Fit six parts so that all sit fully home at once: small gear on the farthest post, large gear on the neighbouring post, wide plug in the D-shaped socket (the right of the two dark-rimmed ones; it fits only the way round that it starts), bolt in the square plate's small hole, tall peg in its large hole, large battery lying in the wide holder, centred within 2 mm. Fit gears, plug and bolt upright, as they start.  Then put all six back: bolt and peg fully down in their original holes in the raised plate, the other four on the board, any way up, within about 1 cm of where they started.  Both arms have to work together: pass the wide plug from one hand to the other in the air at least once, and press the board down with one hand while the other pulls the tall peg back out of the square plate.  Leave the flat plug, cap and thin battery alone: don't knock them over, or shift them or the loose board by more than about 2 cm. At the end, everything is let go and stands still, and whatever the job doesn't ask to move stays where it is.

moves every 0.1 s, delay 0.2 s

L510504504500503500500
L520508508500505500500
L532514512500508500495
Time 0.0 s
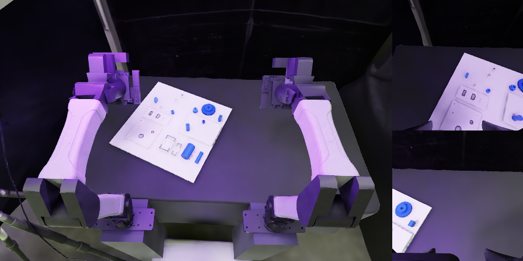C557 R565657380502569572600500497074 L440652383503565576600499497074

L538521515499509500495
L536527516498508500500
L535531515497507501500
L535531515497507501500
L537530516497508501500
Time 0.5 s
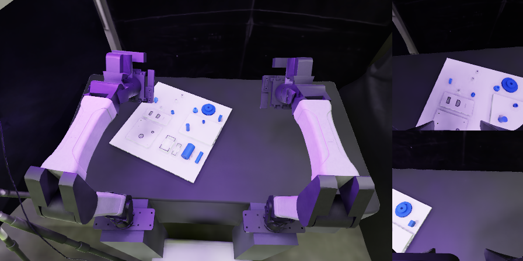C557 R565657380502569572600500497074 L453653387513562577599499484068

L538530516498508501492
L538530516498508501492
L538529515498508501500
L538529516498508501500
L538527516499508501495
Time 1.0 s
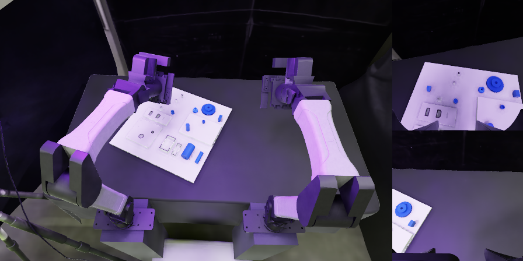C557 R565657380502569572600500497074 L469660392523563574596500471055

L539524517500509500500
L541519519501510500495
L542515521502510499500
L543515520502511499500
L542520518502511500500
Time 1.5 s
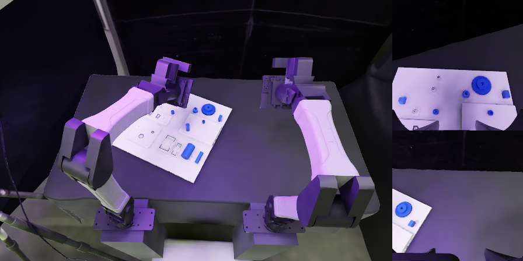C557 R565657380502569572600500497074 L485671398531565569591500459052

L540525516501510500500
L535526514500509501500
L528529511500506500500
L521527509500504500500
L517525507
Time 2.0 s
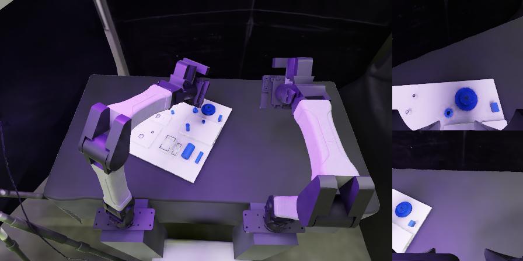C557 R565657380502569572600500497074 L500679403540564566586500448050

L514525505
L511522503
L508522502
L506521501
L505522500
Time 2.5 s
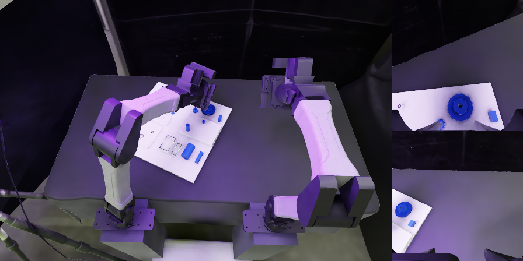C557 R565657380502569572600500497074 L506684406542563565584500446050

L504524499
L504525498497500502500
L504526497497500502500
L502525496497500502500
L501523495496500502500
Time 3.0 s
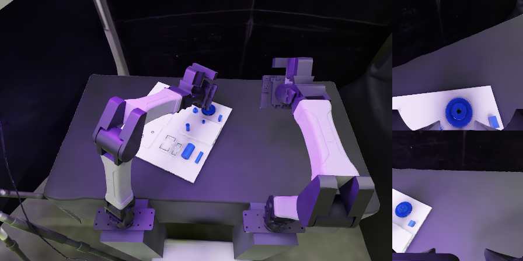C557 R565657380502569572600500497074 L508686407543561566584500445050

L499522495496499502500
L498522494496499503500
L498522494496499503500
L498522494495499503500
L498521493495499502500
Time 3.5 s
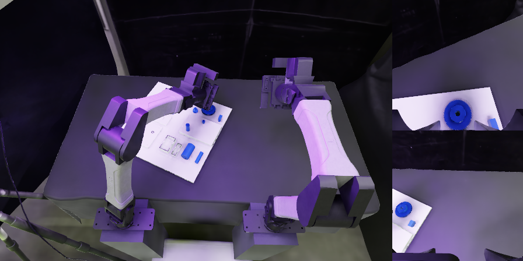C557 R565657380502569572600500497074 L509687408544561566583500445050

L497516494496499502500
L498508496
hold
L500497500
L500498500
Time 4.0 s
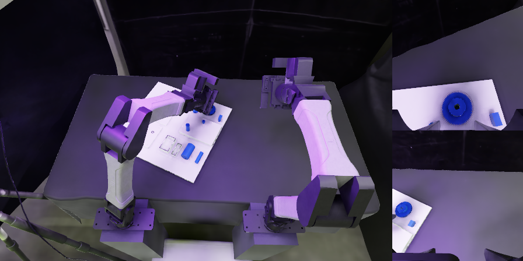C557 R565657380502569572600500497074 L508693406541564564584500446050

L500498500
L500498500
L500498501
L500498501
L500498500
L500498501
L500497501
L504497509
L508497517
L512501523
L511508521
L506511512
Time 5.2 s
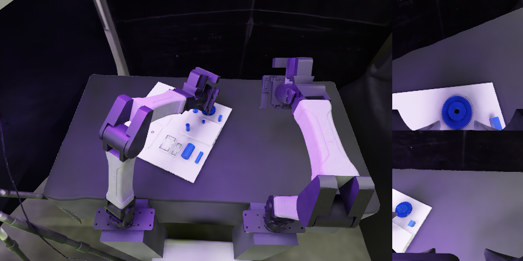C557 R565657380502569572600500497074 L509692408541565564584500446050

L501515506
L500514503
L500513504
L501511504
L501511504
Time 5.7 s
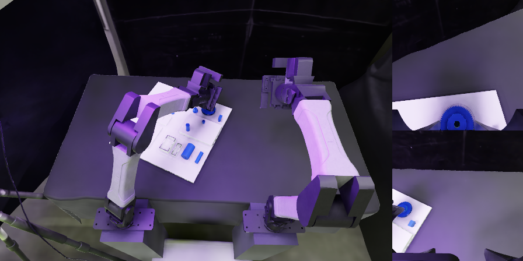C557 R565657380502569572600500497074 L512695412541565564584500446050

L501511504
L500512503
L500515503
L499515501
L499514501
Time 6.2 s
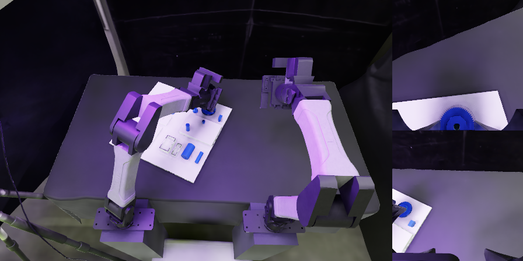C557 R565657380502569572600500497074 L512697413541565564584500446050

L499511500
L499508501
L499508500
L498508500
L499508500
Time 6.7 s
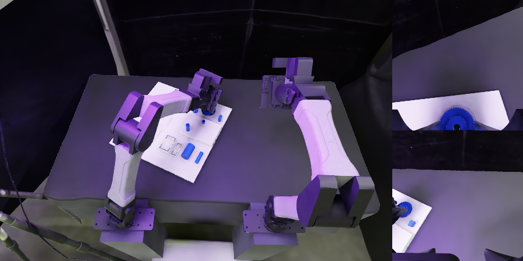C557 R565657380502569572600500497074 L513699413541564564584500446050

L500506500
L500502500
hold
hold
L500498500
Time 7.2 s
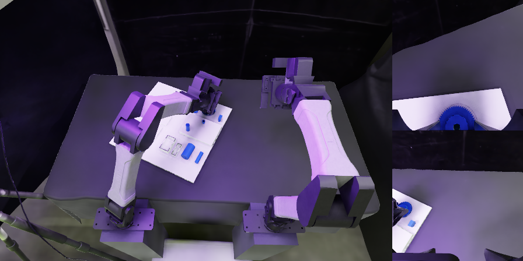C557 R565657380502569572600500497074 L512702413541565564584500446050

hold
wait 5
L500499500500501500487
L500500500500500500487
L500500500500500500460
L500500500500500500468
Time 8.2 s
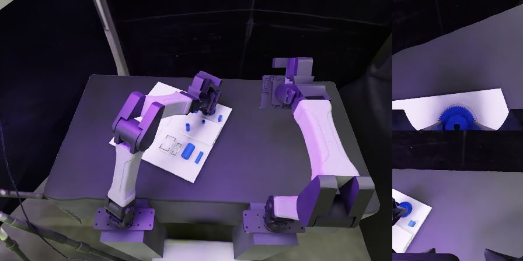C557 R565657380502569572600500497074 L512702413541565564584500446038

L500500500500500500471
L500500500500500500471
L500500500500500500471
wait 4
L500492500501500499490
L500483500502500499490
L500475500503500498490
L500467500505500497490
L500458499506501496490
L499452499507500496490
L500448499507500495490
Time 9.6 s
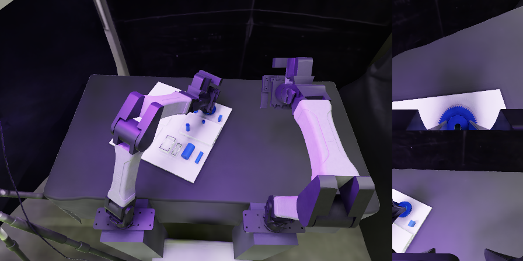C557 R565657380502569572600500497074 L512699413542563565584500446030

L499448499508500495490
L484452501505500497490
L470456505503499498490
L457468508502495499490
L451477510502492499490
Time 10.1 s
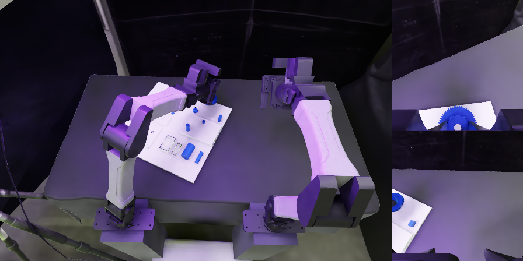C557 R565657380502569572600500497074 L513685413545555570584500445030

L455484508502491499490
L458490505501491499490
L459491507502490499490
L460489508504490498490
L459491511505489498490
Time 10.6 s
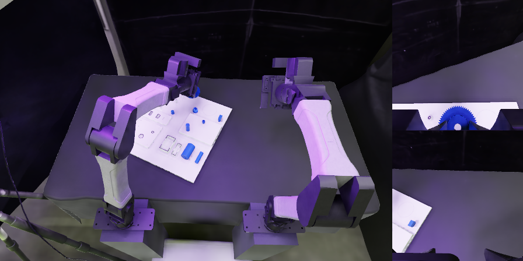C557 R565657380502569572600500497074 L493679419537555575590500456030

L461494512506489497490
L471492511507491497490
L481500509506493497490
L490503508506495497490
L495501508506496497490
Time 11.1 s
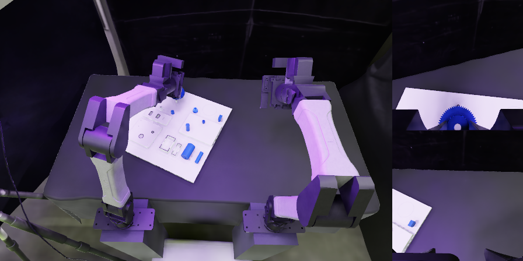C557 R565657380502569572600500497074 L477684421528555579594500467030

L498505507505497498490
L500509507504498498490
L500513506503498499490
L500515505
L500514504
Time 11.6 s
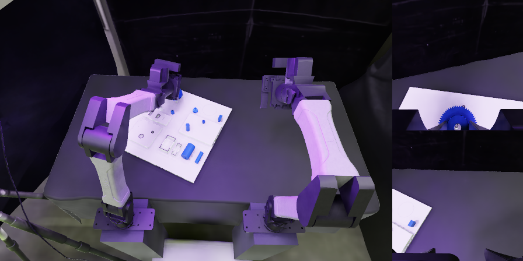C557 R565657380502569572600500497074 L476686422527551582595500469030

L500510505
L500508505
L500509505
L499511504
L499511503
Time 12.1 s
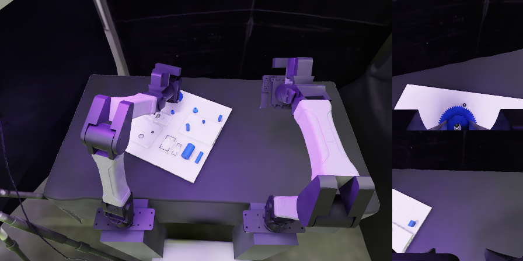C557 R565657380502569572600500497074 L476691423527551582595501469030

L499508503
L500504503
L500502503
L499501503
L499502503
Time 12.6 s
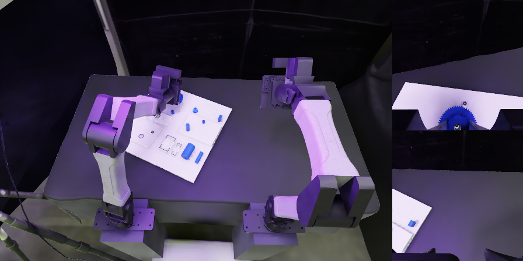C557 R565657380502569572600500497074 L476694423527550582595501469030

L499503502
L500503501
hold
hold
hold
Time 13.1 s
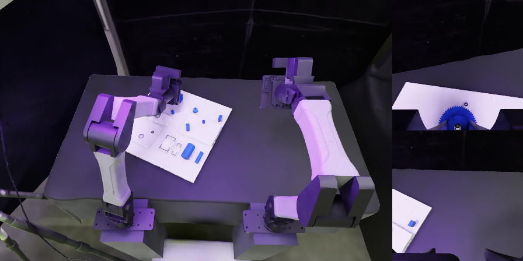C557 R565657380502569572600500497074 L475694423526550583595501470030

hold
L500502500
L501505500499500500490
L501507499
L501510498497501500490
L500507499
L500504499
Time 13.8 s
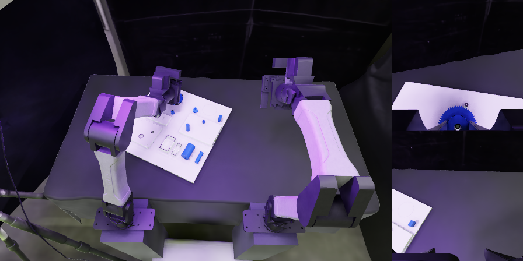C557 R565657380502569572600500497074 L475695424525550583596500471030

L502503499
L502502500
L503503501500501500490
L503504502
L503503502
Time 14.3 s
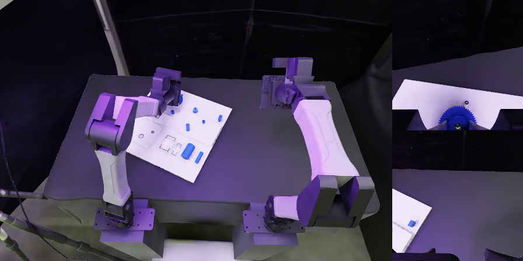C557 R565657380502569572600500497074 L475697424525551582596500471030

L501502501
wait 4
L501503499
L501506498
L500506499498500500490
L500505499496500501490
L500504499494500502490
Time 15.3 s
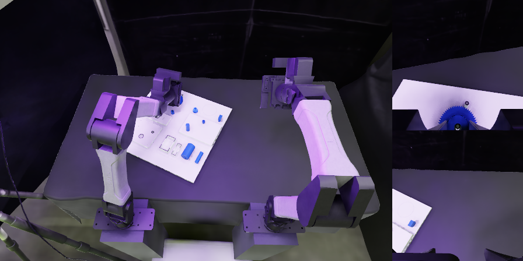C557 R565657380502569572600500497074 L476698424525551582596500471030

L501504500492500502490
L500504500491500502490
L500503499491501502490
L500502499491501502490
L500502499491501502490
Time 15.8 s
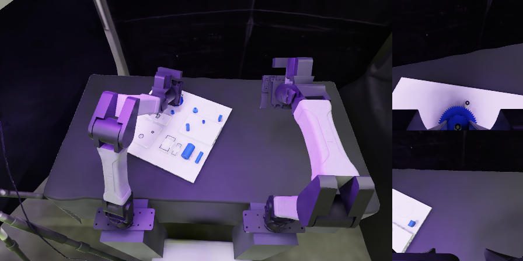C557 R565657380502569572600500497074 L476699425524555580596500471030

L501503499492501502490
L501503499494501502490
L502504499496501501490
L501504500497500501490
L501502501
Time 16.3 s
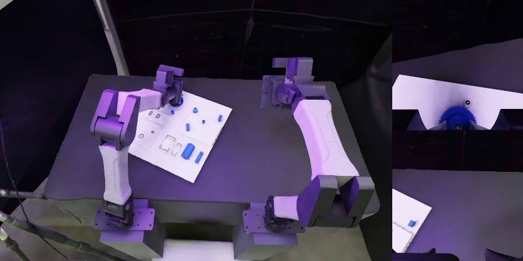C557 R565657380502569572600500497074 L476701425523562575596500471030

hold
hold
hold
hold
hold
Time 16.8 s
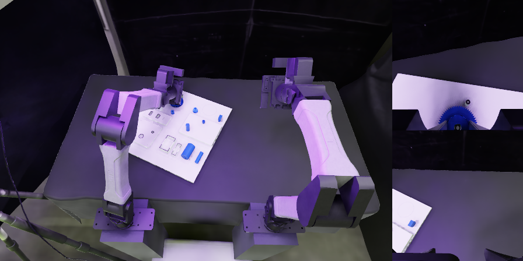C557 R565657380502569572600500497074 L476702425523563574596500471030

hold
hold
L500499500500501500515
L500499500500500500515
L500499500500500500514
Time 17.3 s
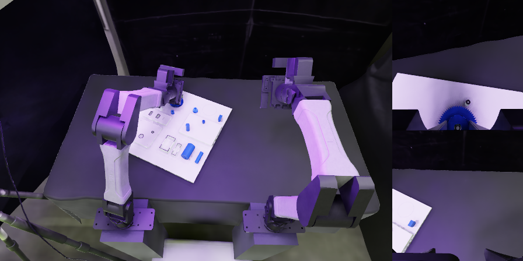C557 R565657380502569572600500497074 L476702425523564574596500471030

hold
hold
hold
hold
hold
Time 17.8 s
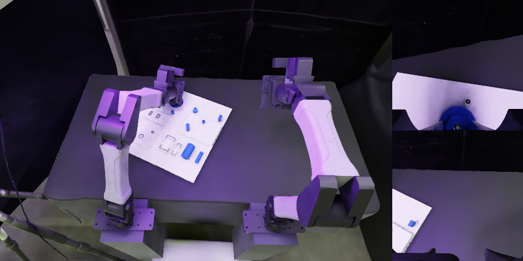C557 R565657380502569572600500497074 L476702425522564573596500471042

L500489501503500499500
L501480501504500499500
L501469500506500498500
L500459500508500498500
L500445500510500497500
L500437500512500496500
L509446489508502498500
L519459478503505499500
L522474473500506500500
L528487467496509502494
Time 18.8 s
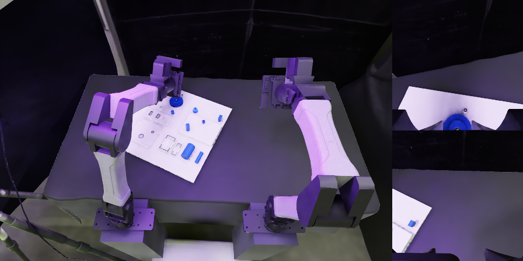C557 R565657380502569572600500497074 L477686425525556579595500470042

L527495463493510503494
L526500460492512504500
L521508463493510503500
L516511470495508502500
L510515475497505502500
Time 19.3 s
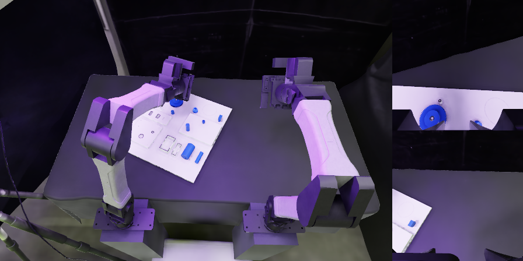C557 R565657380502569572600500497074 L488683414532561572591500459037

L507515479498504502500
L505510484499503501500
L505505490
L503502494
L503503495503501499500
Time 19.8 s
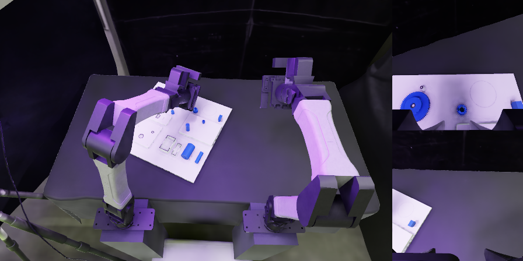C557 R565657380502569572600500497074 L492689407535566566589499454037

L503505494
L504505495
L504505495
L503504496
L502502497
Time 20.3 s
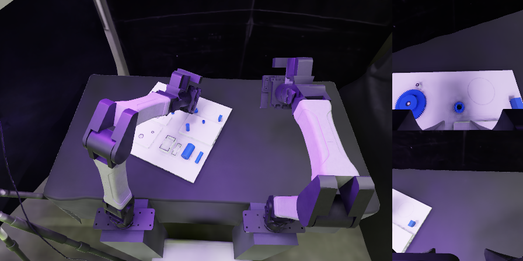C557 R565657380502569572600500497074 L493692405536566566588499453037

L501501498
L501500498
L500501497
L500501497
L500500497
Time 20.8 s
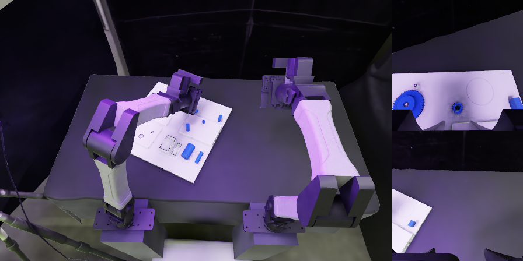C557 R565657380502569572600500497074 L494692405536565566588499452037

L500497499
L501494501
L500494501
L500495501
L500496500
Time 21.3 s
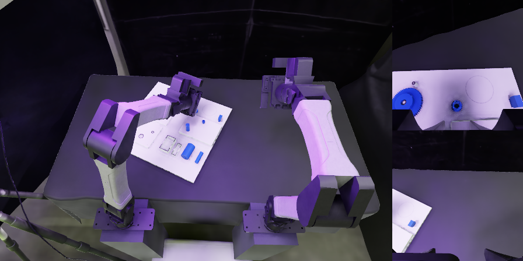C557 R565657380502569572600500497074 L494694404536566566588499452037

L500497500
hold
hold
hold
hold
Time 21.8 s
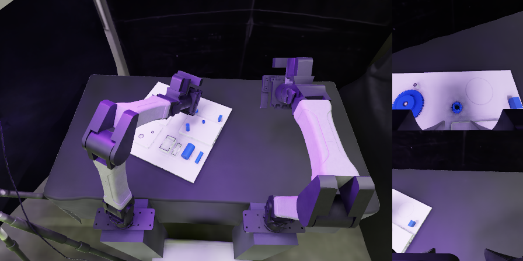C557 R565657380502569572600500497074 L494692404537564567588500453037

L503501507
L507500515
L510503521
L512509525
L508516516497499502500
L504523508496499502500
L502524504497499502500
L501522504
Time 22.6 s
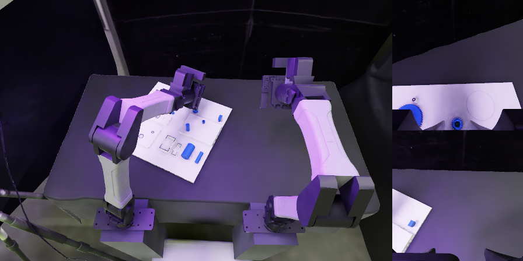C557 R565657380502569572600500497074 L497691411537562569588500453037

L501521504
L501522503
L500524502
L500527500497500501500
L500528500496500502500
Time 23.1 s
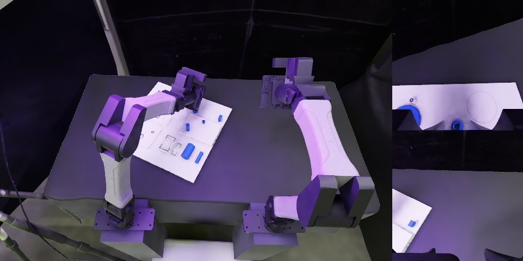C557 R565657380502569572600500497074 L498694412537562569588500453037

L499527499496500502500
L499523500497500501500
L500519500
L500518500
L500517500497500501500
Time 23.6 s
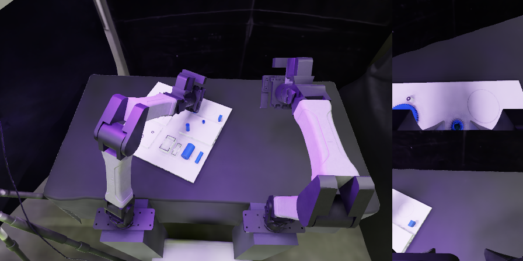C557 R565657380502569572600500497074 L498697412536563569588500453037

L499518499497500502500
L499516498497500502500
L499510499
L499503500
hold
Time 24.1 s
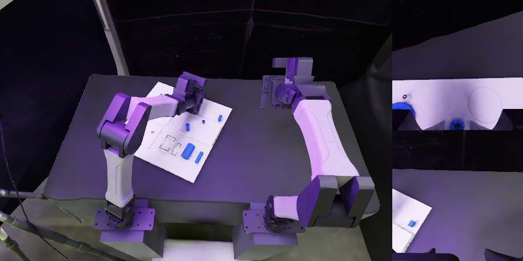C557 R565657380502569572600500497074 L498700412536564568588500453037

hold
L500500500500500500487
L500501500500500500487
L500501500500500500474
L500501500500500500483
L500501500500500500487
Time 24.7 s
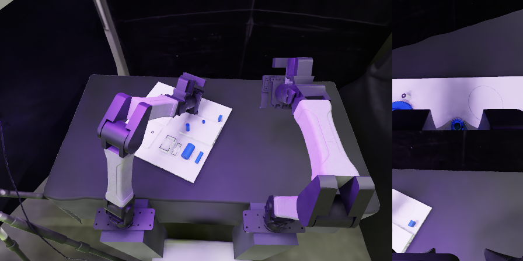C557 R565657380502569572600500497074 L498701411535565567589500453016

L500501500500500500488
L500501499500500500488
L500501499499500500488
hold
hold
hold
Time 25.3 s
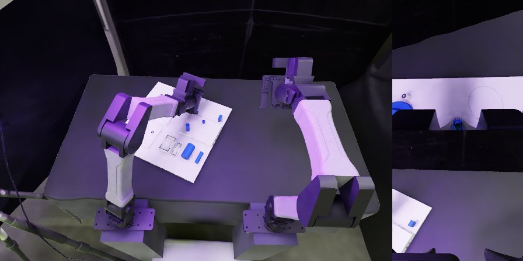C557 R565657380502569572600500497074 L498701411536565567589500453013

hold
L500491500501500499490
L500481500503500499490
L500471500504500498490
L499460499506500497490
L500445499509500495490
L500434501512500494490
L488436511510499495490
L476445521507499497490
L467462528505495498490
L460472533506492498490
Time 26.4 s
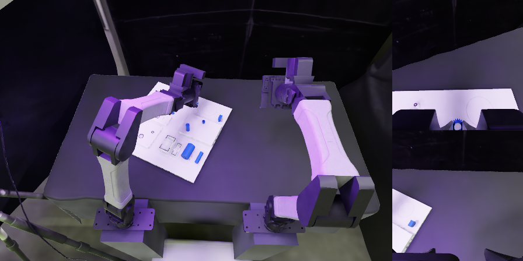C557 R565657380502569572600500497074 L497687413538557572589500454013

L463482530505490499490
L473499526505492499490
L481508524505493499490
L488509519505495499490
L493511513505497499490
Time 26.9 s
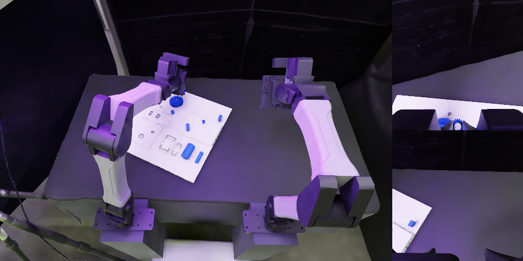C557 R565657380502569572600500497074 L483682424530554579593499464013

L496510508505498499490
L496510507504498499490
L496508506503498499490
L496506506503498499490
L496504505504499499490
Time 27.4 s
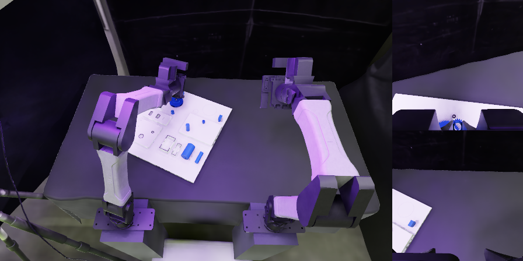C557 R565657380502569572600500497074 L482690426529553580594500466013

L496504505503499499490
L496504505503499499490
L496504505503499499490
L496504504503499499490
L497502504
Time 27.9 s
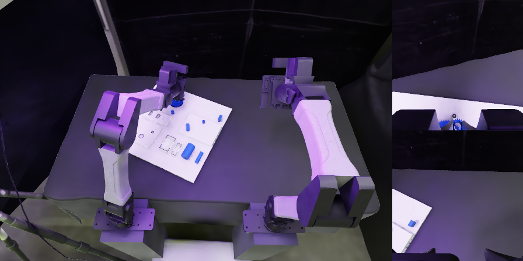C557 R565657380502569572600500497074 L482693427529552580594500467013

L497499504
L497497504
L497496504
L497496503
L497497502
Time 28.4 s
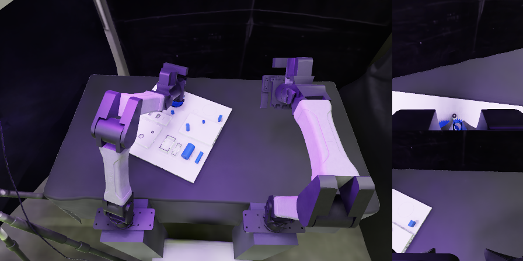C557 R565657380502569572600500497074 L482695427529552581594500467013

L497498501
L498499501
hold
hold
hold
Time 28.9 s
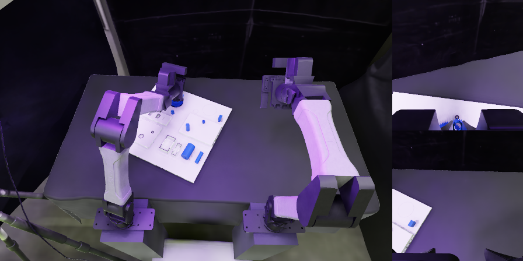C557 R565657380502569572600500497074 L481695428528550582595500467013

hold
L501499503
L502499506499500500490
L502499507
L502500509
L502500508
L501500506
L501499504
L501499504
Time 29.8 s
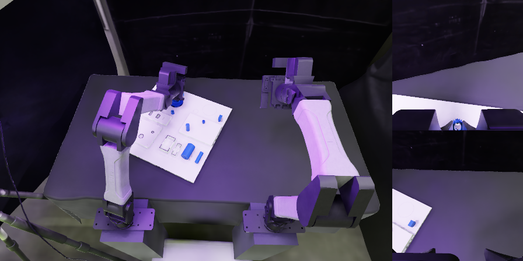C557 R565657380502569572600500497074 L482695429528550582595500468013

L501498504
L501498504
L501498502
hold
hold
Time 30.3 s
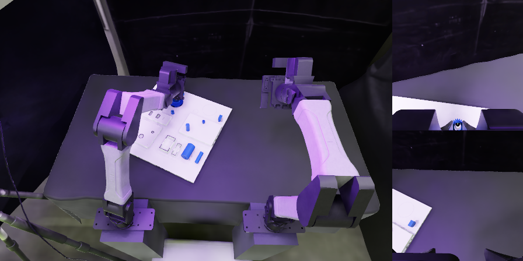C557 R565657380502569572600500497074 L482695430528550582595500468013

hold
hold
hold
L501501500
L501503500499500500490
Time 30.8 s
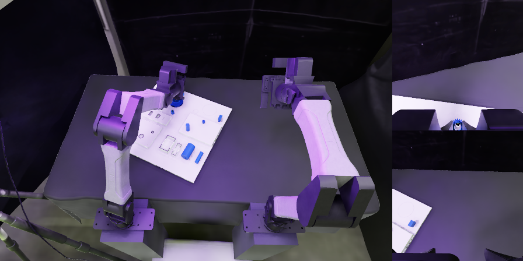C557 R565657380502569572600500497074 L482695430528551581595500468013

L501505499
L502506499
L501505499
L501503499
L502503500
L502503501
L503504502501501500490
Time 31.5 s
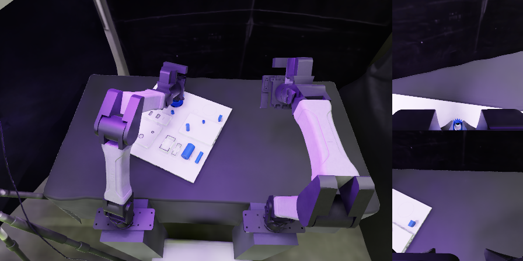C557 R565657380502569572600500497074 L482697430528552581595500468013

L503504503
L503504502
L502504502
L501504501
L501503500
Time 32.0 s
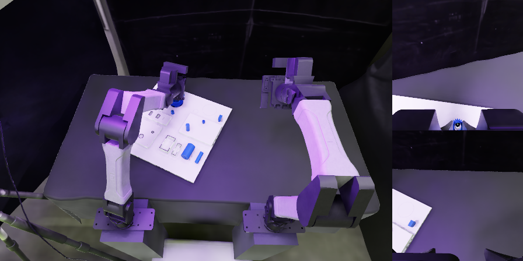C557 R565657380502569572600500497074 L482697431528552581595500468013

L501502500
L501502500
L501502499
L501502499
hold
hold
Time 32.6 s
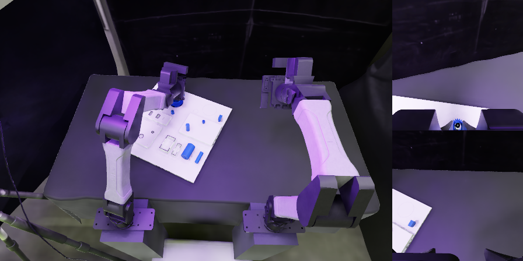C557 R565657380502569572600500497074 L482698431528552581595500468013

hold
L500503498
L499506498499500501490
L499506498496500502490
L499506498494500502490
L499505499493500503490
L499504499492500503490
L499503499491500503490
L500502499491500503490
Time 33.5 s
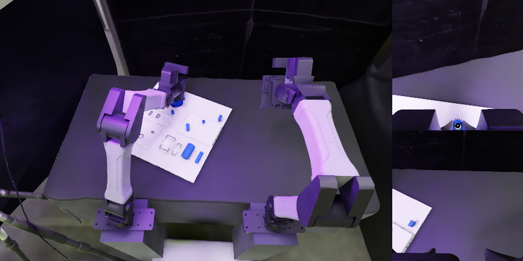C557 R565657380502569572600500497074 L482699431527554580595500468013

L500501498491500503490
L500501498491500503490
L499502498492500503490
L499503498494500502490
L499504499496500502490
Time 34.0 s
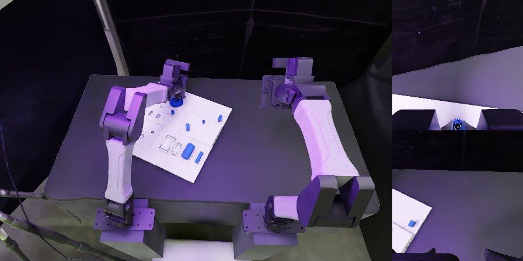C557 R565657380502569572600500497074 L482700432526561575595500468013

L499505499497500501490
L500502500
hold
hold
hold
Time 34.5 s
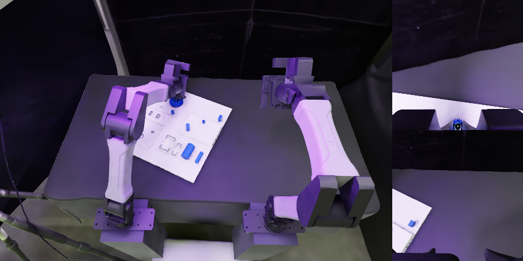C557 R565657380502569572600500497074 L482701432525564573595500468013

hold
hold
hold
hold
hold
hold
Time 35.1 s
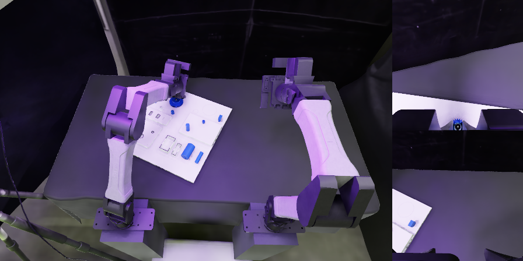C557 R565657380502569572600500497074 L482701432525565572595500468013

L500499500500500500517
L500500500500500500517
L500500500500500500517
hold
hold
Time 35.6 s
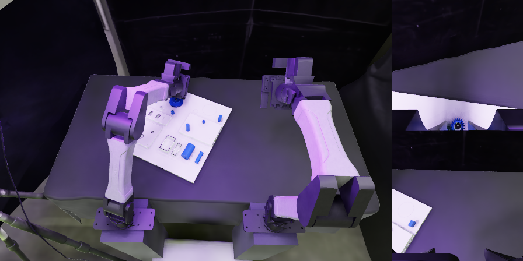C557 R565657380502569572600500497074 L482701432525566571595500468030

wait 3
L500489501503500499500
L501479501504500499500
L501468501506500498500
L500458500507500498500
L500443500510500497500
L500432500512500496500
L509436491510500497500
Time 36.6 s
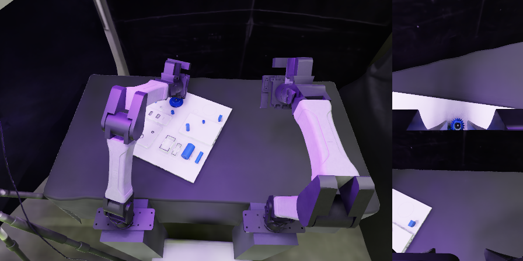C557 R565657380502569572600500497074 L482699432525565572595500468030

L518446481507500498500
L521462477503500499500
L526478469500501499500
L525489465497501500500
L524494461496500500500
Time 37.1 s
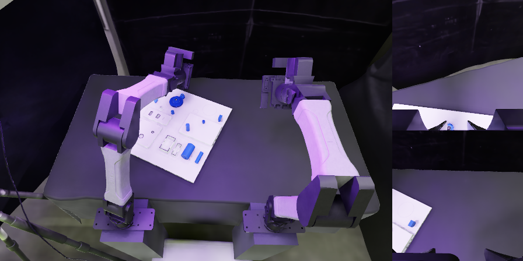C557 R565657380502569572600500497074 L488681429528556578594501466030

L525494460496500501508
L526493459496500500508
L525492460497499500506
L524492461497499500500
L523493461497499500500
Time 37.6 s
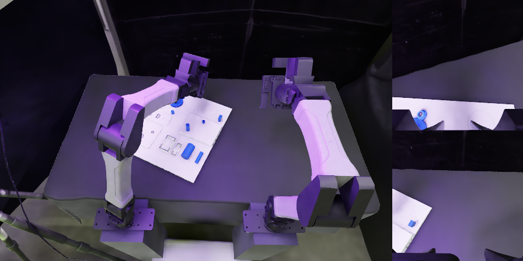C557 R565657380502569572600500497074 L501681416531560574592500461038

L522494462497499500500
L521499462497498500506
L521504462497498501506
L516506467498498501505
L510511474498497500500
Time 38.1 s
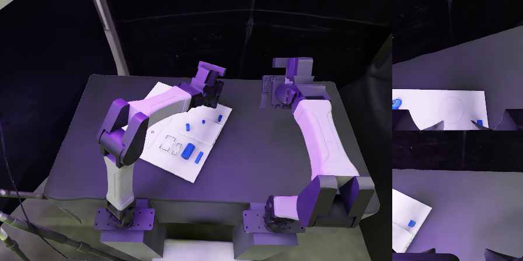C557 R565657380502569572600500497074 L514681403533563570590500457042

L503514482499496499500
L501515487500496499500
L501512492501497498500
L502506496502497498500
L505506496503498497500
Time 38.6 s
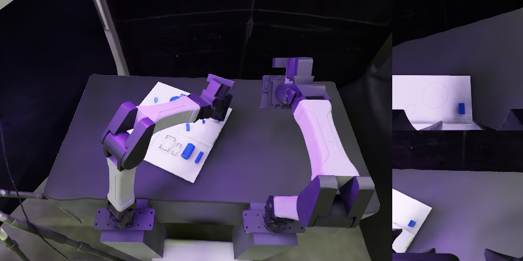C557 R565657380502569572600500497074 L519688393531567567590501457044

L505507496502498498500
L503511496
L501512496
L501513496
L501515495
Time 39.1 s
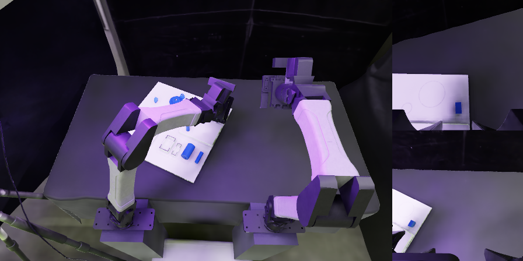C557 R565657380502569572600500497074 L520689392532566569591501458044

L501512496
L500509497
L499506498
L499505498
L499504497
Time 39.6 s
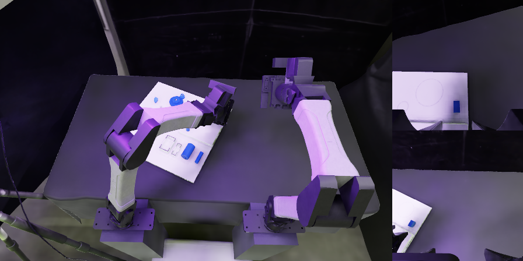C557 R565657380502569572600500497074 L521692392531566569591501458044

L500501498
hold
hold
hold
hold
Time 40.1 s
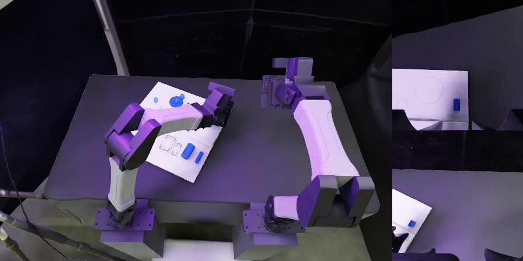C557 R565657380502569572600500497074 L521693391531565569591500459044

hold
L502499508
L504499516
L507502523
L509504526
L505503520
L503506513
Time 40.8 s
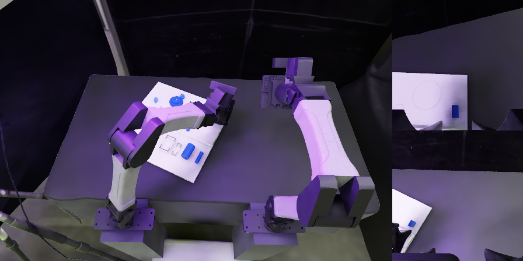C557 R565657380502569572600500497074 L523694394531565570592500460044

L503508507
L504508506
L504507506
L503508505
L502509504
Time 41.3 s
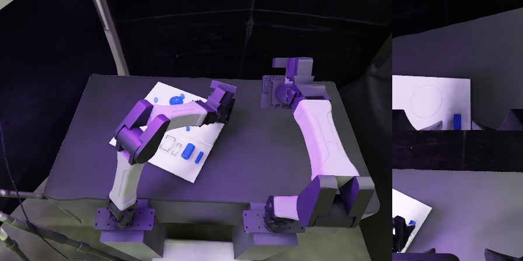C557 R565657380502569572600500497074 L523697397530565570592500461044

L502512503
L500515502
L499515501
L499512501
L500508501
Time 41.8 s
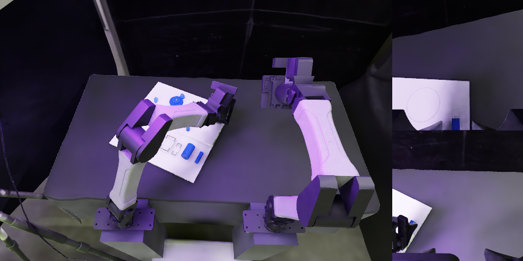C557 R565657380502569572600500497074 L524699398531564570592500460044

L500505502
L500505502
L500505501
L499505501
L499503501
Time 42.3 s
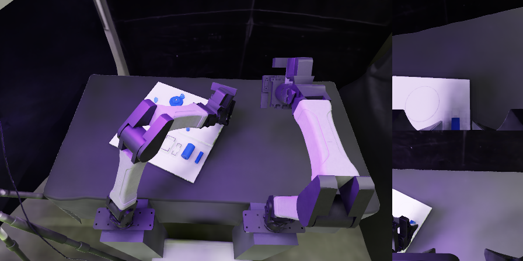C557 R565657380502569572600500497074 L524700398531564570592500460044

hold
hold
hold
hold
L500500500500499500476
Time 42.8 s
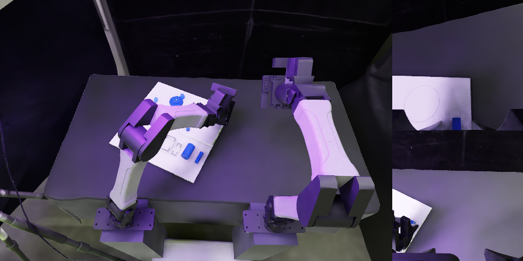C557 R565657380502569572600500497074 L524702398531565569591500459044

L500501500500500500476
L500501500500500500468
L500501500500500500489
L500501500500500500491
L500501500500500500491
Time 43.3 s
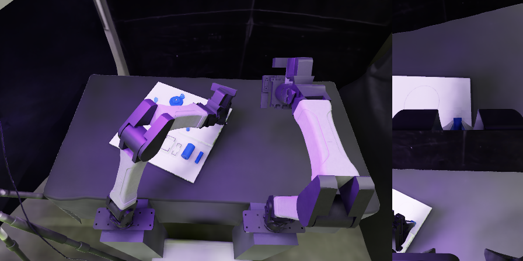C557 R565657380502569572600500497074 L524702398531565569591500459010

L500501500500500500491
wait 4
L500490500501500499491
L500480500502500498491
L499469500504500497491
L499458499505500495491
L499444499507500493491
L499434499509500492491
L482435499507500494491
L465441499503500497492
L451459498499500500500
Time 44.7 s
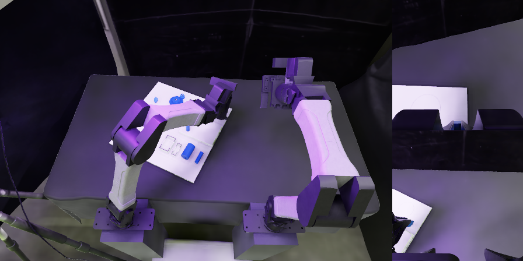C557 R565657380502569572600500497074 L525690399535559573591497458005

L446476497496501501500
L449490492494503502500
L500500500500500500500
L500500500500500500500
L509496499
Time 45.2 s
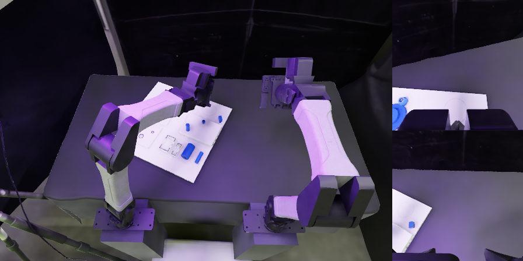C557 R565657380502569572600500497074 L507678404534557575592495462000

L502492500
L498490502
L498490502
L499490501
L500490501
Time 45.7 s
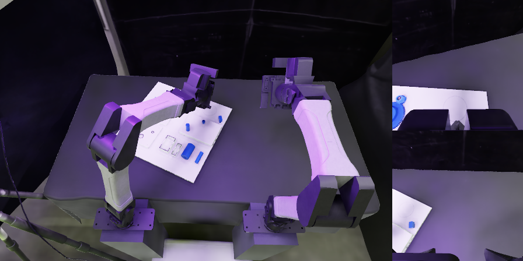C557 R565657380502569572600500497074 L509680403535558574592496460000

L500490501
L500491501
L504491498501496499514
L508491495500492499508
L513492490499484500517
L519494485497479501500
L521500482495475502521
L517510482493471503509
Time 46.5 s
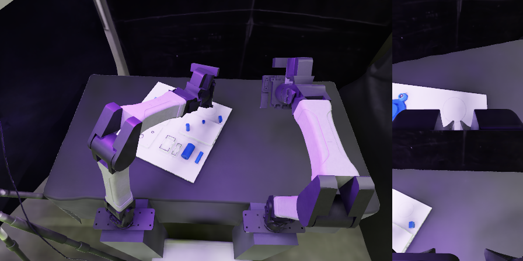C557 R565657380502569572600500497074 L511677402529557577595495468015

L509522481491469505518
L505528478490468507509
L501535479491474508511
L499536482493480507500
L494537485495486507500
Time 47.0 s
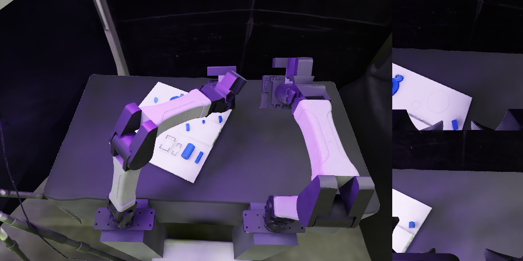C557 R565657380502569572600500497074 L523675396508560580600492496042

L495533489496489506500
L498524494498492505500
L499520496499495504500
L502517496500497503500
L503516495500498503500
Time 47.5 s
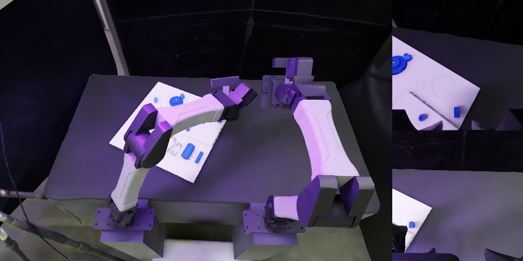C557 R565657380502569572600500497074 L523683392494564577599496511043

L503519496499499503500
L503522496499499504500
L502524496499499504500
L502523496499499504500
L501520496499500503500
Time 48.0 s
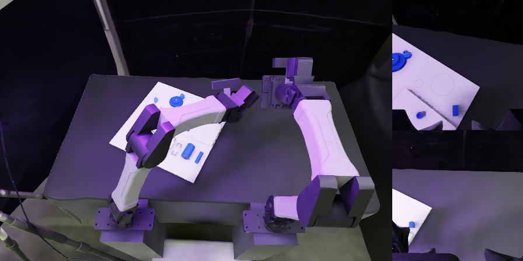C557 R565657380502569572600500497074 L524685391493564577599496513043

L500518496499500503500
L499517496499500504500
L499516496499500504500
L499515496499500504500
L499515496499500504500
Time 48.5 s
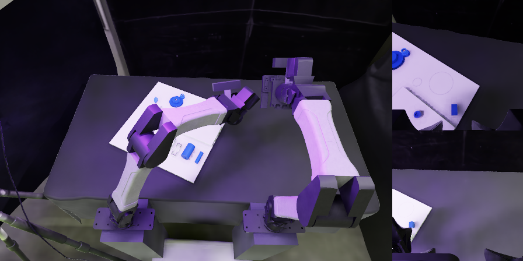C557 R565657380502569572600500497074 L525687391493564577599495513043

L498512497499499503500
L499507498
L500502499
hold
hold
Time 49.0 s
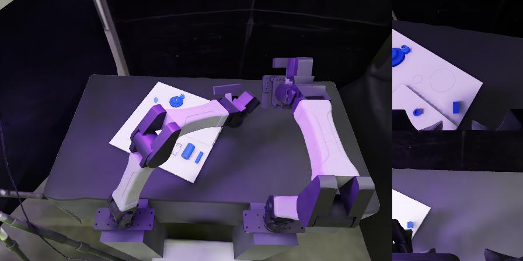C557 R565657380503569572600499497074 L525691390491564577599498513043

hold
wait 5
L498499508499500501500
L496499518498499501500
L495504525
R498500500 L494509527499499500500
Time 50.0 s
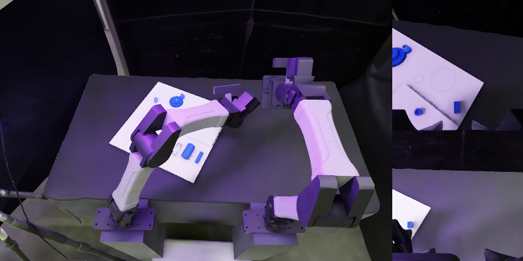C557 R566657380503569572600499497074 L524691390490564576599499514043

L494507521
L497507516
R502500500 L502506512501500497500
R502500500 L504505511501500496500
R502500500 L503506510501500496500
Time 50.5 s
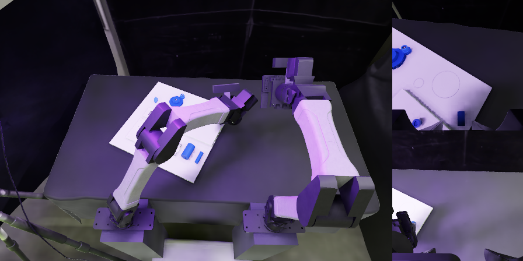C557 R564657380501569572600501498073 L522696395486565574599504516043

R502500500 L502507509501500496500
R503500500 L501507509501500496500
R502500500 L500509508501500497500
L499511507
L499512506
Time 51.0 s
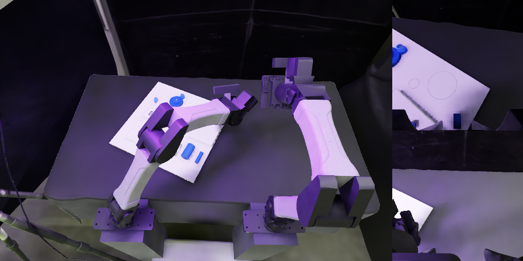C557 R564657380501569572600501498073 L524698396487565575599502516043

L498510506
L498506507
L498503507
L498502507
L498502506
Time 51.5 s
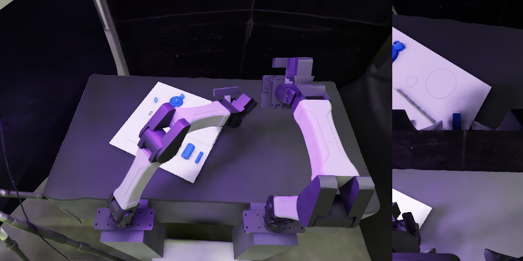C557 R565657380502569572600500498073 L524701396487565575599502516043

L498502506
L498502505
L498501504
L498501503
hold
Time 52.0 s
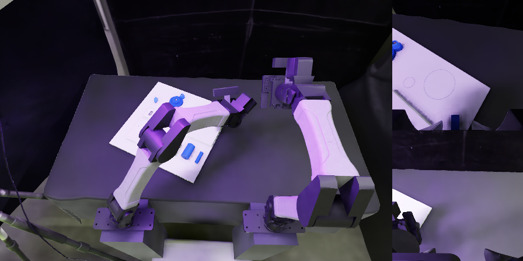C557 R565657380502569572600500498073 L524701397488565575599501516043

hold
hold
hold
L500501499499500500477
L500501499499500500477
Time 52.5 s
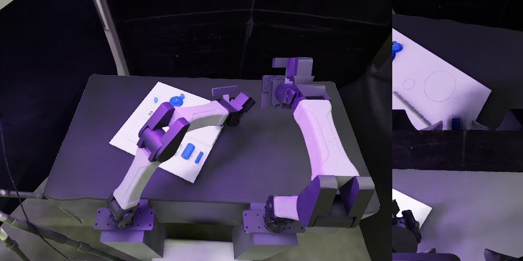C557 R565657380502569572600500498073 L524701398488565575599500516043

L500502499499500501468
L499501499500500501489
L499501499500500501491
L499501499500500501491
L499501499500500501491
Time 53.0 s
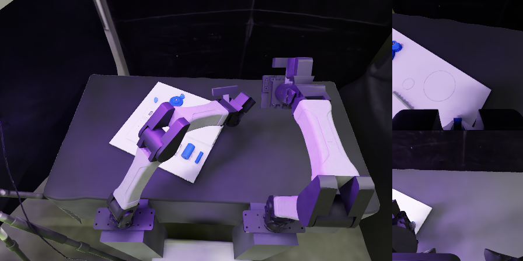C557 R565657380502569572600500498073 L524702398488565575599500515010

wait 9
L500490499501500499491
L500480499501501498491
L500469498503501496491
L499458498504501495491
L500443499506500492491
L503430502508500489491
L490427504508501489491
L477431505506501491491
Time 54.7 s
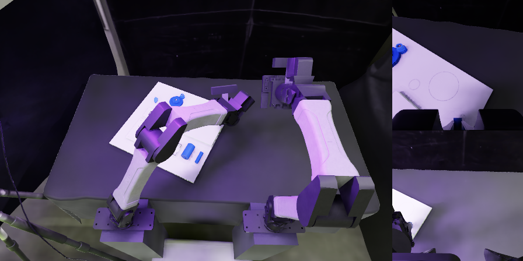C557 R565657380502569572600500498073 L522697397488564576599500515010

L464446505503505494491
L458461506500508495491
L459473505499512496491
L465478504499516495491
L470477505500518494491
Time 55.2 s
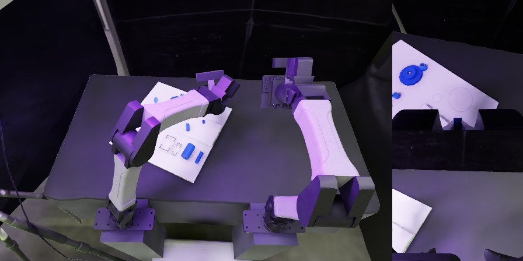C557 R565657380502569572600500498073 L509682398492563577599496513010

L473474506501520493491
L473472508502520493491
L473473508502521493491
L473475507502521494491
L472476505502521494491
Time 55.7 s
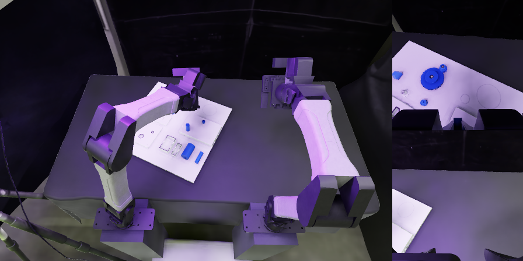C557 R565657380502569572600500498073 L490683400503570571600496499010

L471477504502522495491
L471477503502522495491
L470477503502522496491
L469480501501522496491
L472482498500522497491
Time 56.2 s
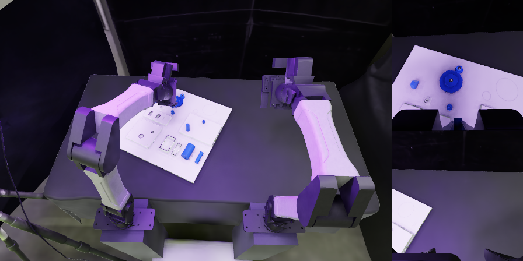C557 R565657380502569572600500498073 L474682402517573566598493483010

L475489499501521497491
L478496501502520497491
L489495503503516497491
L497505503502512497491
L503512502502509498491
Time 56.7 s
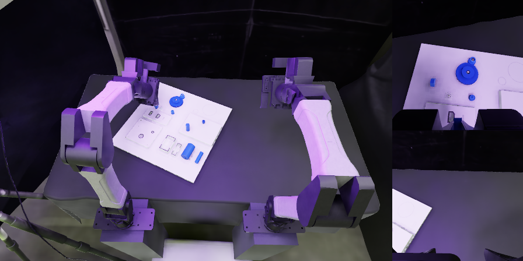C557 R565657380502569572600500498073 L457684403531575558593490464010

L506509502503507497491
L505511504503504498491
L505507507505503498491
L505504510506502498491
L504502510506501498491
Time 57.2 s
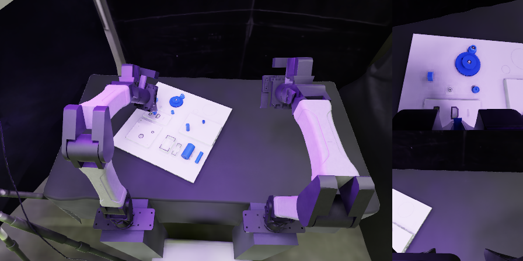C557 R565657380502569572600500498073 L456691401535577553590488458010

L504500510506501497491
L504498510506501497491
L504497510505501498491
L504498510505501498491
L504499509505501498491
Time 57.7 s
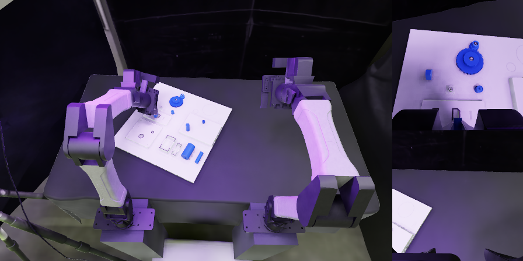C557 R565657380502569572600500498073 L456697401536577553590488457010

L503498508505501498491
L503495507504501498491
L503492508504501498491
L504490508505501498491
L504490508505501498491
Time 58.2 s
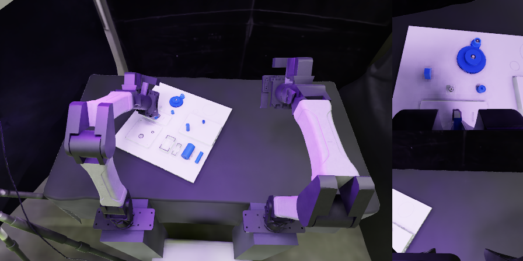C557 R565657380502569572600500498073 L456700401536577554590488457010

L504490508504501498491
L503491506504501498491
L502492505503501498491
L502493504
L501494503
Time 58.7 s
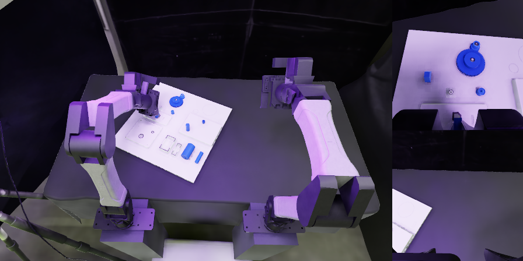C557 R565657380502569572600500498073 L456699403537575555589488456010

L501495502
L500495502
L500495502
L499496502
L500496502
L500496502
L500496502
L500496502
L500496501
L500497501
L499498500
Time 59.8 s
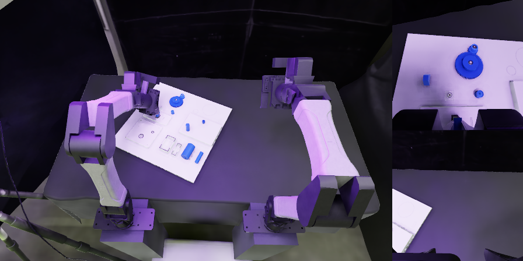C557 R565657380502569572600500498073 L457698403538574556589488455010

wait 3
L500503499499500500491
L500506499498500500491
L501508498497500500491
L501511498496500500491
L500511498496499500491
L500512497496499500491
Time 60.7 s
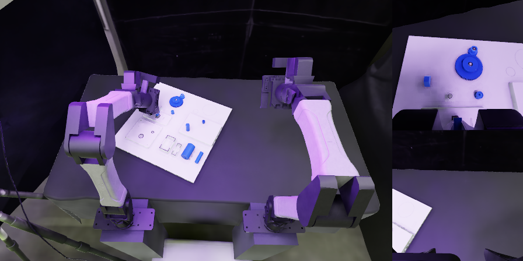C557 R565657380502569572600500498073 L457697404538573556589488455010

L499514497496499500491
L499515498496499500491
L499516499496499500491
L499517499496500500491
L500517499496500500491
L500516499496500500491
L500515499497500500491
L500514500497500500491
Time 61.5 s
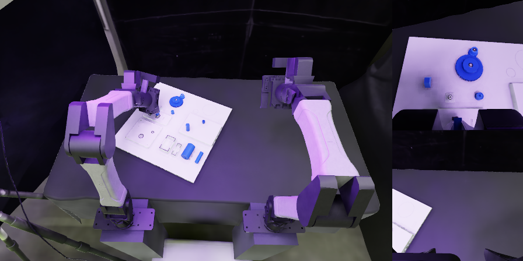C557 R565657380502569572600500498073 L457697404538573556589488455010

L500515499497500500491
L500513499497500500491
L500508499
L500503499
hold
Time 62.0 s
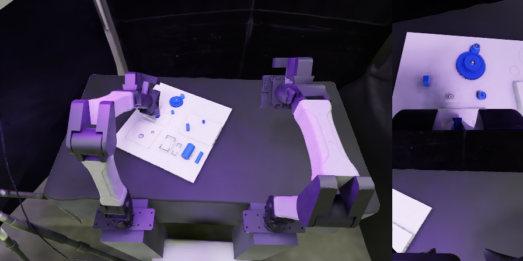C557 R565657380502569572600500498073 L457700404538574555589488455010

hold
L500500499502500501491
L500500499505500502491
L500500498508500502491
L499497499510499503491
L499494499511499503491
L499493499511499504491
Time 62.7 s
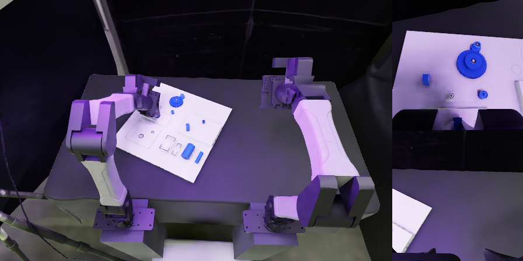C557 R565657380502569572600500498073 L457702404538573557589489455010

L499493499511499504491
L499492499511499504491
L499492499509499504491
L498491500506500503491
L498493500504500503491
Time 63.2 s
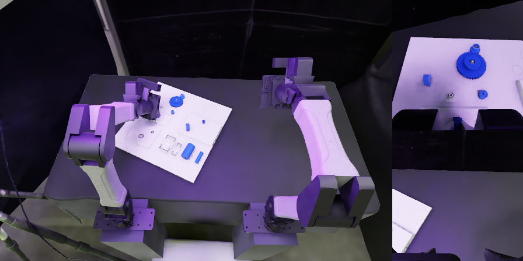C557 R565657380502569572600500498073 L457702403536567565589495455010

L498495499503500502491
L498496499503500502491
L498497500503500502491
L498499500503499502491
L499500500503500502491
L498500500503500502491
L498500499503499502491
L498500499503499502491
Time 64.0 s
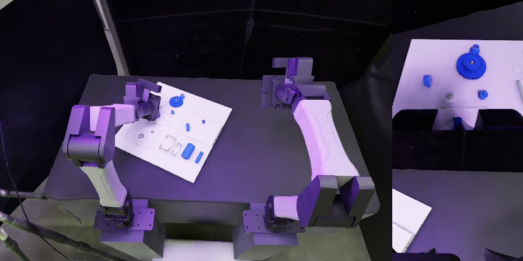C557 R565657380502569572600500498073 L457702404536566566589497455010

L498500500503499502491
hold
hold
hold
hold
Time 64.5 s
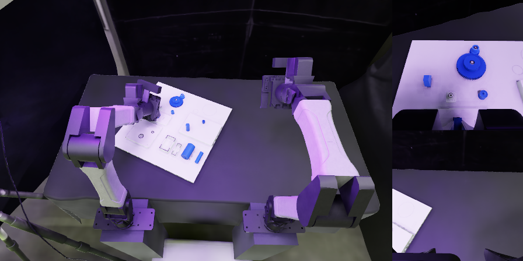C557 R565657380502569572600500498073 L457702404536565567589498455010

hold
hold
hold
hold
R488504499501496500500 L499500499499500501516
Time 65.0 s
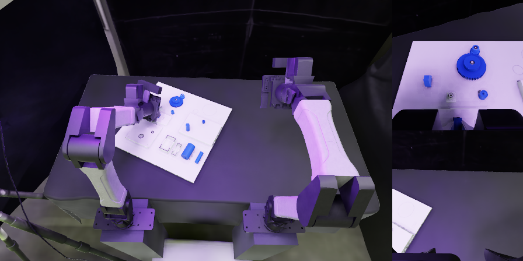C557 R565657380502569572600500498073 L457702403535564568589499455010

R476508499501493500500 L499500499499500500516
R464512498502489501490 L500495500500500500516
R459516497502488501490 L502490499500501498500
R459515498503488501500 L503485499501501497500
R472507500505492501505 L503485499501501497500
R472504502506493501492 L503481498501501497500
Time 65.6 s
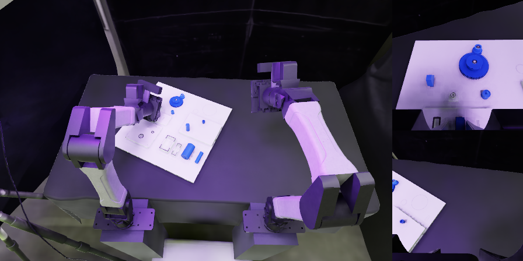C557 R553661379492570571599501511062 L456702404533565569590501456026

R469506502506492502492 L503479497501502497500
R463508501506490502500 L503476496502502497500
R470508500505492502500 L504479496501502497500
R470509501505492502494 L505475497503502497500
R467510502505491502494 L505473497503502497500
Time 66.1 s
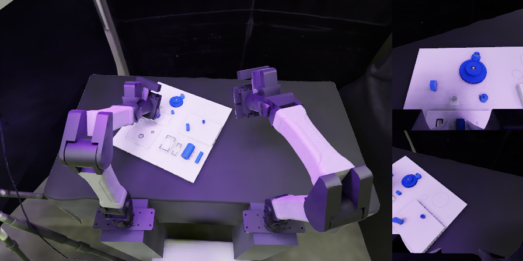C557 R539665379480568570597501526056 L456696404533561572590503456026

R461514502504489501500 L504469498505502496500
R468513501503492501500 L504473498504502496500
R469514502503492501493 L493478502501499497500
R467514501504491501493 L484483505498497497500
R461516502504489501500 L474483509496494497500
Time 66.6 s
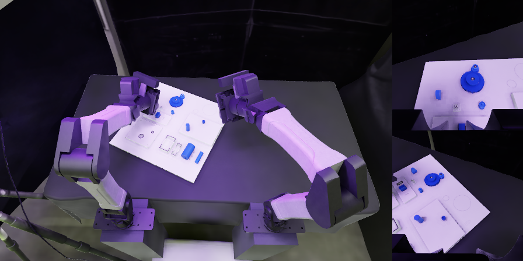C557 R525668378469566569592501540048 L456688405534555576590506456026

R468514501503491501500 L479485508496495497500
R469515501503491501494 L479491508494493497500
R467515501504490501494 L477500507491491496500
R460517501504488501500 L471505509489487496500
R470515500503491501500 L477506506490489496500
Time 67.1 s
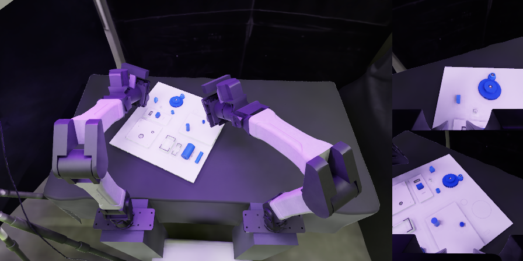C557 R511673378460564566586501551037 L447681410527554580593507464026

R474519500503492501500 L473505506490487496500
R475522501504494501500 L470504508490485495500
R475525502504494501500 L470503510491484495500
R479529500503496500500 L463503511490481495500
R486526501502498500500 L462504511489480495500
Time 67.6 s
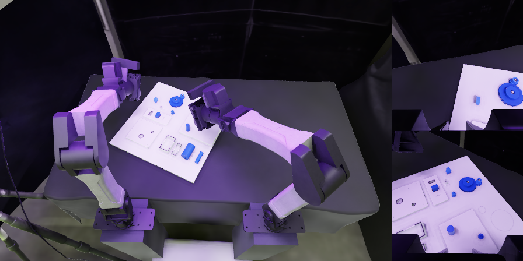C557 R499680378452562562580501560037 L436680415515559579598504478026

R492519503503500501500 L467505510490482495500
R496511504503501501500 L469505507490483495500
R499506503503501501500 L474507503490485495500
R500504502 L478507503491487494500
R501504501 L481507501492489495500
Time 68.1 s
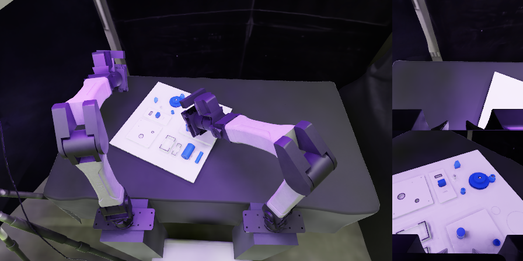C557 R494688378451563560578501563037 L423679422499563578600504498026

R502506500 L485508500492490495500
R502507499 L491507498493493495500
R502506499 L493507499494494495500
R501503499 L494507498495495495500
L492506499495495495500
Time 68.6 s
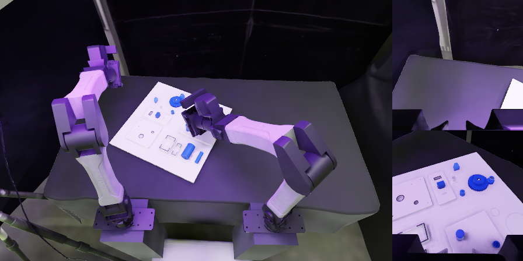C557 R494688379450561562578500563037 L415679425489567574599503511026

L491505500495494495500
L491505501495494495500
L493505500495495495500
L497506498496496496500
L499507497496497496500
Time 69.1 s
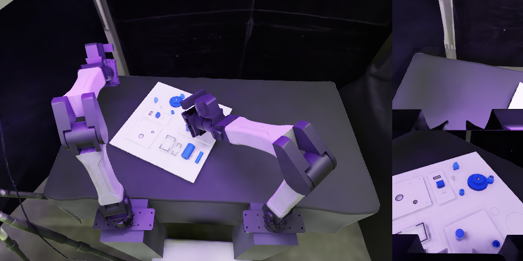C557 R494688379451561562578500562037 L411679426486568572599503516026

L501507497496498496500
L501507497496499495500
L502507498496499495500
L502506498497499496500
L502503498498499497500
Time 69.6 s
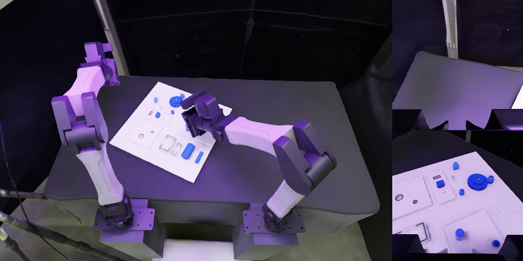C557 R494688379451561562578500562037 L410679426484569570598503519026

L502501499
hold
L500499502
hold
hold
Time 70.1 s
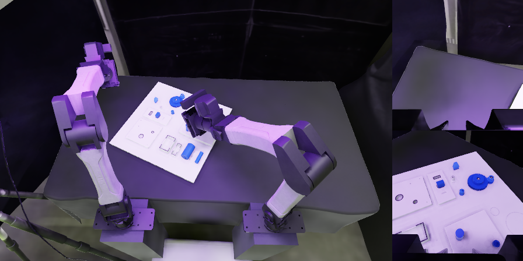C557 R494688379451561562578500562037 L411680425485572568598501520026

R494500507
R489500513
R484504519
R482502521
R486498517
R489498513502500502500
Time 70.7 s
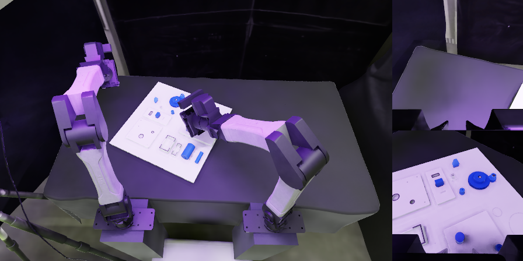C557 R493691380452563561578500562037 L411681425486572568598500520026

R491498510503500503500
R491499510504500503500
R492498509504500503500
R494500508503500503500
R496503506
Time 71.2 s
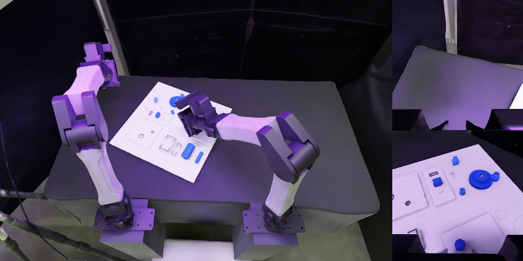C557 R491695383452564560578500562037 L411681425486572568598500520026

R497507505
R498509503
R498508503
R498504503
R498501504
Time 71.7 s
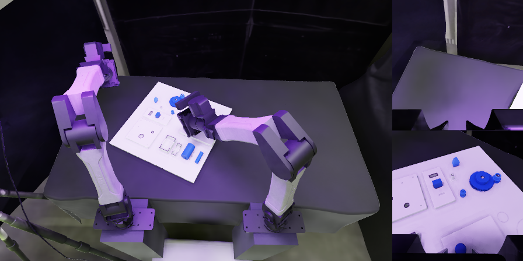C557 R490697384451562561578500562037 L411680425486572568598500520026

R497499504
R498499504
R498500503
R498500503
R499500503
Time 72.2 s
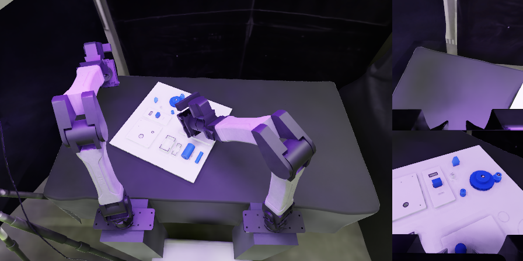C557 R489698384451562561578500562037 L411680425486571568598500520026

R499500502
R499499502
R499498501
hold
hold
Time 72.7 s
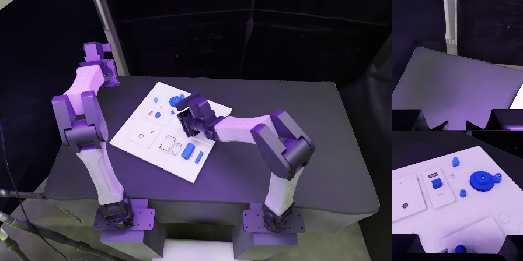C557 R489698384451561562578500562037 L411680425486571568598500520026

R500500500500500500486
R500502500500500500486
R500502500500500500472
R500502500500500500482
R500501499499500500486
R500501499499500500487
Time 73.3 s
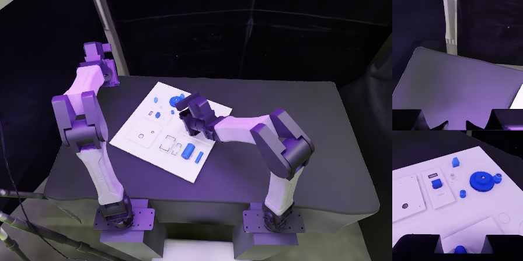C557 R489698385451561562578500562014 L411680425486571568598500520026

R500501499499500499487
R501501500500500499487
R501501500
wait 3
R500493501501500501490
R499485501503500502490
R498478501504500503490
R498472501505500504490
R500465502506500505490
R500458501507500506490
R500453500508500507490
R500451499508500507490
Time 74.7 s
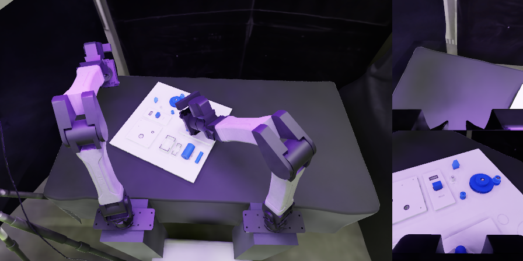C557 R489696385450560563578500562013 L411680425486571568598500520026

R484452496506499505490
R469453493503498503490
R456462491500496499490
R453473490497494497490
R459493490494494493490
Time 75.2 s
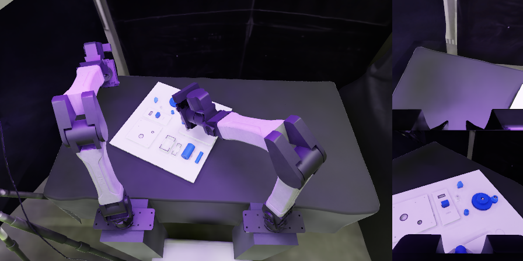C557 R483680384445552566577500564013 L411680425486571568598500520026

R478509491492497491490
R480511490492496490490
R475506489492495490490
R464498490493493491490
R471496490495494493490
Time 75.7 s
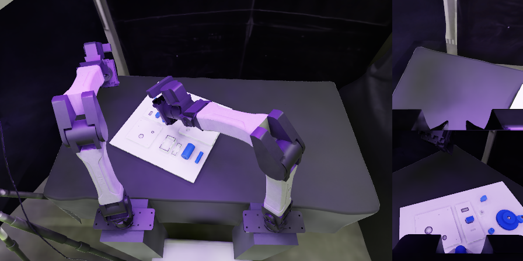C557 R466677383442558557570499571013 L411680425486571568598500520026

R473500488494493493490
R474504487493493491490
R466505488493491490490
R467516487493491491490
R474524484493491491490
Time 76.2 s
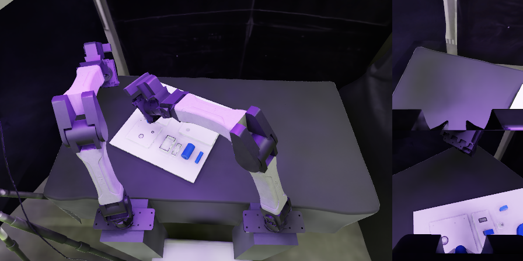C557 R450676382442565549565499576013 L411680425486571568598500520026

R487524486494493492490
R497525491496496493490
R501520495499497496490
R501514498
R500513498
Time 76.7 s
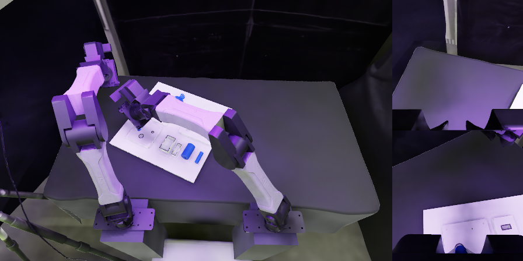C557 R441685379445573540559500581013 L411680425486571568598500520026

R498511499
R496507500
R495505501502498502490
R496507501
R496508500
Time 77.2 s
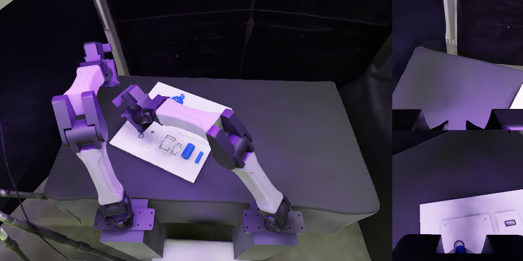C557 R442690378446574539558500581013 L411680425486571568598500520026

R497510500
R498509500
R498507500
R498505500
R498503500
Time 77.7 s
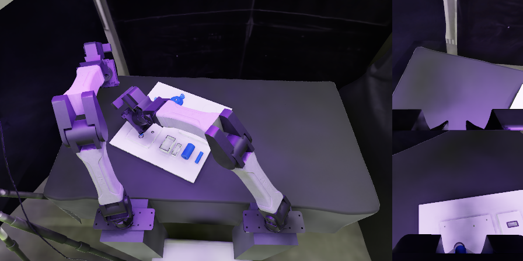C557 R441692378445574539558500581013 L411680425486571568598500520026

R498503500
R498503499
R499503499
R499502499
hold
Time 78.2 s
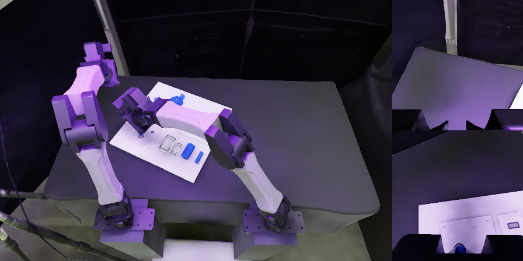C557 R441692378445573539558500582013 L411680425486571568598500520026

hold
hold
R500501499
R500503499
R500504499501501501490
R500505499
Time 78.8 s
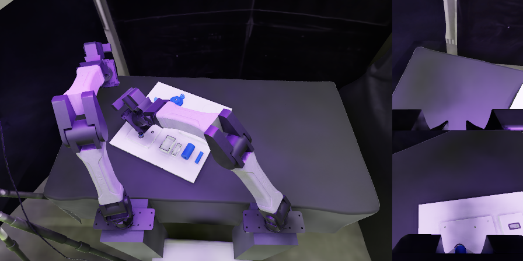C557 R441693378444573539557499582013 L411680425486571568598500520026

hold
R499495501
R499494501
R500494501
R500495501
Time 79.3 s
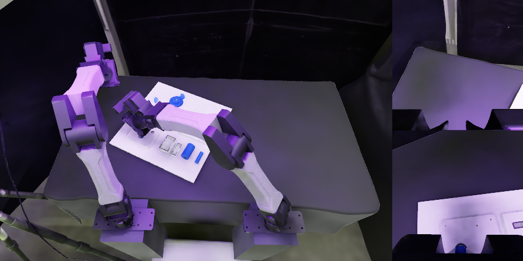C557 R441696378444573539557499582013 L411680425486571568598500520026

R500495501
R500495500
R500495500
R500495500
R500495500
R500495501
R500495501
R501495501
R500495501
R500496501
R500498501
R501501501500500500490
R501502501
R501502501
R501501502
R501501501
R500502502
R500503502
R499504502
R498505502
R498505502
R499505502
R499505502
R499505502
R499505501
R499505501
R499505501
R499505501
R499505500
R499505500
R499505500
R500504500
R500503499
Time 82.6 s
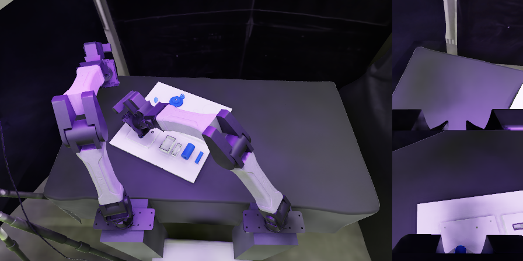C557 R440696378444572540557499582013 L411680425486571568598500520026

R500502499
hold
hold
hold
hold
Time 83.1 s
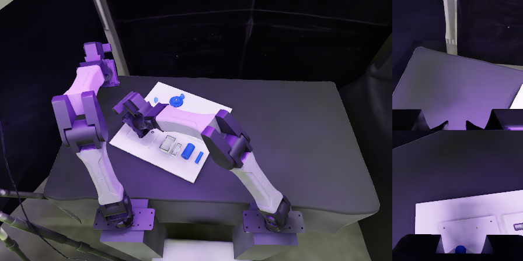C557 R440697378444573540557499582013 L411680425486571568598500520026

R501499499502500503490
R502498499504500506490
R503498498506500509490
R503497498507500510490
R503497498507500510490
R503495498506500510490
R503495499505500508490
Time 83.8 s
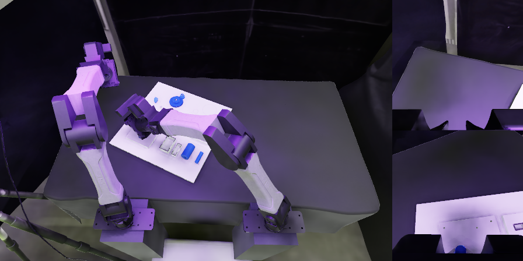C557 R441698378439567543557499582013 L411680425486571568598500520026

R502495499503500505490
R501496499502500503490
R501498499
R501499499
R501500499
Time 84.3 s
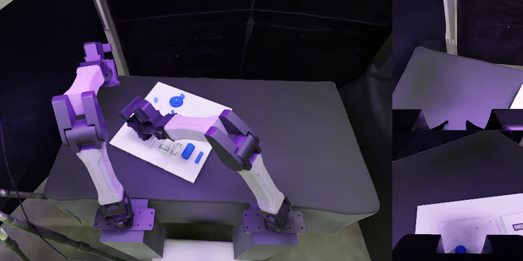C557 R441698378436561546557499582013 L411680425486571568598500520026

hold
hold
R502500499
R502500499
R502500499
hold
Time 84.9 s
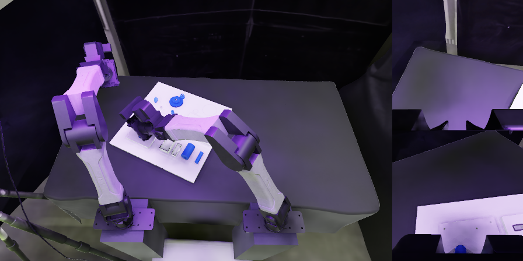C557 R441698378435560546557499582013 L411680425486571568598500520026

hold
hold
hold
hold
hold
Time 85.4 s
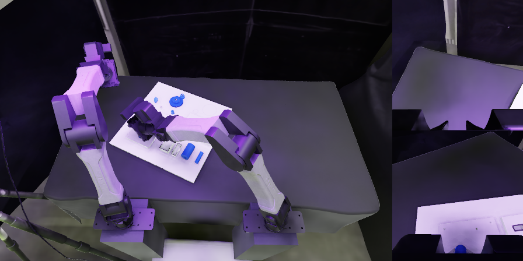C557 R441698378434559547557499582013 L411680425486571568598500520026

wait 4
R501500499499500499516
R502500499499500499516
R501500499499500499516
hold
R498496501
R497495502
R496485503502500503500
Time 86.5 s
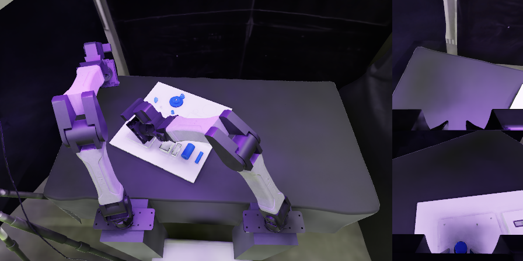C557 R442700377435561546557499582030 L411680425486571568598500520026

R495476503504500505500
R496467503504500506500
R496458502505500507500
R497452502505500508500
R498451501505500508500
R500450501506500508500
R500449500506500508500
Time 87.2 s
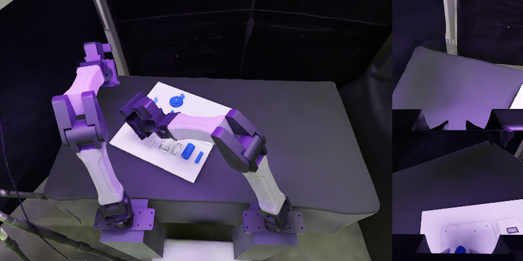C557 R441692378433557548557499582030 L411680425486571568598500520026

R514458504504502506500
R528468508502504503500
R533479509500504501500
R541491513499507499500
R544499514498509497500
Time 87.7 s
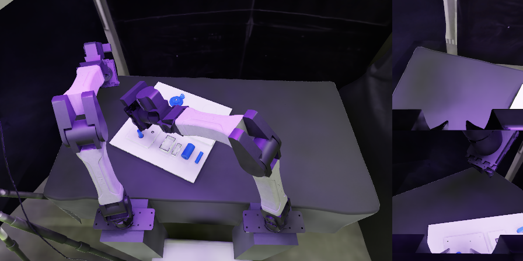C557 R443674377428547551558500582030 L411680425486571568598500520026

R547504512497511497500
R535502509498509498500
R535499510498510498500
R537497512498511499500
R544498513498513499500
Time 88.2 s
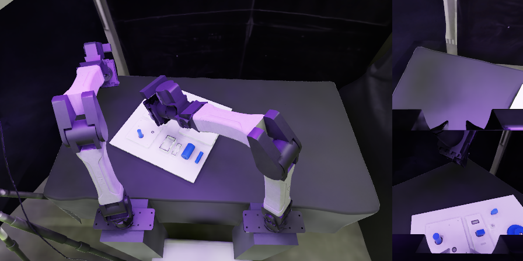C557 R460673381434550556565500576030 L411680425486571568598500520026

R538499512498511499500
R539499512498512499500
R539500512498512499500
R545502511498513498500
R537501510498511498500
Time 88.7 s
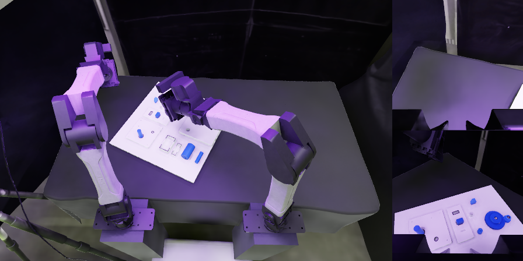C557 R474672385443553563574501567030 L411680425486571568598500520026

R537502511498511498500
R538505511498511499500
R545510511498512498500
R535509508498509498500
R528515508499507499500
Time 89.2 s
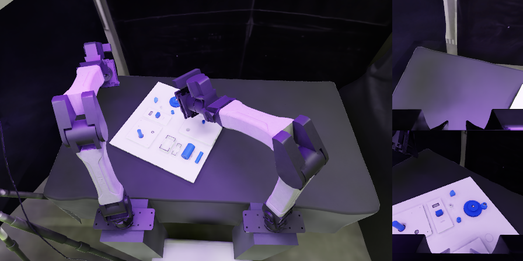C557 R489673389452556568582500557030 L411680425486572568598500520026

R522523507500505500500
R522527507501504500500
R519530509502502501500
R512526513504501502500
R506523514505499503500
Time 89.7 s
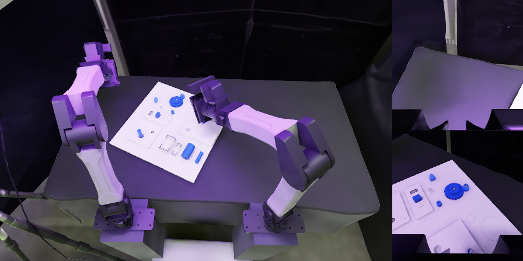C557 R502683389461561569587500550030 L411680425486572568598500520026

R500516512505499502500
R498517511504499501500
R497516509504499501500
R498518509503499501500
R499518507
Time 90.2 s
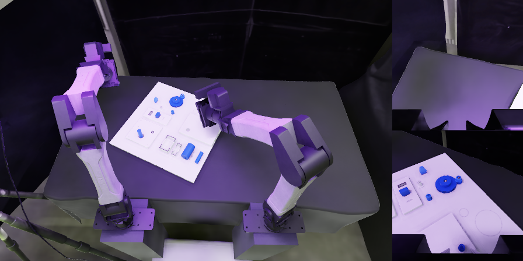C557 R506691391461559570587500549030 L411680425486572568598500520026

R500516507
R500513507
R500513506
R500514506
R500516505
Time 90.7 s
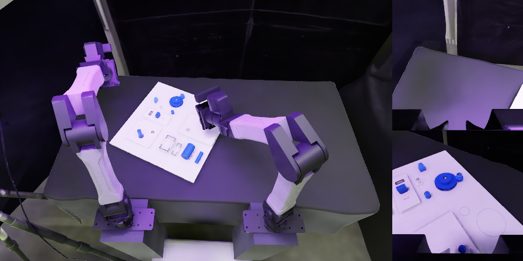C557 R505695391460558570587501549030 L411680425486572568598500520026

R500514505
R500511505
R500507505
R500506505
R501506505
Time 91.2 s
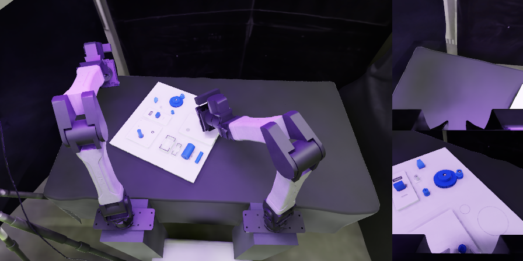C557 R505698391459558571587501549030 L411680425486572568598500520026

R501507504
R501507503
R501505502
R500501502
R500499502
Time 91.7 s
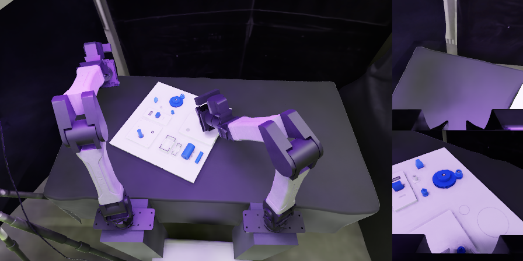C557 R505700392460558571587500550030 L411680425486572568598500520026

hold
hold
hold
hold
R500501500500500500490
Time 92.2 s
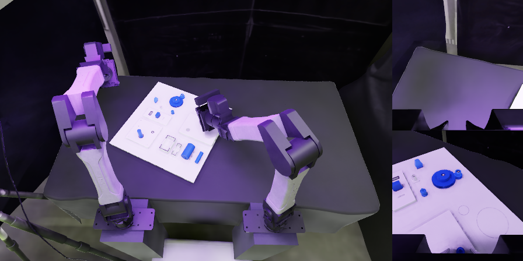C557 R505700393460557571587500549030 L411680425486572568598500520026

R500501500500500500490
R500501500500500500479
R500501499499500500483
R500501499499500500490
R500501499500500500490
R500501499500500500490
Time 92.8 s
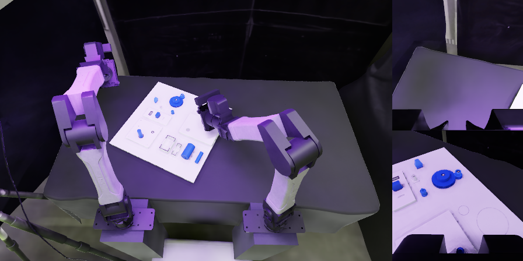C557 R505700393459557571587500550010 L411680425486572568598500520026

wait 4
R499493501501500501490
R499485502503500502490
R499479502504500503490
R499473502505500503490
R499466501507500504490
R499461501507500504490
R500457500508500505490
R500456499508500505491
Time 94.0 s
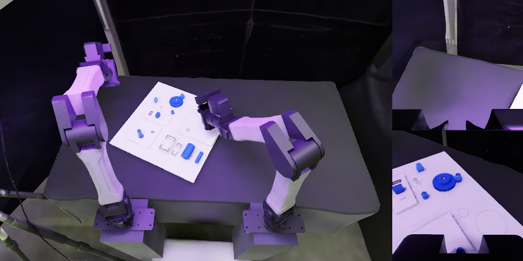C557 R505696393459555573587500550010 L411680425486572568598500520026

R486457494505499503490
R472459490
R459468488498496499490
R453473488497494498490
R457483490495494496491
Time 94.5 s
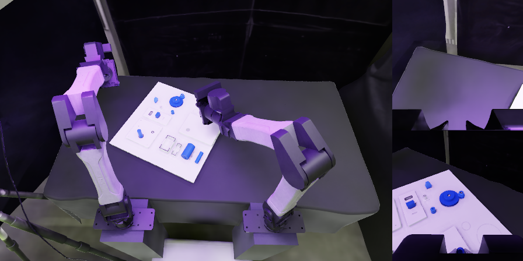C557 R501684392455548575586499552010 L411680425486572568598500520026

R462497490492494493490
R463506487489493491490
R463506485489493491490
R461503484490492492490
R460500484491491492490
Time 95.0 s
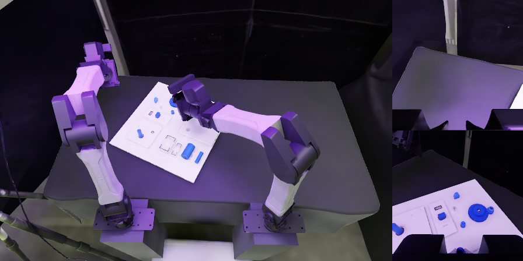C557 R481678390448553567579498562010 L411680425486572568598500520026

R460500484491491492491
R460503484491490492490
R461506483491490492491
R467507483491491492491
R475517484492492492490
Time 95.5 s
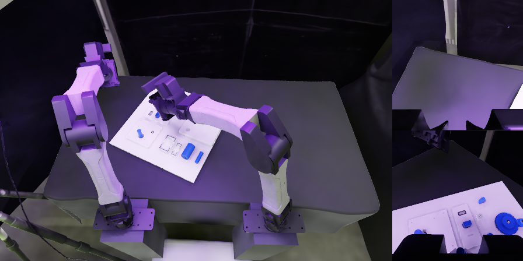C557 R463678387445562556571498571010 L411680425486572568598500520026

R482522486493493493491
R490521489495495495491
R495520493497497496491
R497515495499498498491
R497512496
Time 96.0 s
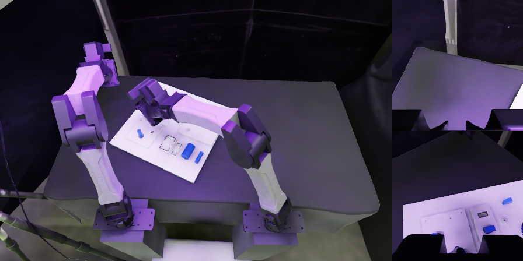C557 R453686384446570547565500576010 L411680425486572568598500520026

R496513496
R496513497
R495511498
R495510498
R495510498
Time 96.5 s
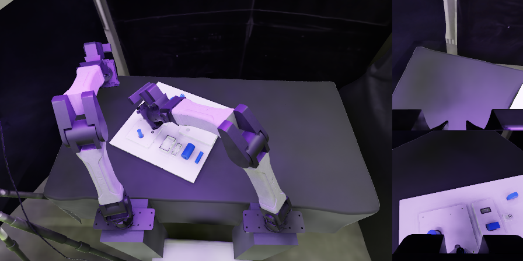C557 R454691383446571546564499576010 L411680425486572568598500520026

R495510498
R496509497
R496507497
R496504497
R495501498
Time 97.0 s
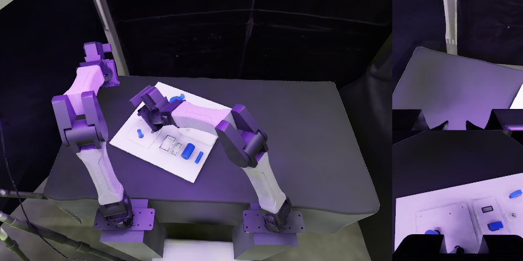C557 R454695383446571546564499576010 L411680425486572568598500520026

R496501497
R496502497
R496501497
R497502497
R498501498
hold
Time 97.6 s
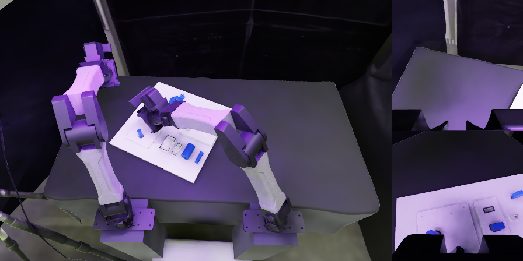C557 R453695383446571546564499577010 L411680425486572568598500520026

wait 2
R501502501
R501505500499500499491
R501505500
R502508500
R502508501498500499491
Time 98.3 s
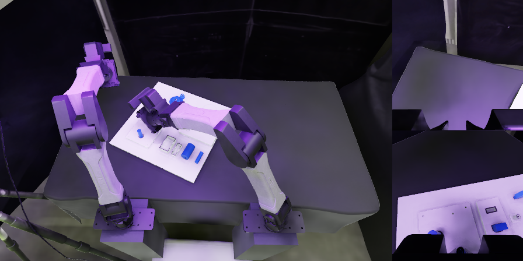C557 R452696383446571545563499577010 L411680425486572568598500520026

R502505501
R502503501
R500502501
R499503501
R498503502500500500491
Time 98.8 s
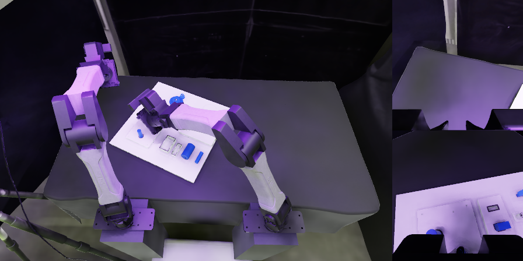C557 R452698382446572544563499578010 L411680425486572568598500520026

R498504503
R499504503
R500504502
R501504502
R501504501
R501504501
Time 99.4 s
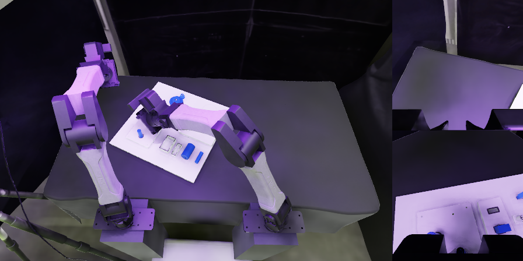C557 R452698383445571545563499578010 L411680425486572568598500520026

R501503499
hold
R501501498
R501500498
hold
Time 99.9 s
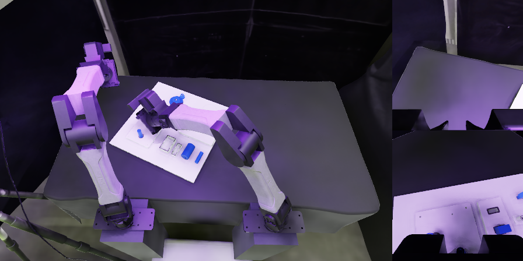C557 R451698384446571545563499578010 L411680425486572568598500520026

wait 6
R501500498501500503491
R502500498503500505491
R502500498505500508491
R502499497506500509491
R502498497507500509491
R502498497507500510491
R503497498506501509491
R503497499506501509491
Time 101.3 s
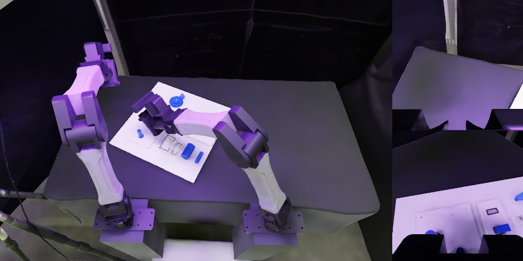C557 R452699383440563549563499578010 L411680425486572568598500520026

R502495499505501507491
R501492500504501505491
R501493500502501504491
R501495500502501503491
R501496500502501503491
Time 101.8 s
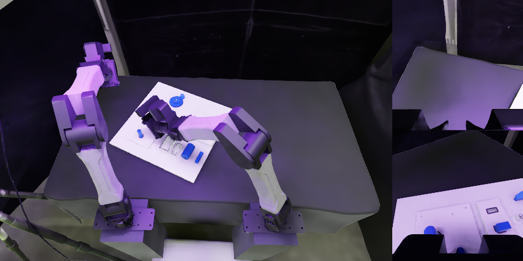C557 R453700383437557552563499578010 L411680425486572568598500520026

R501498500502500503491
R501499501502501503491
R501500500502501503491
R500500500502500503491
hold
hold
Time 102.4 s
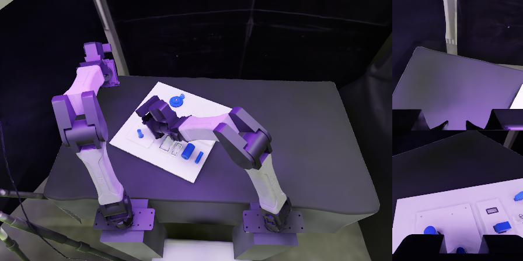C557 R452700383436557552563499578010 L411680425486572568598500520026

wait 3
R500500499502500502516
R500500499502500502516
R501500500502500502515
R500497502502501502500
R498492504503501503500
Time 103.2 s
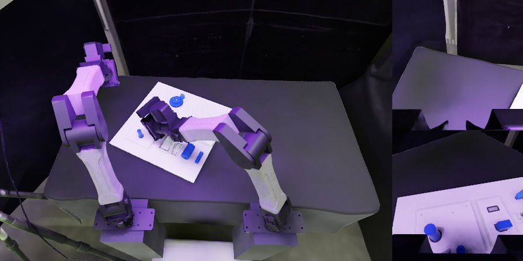C557 R453702382436557552563500578027 L411680425486572568598500520026

R498493504502501502500
R499493504
R499494503
R498484502
R498474502
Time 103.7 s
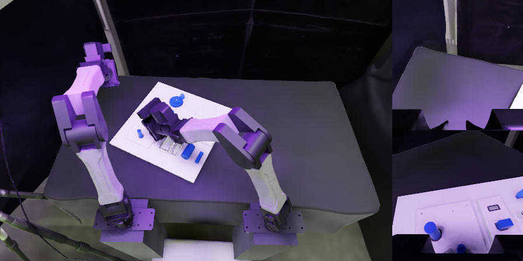C557 R453702382435556552563500578025 L411680425486572568598500520026

R499463502502500503500
R499452502504500505500
R499439501506500507500
R498432501507500509500
R511435494505500506500
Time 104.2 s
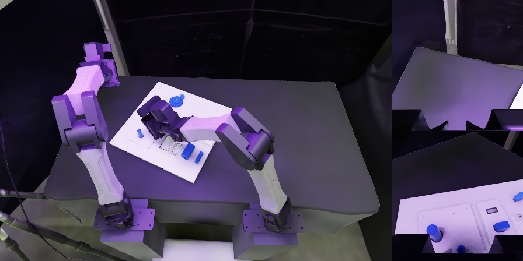C557 R453697382435555553563500578025 L411680425486572568598500520026

R523439487503500502500
R535456480497498494510
R543474474492496487510
R537494479491496485506
R539508478488494479509
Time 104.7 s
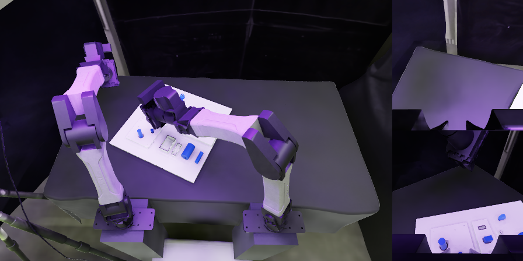C557 R457673379431546556562500578033 L411680425486572568598500520026

R540509476487493477509
R543503473486491476516
R546499472486491476509
R549497470486490476516
R550497469486490475509
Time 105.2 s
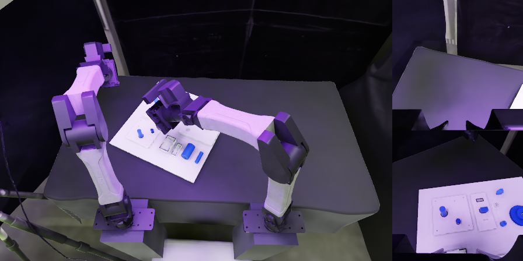C557 R467675373439565545559499581049 L411680425486572568598500520026

R551506468486491477514
R549513469487491478507
R541515474490493483505
R533518479493495488500
R526520483495496493500
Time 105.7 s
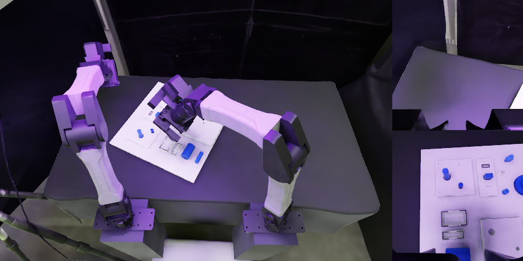C557 R481676365455584528551499586074 L411680425486572568598500520026

R521519487497497496500
R514512493500497499500
R507503499502498501500
R503498501503498503500
R502497502503498503500
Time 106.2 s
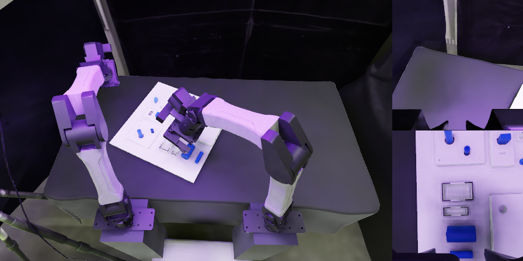C557 R491688357465592518548501588074 L411680425486572568598500520026

R503499501503498503500
R504500500503498502500
R504500500502498502500
R504499500502498502500
R503496501503498502500
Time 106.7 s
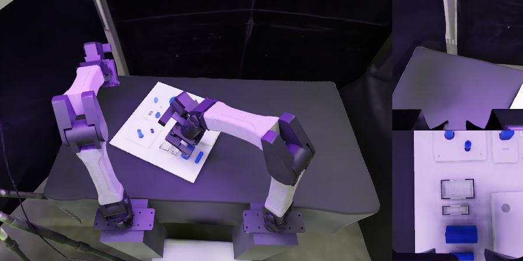C557 R492691357465592519548501588074 L411680425486572568598500520026

R502494502503498502500
R501492502502498502500
R501491502502498502500
R502491502502499502500
R502492501
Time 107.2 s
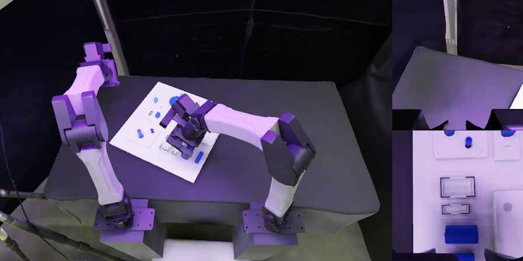C557 R493693356464591519548500588074 L411680425486572568598500520026

R502493501
R501496500
hold
R501502499
R501502499
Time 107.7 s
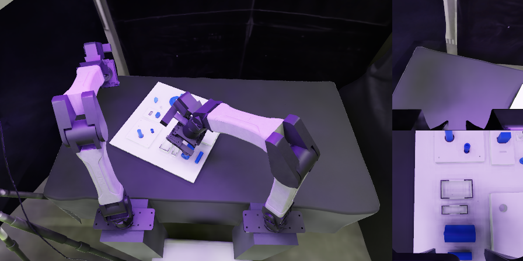C557 R493690357462590521547499588074 L411680425486572568598500520026

R501502499
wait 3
R494504502
R487506505500500499500
R487506505
R488510506
R490511505
R490512504
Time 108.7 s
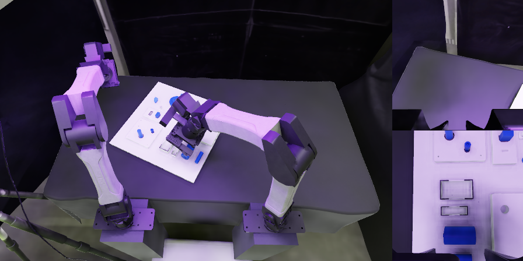C557 R492692358463591520547500588074 L411680425486572568598500520026

R492513503
R494516501
R496517500
R496518500
R496517499
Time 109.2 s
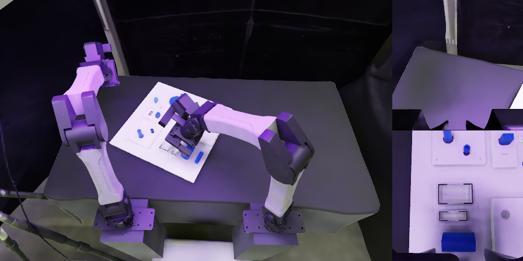C557 R491694359461590521547499588074 L411680425486572568598500520026

R496516499
R496513499
R496510500
R496509499
R497509499
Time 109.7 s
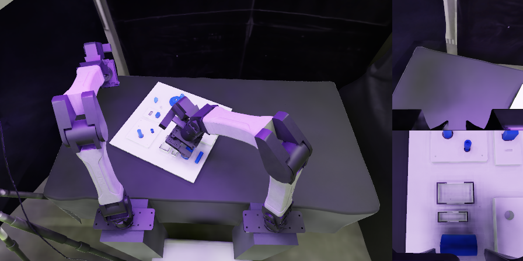C557 R491697359462590521547499588074 L411680425486572568598500520026

R497509499
R497509498
R498508498
R499504499
hold
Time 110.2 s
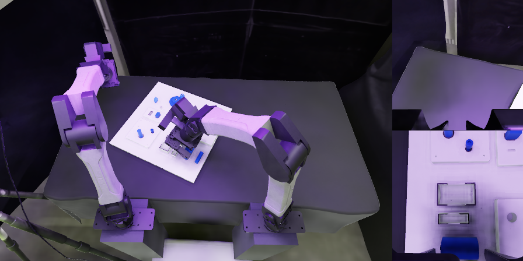C557 R490698359462590520546500589074 L411680425486572568598500520026

hold
hold
hold
R500501500500500500492
R500502499499499499492
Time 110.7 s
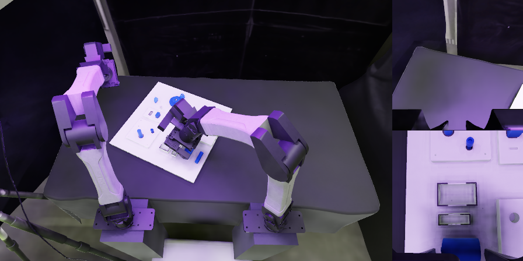C557 R489699359463590520547499588074 L411680425486572568598500520026

R500502499499499499460
R500502499499499499460
R500500500500499500460
R501500500500499500460
R501501500500499500460
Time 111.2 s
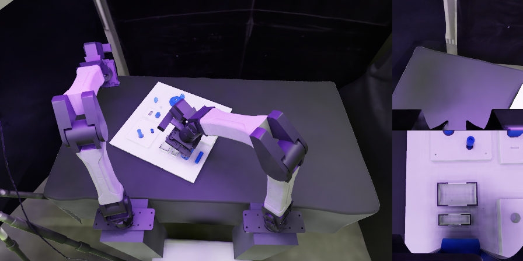C557 R489699358463591520547500588055 L411680425486572568598500520026

R501500500500499500460
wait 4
R500494500501500501490
R500488500502500502490
R500478500504500504490
R501468500505500506490
R500455500508500509490
R500448500509500511490
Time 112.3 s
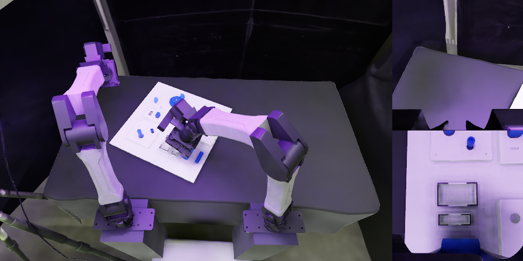C557 R489699359462590521546499589055 L411680425486572568598500520026

R488451504507500508490
R477458508503501503490
R466471513500501498490
R459481514498500494490
R468494508496501492490
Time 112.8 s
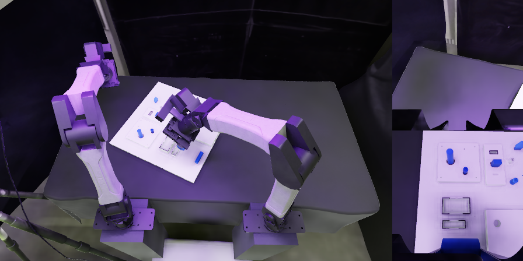C557 R487684360455585527546496589055 L411680425486572568598500520026

R477507505495502490490
R485511502495503490490
R488509502496503492490
R494510501497503495490
R499510499499503497490
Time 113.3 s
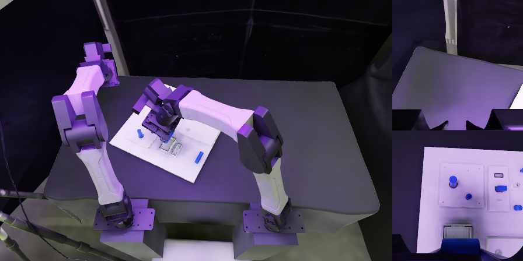C557 R470683367461589525543494590055 L411680425486572568598500520026

R500509499499503499490
R499509499
R498510499
R497511500
R497511500
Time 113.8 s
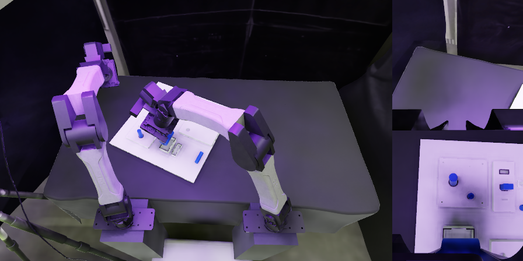C557 R470687367464591523543494590055 L411680425486572568598500520026

R496511501
R496510501
R495506501
R496503501
R496501501
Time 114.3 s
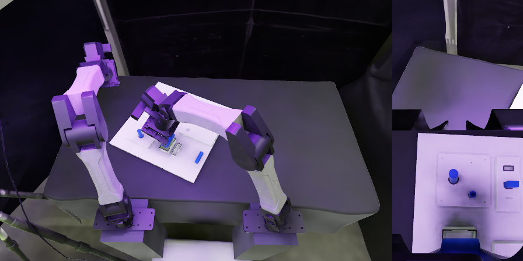C557 R470691367465591523543494590055 L411680425486572568598500520026

R496501501
R497501500
R497501500
R498501500
R498501499
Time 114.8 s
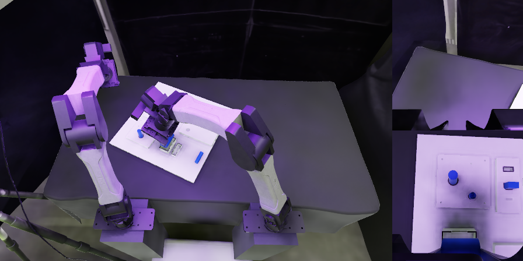C557 R470692367464591523544494590055 L411680425486572568598500520026

R499501499
hold
hold
hold
R500504500
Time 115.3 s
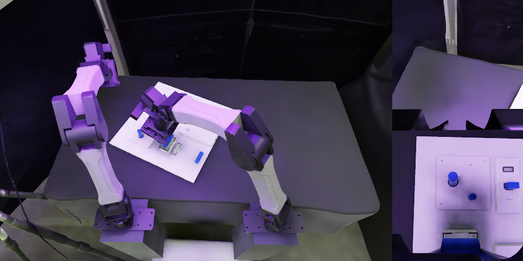C557 R469692367464590524545495589055 L411680425486572568598500520026

R501507500499500498490
R501510500
R500507500
R500505500499500499490
R500504500499500499490
R500505500
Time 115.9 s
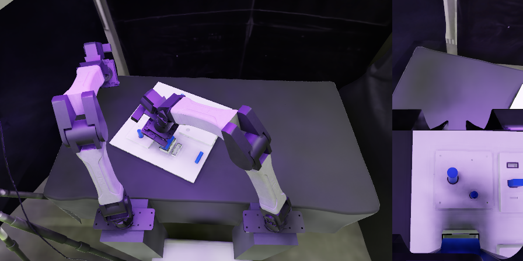C557 R469695367466591522545495589055 L411680425486572568598500520026

R500503500
hold
hold
hold
hold
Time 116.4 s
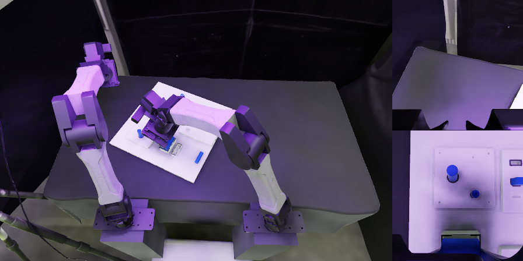C557 R469697367467592522545495589055 L411680425486572568598500520026

hold
R500500504498499502490
R501501506497499504490
R501501506497499504490
R501501506498499503490
R501500504
R500502502
R500503503
R500505502499499500490
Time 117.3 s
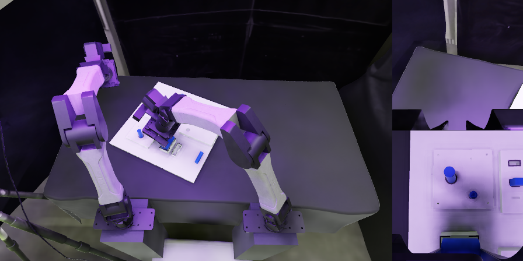C557 R469697368465591520546498589055 L411680425486572568598500520026

R500507502
R500508501
R500508501498499499490
R500506500
R499503501
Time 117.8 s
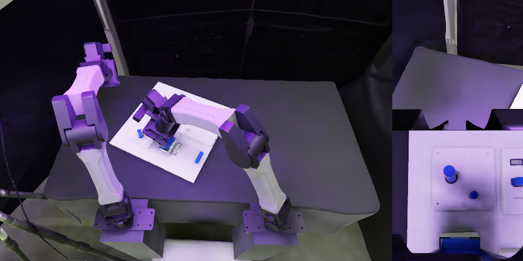C557 R469698368465592519546499589055 L411680425486572568598500520026

hold
hold
hold
hold
hold
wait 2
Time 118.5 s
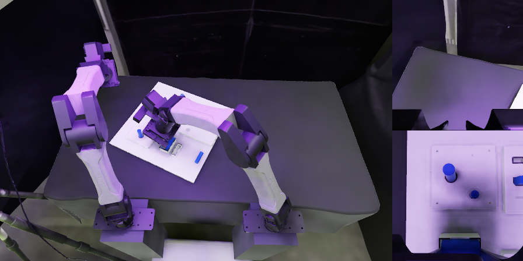C557 R469699368466592519546499589055 L411680425486572568598500520026

hold
R499501500501499501517
R499501500501499501517
R499501500501499501516
hold
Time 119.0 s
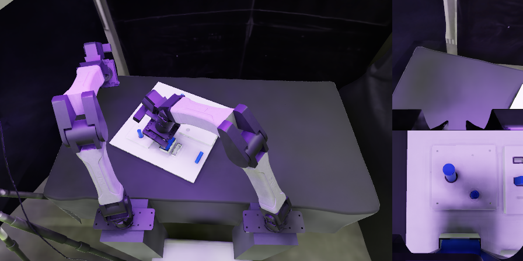C557 R469699368465592518545500589063 L411680425486572568598500520026

R503501499
R503500498
R503499499
R501497500
R502488500501501501500
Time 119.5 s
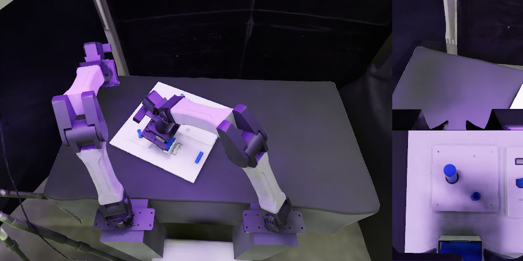C557 R469700368465592518545500590071 L411680425486572568598500520026

R502479500502502502500
R502468500504502503500
R503457499505501505500
R502444499507501508500
R502437500508501510500
R491439508507502509500
R482446515505503507500
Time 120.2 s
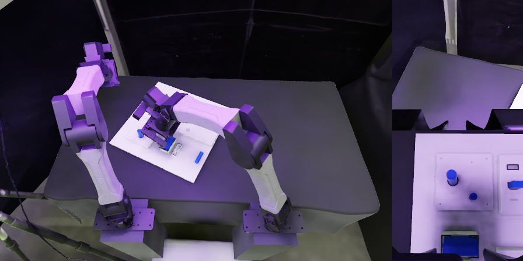C557 R469692368461590521545498589071 L411680425486572568598500520026

R477461518506506511486
R480480516507509514486
R488500510506511514485
R488497511508512518494
R481482518512513524483
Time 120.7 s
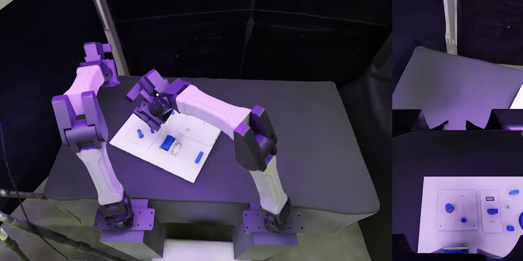C557 R462678374450581531548496588052 L411680425486572568598500520026

R474469523516514529495
R470476526515512527489
R471490526513510523500
R476497521509507517500
R481509516506505512500
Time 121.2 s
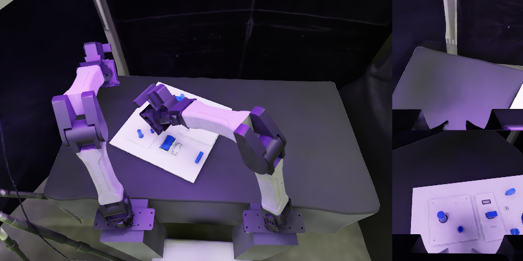C557 R459685377442568545559498581031 L411680425486572568598500520026

R484518513503504508500
R488525510501503505500
R492519507500503503500
R495515505500502503500
R496510504501502503500
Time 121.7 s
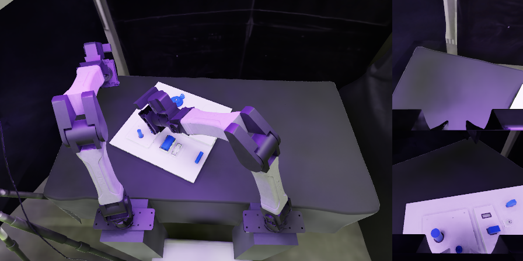C557 R454691382437559551562499579029 L411680425486572568598500520026

R496511504501502503500
R496512503
R498513502
R498512502
R499512502
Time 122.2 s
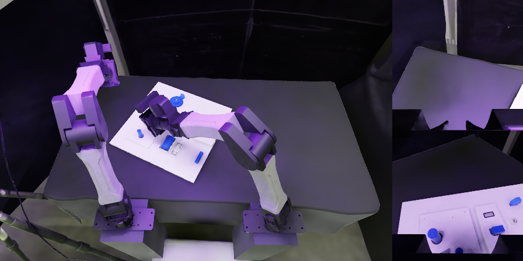C557 R453695383436557551562499579029 L411680425486572568598500520026

R498512502
R499513502
R499510501
R500507501
R499504501
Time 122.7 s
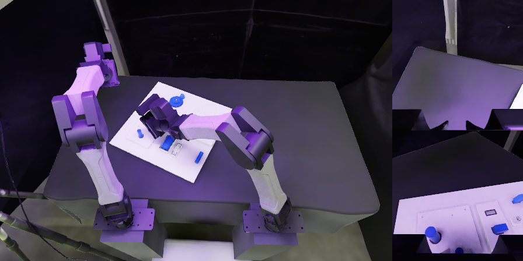C557 R453698383436557551562499579029 L411680425486572568598500520026

R499503502
R499503502
R500504501
R500504501
R500503501
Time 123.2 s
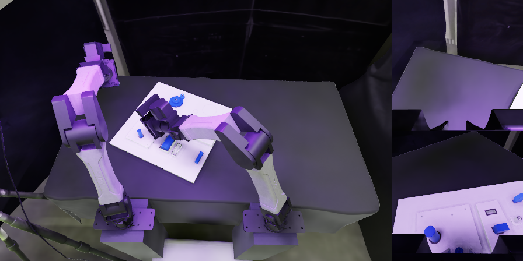C557 R453699383436557552562499578029 L411680425486572568598500520026

hold
hold
hold
hold
R499500499500500500490
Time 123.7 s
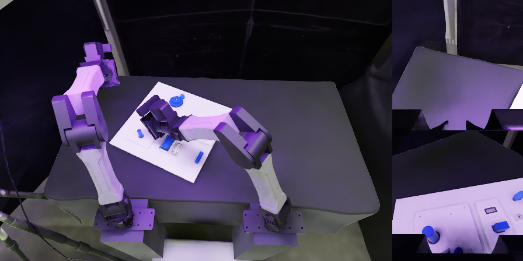C557 R453700383437557552563500577029 L411680425486572568598500520026

R498502497500499499490
R498502497500499499476
R499502499500499499485
R499501499500499499490
R500501499500499499491
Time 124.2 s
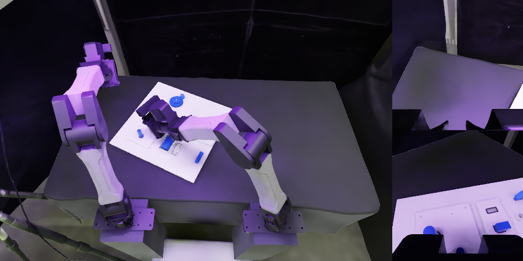C557 R453700383436557552563500577011 L411680425486572568598500520026

R500501499500499499491
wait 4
R499490500501500502491
R498479502503500503490
R498472502503500504490
R498466502504500505491
R499457501505500506491
R500449501506500507491
R500440500507500508491
R501437499507500509491
R516436503505500507491
R531437506503501504490
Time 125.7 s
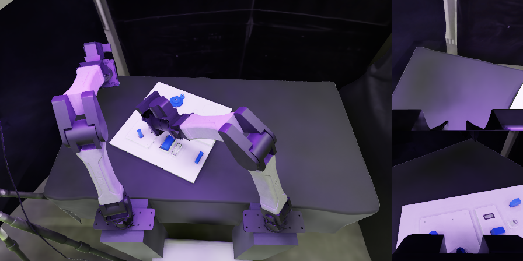C557 R452693383434553554563500578010 L411680425486572568598500520026

R543449507500504500491
R552463510498507498491
R553478508495508495491
R541491501495506495491
R542497499493507494491
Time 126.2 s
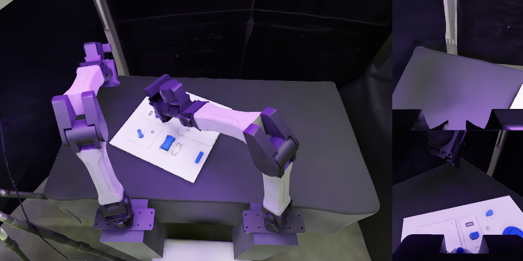C557 R463675387435549559567500574010 L411680425486572568598500520026

R545498499493508494491
R551494501493510494491
R544490502495509496491
R544488503495510496491
R545490502494510495491
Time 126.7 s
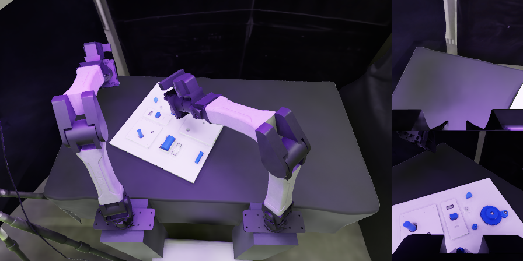C557 R478676390446559560574501567010 L411680425486572568598500520026

R550491502493511495491
R542488503495510496491
R541490504497510497491
R538493504497510498491
R535494504498509498491
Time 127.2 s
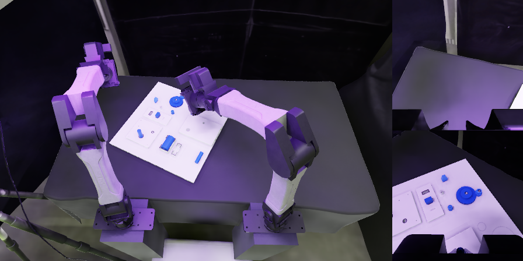C557 R494679392458569559582500558010 L411680425486572568598500520026

R529505502499508499491
R522514500500506499491
R513512497500504500491
R506509500502503502491
R502505506505502503491
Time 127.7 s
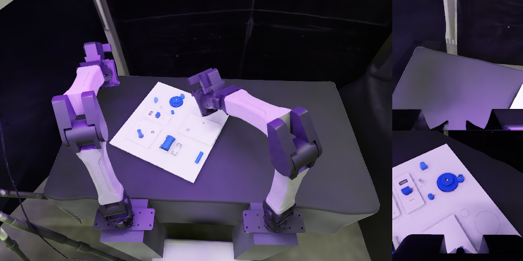C557 R505685392467575558586499551010 L411680425486572568598500520026

R501508507505502503491
R502507506504502503491
R501506507503502503491
R502506506503502502491
R502506505503502502491
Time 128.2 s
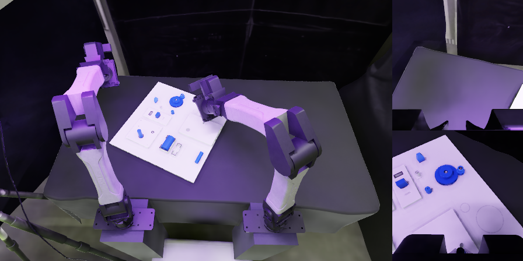C557 R505690391467574558586499551010 L411680425486572568598500520026

R502507504502502502491
R502507504502502502491
R502507504502502502491
R502504504502502502491
R502501504502502501491
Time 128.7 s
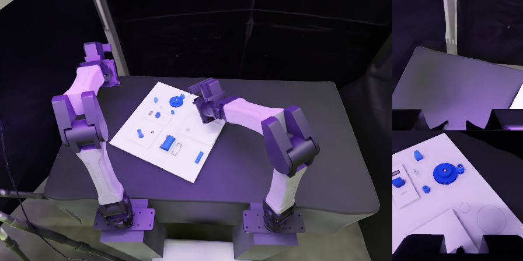C557 R505693392466573559586499551010 L411680425486572568598500520026

R502498504502502501491
R502497504502502502491
R502497503502502502491
R502497503
R503498502
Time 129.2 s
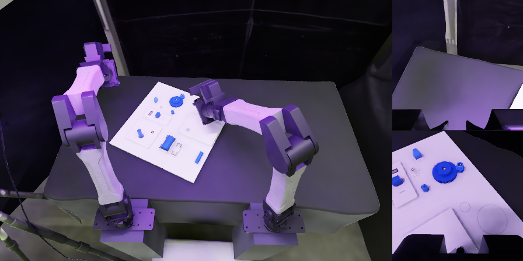C557 R505695392466573559586499551010 L411680425486572568598500520026

R502497501
R501496501
R500496501
R500496500
R500496500
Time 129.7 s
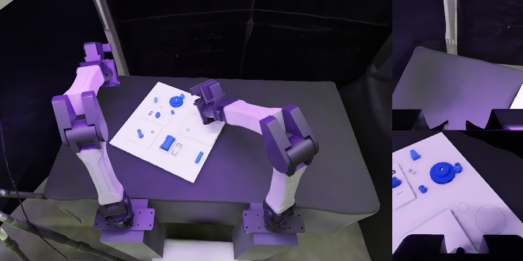C557 R506695393466572560587499549010 L411680425486572568598500520026

R500497500
R500496500
R500496500
R500496500
R500497500
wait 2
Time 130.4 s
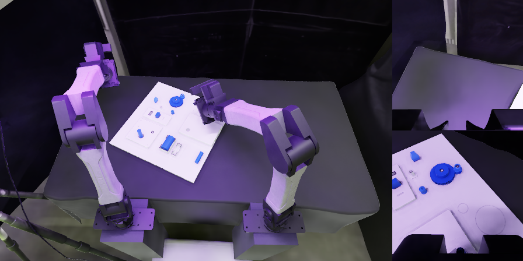C557 R505695393466572561587499549010 L411680425486572568598500520026

hold
R500503499
R500506499499500499491
R499508499498499499491
R499509499
R499509499
R499509499
R498510499
R498511500
R497511501
R497512501
R497512501
R497512501
R497511501
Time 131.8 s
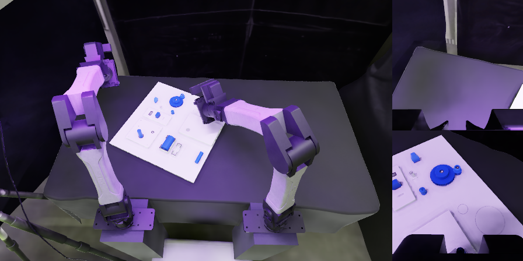C557 R505695393466571561587499549010 L411680425486572568598500520026

R497510501
R498509501
R498508500
R498503500
R499503499
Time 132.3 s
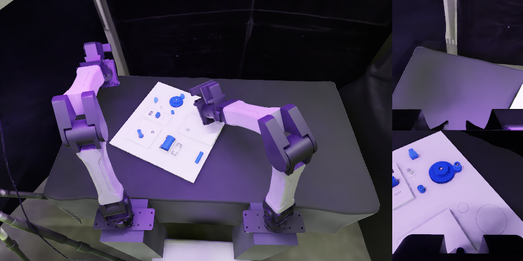C557 R505697393467572560587499549010 L411680425486572568598500520026

R500502499
hold
hold
hold
R500500498502500501491
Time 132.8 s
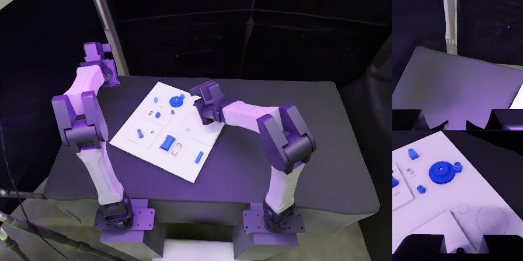C557 R505698394466572560587500549010 L411680425486572568598500520026

R501499498504500502491
R501499497507500504491
R502499497509500505491
R502498497510500506491
R502498497510500506491
R502497497510500506491
R501496497509500505491
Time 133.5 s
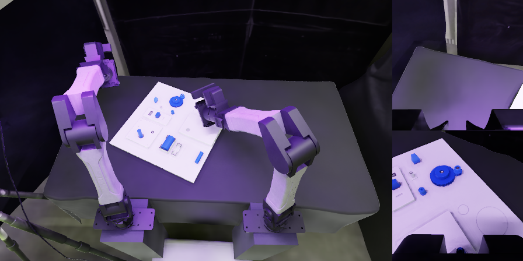C557 R505698393463566566587500549010 L411680425486572568598500520026

R501493498507500504491
R500490499505500503491
R501491499504500502491
R500493499504500502491
R500495499504500502491
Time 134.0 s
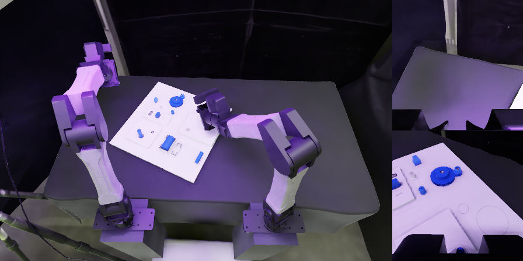C557 R506700393461561569587500549010 L411680425486572568598500520026

R501497499504500502491
R501498499503500502491
R501500499503500502491
hold
hold
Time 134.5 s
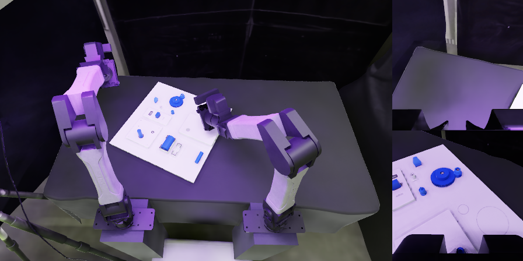C557 R505700393461559570587500549010 L411680425486572568598500520026

hold
hold
hold
hold
hold
hold
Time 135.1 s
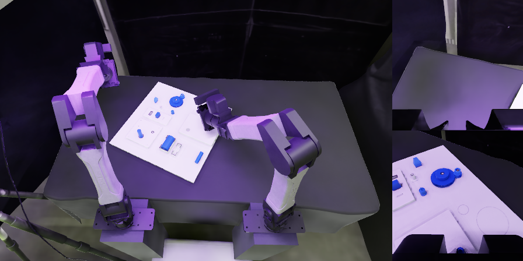C557 R505700393461559571587500549010 L411680425486572568598500520026

hold
hold
R501500499501500500516 L504500497498502498500
R501500498501500500516 L508501495495504495500
R500493499501500501515 L515501490490506491493
R500484501 L519501488486508488493
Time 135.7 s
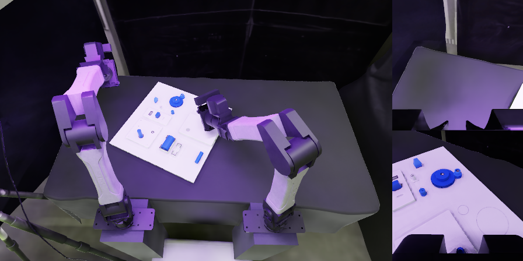C557 R506700393460558571587500549019 L411681425486572568598500520026

R500474502503500502500 L522505485483510486493
R500464501505500503500 L525513479479511484500
R498451503509500505500 L528518473476511483492
R498443504511500506500 L529518471475512483500
R488445500508500505500 L528515471477511483495
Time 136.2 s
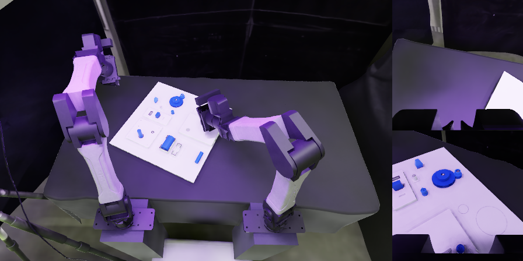C557 R506697392460557572587500549025 L417678424502581559599489511012

R479451496504499503500 L527512472479511484500
R477460495 L523510475482509487500
R469469491500498500500 L521514477484508489500
R468477489498497499500 L520519479486507490500
R464480488497496498500 L520523481487506491500
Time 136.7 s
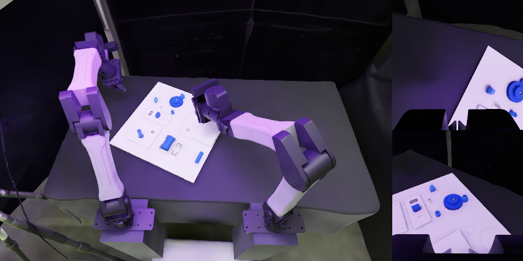C557 R500682392455548575586499551025 L424681418520589540597476504003

R460486489497494498500 L517526486491505493496
R460496489495493497500 L515528489493504495500
R461504488494492495500 L515530491495503496500
R475505491495495496500 L510520497498502497500
R473502491495494496505 L508517502
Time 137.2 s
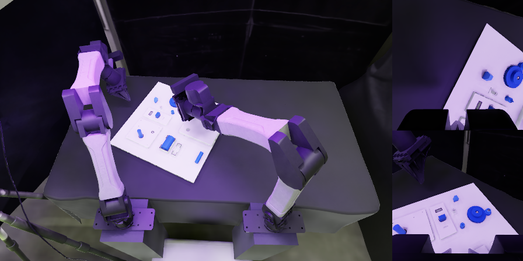C557 R482675388447549570579499561025 L429688410530592525595468504000

R469498490496493497505 L507515505503501499500
R459496490496491497500 L508520503
R468497490497492498500 L508513502
R468499488496492497500 L507509504504501500500
R468501488496491496500 L507507506505501500500
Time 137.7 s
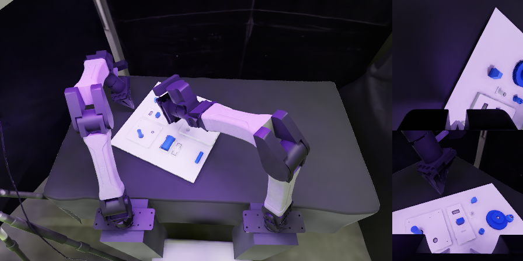C557 R469676385443553563573499568030 L432697408532592521594466504000

R460499489496490495500 L507509504504500500500
R471500490497492496500 L506503504504500500500
R470503487497491496500 L505497505504500500500
R469507486497491495500 L503492506505500500500
R464508489497491495500 L503491505504500500500
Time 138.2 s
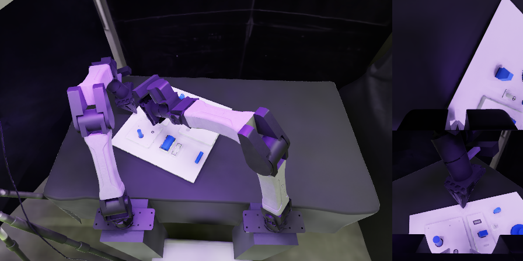C557 R456675383438556555566499575030 L433703407533592520594466503000

R467520489497492496500 L503491504503500500500
R475530488497494496500 L503491503
R485529492498497497500 L503492502
R489527498 L502493502
R491521501 L502496501
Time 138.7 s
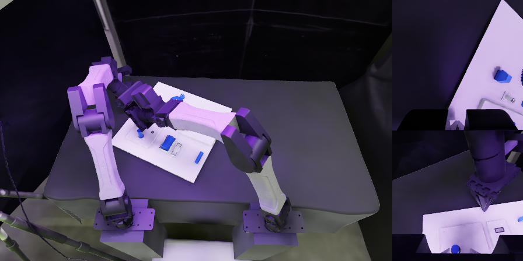C557 R444683378436561547558500581030 L433703408532592522594466503000

R493513502
R494516501 L501503499
R494517500 L500503499
R495517500 L500503499
R496515500 L500503499
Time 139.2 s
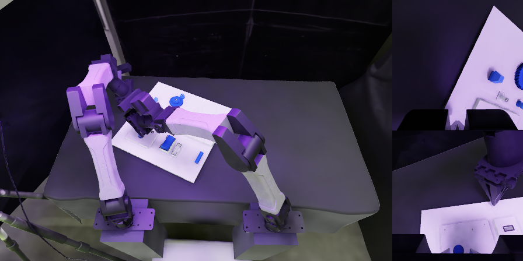C557 R442690378436561546558500582030 L434701409532591525594466502000

R496513499 L500503499
R496511499 L500503499
R496512499 L500503499
R496513499 L500503499
R497515499 L500503499
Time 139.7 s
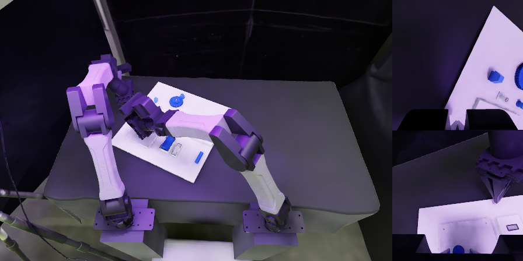C557 R442694378435561546558500582030 L434701409532591525594466502000

R497512499 L500503499
R498509498 L500503499
R497506499 L500503499
R497505499 L500503499
R497504498 L500503499
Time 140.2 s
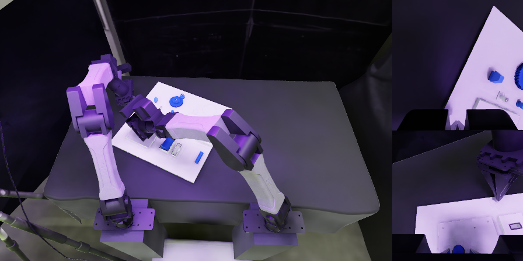C557 R442697378436561546558500582030 L434701409532591525594466502000

R497504498 L500502499
R498504498 L500502499
R499503499 L500502499
L500502499
L500502499
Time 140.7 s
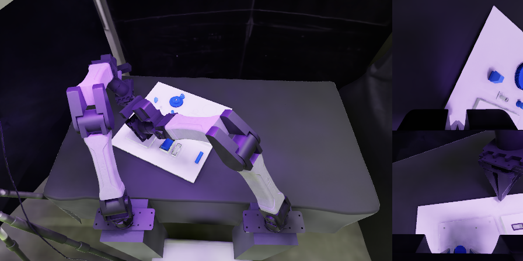C557 R441698378435561546557500582030 L434701409532591525594466502000

hold
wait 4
R500501501500500500493 L499503500
R500502500500500500493 L498507499
R500502500500500500473 L498510499
R500502500500500499481 L497513500
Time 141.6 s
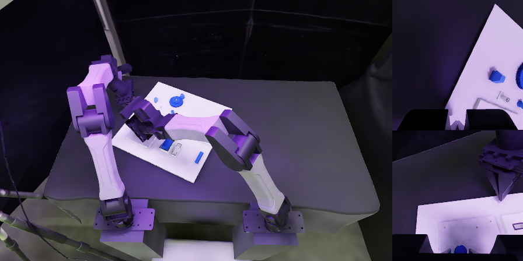C557 R441698378435561546557500582023 L434702409532592524594466502000

R501502500499500499487 L497513503
R501502500499500499487 L497512505
R500502500499500499487 L497510506503500500500
L497509506503500500500
L497511506503500501500
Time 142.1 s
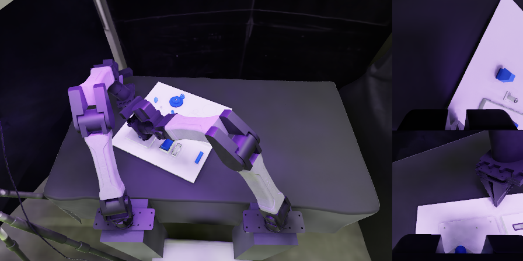C557 R441698378435561546557500582013 L434706407533592521594466503000

L497514506503500501500
L496514506503500502500
L496514506503500503500
L496514506503500503500
L496514506503500503500
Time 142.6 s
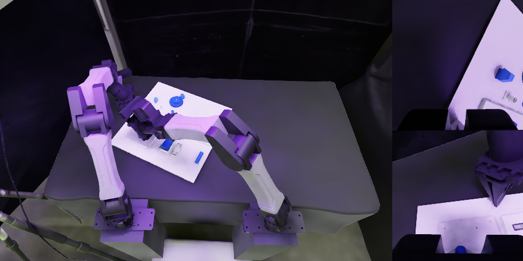C557 R441698378436562546558500582013 L434706407535591522593463503000

L496514506502500503500
L496514506502500504500
L496514506502500504500
L496514506502500504500
L496514506502500504500
L496514506502500504500
L496514506502500504500
L496514506502500504500
L496514506502500504500
R500490500501500502490 L496514506502500504500
R499478502502500504490 L496514506502500504500
R499471502503500505490 L496514506502500504500
R498464501504500506490 L496514506502500504500
R499456500505500507490 L496514506502500504500
R499447500505500508490 L496514506502500504500
R501436499506500509490 L496514506502500504500
R501427499507500511490 L496514506502500504500
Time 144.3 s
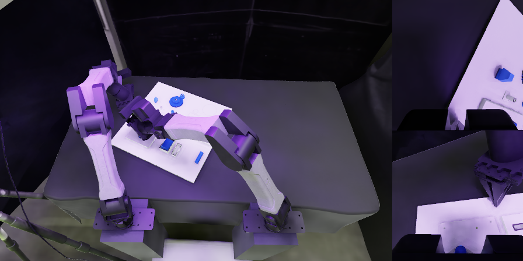C557 R441698378436562546558500582013 L434706407535591523593463503000

R512423502506500510490 L496514506502500504500
R522425504505501508490 L496514506502500504500
R526435504504501506490 L496514506502500504500
R537449506502503502490 L496514506502500504500
R545464506499505499490 L496514506502500504500
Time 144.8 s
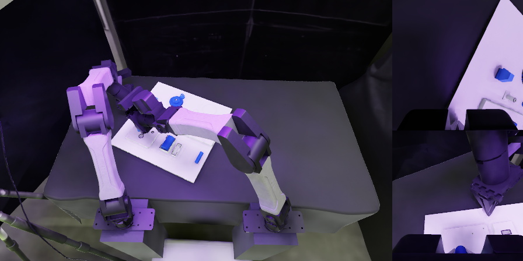C557 R443682378432556548558500582013 L434706407535591523593463503000

R551474504497506496490 L496514506502500504500
R541480500498505497490 L496514506502500504500
R541482499498506497490 L496514506502500504500
R543482499497507496490 L496514506502500504500
R550482501496508495490 L496514506502500504500
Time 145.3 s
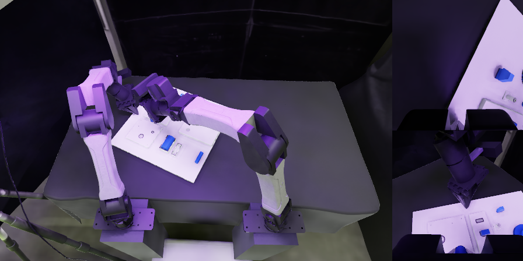C557 R457675382438560551564501577013 L434706407535591523593463503000

R541479501498507497490 L496514506502500504500
R544480502498508497490 L496514506502500504500
R546483500498509497490 L496514506502500504500
R551485500497510496490 L496514506502500504500
R551495501497510495490 L498500503502500502500
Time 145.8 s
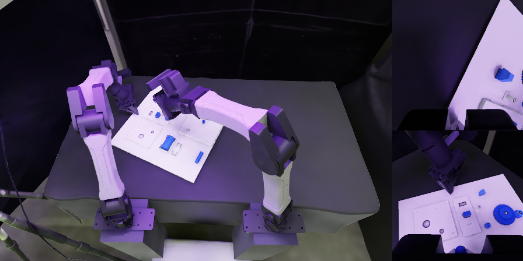C557 R471675384447567551570501572013 L434706407535591523593463503000

R549502503497510496490 L500486500502500501500
R535502500499507497490 L500484500
R523508497500505499490 L500474499504500501500
R513509498503503501490 L500463499506500501500
R508513500504502502490 L500449501510500502500
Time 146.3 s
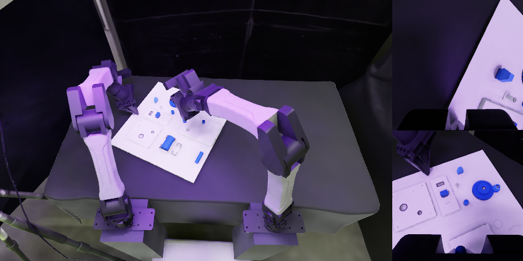C557 R487681385458575551577500564013 L434706407535591522593463503000

R502513503506502504490 L499438505515500503500
R498508507507502505490 L491438515515500504500
R496508509508501506490 L482445522513499505500
R496503509507501505490 L481460522509499504500
R496498507506501504490 L480475520510496508500
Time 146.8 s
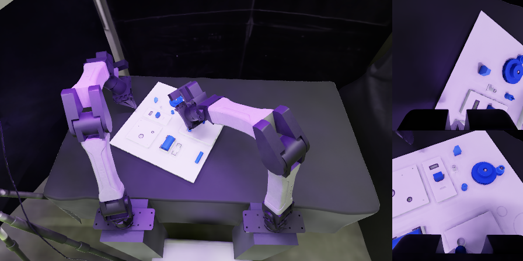C557 R490692383460578549578500563013 L434692408534589530593464500000

R497492507505501504490 L478490515510493512500
R499491505504501503490 L477496516512490515500
R500492504504501503490 L474488522517489518500
R500492503504501502490 L472474530523488520500
R501493503503501502490 L474465534525489520500
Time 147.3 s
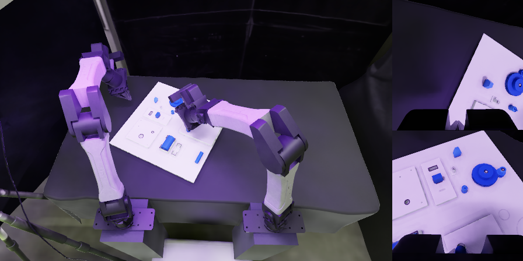C557 R489694384459576551578500563013 L428689414525589538596472502000

R501491502503501502490 L479464531523490517500
R500491502 L481468527521491514500
R501492501 L483473522518492512500
R501492501 L484475518515493511500
R500493501 L486474518515493510500
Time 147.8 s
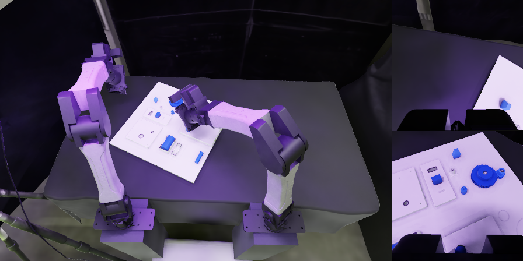C557 R489695384458574552578499563013 L423687420507584554599488506000

R500495501 L489472516514495508500
L490471514514495508500
L489471514514495508500
L490471512513495507500
L492472510511496506500
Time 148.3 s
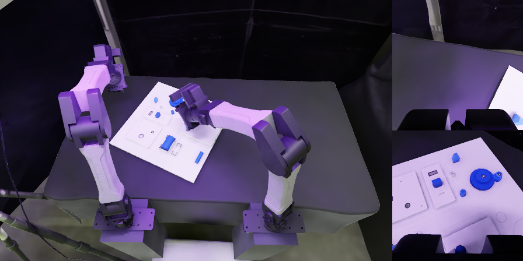C557 R489693385458573554578499563013 L420688424497579562599496511000

L494472508510497504500
L496473506508497503500
L497474505508498503500
L497475505507498503500
L498477505507498502500
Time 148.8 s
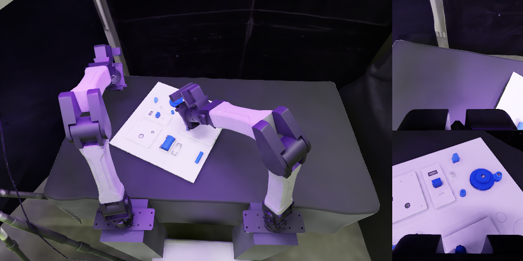C557 R489693385458573554578499562013 L418687426493576565599499512000

L498484504505499501500
L499494502
L499502500
L500505499
L500505499
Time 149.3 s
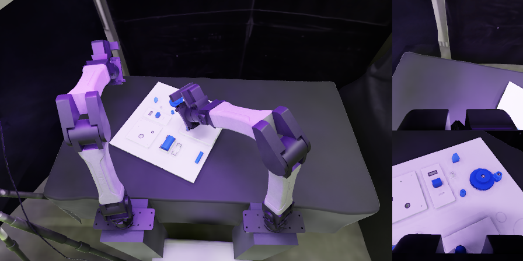C557 R489693385458573554578499562013 L418679428490570570599500514000

L499505499
L499505499
L500505499
L500505499
L500505499
L500505499
L500505499
R500503499 L500505499
R499506499499500499490 L500504499
R499508498 L501504499
R499510498498499499490 L501504499
R499510498 L500504499
R499510498 L500502499
R499511499
R498512499
R497512500
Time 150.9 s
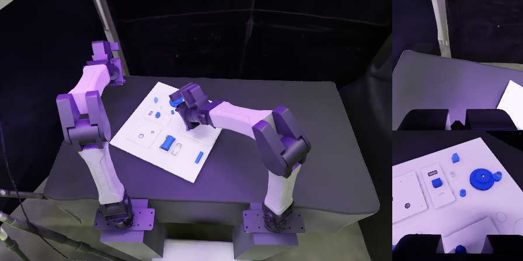C557 R489693385458573554578499562013 L418680427490571570599500514000

R497511501
R497506502
R497504502
R498504501
R498504501
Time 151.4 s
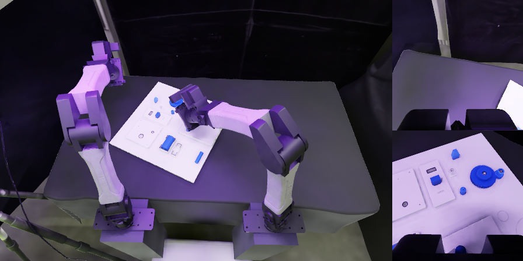C557 R489695385459574553578499562013 L418680427490571569599500514000

R498504501
R498504501
R498504500
R499503500
R500502499
hold
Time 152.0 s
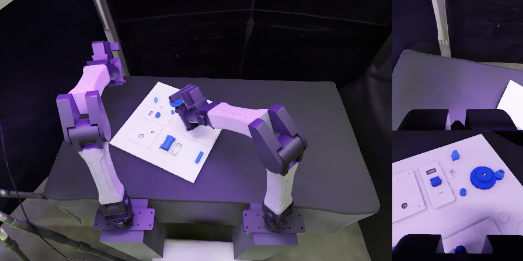C557 R488696385458574553578499562013 L418680427490571569599500514000

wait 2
R500499498502500501490
R501499498504500503490
R501499497506500505490
R502499497508500507490
R502498497509500507490
R502497497509500507490
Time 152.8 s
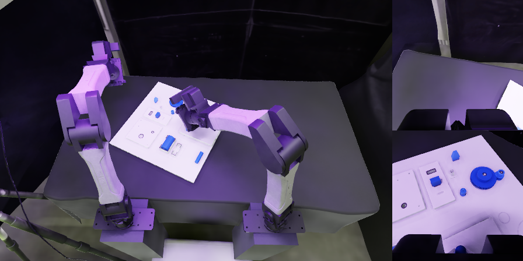C557 R488696385457571555578499562013 L418680427490571569599500514000

R502494498508500507490
R501490498509500507490
R501490499507500506490
R500490499505500504490
R500492499503500503490
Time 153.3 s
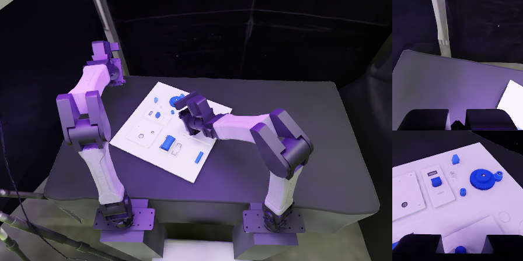C557 R489698384452564561578499562013 L418680427490571569599500514000

R500494499503500502490
R500496499503500502490
R500497499503500502490
R500499500503500502490
R501501500502501502490
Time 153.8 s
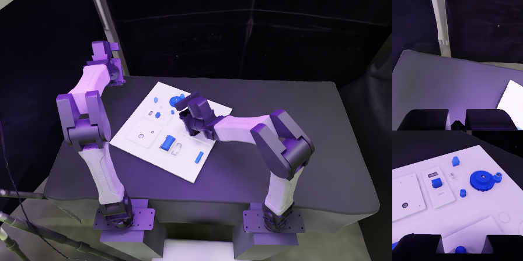C557 R489698384451562562578499562013 L418680427490571569599500514000

hold
hold
hold
hold
hold
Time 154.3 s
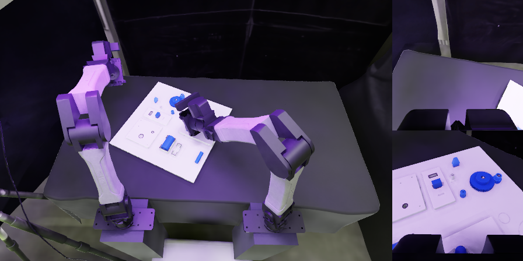C557 R489698385451561562578499562013 L418680427490571569599500514000

hold
hold
R501500499501500501516
R501500499501500500516
R501500499501500500516
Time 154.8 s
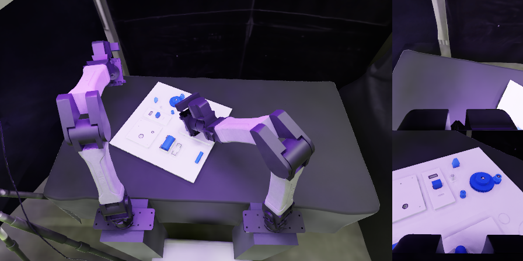C557 R489698385451560563578499562013 L418680427490571569599500514000

hold
R499497501
R499496501
R499490502
R499485502501500502500
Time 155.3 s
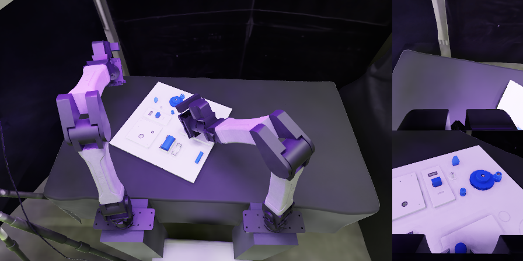C557 R489699384451561562578499562030 L418680427490571569599500514000

R499477502502500503500
R499469501504500504500
R498459501506500505500
R499454501507500506500
R500452500507500506500
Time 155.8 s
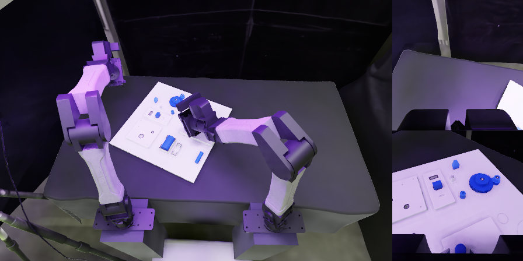C557 R489696384450558564578499562030 L418680427490571569599500514000

R500452499507500506500
R493459490503498502500
R485465482499496497500
R483477480493492491511
R485486479490489486511
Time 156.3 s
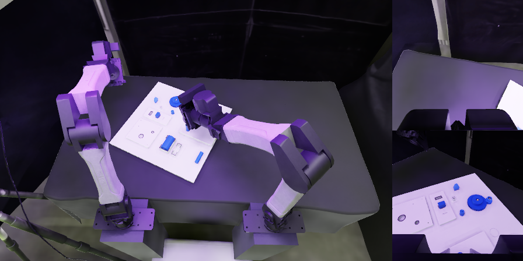C557 R488680384446549568578499563030 L418680427490571569599500514000

R493497482487489482515
R497510481484487479507
R499520477482486476513
R499522473481484475508
R498518471481484475513
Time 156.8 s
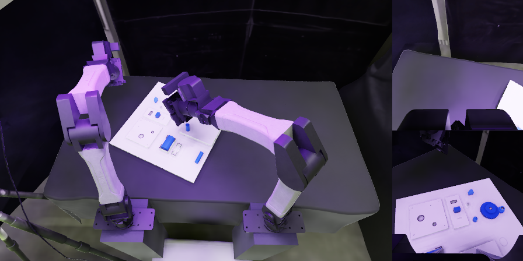C557 R480671381444560557570496572050 L418680427490571569599500514000

R498513472482483477508
R499514472483484477512
R501518470483484477507
R502527472486488481507
R504531474489492486500
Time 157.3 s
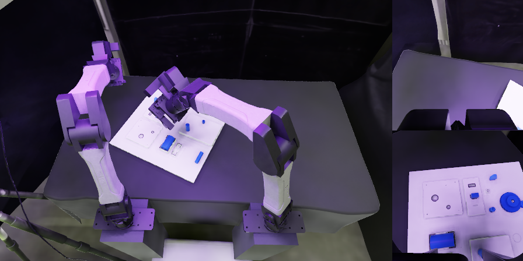C557 R475674375452581535555496584069 L418680427490571569599500514000

R505531479492495490500
R503526485495496493500
R501521489496497494500
R500520492497498496500
R499517494498498497500
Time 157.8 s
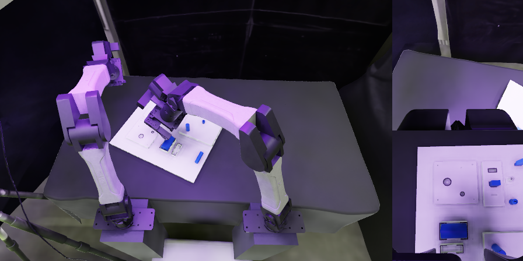C557 R474682369460589523547498588072 L418680427490571569599500514000

R499516495499499498500
R497515496
R496514497
R496514497
R496511499
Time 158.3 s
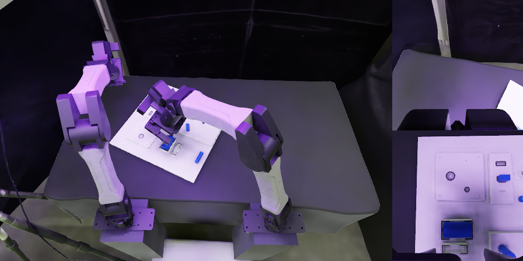C557 R474687367462590521546499589072 L418680427490571569599500514000

R498509499
R498506499
R499506499
R500507498
R500507498
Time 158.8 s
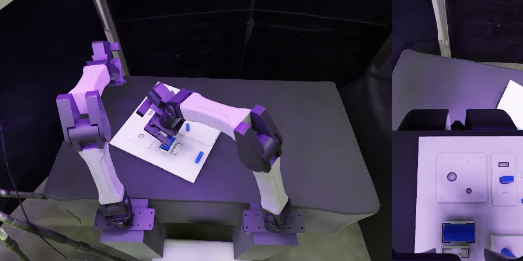C557 R473689367461590521546499589072 L418680427490571569599500514000

R500506498
R500505498
R500503499
hold
hold
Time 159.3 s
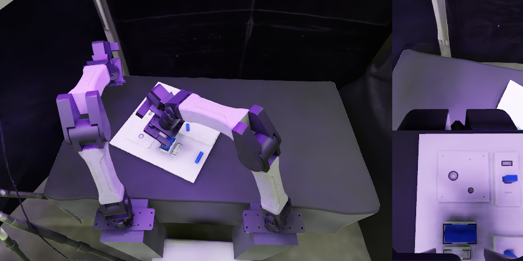C557 R473690366462590520545499589072 L418680427490571569599500514000

hold
R495502504
R489505507500501499500
R488504507
R490504505
R495502503
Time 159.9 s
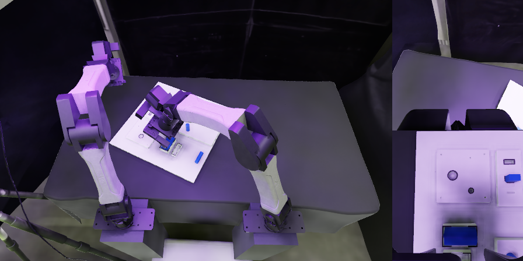C557 R472692366463591520546499589072 L418680427490571569599500514000

R496502504
R496503504
R497506503
R498509502
R499510502
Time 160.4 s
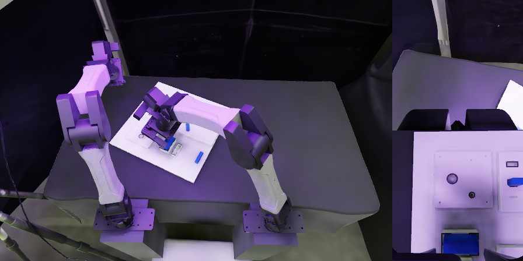C557 R470695367463591520546499589072 L418680427490571569599500514000

R498510502
R498507502
R498504503
R498501502
R498500502
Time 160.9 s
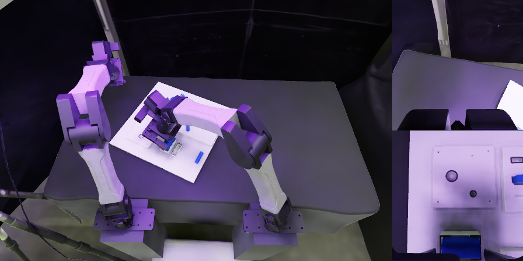C557 R470699367464591520546499589072 L418680427490571569599500514000

R498500502
R499500502
hold
hold
R500501500500500500492
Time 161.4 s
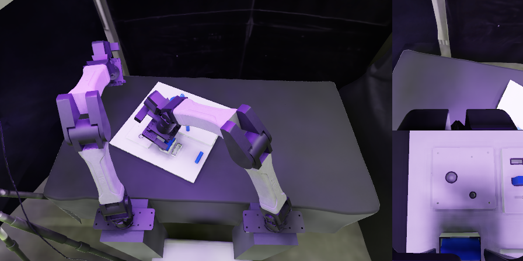C557 R469699368463591520546499589072 L418680427490571569599500514000

R501502499499500499492
R501502499499500499460
R501502499499500499460
R501500500499500499460
R501500500499500499460
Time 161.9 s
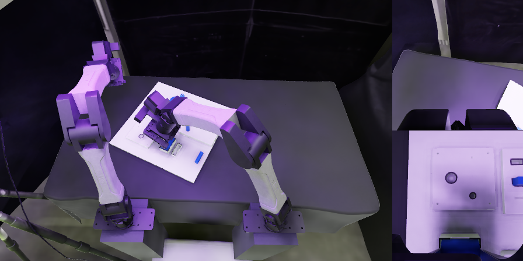C557 R469699368463591520546499589056 L418680427490571569599500514000

R501500500499500499460
hold
hold
hold
hold
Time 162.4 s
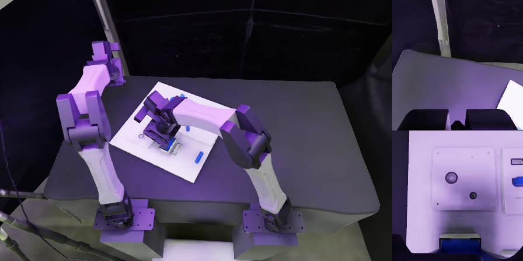C557 R469699368463591520546499589055 L418680427490571569599500514000

hold
R500492500501500502490
R498483502502500503490
R498476502503500504490
R498469502504500505490
R498461501506500507490
R498453501507500509490
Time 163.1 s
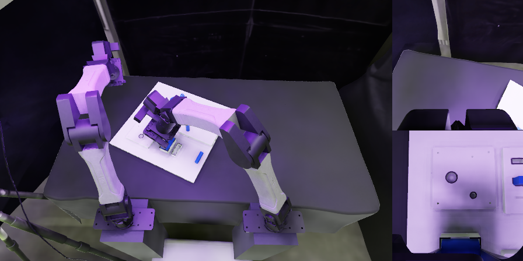C557 R469699368464591520546499589055 L418680427490571569599500514000

R499442501508500511490
R500436501509500512490
R513444495506500509490
R526453489503500505490
R533464487501500502490
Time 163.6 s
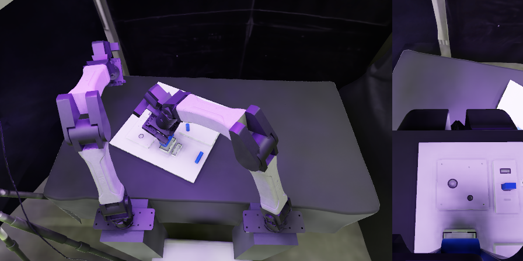C557 R469688368459588524546498589055 L418680427490571569599500514000

R540480484498500498490
R543491482497500495490
R543498480496499494490
R534508484497498496490
R524513489499498499490
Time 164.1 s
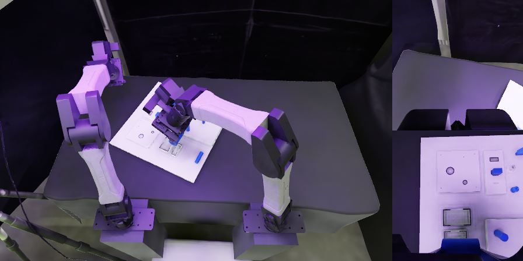C557 R481682363462590523548499588055 L418680427490571569599500514000

R513509495
R502507500503498504490
R494503506506498507490
R492503508507498508490
R493502506506498507490
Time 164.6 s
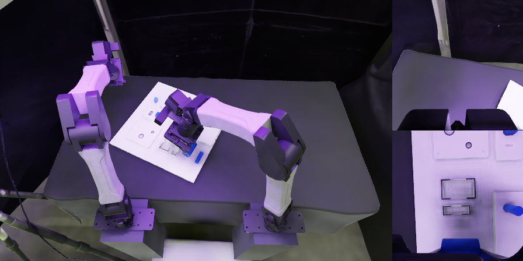C557 R491691357470594516548501588055 L418680427490571569599500514000

R493500507505498506490
R493498507505498506490
R493499507505498506490
R495503505504498505490
R496504504504498505490
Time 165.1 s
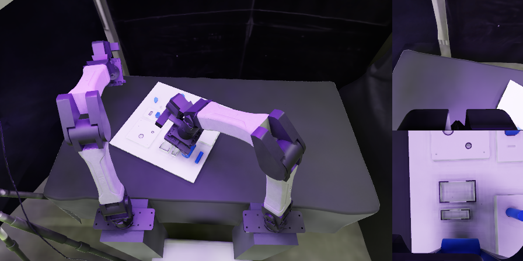C557 R490695358468593517548500588055 L418680427490571569599500514000

R496504504504498505490
R496501504503499504490
R495498505503499504490
R495496505503499504490
R495496505503499504490
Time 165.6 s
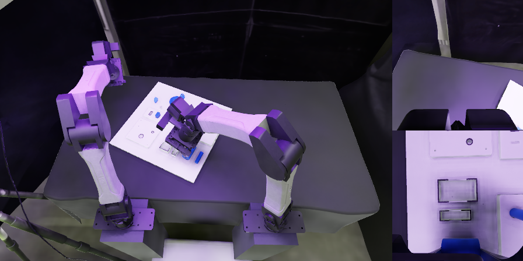C557 R490698358467593518548500588055 L418680427490571569599500514000

R495496504503499504490
R495496504503499504490
R497496503503499503490
R499496502502499502490
R500496501
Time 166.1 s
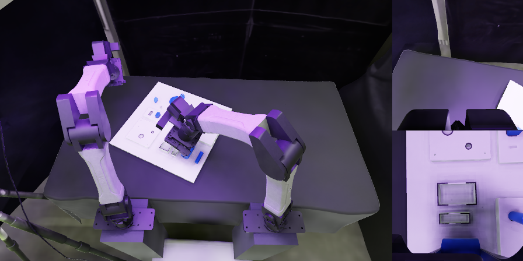C557 R489698358466592519548500588055 L418680427490571569599500514000

R500495501
R500495501
R500495500
R500495500
R500496500
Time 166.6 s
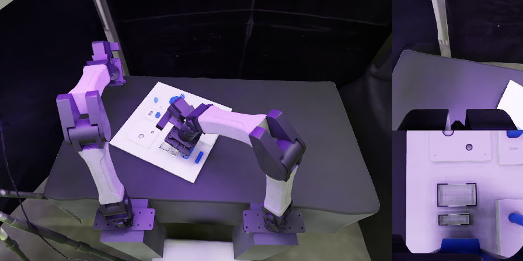C557 R489698359465592520547499588055 L418680427490571569599500514000

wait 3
R501503500
R501506500
R501508500
R500510500
R499508500
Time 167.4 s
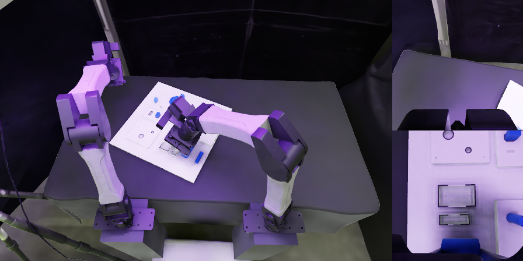C557 R489697359464591520547499588055 L418680427490571569599500514000

R499506501
R499505501
R499505501
R499505501
R499505500
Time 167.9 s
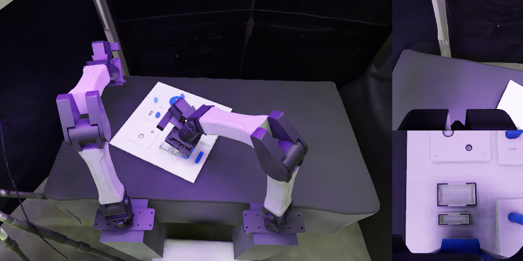C557 R489698359464591521547499588055 L418680427490571569599500514000

R500505500
R500505500
R501504499
R500504499
R501504499
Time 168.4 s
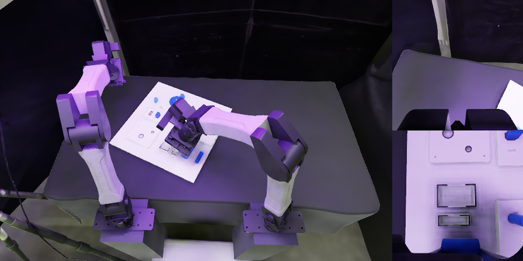C557 R489698359463591521547499588055 L418680427490571569599500514000

R501504499
R500502500
hold
hold
hold
hold
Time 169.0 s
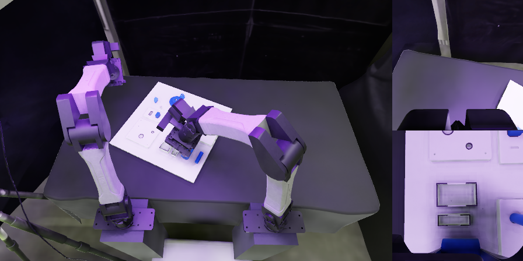C557 R489699359464591520547499588055 L418680427490571569599500514000

R500499500500499501517 L513500500501503500514
R500499500500499501517 L526500500501506500508
R500495500500500501517 L539500499502509500516
R500492500501500502500 L549498500503511500500
R500488500 L550494502505512500510
R500488500 L535492503505509500500
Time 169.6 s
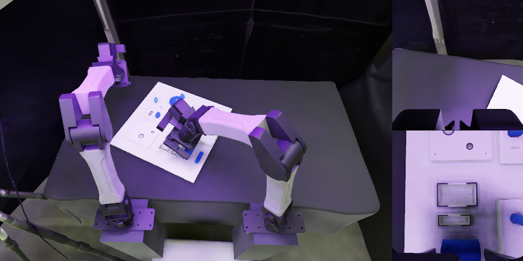C557 R489699359464591520547499588073 L425682426494572569600500509014

R501482500503501503500 L533492503505509500511
R501475500504501504500 L535494503505509500511
R501470500505501505500 L542495502505511500507
R502472499504501505500 L537496501504510500500
R502471499505501505500 L539495501504510500510
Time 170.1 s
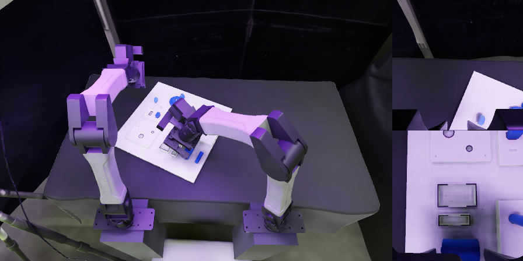C557 R489697359463590521547499588072 L440682426503570571600499496030

R503470498505501505500 L539494501505510500511
R503468498505501506500 L543494501505511500507
R503472498504501505500 L535495501504509500500
R515476501503500505500 L537500502504509500507
R526480504502499505500 L537505502504509500508
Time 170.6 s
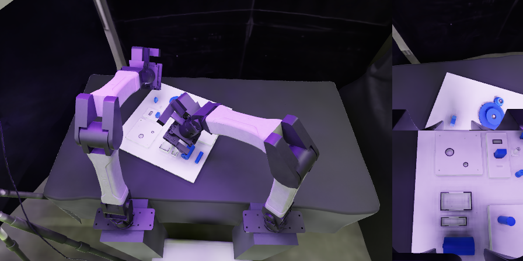C557 R488690360457587526547497588072 L455682425512568572599499484041

R535482506502499505500 L540510502504510500506
R540484508504497508493 L535522501502507500500
R541487507505495510493 L528533502501505500500
R541490507505494512500 L520543503
R524490506505494510500 L511539503
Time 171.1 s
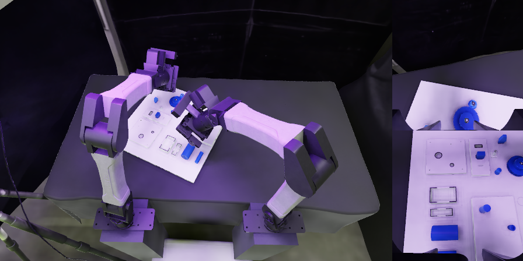C557 R500683363451582530549497587064 L471682424522564573596500472048

R520488508507493511495 L506536503
R521487509508492512495 L504529504
R530487509508493514500 L504528505
R537486512509494514500 L504531504
R535486512509492514500 L503533502
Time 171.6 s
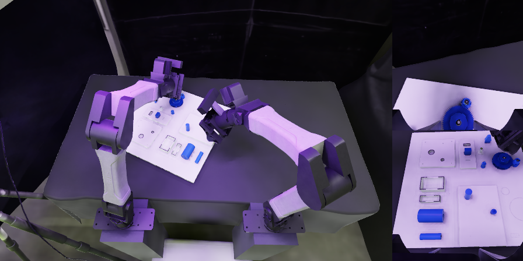C557 R514683367442575532548500588058 L475692424523565573595500469048

R532487510509491514500 L503533501
R518489504508491511500 L502525501
R515492500506491510493 L502519501
R513495498505491509493 L502514501
R516495499504492509500 L502513501
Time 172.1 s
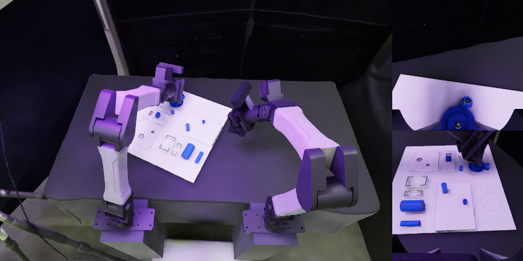C557 R531679374431562538548499588058 L475698424523564573595500470048

R518498500502495508500 L502515500
R512497499501494507500 L501515499
R504494498502495505500 L501515498
R503492499502495504500 L500511498
R503491500503496504500 L500505499
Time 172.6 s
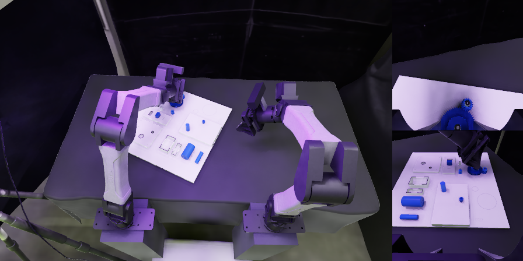C557 R539680375424554537544500590053 L476700425523564573595500470048

R505491502502497504500
R506492502502498504500 L500497501
R506492502502498503500 L500498501
R506492502502498503500
R504493501501498503500 L500498500
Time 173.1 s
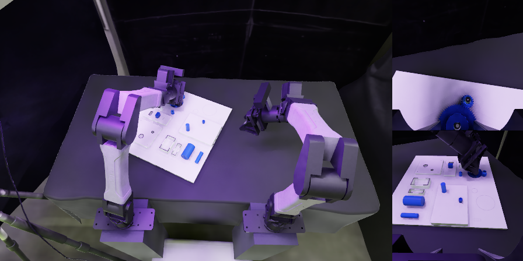C557 R541679376422550536542500591053 L476702424522565572596500470048

R501493500501498502500
R499494499
R498493499
R499493500
R499493500
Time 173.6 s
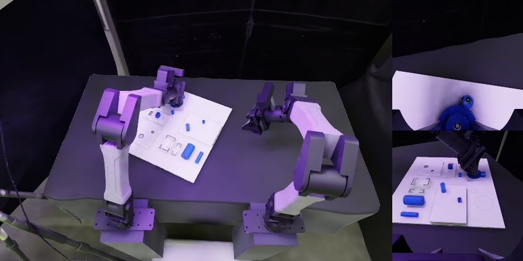C557 R543679376420549536541500591053 L476702424522565572596500470048

R499494501
R499497500
hold
hold
hold
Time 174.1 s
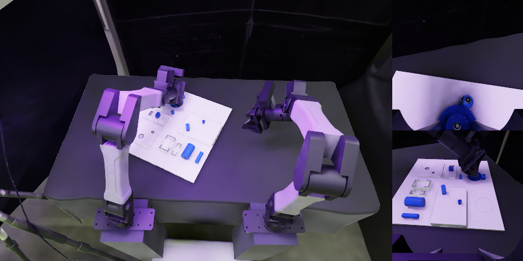C557 R542677376420548536540499592053 L476702424522565572596500470048

L500500500500500500489
L500501499500500500489
L500501499500500500461
L500501500500500500467
L501500500500500500471
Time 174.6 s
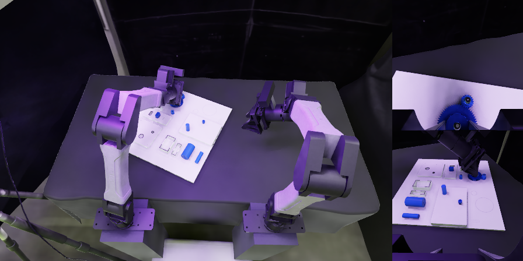C557 R542677376420548535540500592053 L476702424522565572596500471032

L501500500500500500471
L501500500500500500471
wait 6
L500490501502500499490
L501479502504500499490
L501472502506500499490
L501465502507500498490
L500460501507500498490
L500459500507500498490
L500457499507500498490
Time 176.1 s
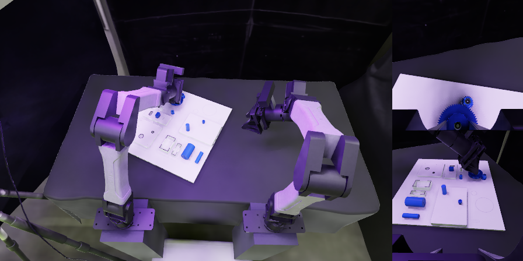C557 R542677376420548535540500592053 L476698425522563575596500471030

L500456496507501498490
L512461492504502499490
L525466488501503499490
L527476489499503500490
L532483489497505501490
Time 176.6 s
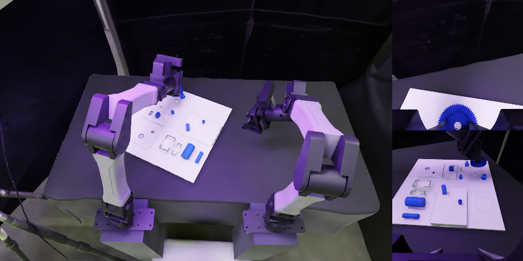C557 R542677376420548535540500592053 L478684424525555580595501470030

L532485489497506502490
L533488489496507502490
L538492489495509502490
L539498488494510503490
L538505488493510504490
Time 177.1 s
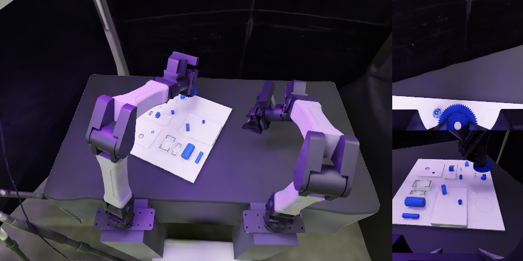C557 R542677376420548536540499592053 L493679419532557575592501460030

L536518487492510504490
L534526487491510505490
L523524490493508504490
L514528494494506503490
L507528498497504502490
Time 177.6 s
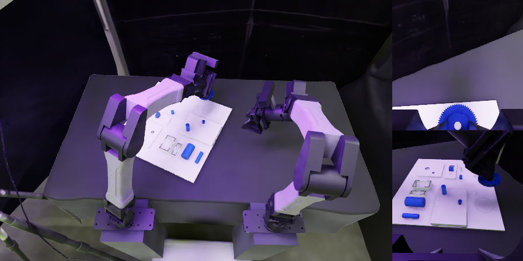C557 R542677376420548536540499592053 L509680414540562568586500449030

L504523501498503502490
L501527502
L500528502
L500527502
L500524502
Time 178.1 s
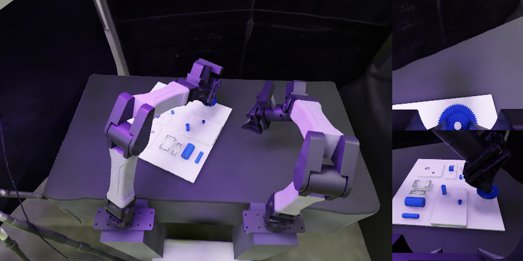C557 R542677376420548536540499592053 L512687412541565565585500447030

L500520503
L501517503
L501517503
L500518502
L500520501
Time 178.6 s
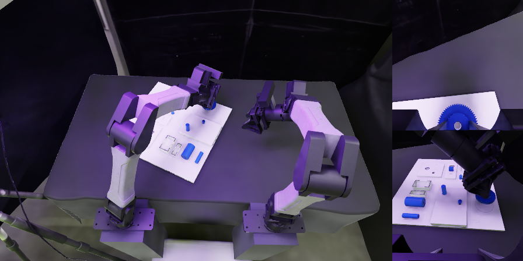C557 R542677376420548536540499592053 L512693412541565564584500446030

L499518501
L499515501
L500512501
L500510501
L500510501
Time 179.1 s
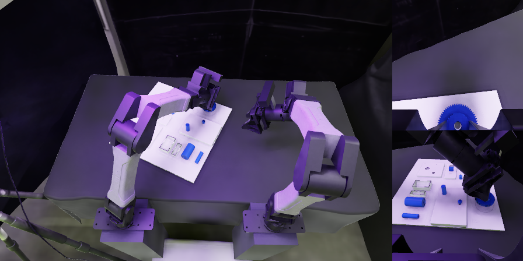C557 R542677376420548536540499592053 L512696412541565564584500446030

L499511500
L499510500
L498507500
L499502500
hold
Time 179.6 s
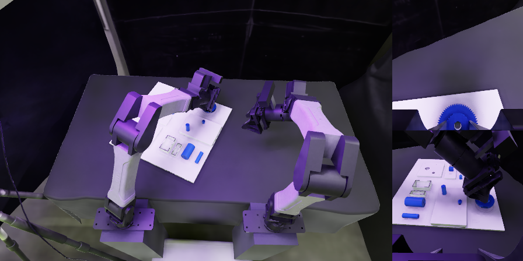C557 R542677376420548536540499592053 L512698412541565564584500445030

hold
L499502501
L499505501
L498507501501499499490
L499509501
L498511502
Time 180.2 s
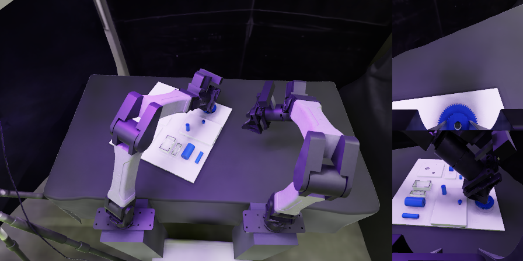C557 R542677376420548536540499592053 L512699412542565563583500445030

L498509503
L499505503
L498502503
L499500503
L498500503
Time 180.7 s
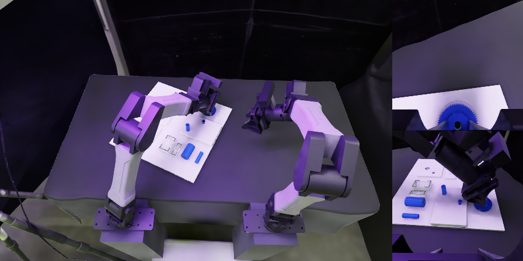C557 R542677376420548536540499592053 L512702412542565563583500445030

L498501502
L498501502
L498501502
hold
hold
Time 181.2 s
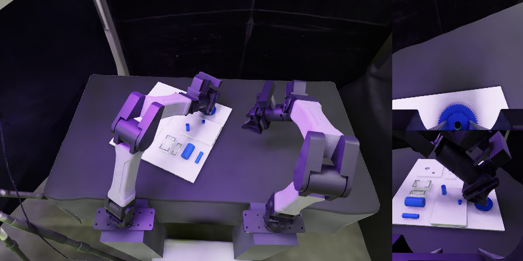C557 R542677376420548536540499592053 L512702412542565564583500445030

hold
L500500500500499500514
L500500500500499500514
L500500500500499500514
hold
hold
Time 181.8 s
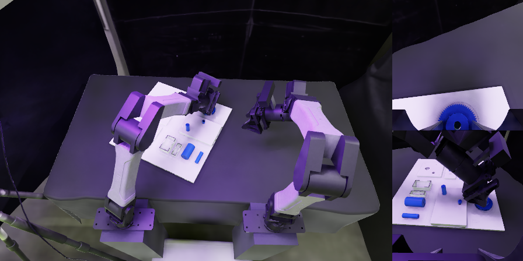C557 R542677376420548536540499592053 L512702413542565564584500445043

hold
hold
hold
L500490500501500499500
L500480500503501499500
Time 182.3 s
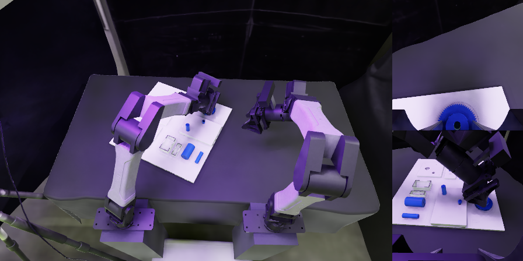C557 R542677376420548536540499592053 L512702413542565564584500445043

L500469499504501498500
L500458498506501497500
L500444499508501496500
L500433499510501495500
L487441505507499496500
L474452512504497498500
L470465514501496500500
L464475517498493502494
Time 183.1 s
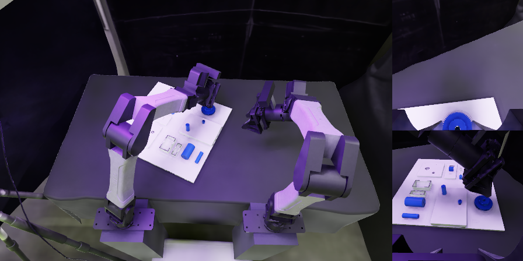C557 R542677376420548536540499592053 L511688414544557569584500446043

L463479517497492502494
L463482518496490502500
L473488512496493502500
L471500512495492503500
L468511512493491503500
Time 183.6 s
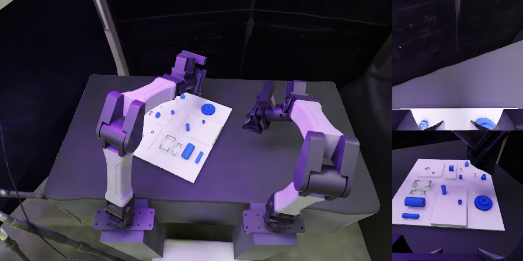C557 R542677376420548536540499592053 L498681423536558573590499456037

L466516514492490504500
L469524513494492503500
L474526511496495502500
L482526507498498501500
L491518504
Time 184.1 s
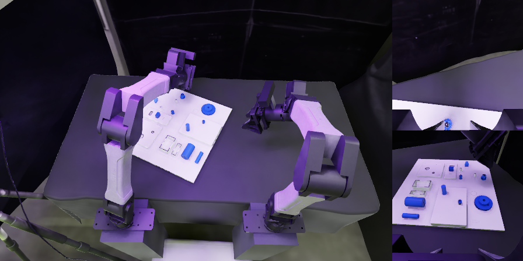C557 R542677376420548536540499592053 L488685429527563573594500465037

L496518502
L499515502
L499515502
L498515501
L499513501
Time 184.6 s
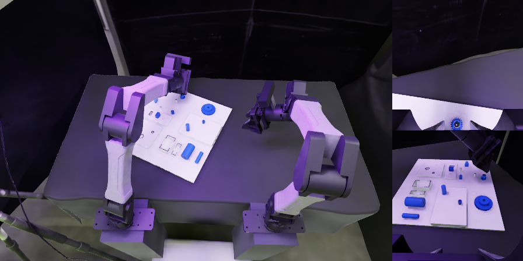C557 R542677376420548536540499592053 L483694432524565572595500469037

L499511501
L499509501
L499509500
L499510500
L499509499
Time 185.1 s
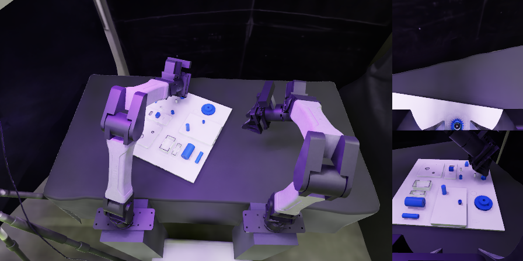C557 R542677376420548536540499592053 L483699432524564573595500469037

L499506499
L499504499
L499502499
L499502499
L498502499
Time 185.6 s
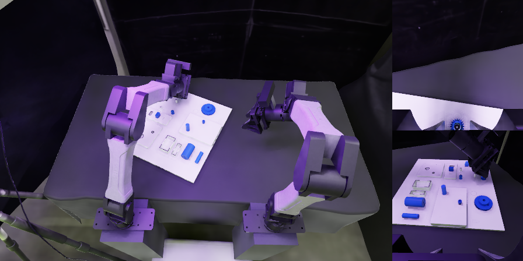C557 R542677376420548536540499592053 L483701432524564573595500469037

L498502498
L499502499
hold
hold
hold
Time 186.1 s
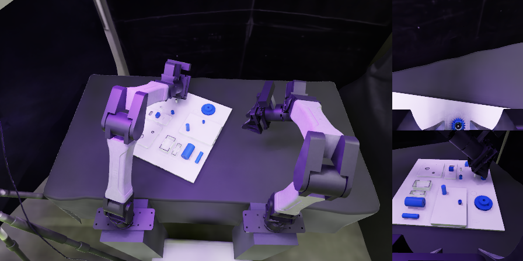C557 R542677376420548536540499592053 L482701432524564573595500468037

L502500499500500500486
L504501498500500500486
L504501498500500500473
L502501499500500500484
L501500500500500500487
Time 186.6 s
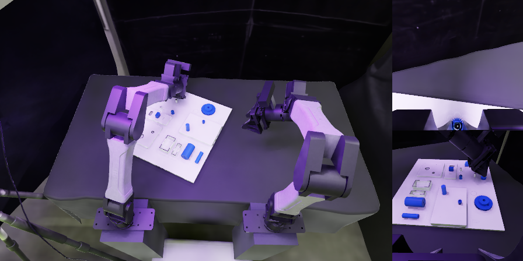C557 R542677376420548536540499592053 L482701432525564572595500467015

L501501500500500500488
L501501499500500500488
L501501499500500500488
hold
hold
hold
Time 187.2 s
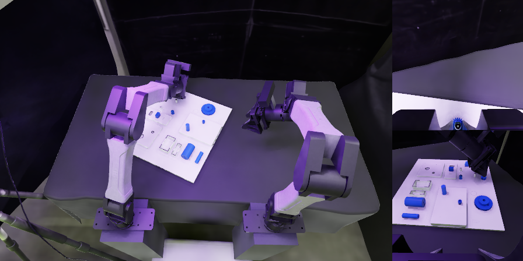C557 R542677376420548536540499592053 L482701432525564573595500468013

hold
L501489501502500499490
L501477502504500499490
L501470502505500498490
L501463502507500498490
L501454501508500498490
L501446501509500497490
L500440500510500497490
L500438498510500497490
L507443487507501498490
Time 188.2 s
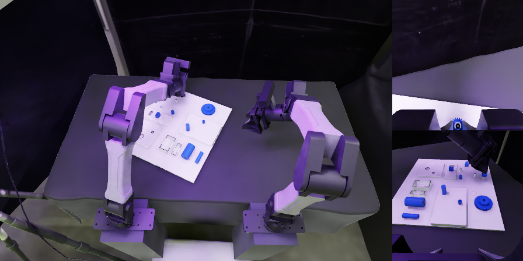C557 R542677376420548536540499592053 L482696432526561575595500468013

L515451476503502499490
L517463473
L522476467497505501490
L521485463494506502490
L519490461493506503490
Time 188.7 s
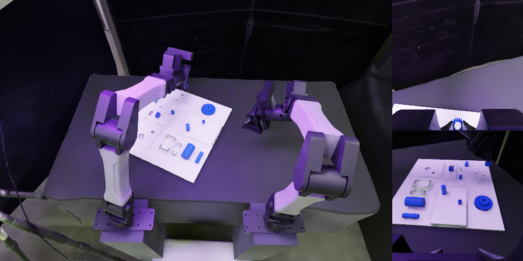C557 R542677376420548536540499592053 L486681429529555578594501465013

L519499461493507503490
L519505463494508502490
L511502474496505501490
L505507483498503501490
L502507492
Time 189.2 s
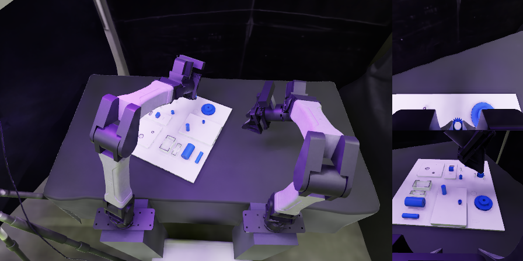C557 R542677376420548536540499592053 L496683416535562570590501455013

L502502496
L503502500503501498490
L505499505505501497490
L505502506505501498490
L504503504503500498490
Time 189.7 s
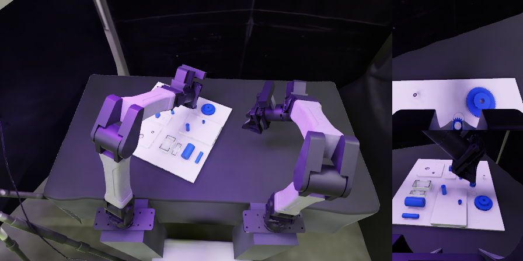C557 R542677376420548536540499592053 L496692410534567566588500453013

L504504504
L503504503
L503505503
L503505503
L503505503
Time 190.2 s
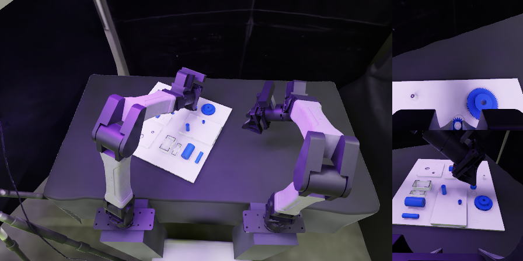C557 R542677376420548536540499592053 L496695411535565567588500453013

L503503503
L503500503
L503497503
L503496503
L502496502
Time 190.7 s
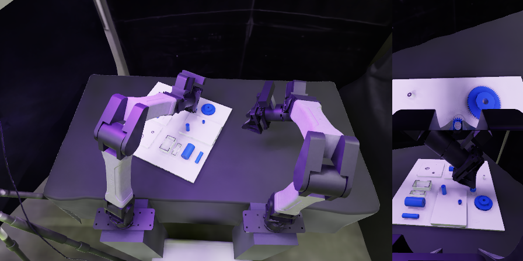C557 R542677376420548536540499592053 L496698411535565567588500453013

L502497501
L502498501
L501498500
hold
hold
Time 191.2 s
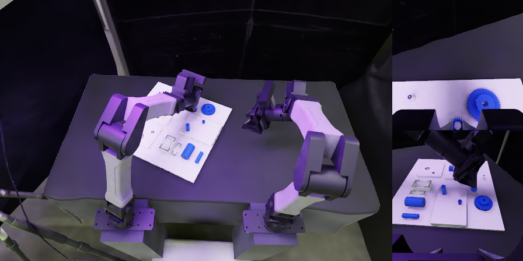C557 R542677376420548536540499592053 L497697411536564568588500453013

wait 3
L501502500
L501505500
L501508500
L501511500
L500514499
L500515499
L500511499
L500507500
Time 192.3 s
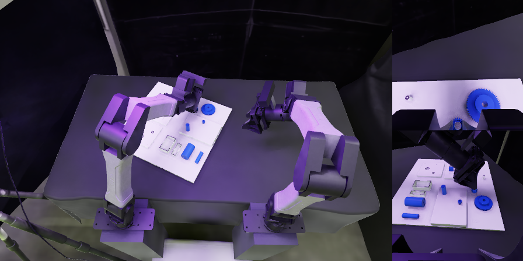C557 R542677376420548536540499592053 L497699411536564568588500453013

L500504501
L500504500
L499504500
L499504500
L499504499
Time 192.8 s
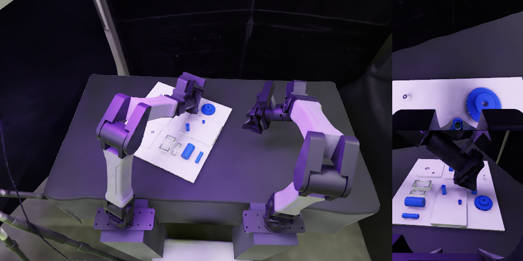C557 R542677376420548536540499592053 L498700411536564568588500453013

L499503499
hold
hold
hold
L499500500501500500517
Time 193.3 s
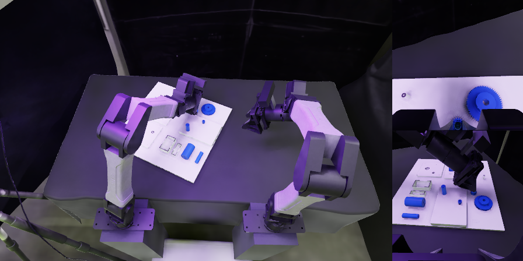C557 R542677376420548536540499592053 L497701411536564568588500453013

L499500500501500500517
L500500500501500500516
hold
L501497502
L500497501
L500498501
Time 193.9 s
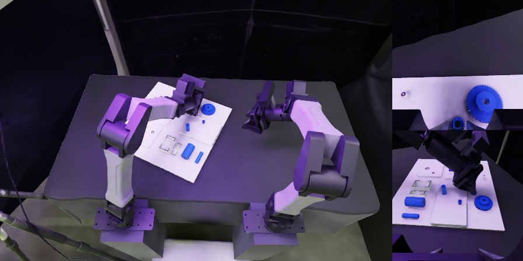C557 R542677376420548536540499592053 L497702411536564568588500453028

L501498501
L501489500
L501481499502500499500
L501471499503500498500
L501461499505500497500
L500448499507500496500
L500441500509500495500
L487448496508500496500
L473459493505500498500
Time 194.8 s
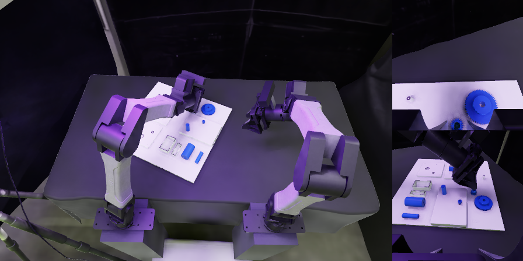C557 R542677376420548536540499592053 L498694411538560571588500453028

L467472491502500499500
L457486489502499500509
L455495486502500500509
L455498482503501500505
L469492490505502499500
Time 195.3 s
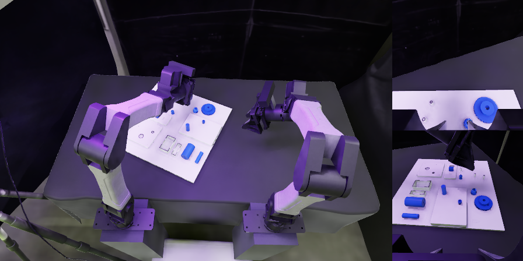C557 R542677376420548536540499592053 L488682410539553576589500455035

L471485494508502498504
L469482495510502497506
L463484491510502497500
L470485495509501498500
L473493496508502499500
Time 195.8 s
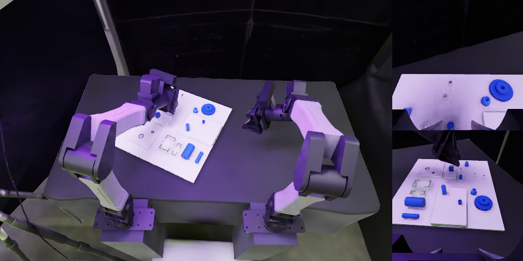C557 R542677376420548536540499592053 L473684405538551577590499456041

L474501496508503499500
L474507492507503499500
L476514495506502499500
L486513499507503499500
L493512503507503500500
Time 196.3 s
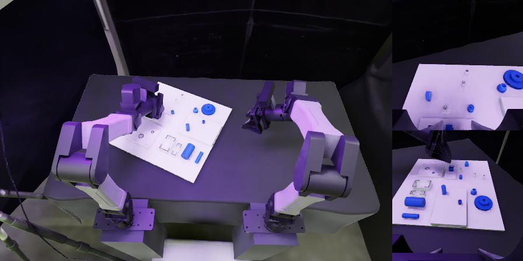C557 R542677376420548536540499592053 L459689402538548579591498458041

L497515504505503500500
L499515503504502500500
L499511504504502500500
L498506504504501501500
L497503504503501501500
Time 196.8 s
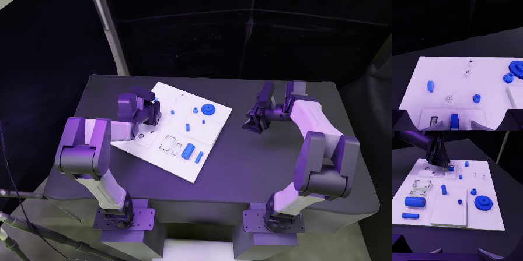C557 R542677376420548536540499592053 L457696401540545580590498456041

L497503503
L497506502
L497509500
L497510500
L497507500
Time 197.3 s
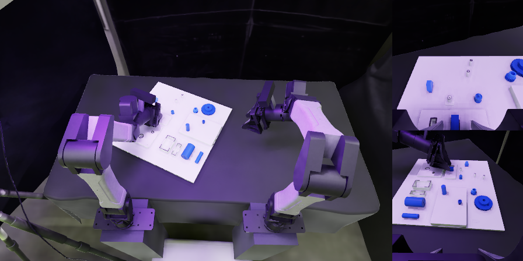C557 R542677376420548536540499592053 L457700402540543580589500455041

L497503501
L497500501
L497499501
L497500501
L497501500
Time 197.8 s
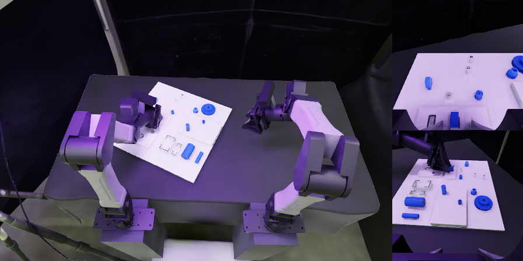C557 R542677376420548536540499592053 L457702401540544580589500455041

L497501500
hold
hold
hold
hold
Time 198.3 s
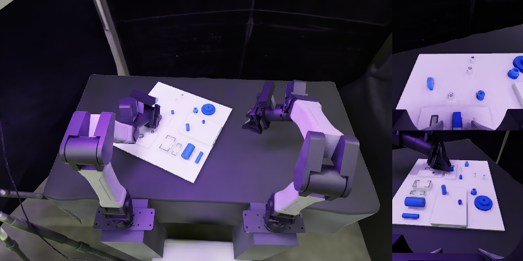C557 R542677376420548536540499592053 L456701402540543581589500455041

L500501500500500500478
L500501500500500500478
L500501500500500500470
L500500500500500500490
L501500500500500500491
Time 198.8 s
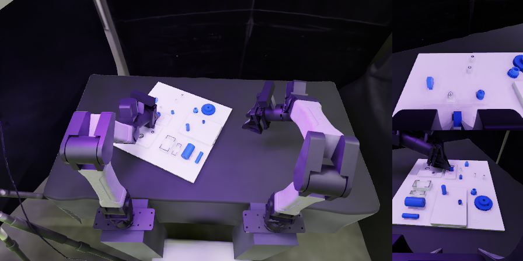C557 R542677376420548536540499592053 L456702402541543581589500455011

L501500500500500500491
L501500500500500500491
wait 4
R489500501500497501500 L500493501502500500491
R477499502500494501500 L500485502504500500491
R464499504500491501500 L500482503505500500491
R456499506500489502500 L500478503506500500491
R458499509500490502500 L500475503506500500491
R459498513500491502500 L500474502506500500491
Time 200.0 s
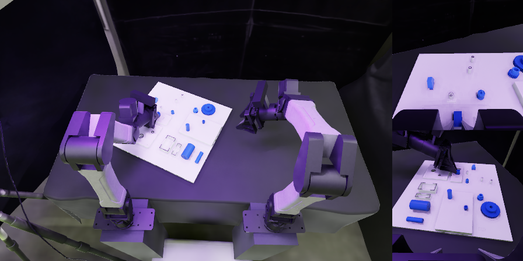C557 R535677375417547529533499594053 L456701402540543581589501455010

R458495515501491502500 L501474502506500500491
R456494515502491502500 L500475500505500500491
R470496513502494502500 L500481499503500500491
R470497512501494502500 L500480499503500500491
R466498512500493502500 L500478498504500500491
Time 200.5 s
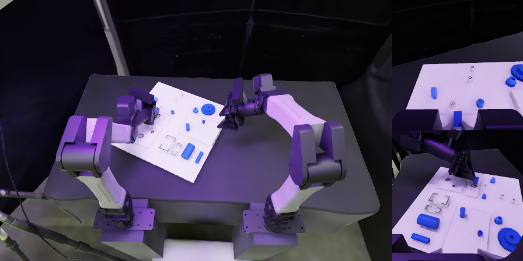C557 R519677377412545516518500598053 L456695403540538583589503455010

R461497513500492502500 L500476498504500500491
R463497510501492502500 L506467494503500500491
R471497509500493502500 L513461490
R478498509500495501500 L517460489
R486499508 L524460488499506500491
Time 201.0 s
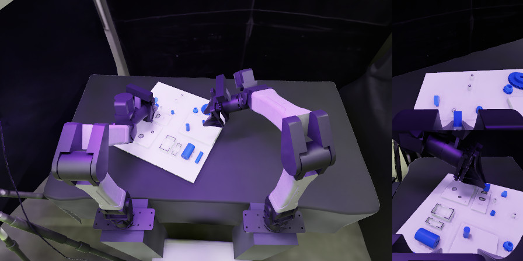C557 R504676379410544506506499600053 L457687402541533585589506455010

R492500504 L526464487498512500491
R495501502 L525476485496518501491
R496501503 L526487483495523502491
R496501503 L527495481495527503491
R496501503 L527497481496529503491
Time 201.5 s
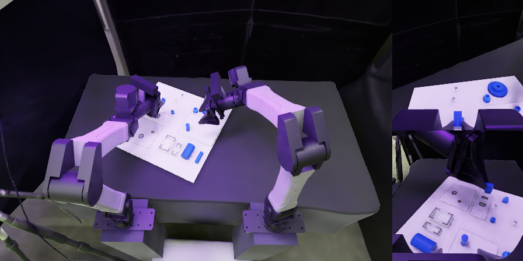C557 R501676380410543504503498600053 L465675398549532581584506447010

R497502502 L528497481496531503491
R498502499 L528498482496531502491
L527497481496531502491
L526497480497531502491
L526497479497531502491
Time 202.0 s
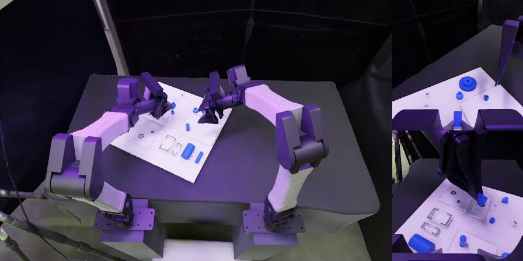C557 R500676382410543503503499600053 L474675393572537559562505422010

L525497478497531502491
L526497476496531502491
L527497475496531502491
L524500475496529502491
L520502476496526501491
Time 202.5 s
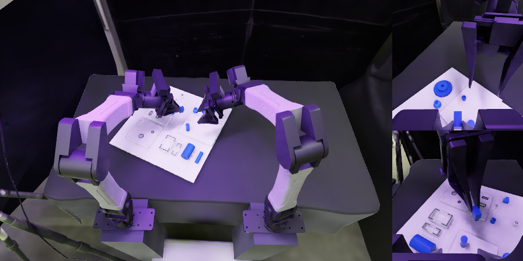C557 R500676381410543503503500600053 L484675388587541526527504404010

L514503478496520500491
L508504482497513500491
L504503487498508500491
L503501492500505499491
L504502496500503499491
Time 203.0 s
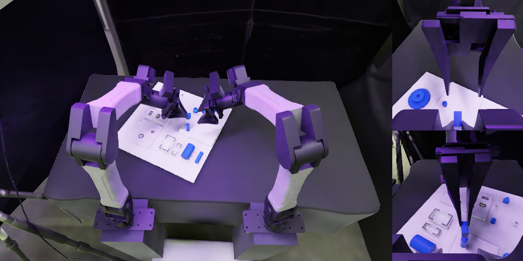C557 R500676381410543503503500600053 L489678383590544502502500400010

L504503497
L504505497
L504505497
L503503497
L503500498
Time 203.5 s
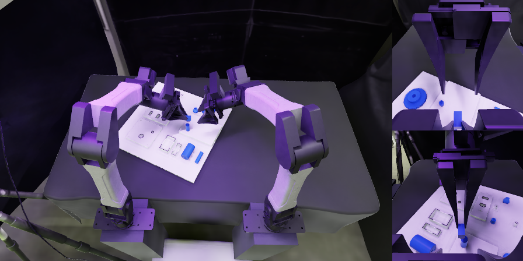C557 R500676381410543503503500600053 L489680382590544500500500400010

L503499498
L503499498
L503499498
L503499498
L502499498
hold
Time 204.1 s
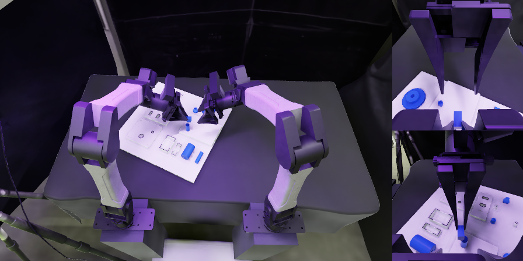C557 R500676381410543503503500600053 L490680382590543500500500400010

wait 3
R496502501
R491504501
R491504501
R490506503
R492507505
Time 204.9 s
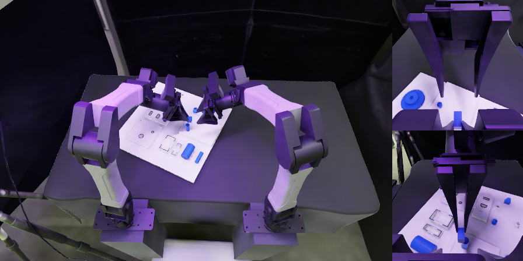C557 R498676381410543502502500600053 L490680381590543499499500400010

R492508506
R495508505
R495509505
R495510505
R494511505
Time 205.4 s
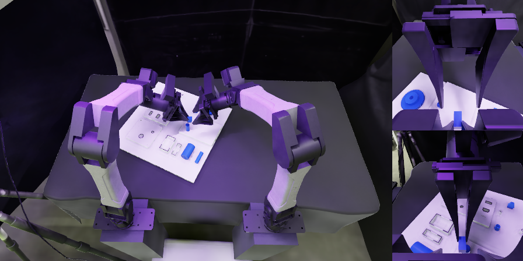C557 R495677381409542501501500600053 L490680381590543499499500400010

R495512504
R498511503
R500509503
R502509503
R502509502
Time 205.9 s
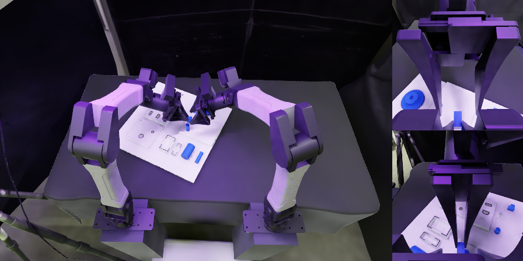C557 R492677381409542501501500600053 L490680381590543499499500400010

R502509502
R502509502
R501508502
R501506502
R500503501
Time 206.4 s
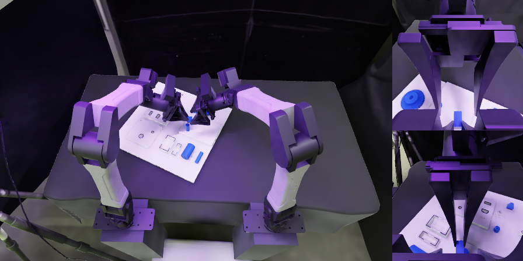C557 R493678381409542502502500600053 L490680381590543499499500400010

hold
hold
hold
R500499499500500501468
R500499499500500501468
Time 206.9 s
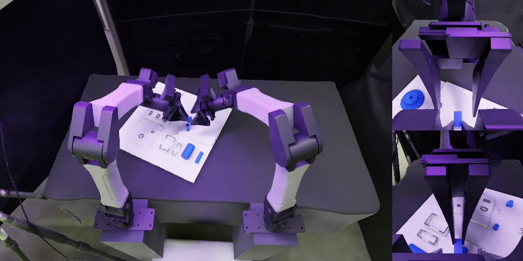C557 R493680382410543503503499600053 L490680381590543499499500400010

R500499499500500501481
R500498500
R500497501
R500497501
R500498500
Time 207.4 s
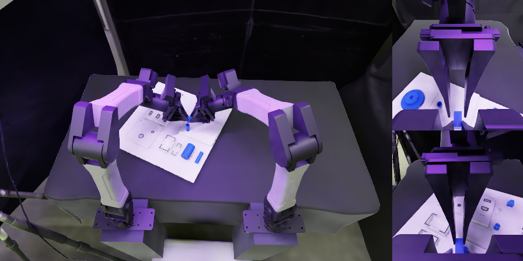C557 R493680382410543503503500600021 L490680381590543499499500400010

R500498500
R500498500
R500498500500500500480
R500498500500500500480
R501498501501500500490
R501498501501500500491
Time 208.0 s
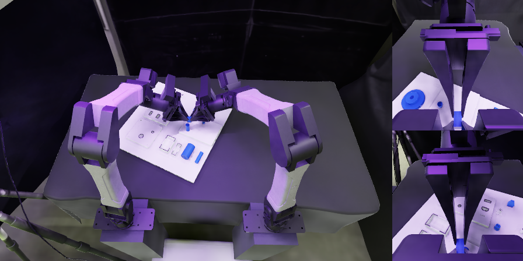C557 R493680381410543503503500600010 L490680381590543499499501400010

R500498501501500500491
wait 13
L500500500500501500520
L500500500500501500520
L500500500500501500519
L500499503
L500499505503501500500
L500499506503500500500
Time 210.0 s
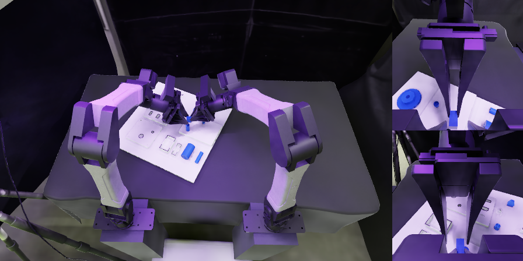C557 R493680381410543503503500600010 L490680380590543498499497400030

L500499506
L500499506
L500499506
L500499505
L495499504
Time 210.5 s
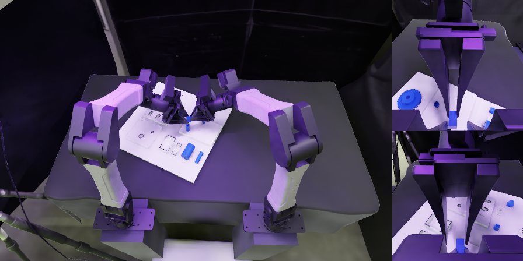C557 R493680382410543503503500600010 L490680380590543498498499400029

L491497502
R507498500 L483494501
R513497501 L477492498
R520489505499501500491 L470489495
R526483509 L467489492497500500500
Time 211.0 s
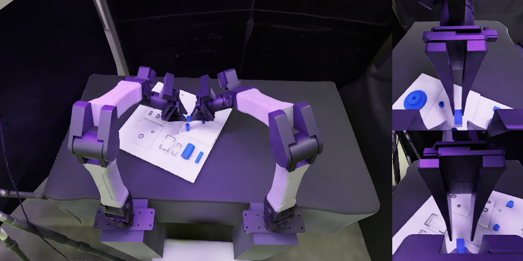C557 R493680382410543503503499600010 L488678383590543499498503400029

R524483508498509501491 L471493491496496500500
R519489504497515501491 L477498492495492500500
R514499499495521501491 L477501496494486500500
R510506502495525501491 L473500500495480501500
R509510508495529501491 L467497507496475501500
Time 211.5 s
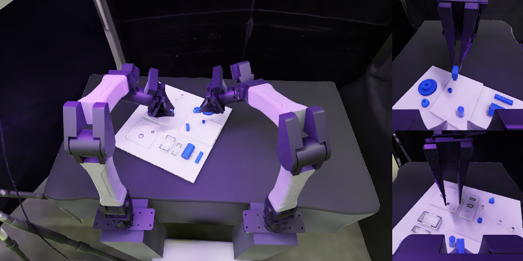C557 R502672386410542514513496599010 L477675385590543505504502400029

R508509511495530501491 L462496513498472502500
R508506513496531502491 L462497517498471503500
R509504514497531503491 L462500517497471503500
R510505513498532503491 L462500517497470503500
R511507512497532502491 L461501516497470502500
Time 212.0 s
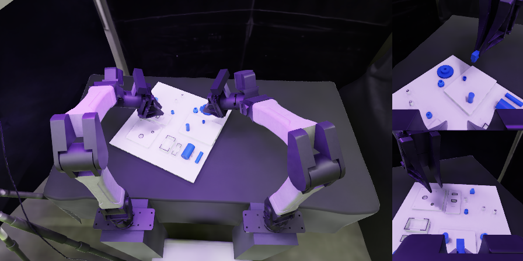C557 R506672387419543540544498590010 L465675388585544528532498405029

R512508511497532502491 L460500515497469502500
R513508510497532502491 L460499515497469502500
R515509510497533503491 L460499515497468502500
R516510509496533503491 L459499515497468502500
R516511508496533503491 L459500514497468502500
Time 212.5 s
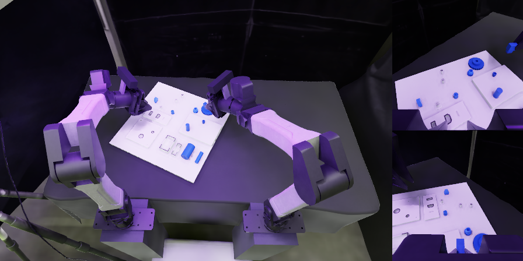C557 R509671390438542566572497570010 L452676395570548553562496422029

R517512508497533502491 L458500513497468501500
R518513506497533502491 L457501511497468501500
R519513506497533502491 L457500510497467501500
R520513506497533502491 L457501510497467501500
R520514506497533502491 L457501510497467501500
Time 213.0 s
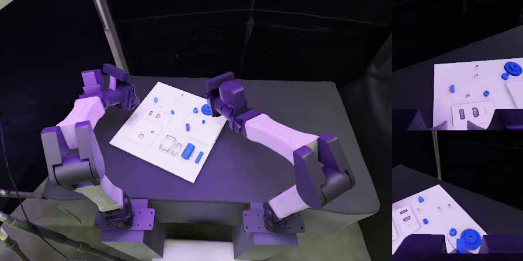C557 R512671393464541584591498540010 L438676402547551572585496448029

R518514507496533502491 L456502510497467501500
R517515507496533501491 L455502511497467501500
R518517506495533500491 L454502513497467501500
R519519503495533500491 L453500514498467501500
R520521502495533499491 L453499513499467501500
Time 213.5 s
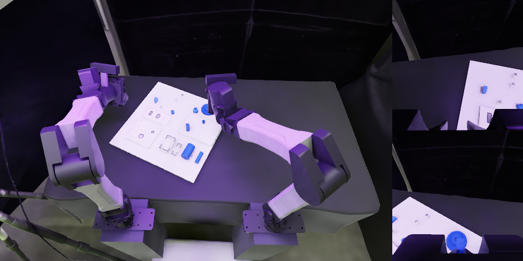C557 R516669396495539592600501505010 L425677407518555581598497480029

R520523501495532499491 L454498512499468501500
R518535500495528499491 L461499509499472501500
R516548498495524498491 L467499506499476501500
R513557496495517498491 L478500501499483500500
R509557495495511498491 L485500498499489500500
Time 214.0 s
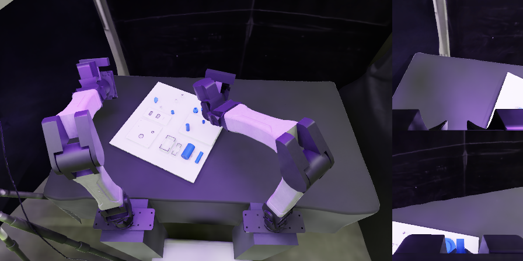C557 R520671398526540588596504471010 L412678413490557581599500512029

R506544495497506498491 L491501496499493500500
R504540496498504499491 L493501496499495499500
R501537498 L494501496499496499500
R500538498 L495501496499496499500
R501536497 L495501496499496500500
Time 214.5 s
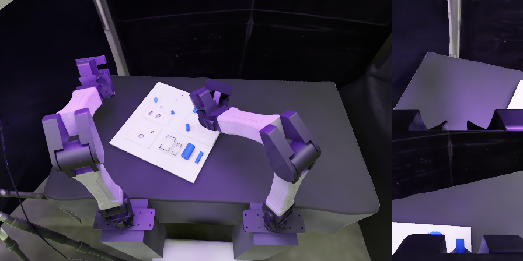C557 R523683398535542584592501461010 L408677414483557580598500521029

R501533496 L497501497
R501530496 L499501498
R501529497 L500501498
R502531496
R502532495497501498491
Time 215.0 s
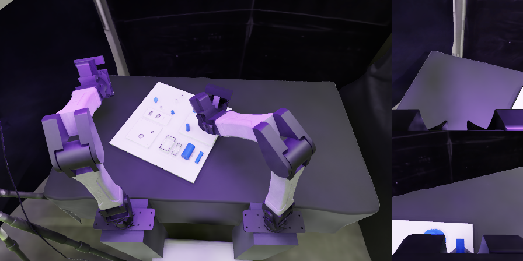C557 R523688398536541584592502460010 L407677414480557579597500525029

R503532494497501498491
R503528494497501498491
R503525494497501498491
R502522495497501498491
R503522494497501498491
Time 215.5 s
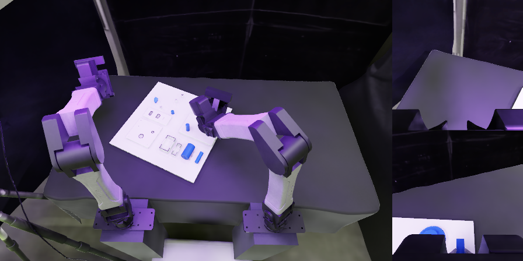C557 R522692398536541584592502460010 L407678413479558579597500525029

R503522494497501498491
R503522494497501498491
R503520494497501498491
R502512496
R501503499
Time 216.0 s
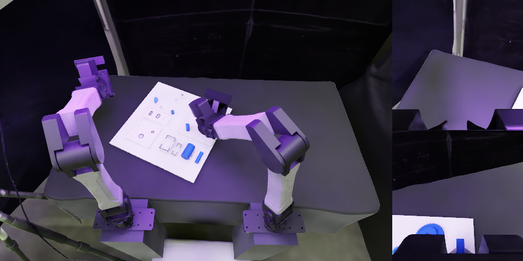C557 R523695398536542583591501460010 L407678413479558579597500525029

R500498501
R500498501
R500498500
hold
R500502501
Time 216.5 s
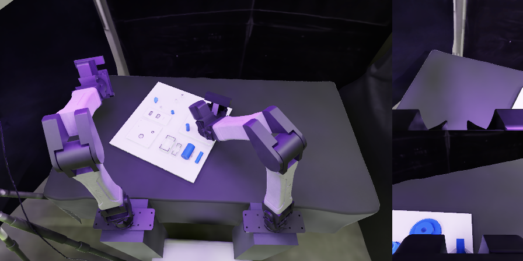C557 R523698397537543582591500459010 L407678413479558579597500525029

R500505501
R500507501
R501511501
R502513500
R502513500
R502510501
R501506501
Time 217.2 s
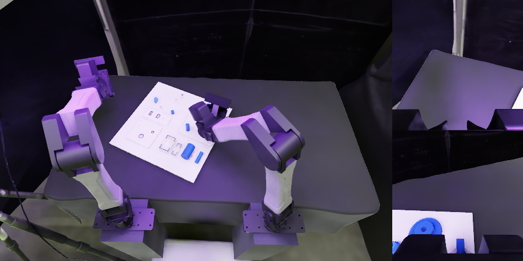C557 R523700397537542583591501459010 L407678413479558579597500525029

R501503501
R501503501
R502503500
R502503500
R501504500
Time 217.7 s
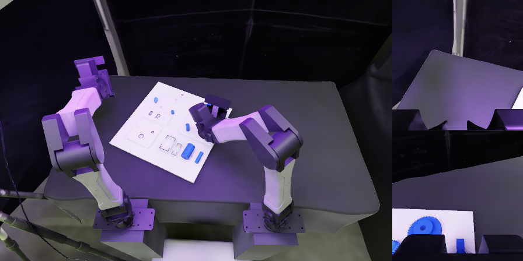C557 R523701397537542583591501459010 L407678413479558579597500525029

R501503500
R500503499
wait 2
R501501500499499500516
R500501500499499500516
R500501499499499500515
hold
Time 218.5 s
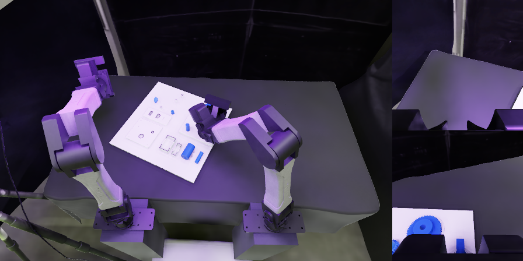C557 R523701397537542583591500459019 L407678413479558579597500525029

hold
hold
hold
R500491501501501501500
R500484501503501502500
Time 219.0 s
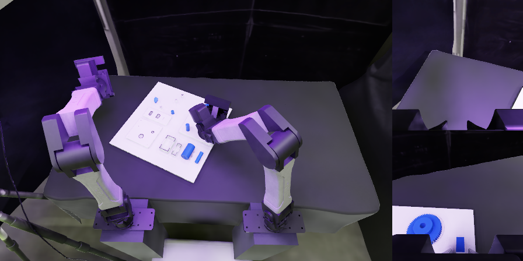C557 R523702397536543583592500460025 L407678413479558579597500525029

R501474500504501503500
R501463500506501504500
R500450501509501507500
R499444502511501509500
R507450490508498506500
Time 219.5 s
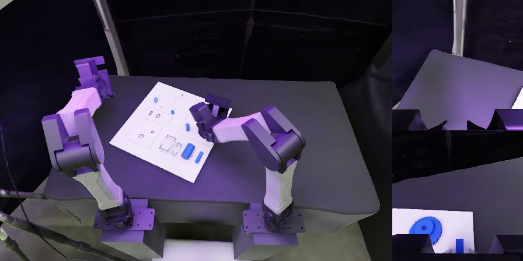C557 R523698397536542584592502460025 L407678413479558579597500525029

R514458478503495503500
R519473472498488499500
R518484474494482497500
R516493477492478495500
R513497478491476494500
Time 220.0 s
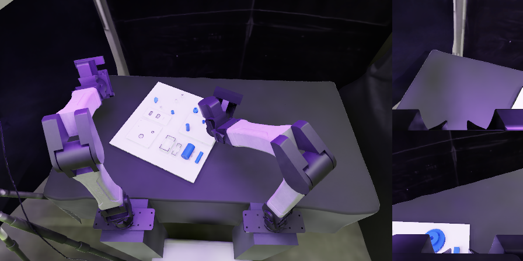C557 R525682393529537588593512464025 L407678413479558579597500525029

R510496477492474494500
R509496476492473495500
R508496476492473495500
R507497477492474495500
R503500480493478495500
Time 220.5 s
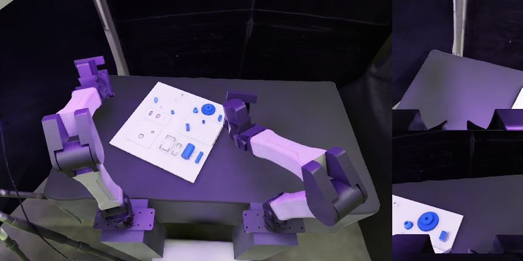C557 R534680384506546589599505491025 L407678413479558579597500525029

R502502481493481496500
R501504482493483496500
R503503483494486497500
R503501484495488497500
R503500486497490498500
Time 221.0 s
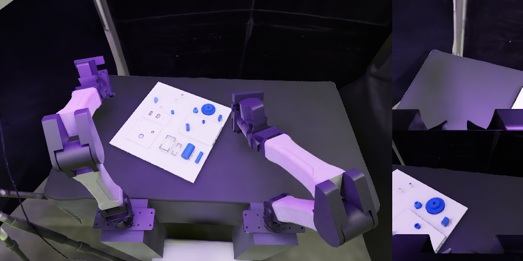C557 R536679378488552584599501514025 L407678413479558579597500525029

R503500487497491498500
R504500488497491498500
R504499489497492498500
R502499491498494499500
R501497493499496499500
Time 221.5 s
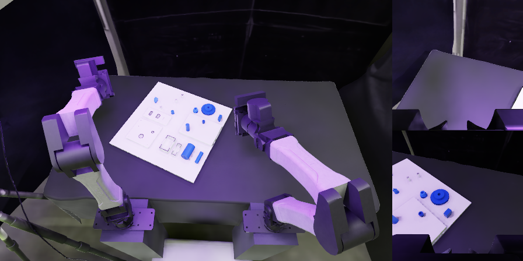C557 R538679375480555581597500524025 L407678413479558579597500525029

R500496495
R501496497
R502495498
R502495498
R502495499
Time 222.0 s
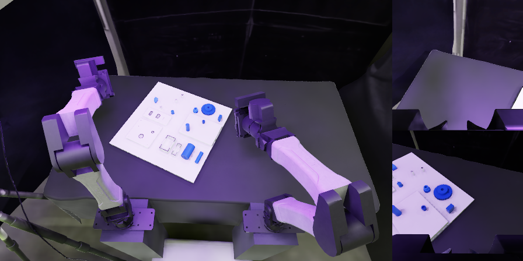C557 R538680373476558578596500529025 L407678413479558579597500525029

R501496499
hold
hold
R500498501
R500498502
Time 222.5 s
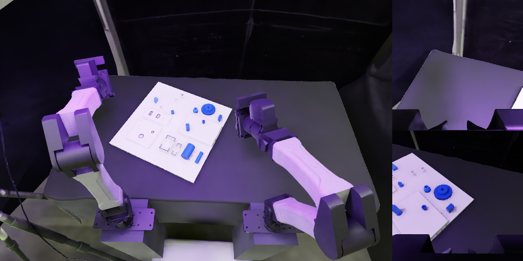C557 R538680373476558578596500529025 L407678413479558579597500525029

R499498502
R499498502
R499498502
R499497502
R499498501
R499498501
R499498501
R499498501
R499498501
R499498501
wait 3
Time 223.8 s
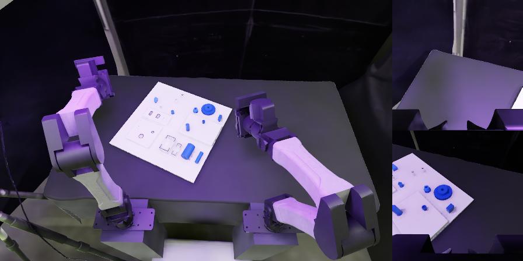C557 R538679373476557578596500529025 L407678413479558579597500525029

hold
hold
hold
hold
hold
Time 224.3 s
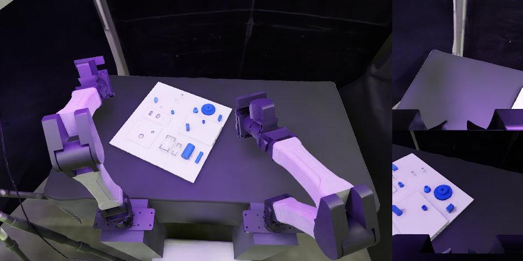C557 R538679373476557578596500529025 L407678413479558579597500525029

done
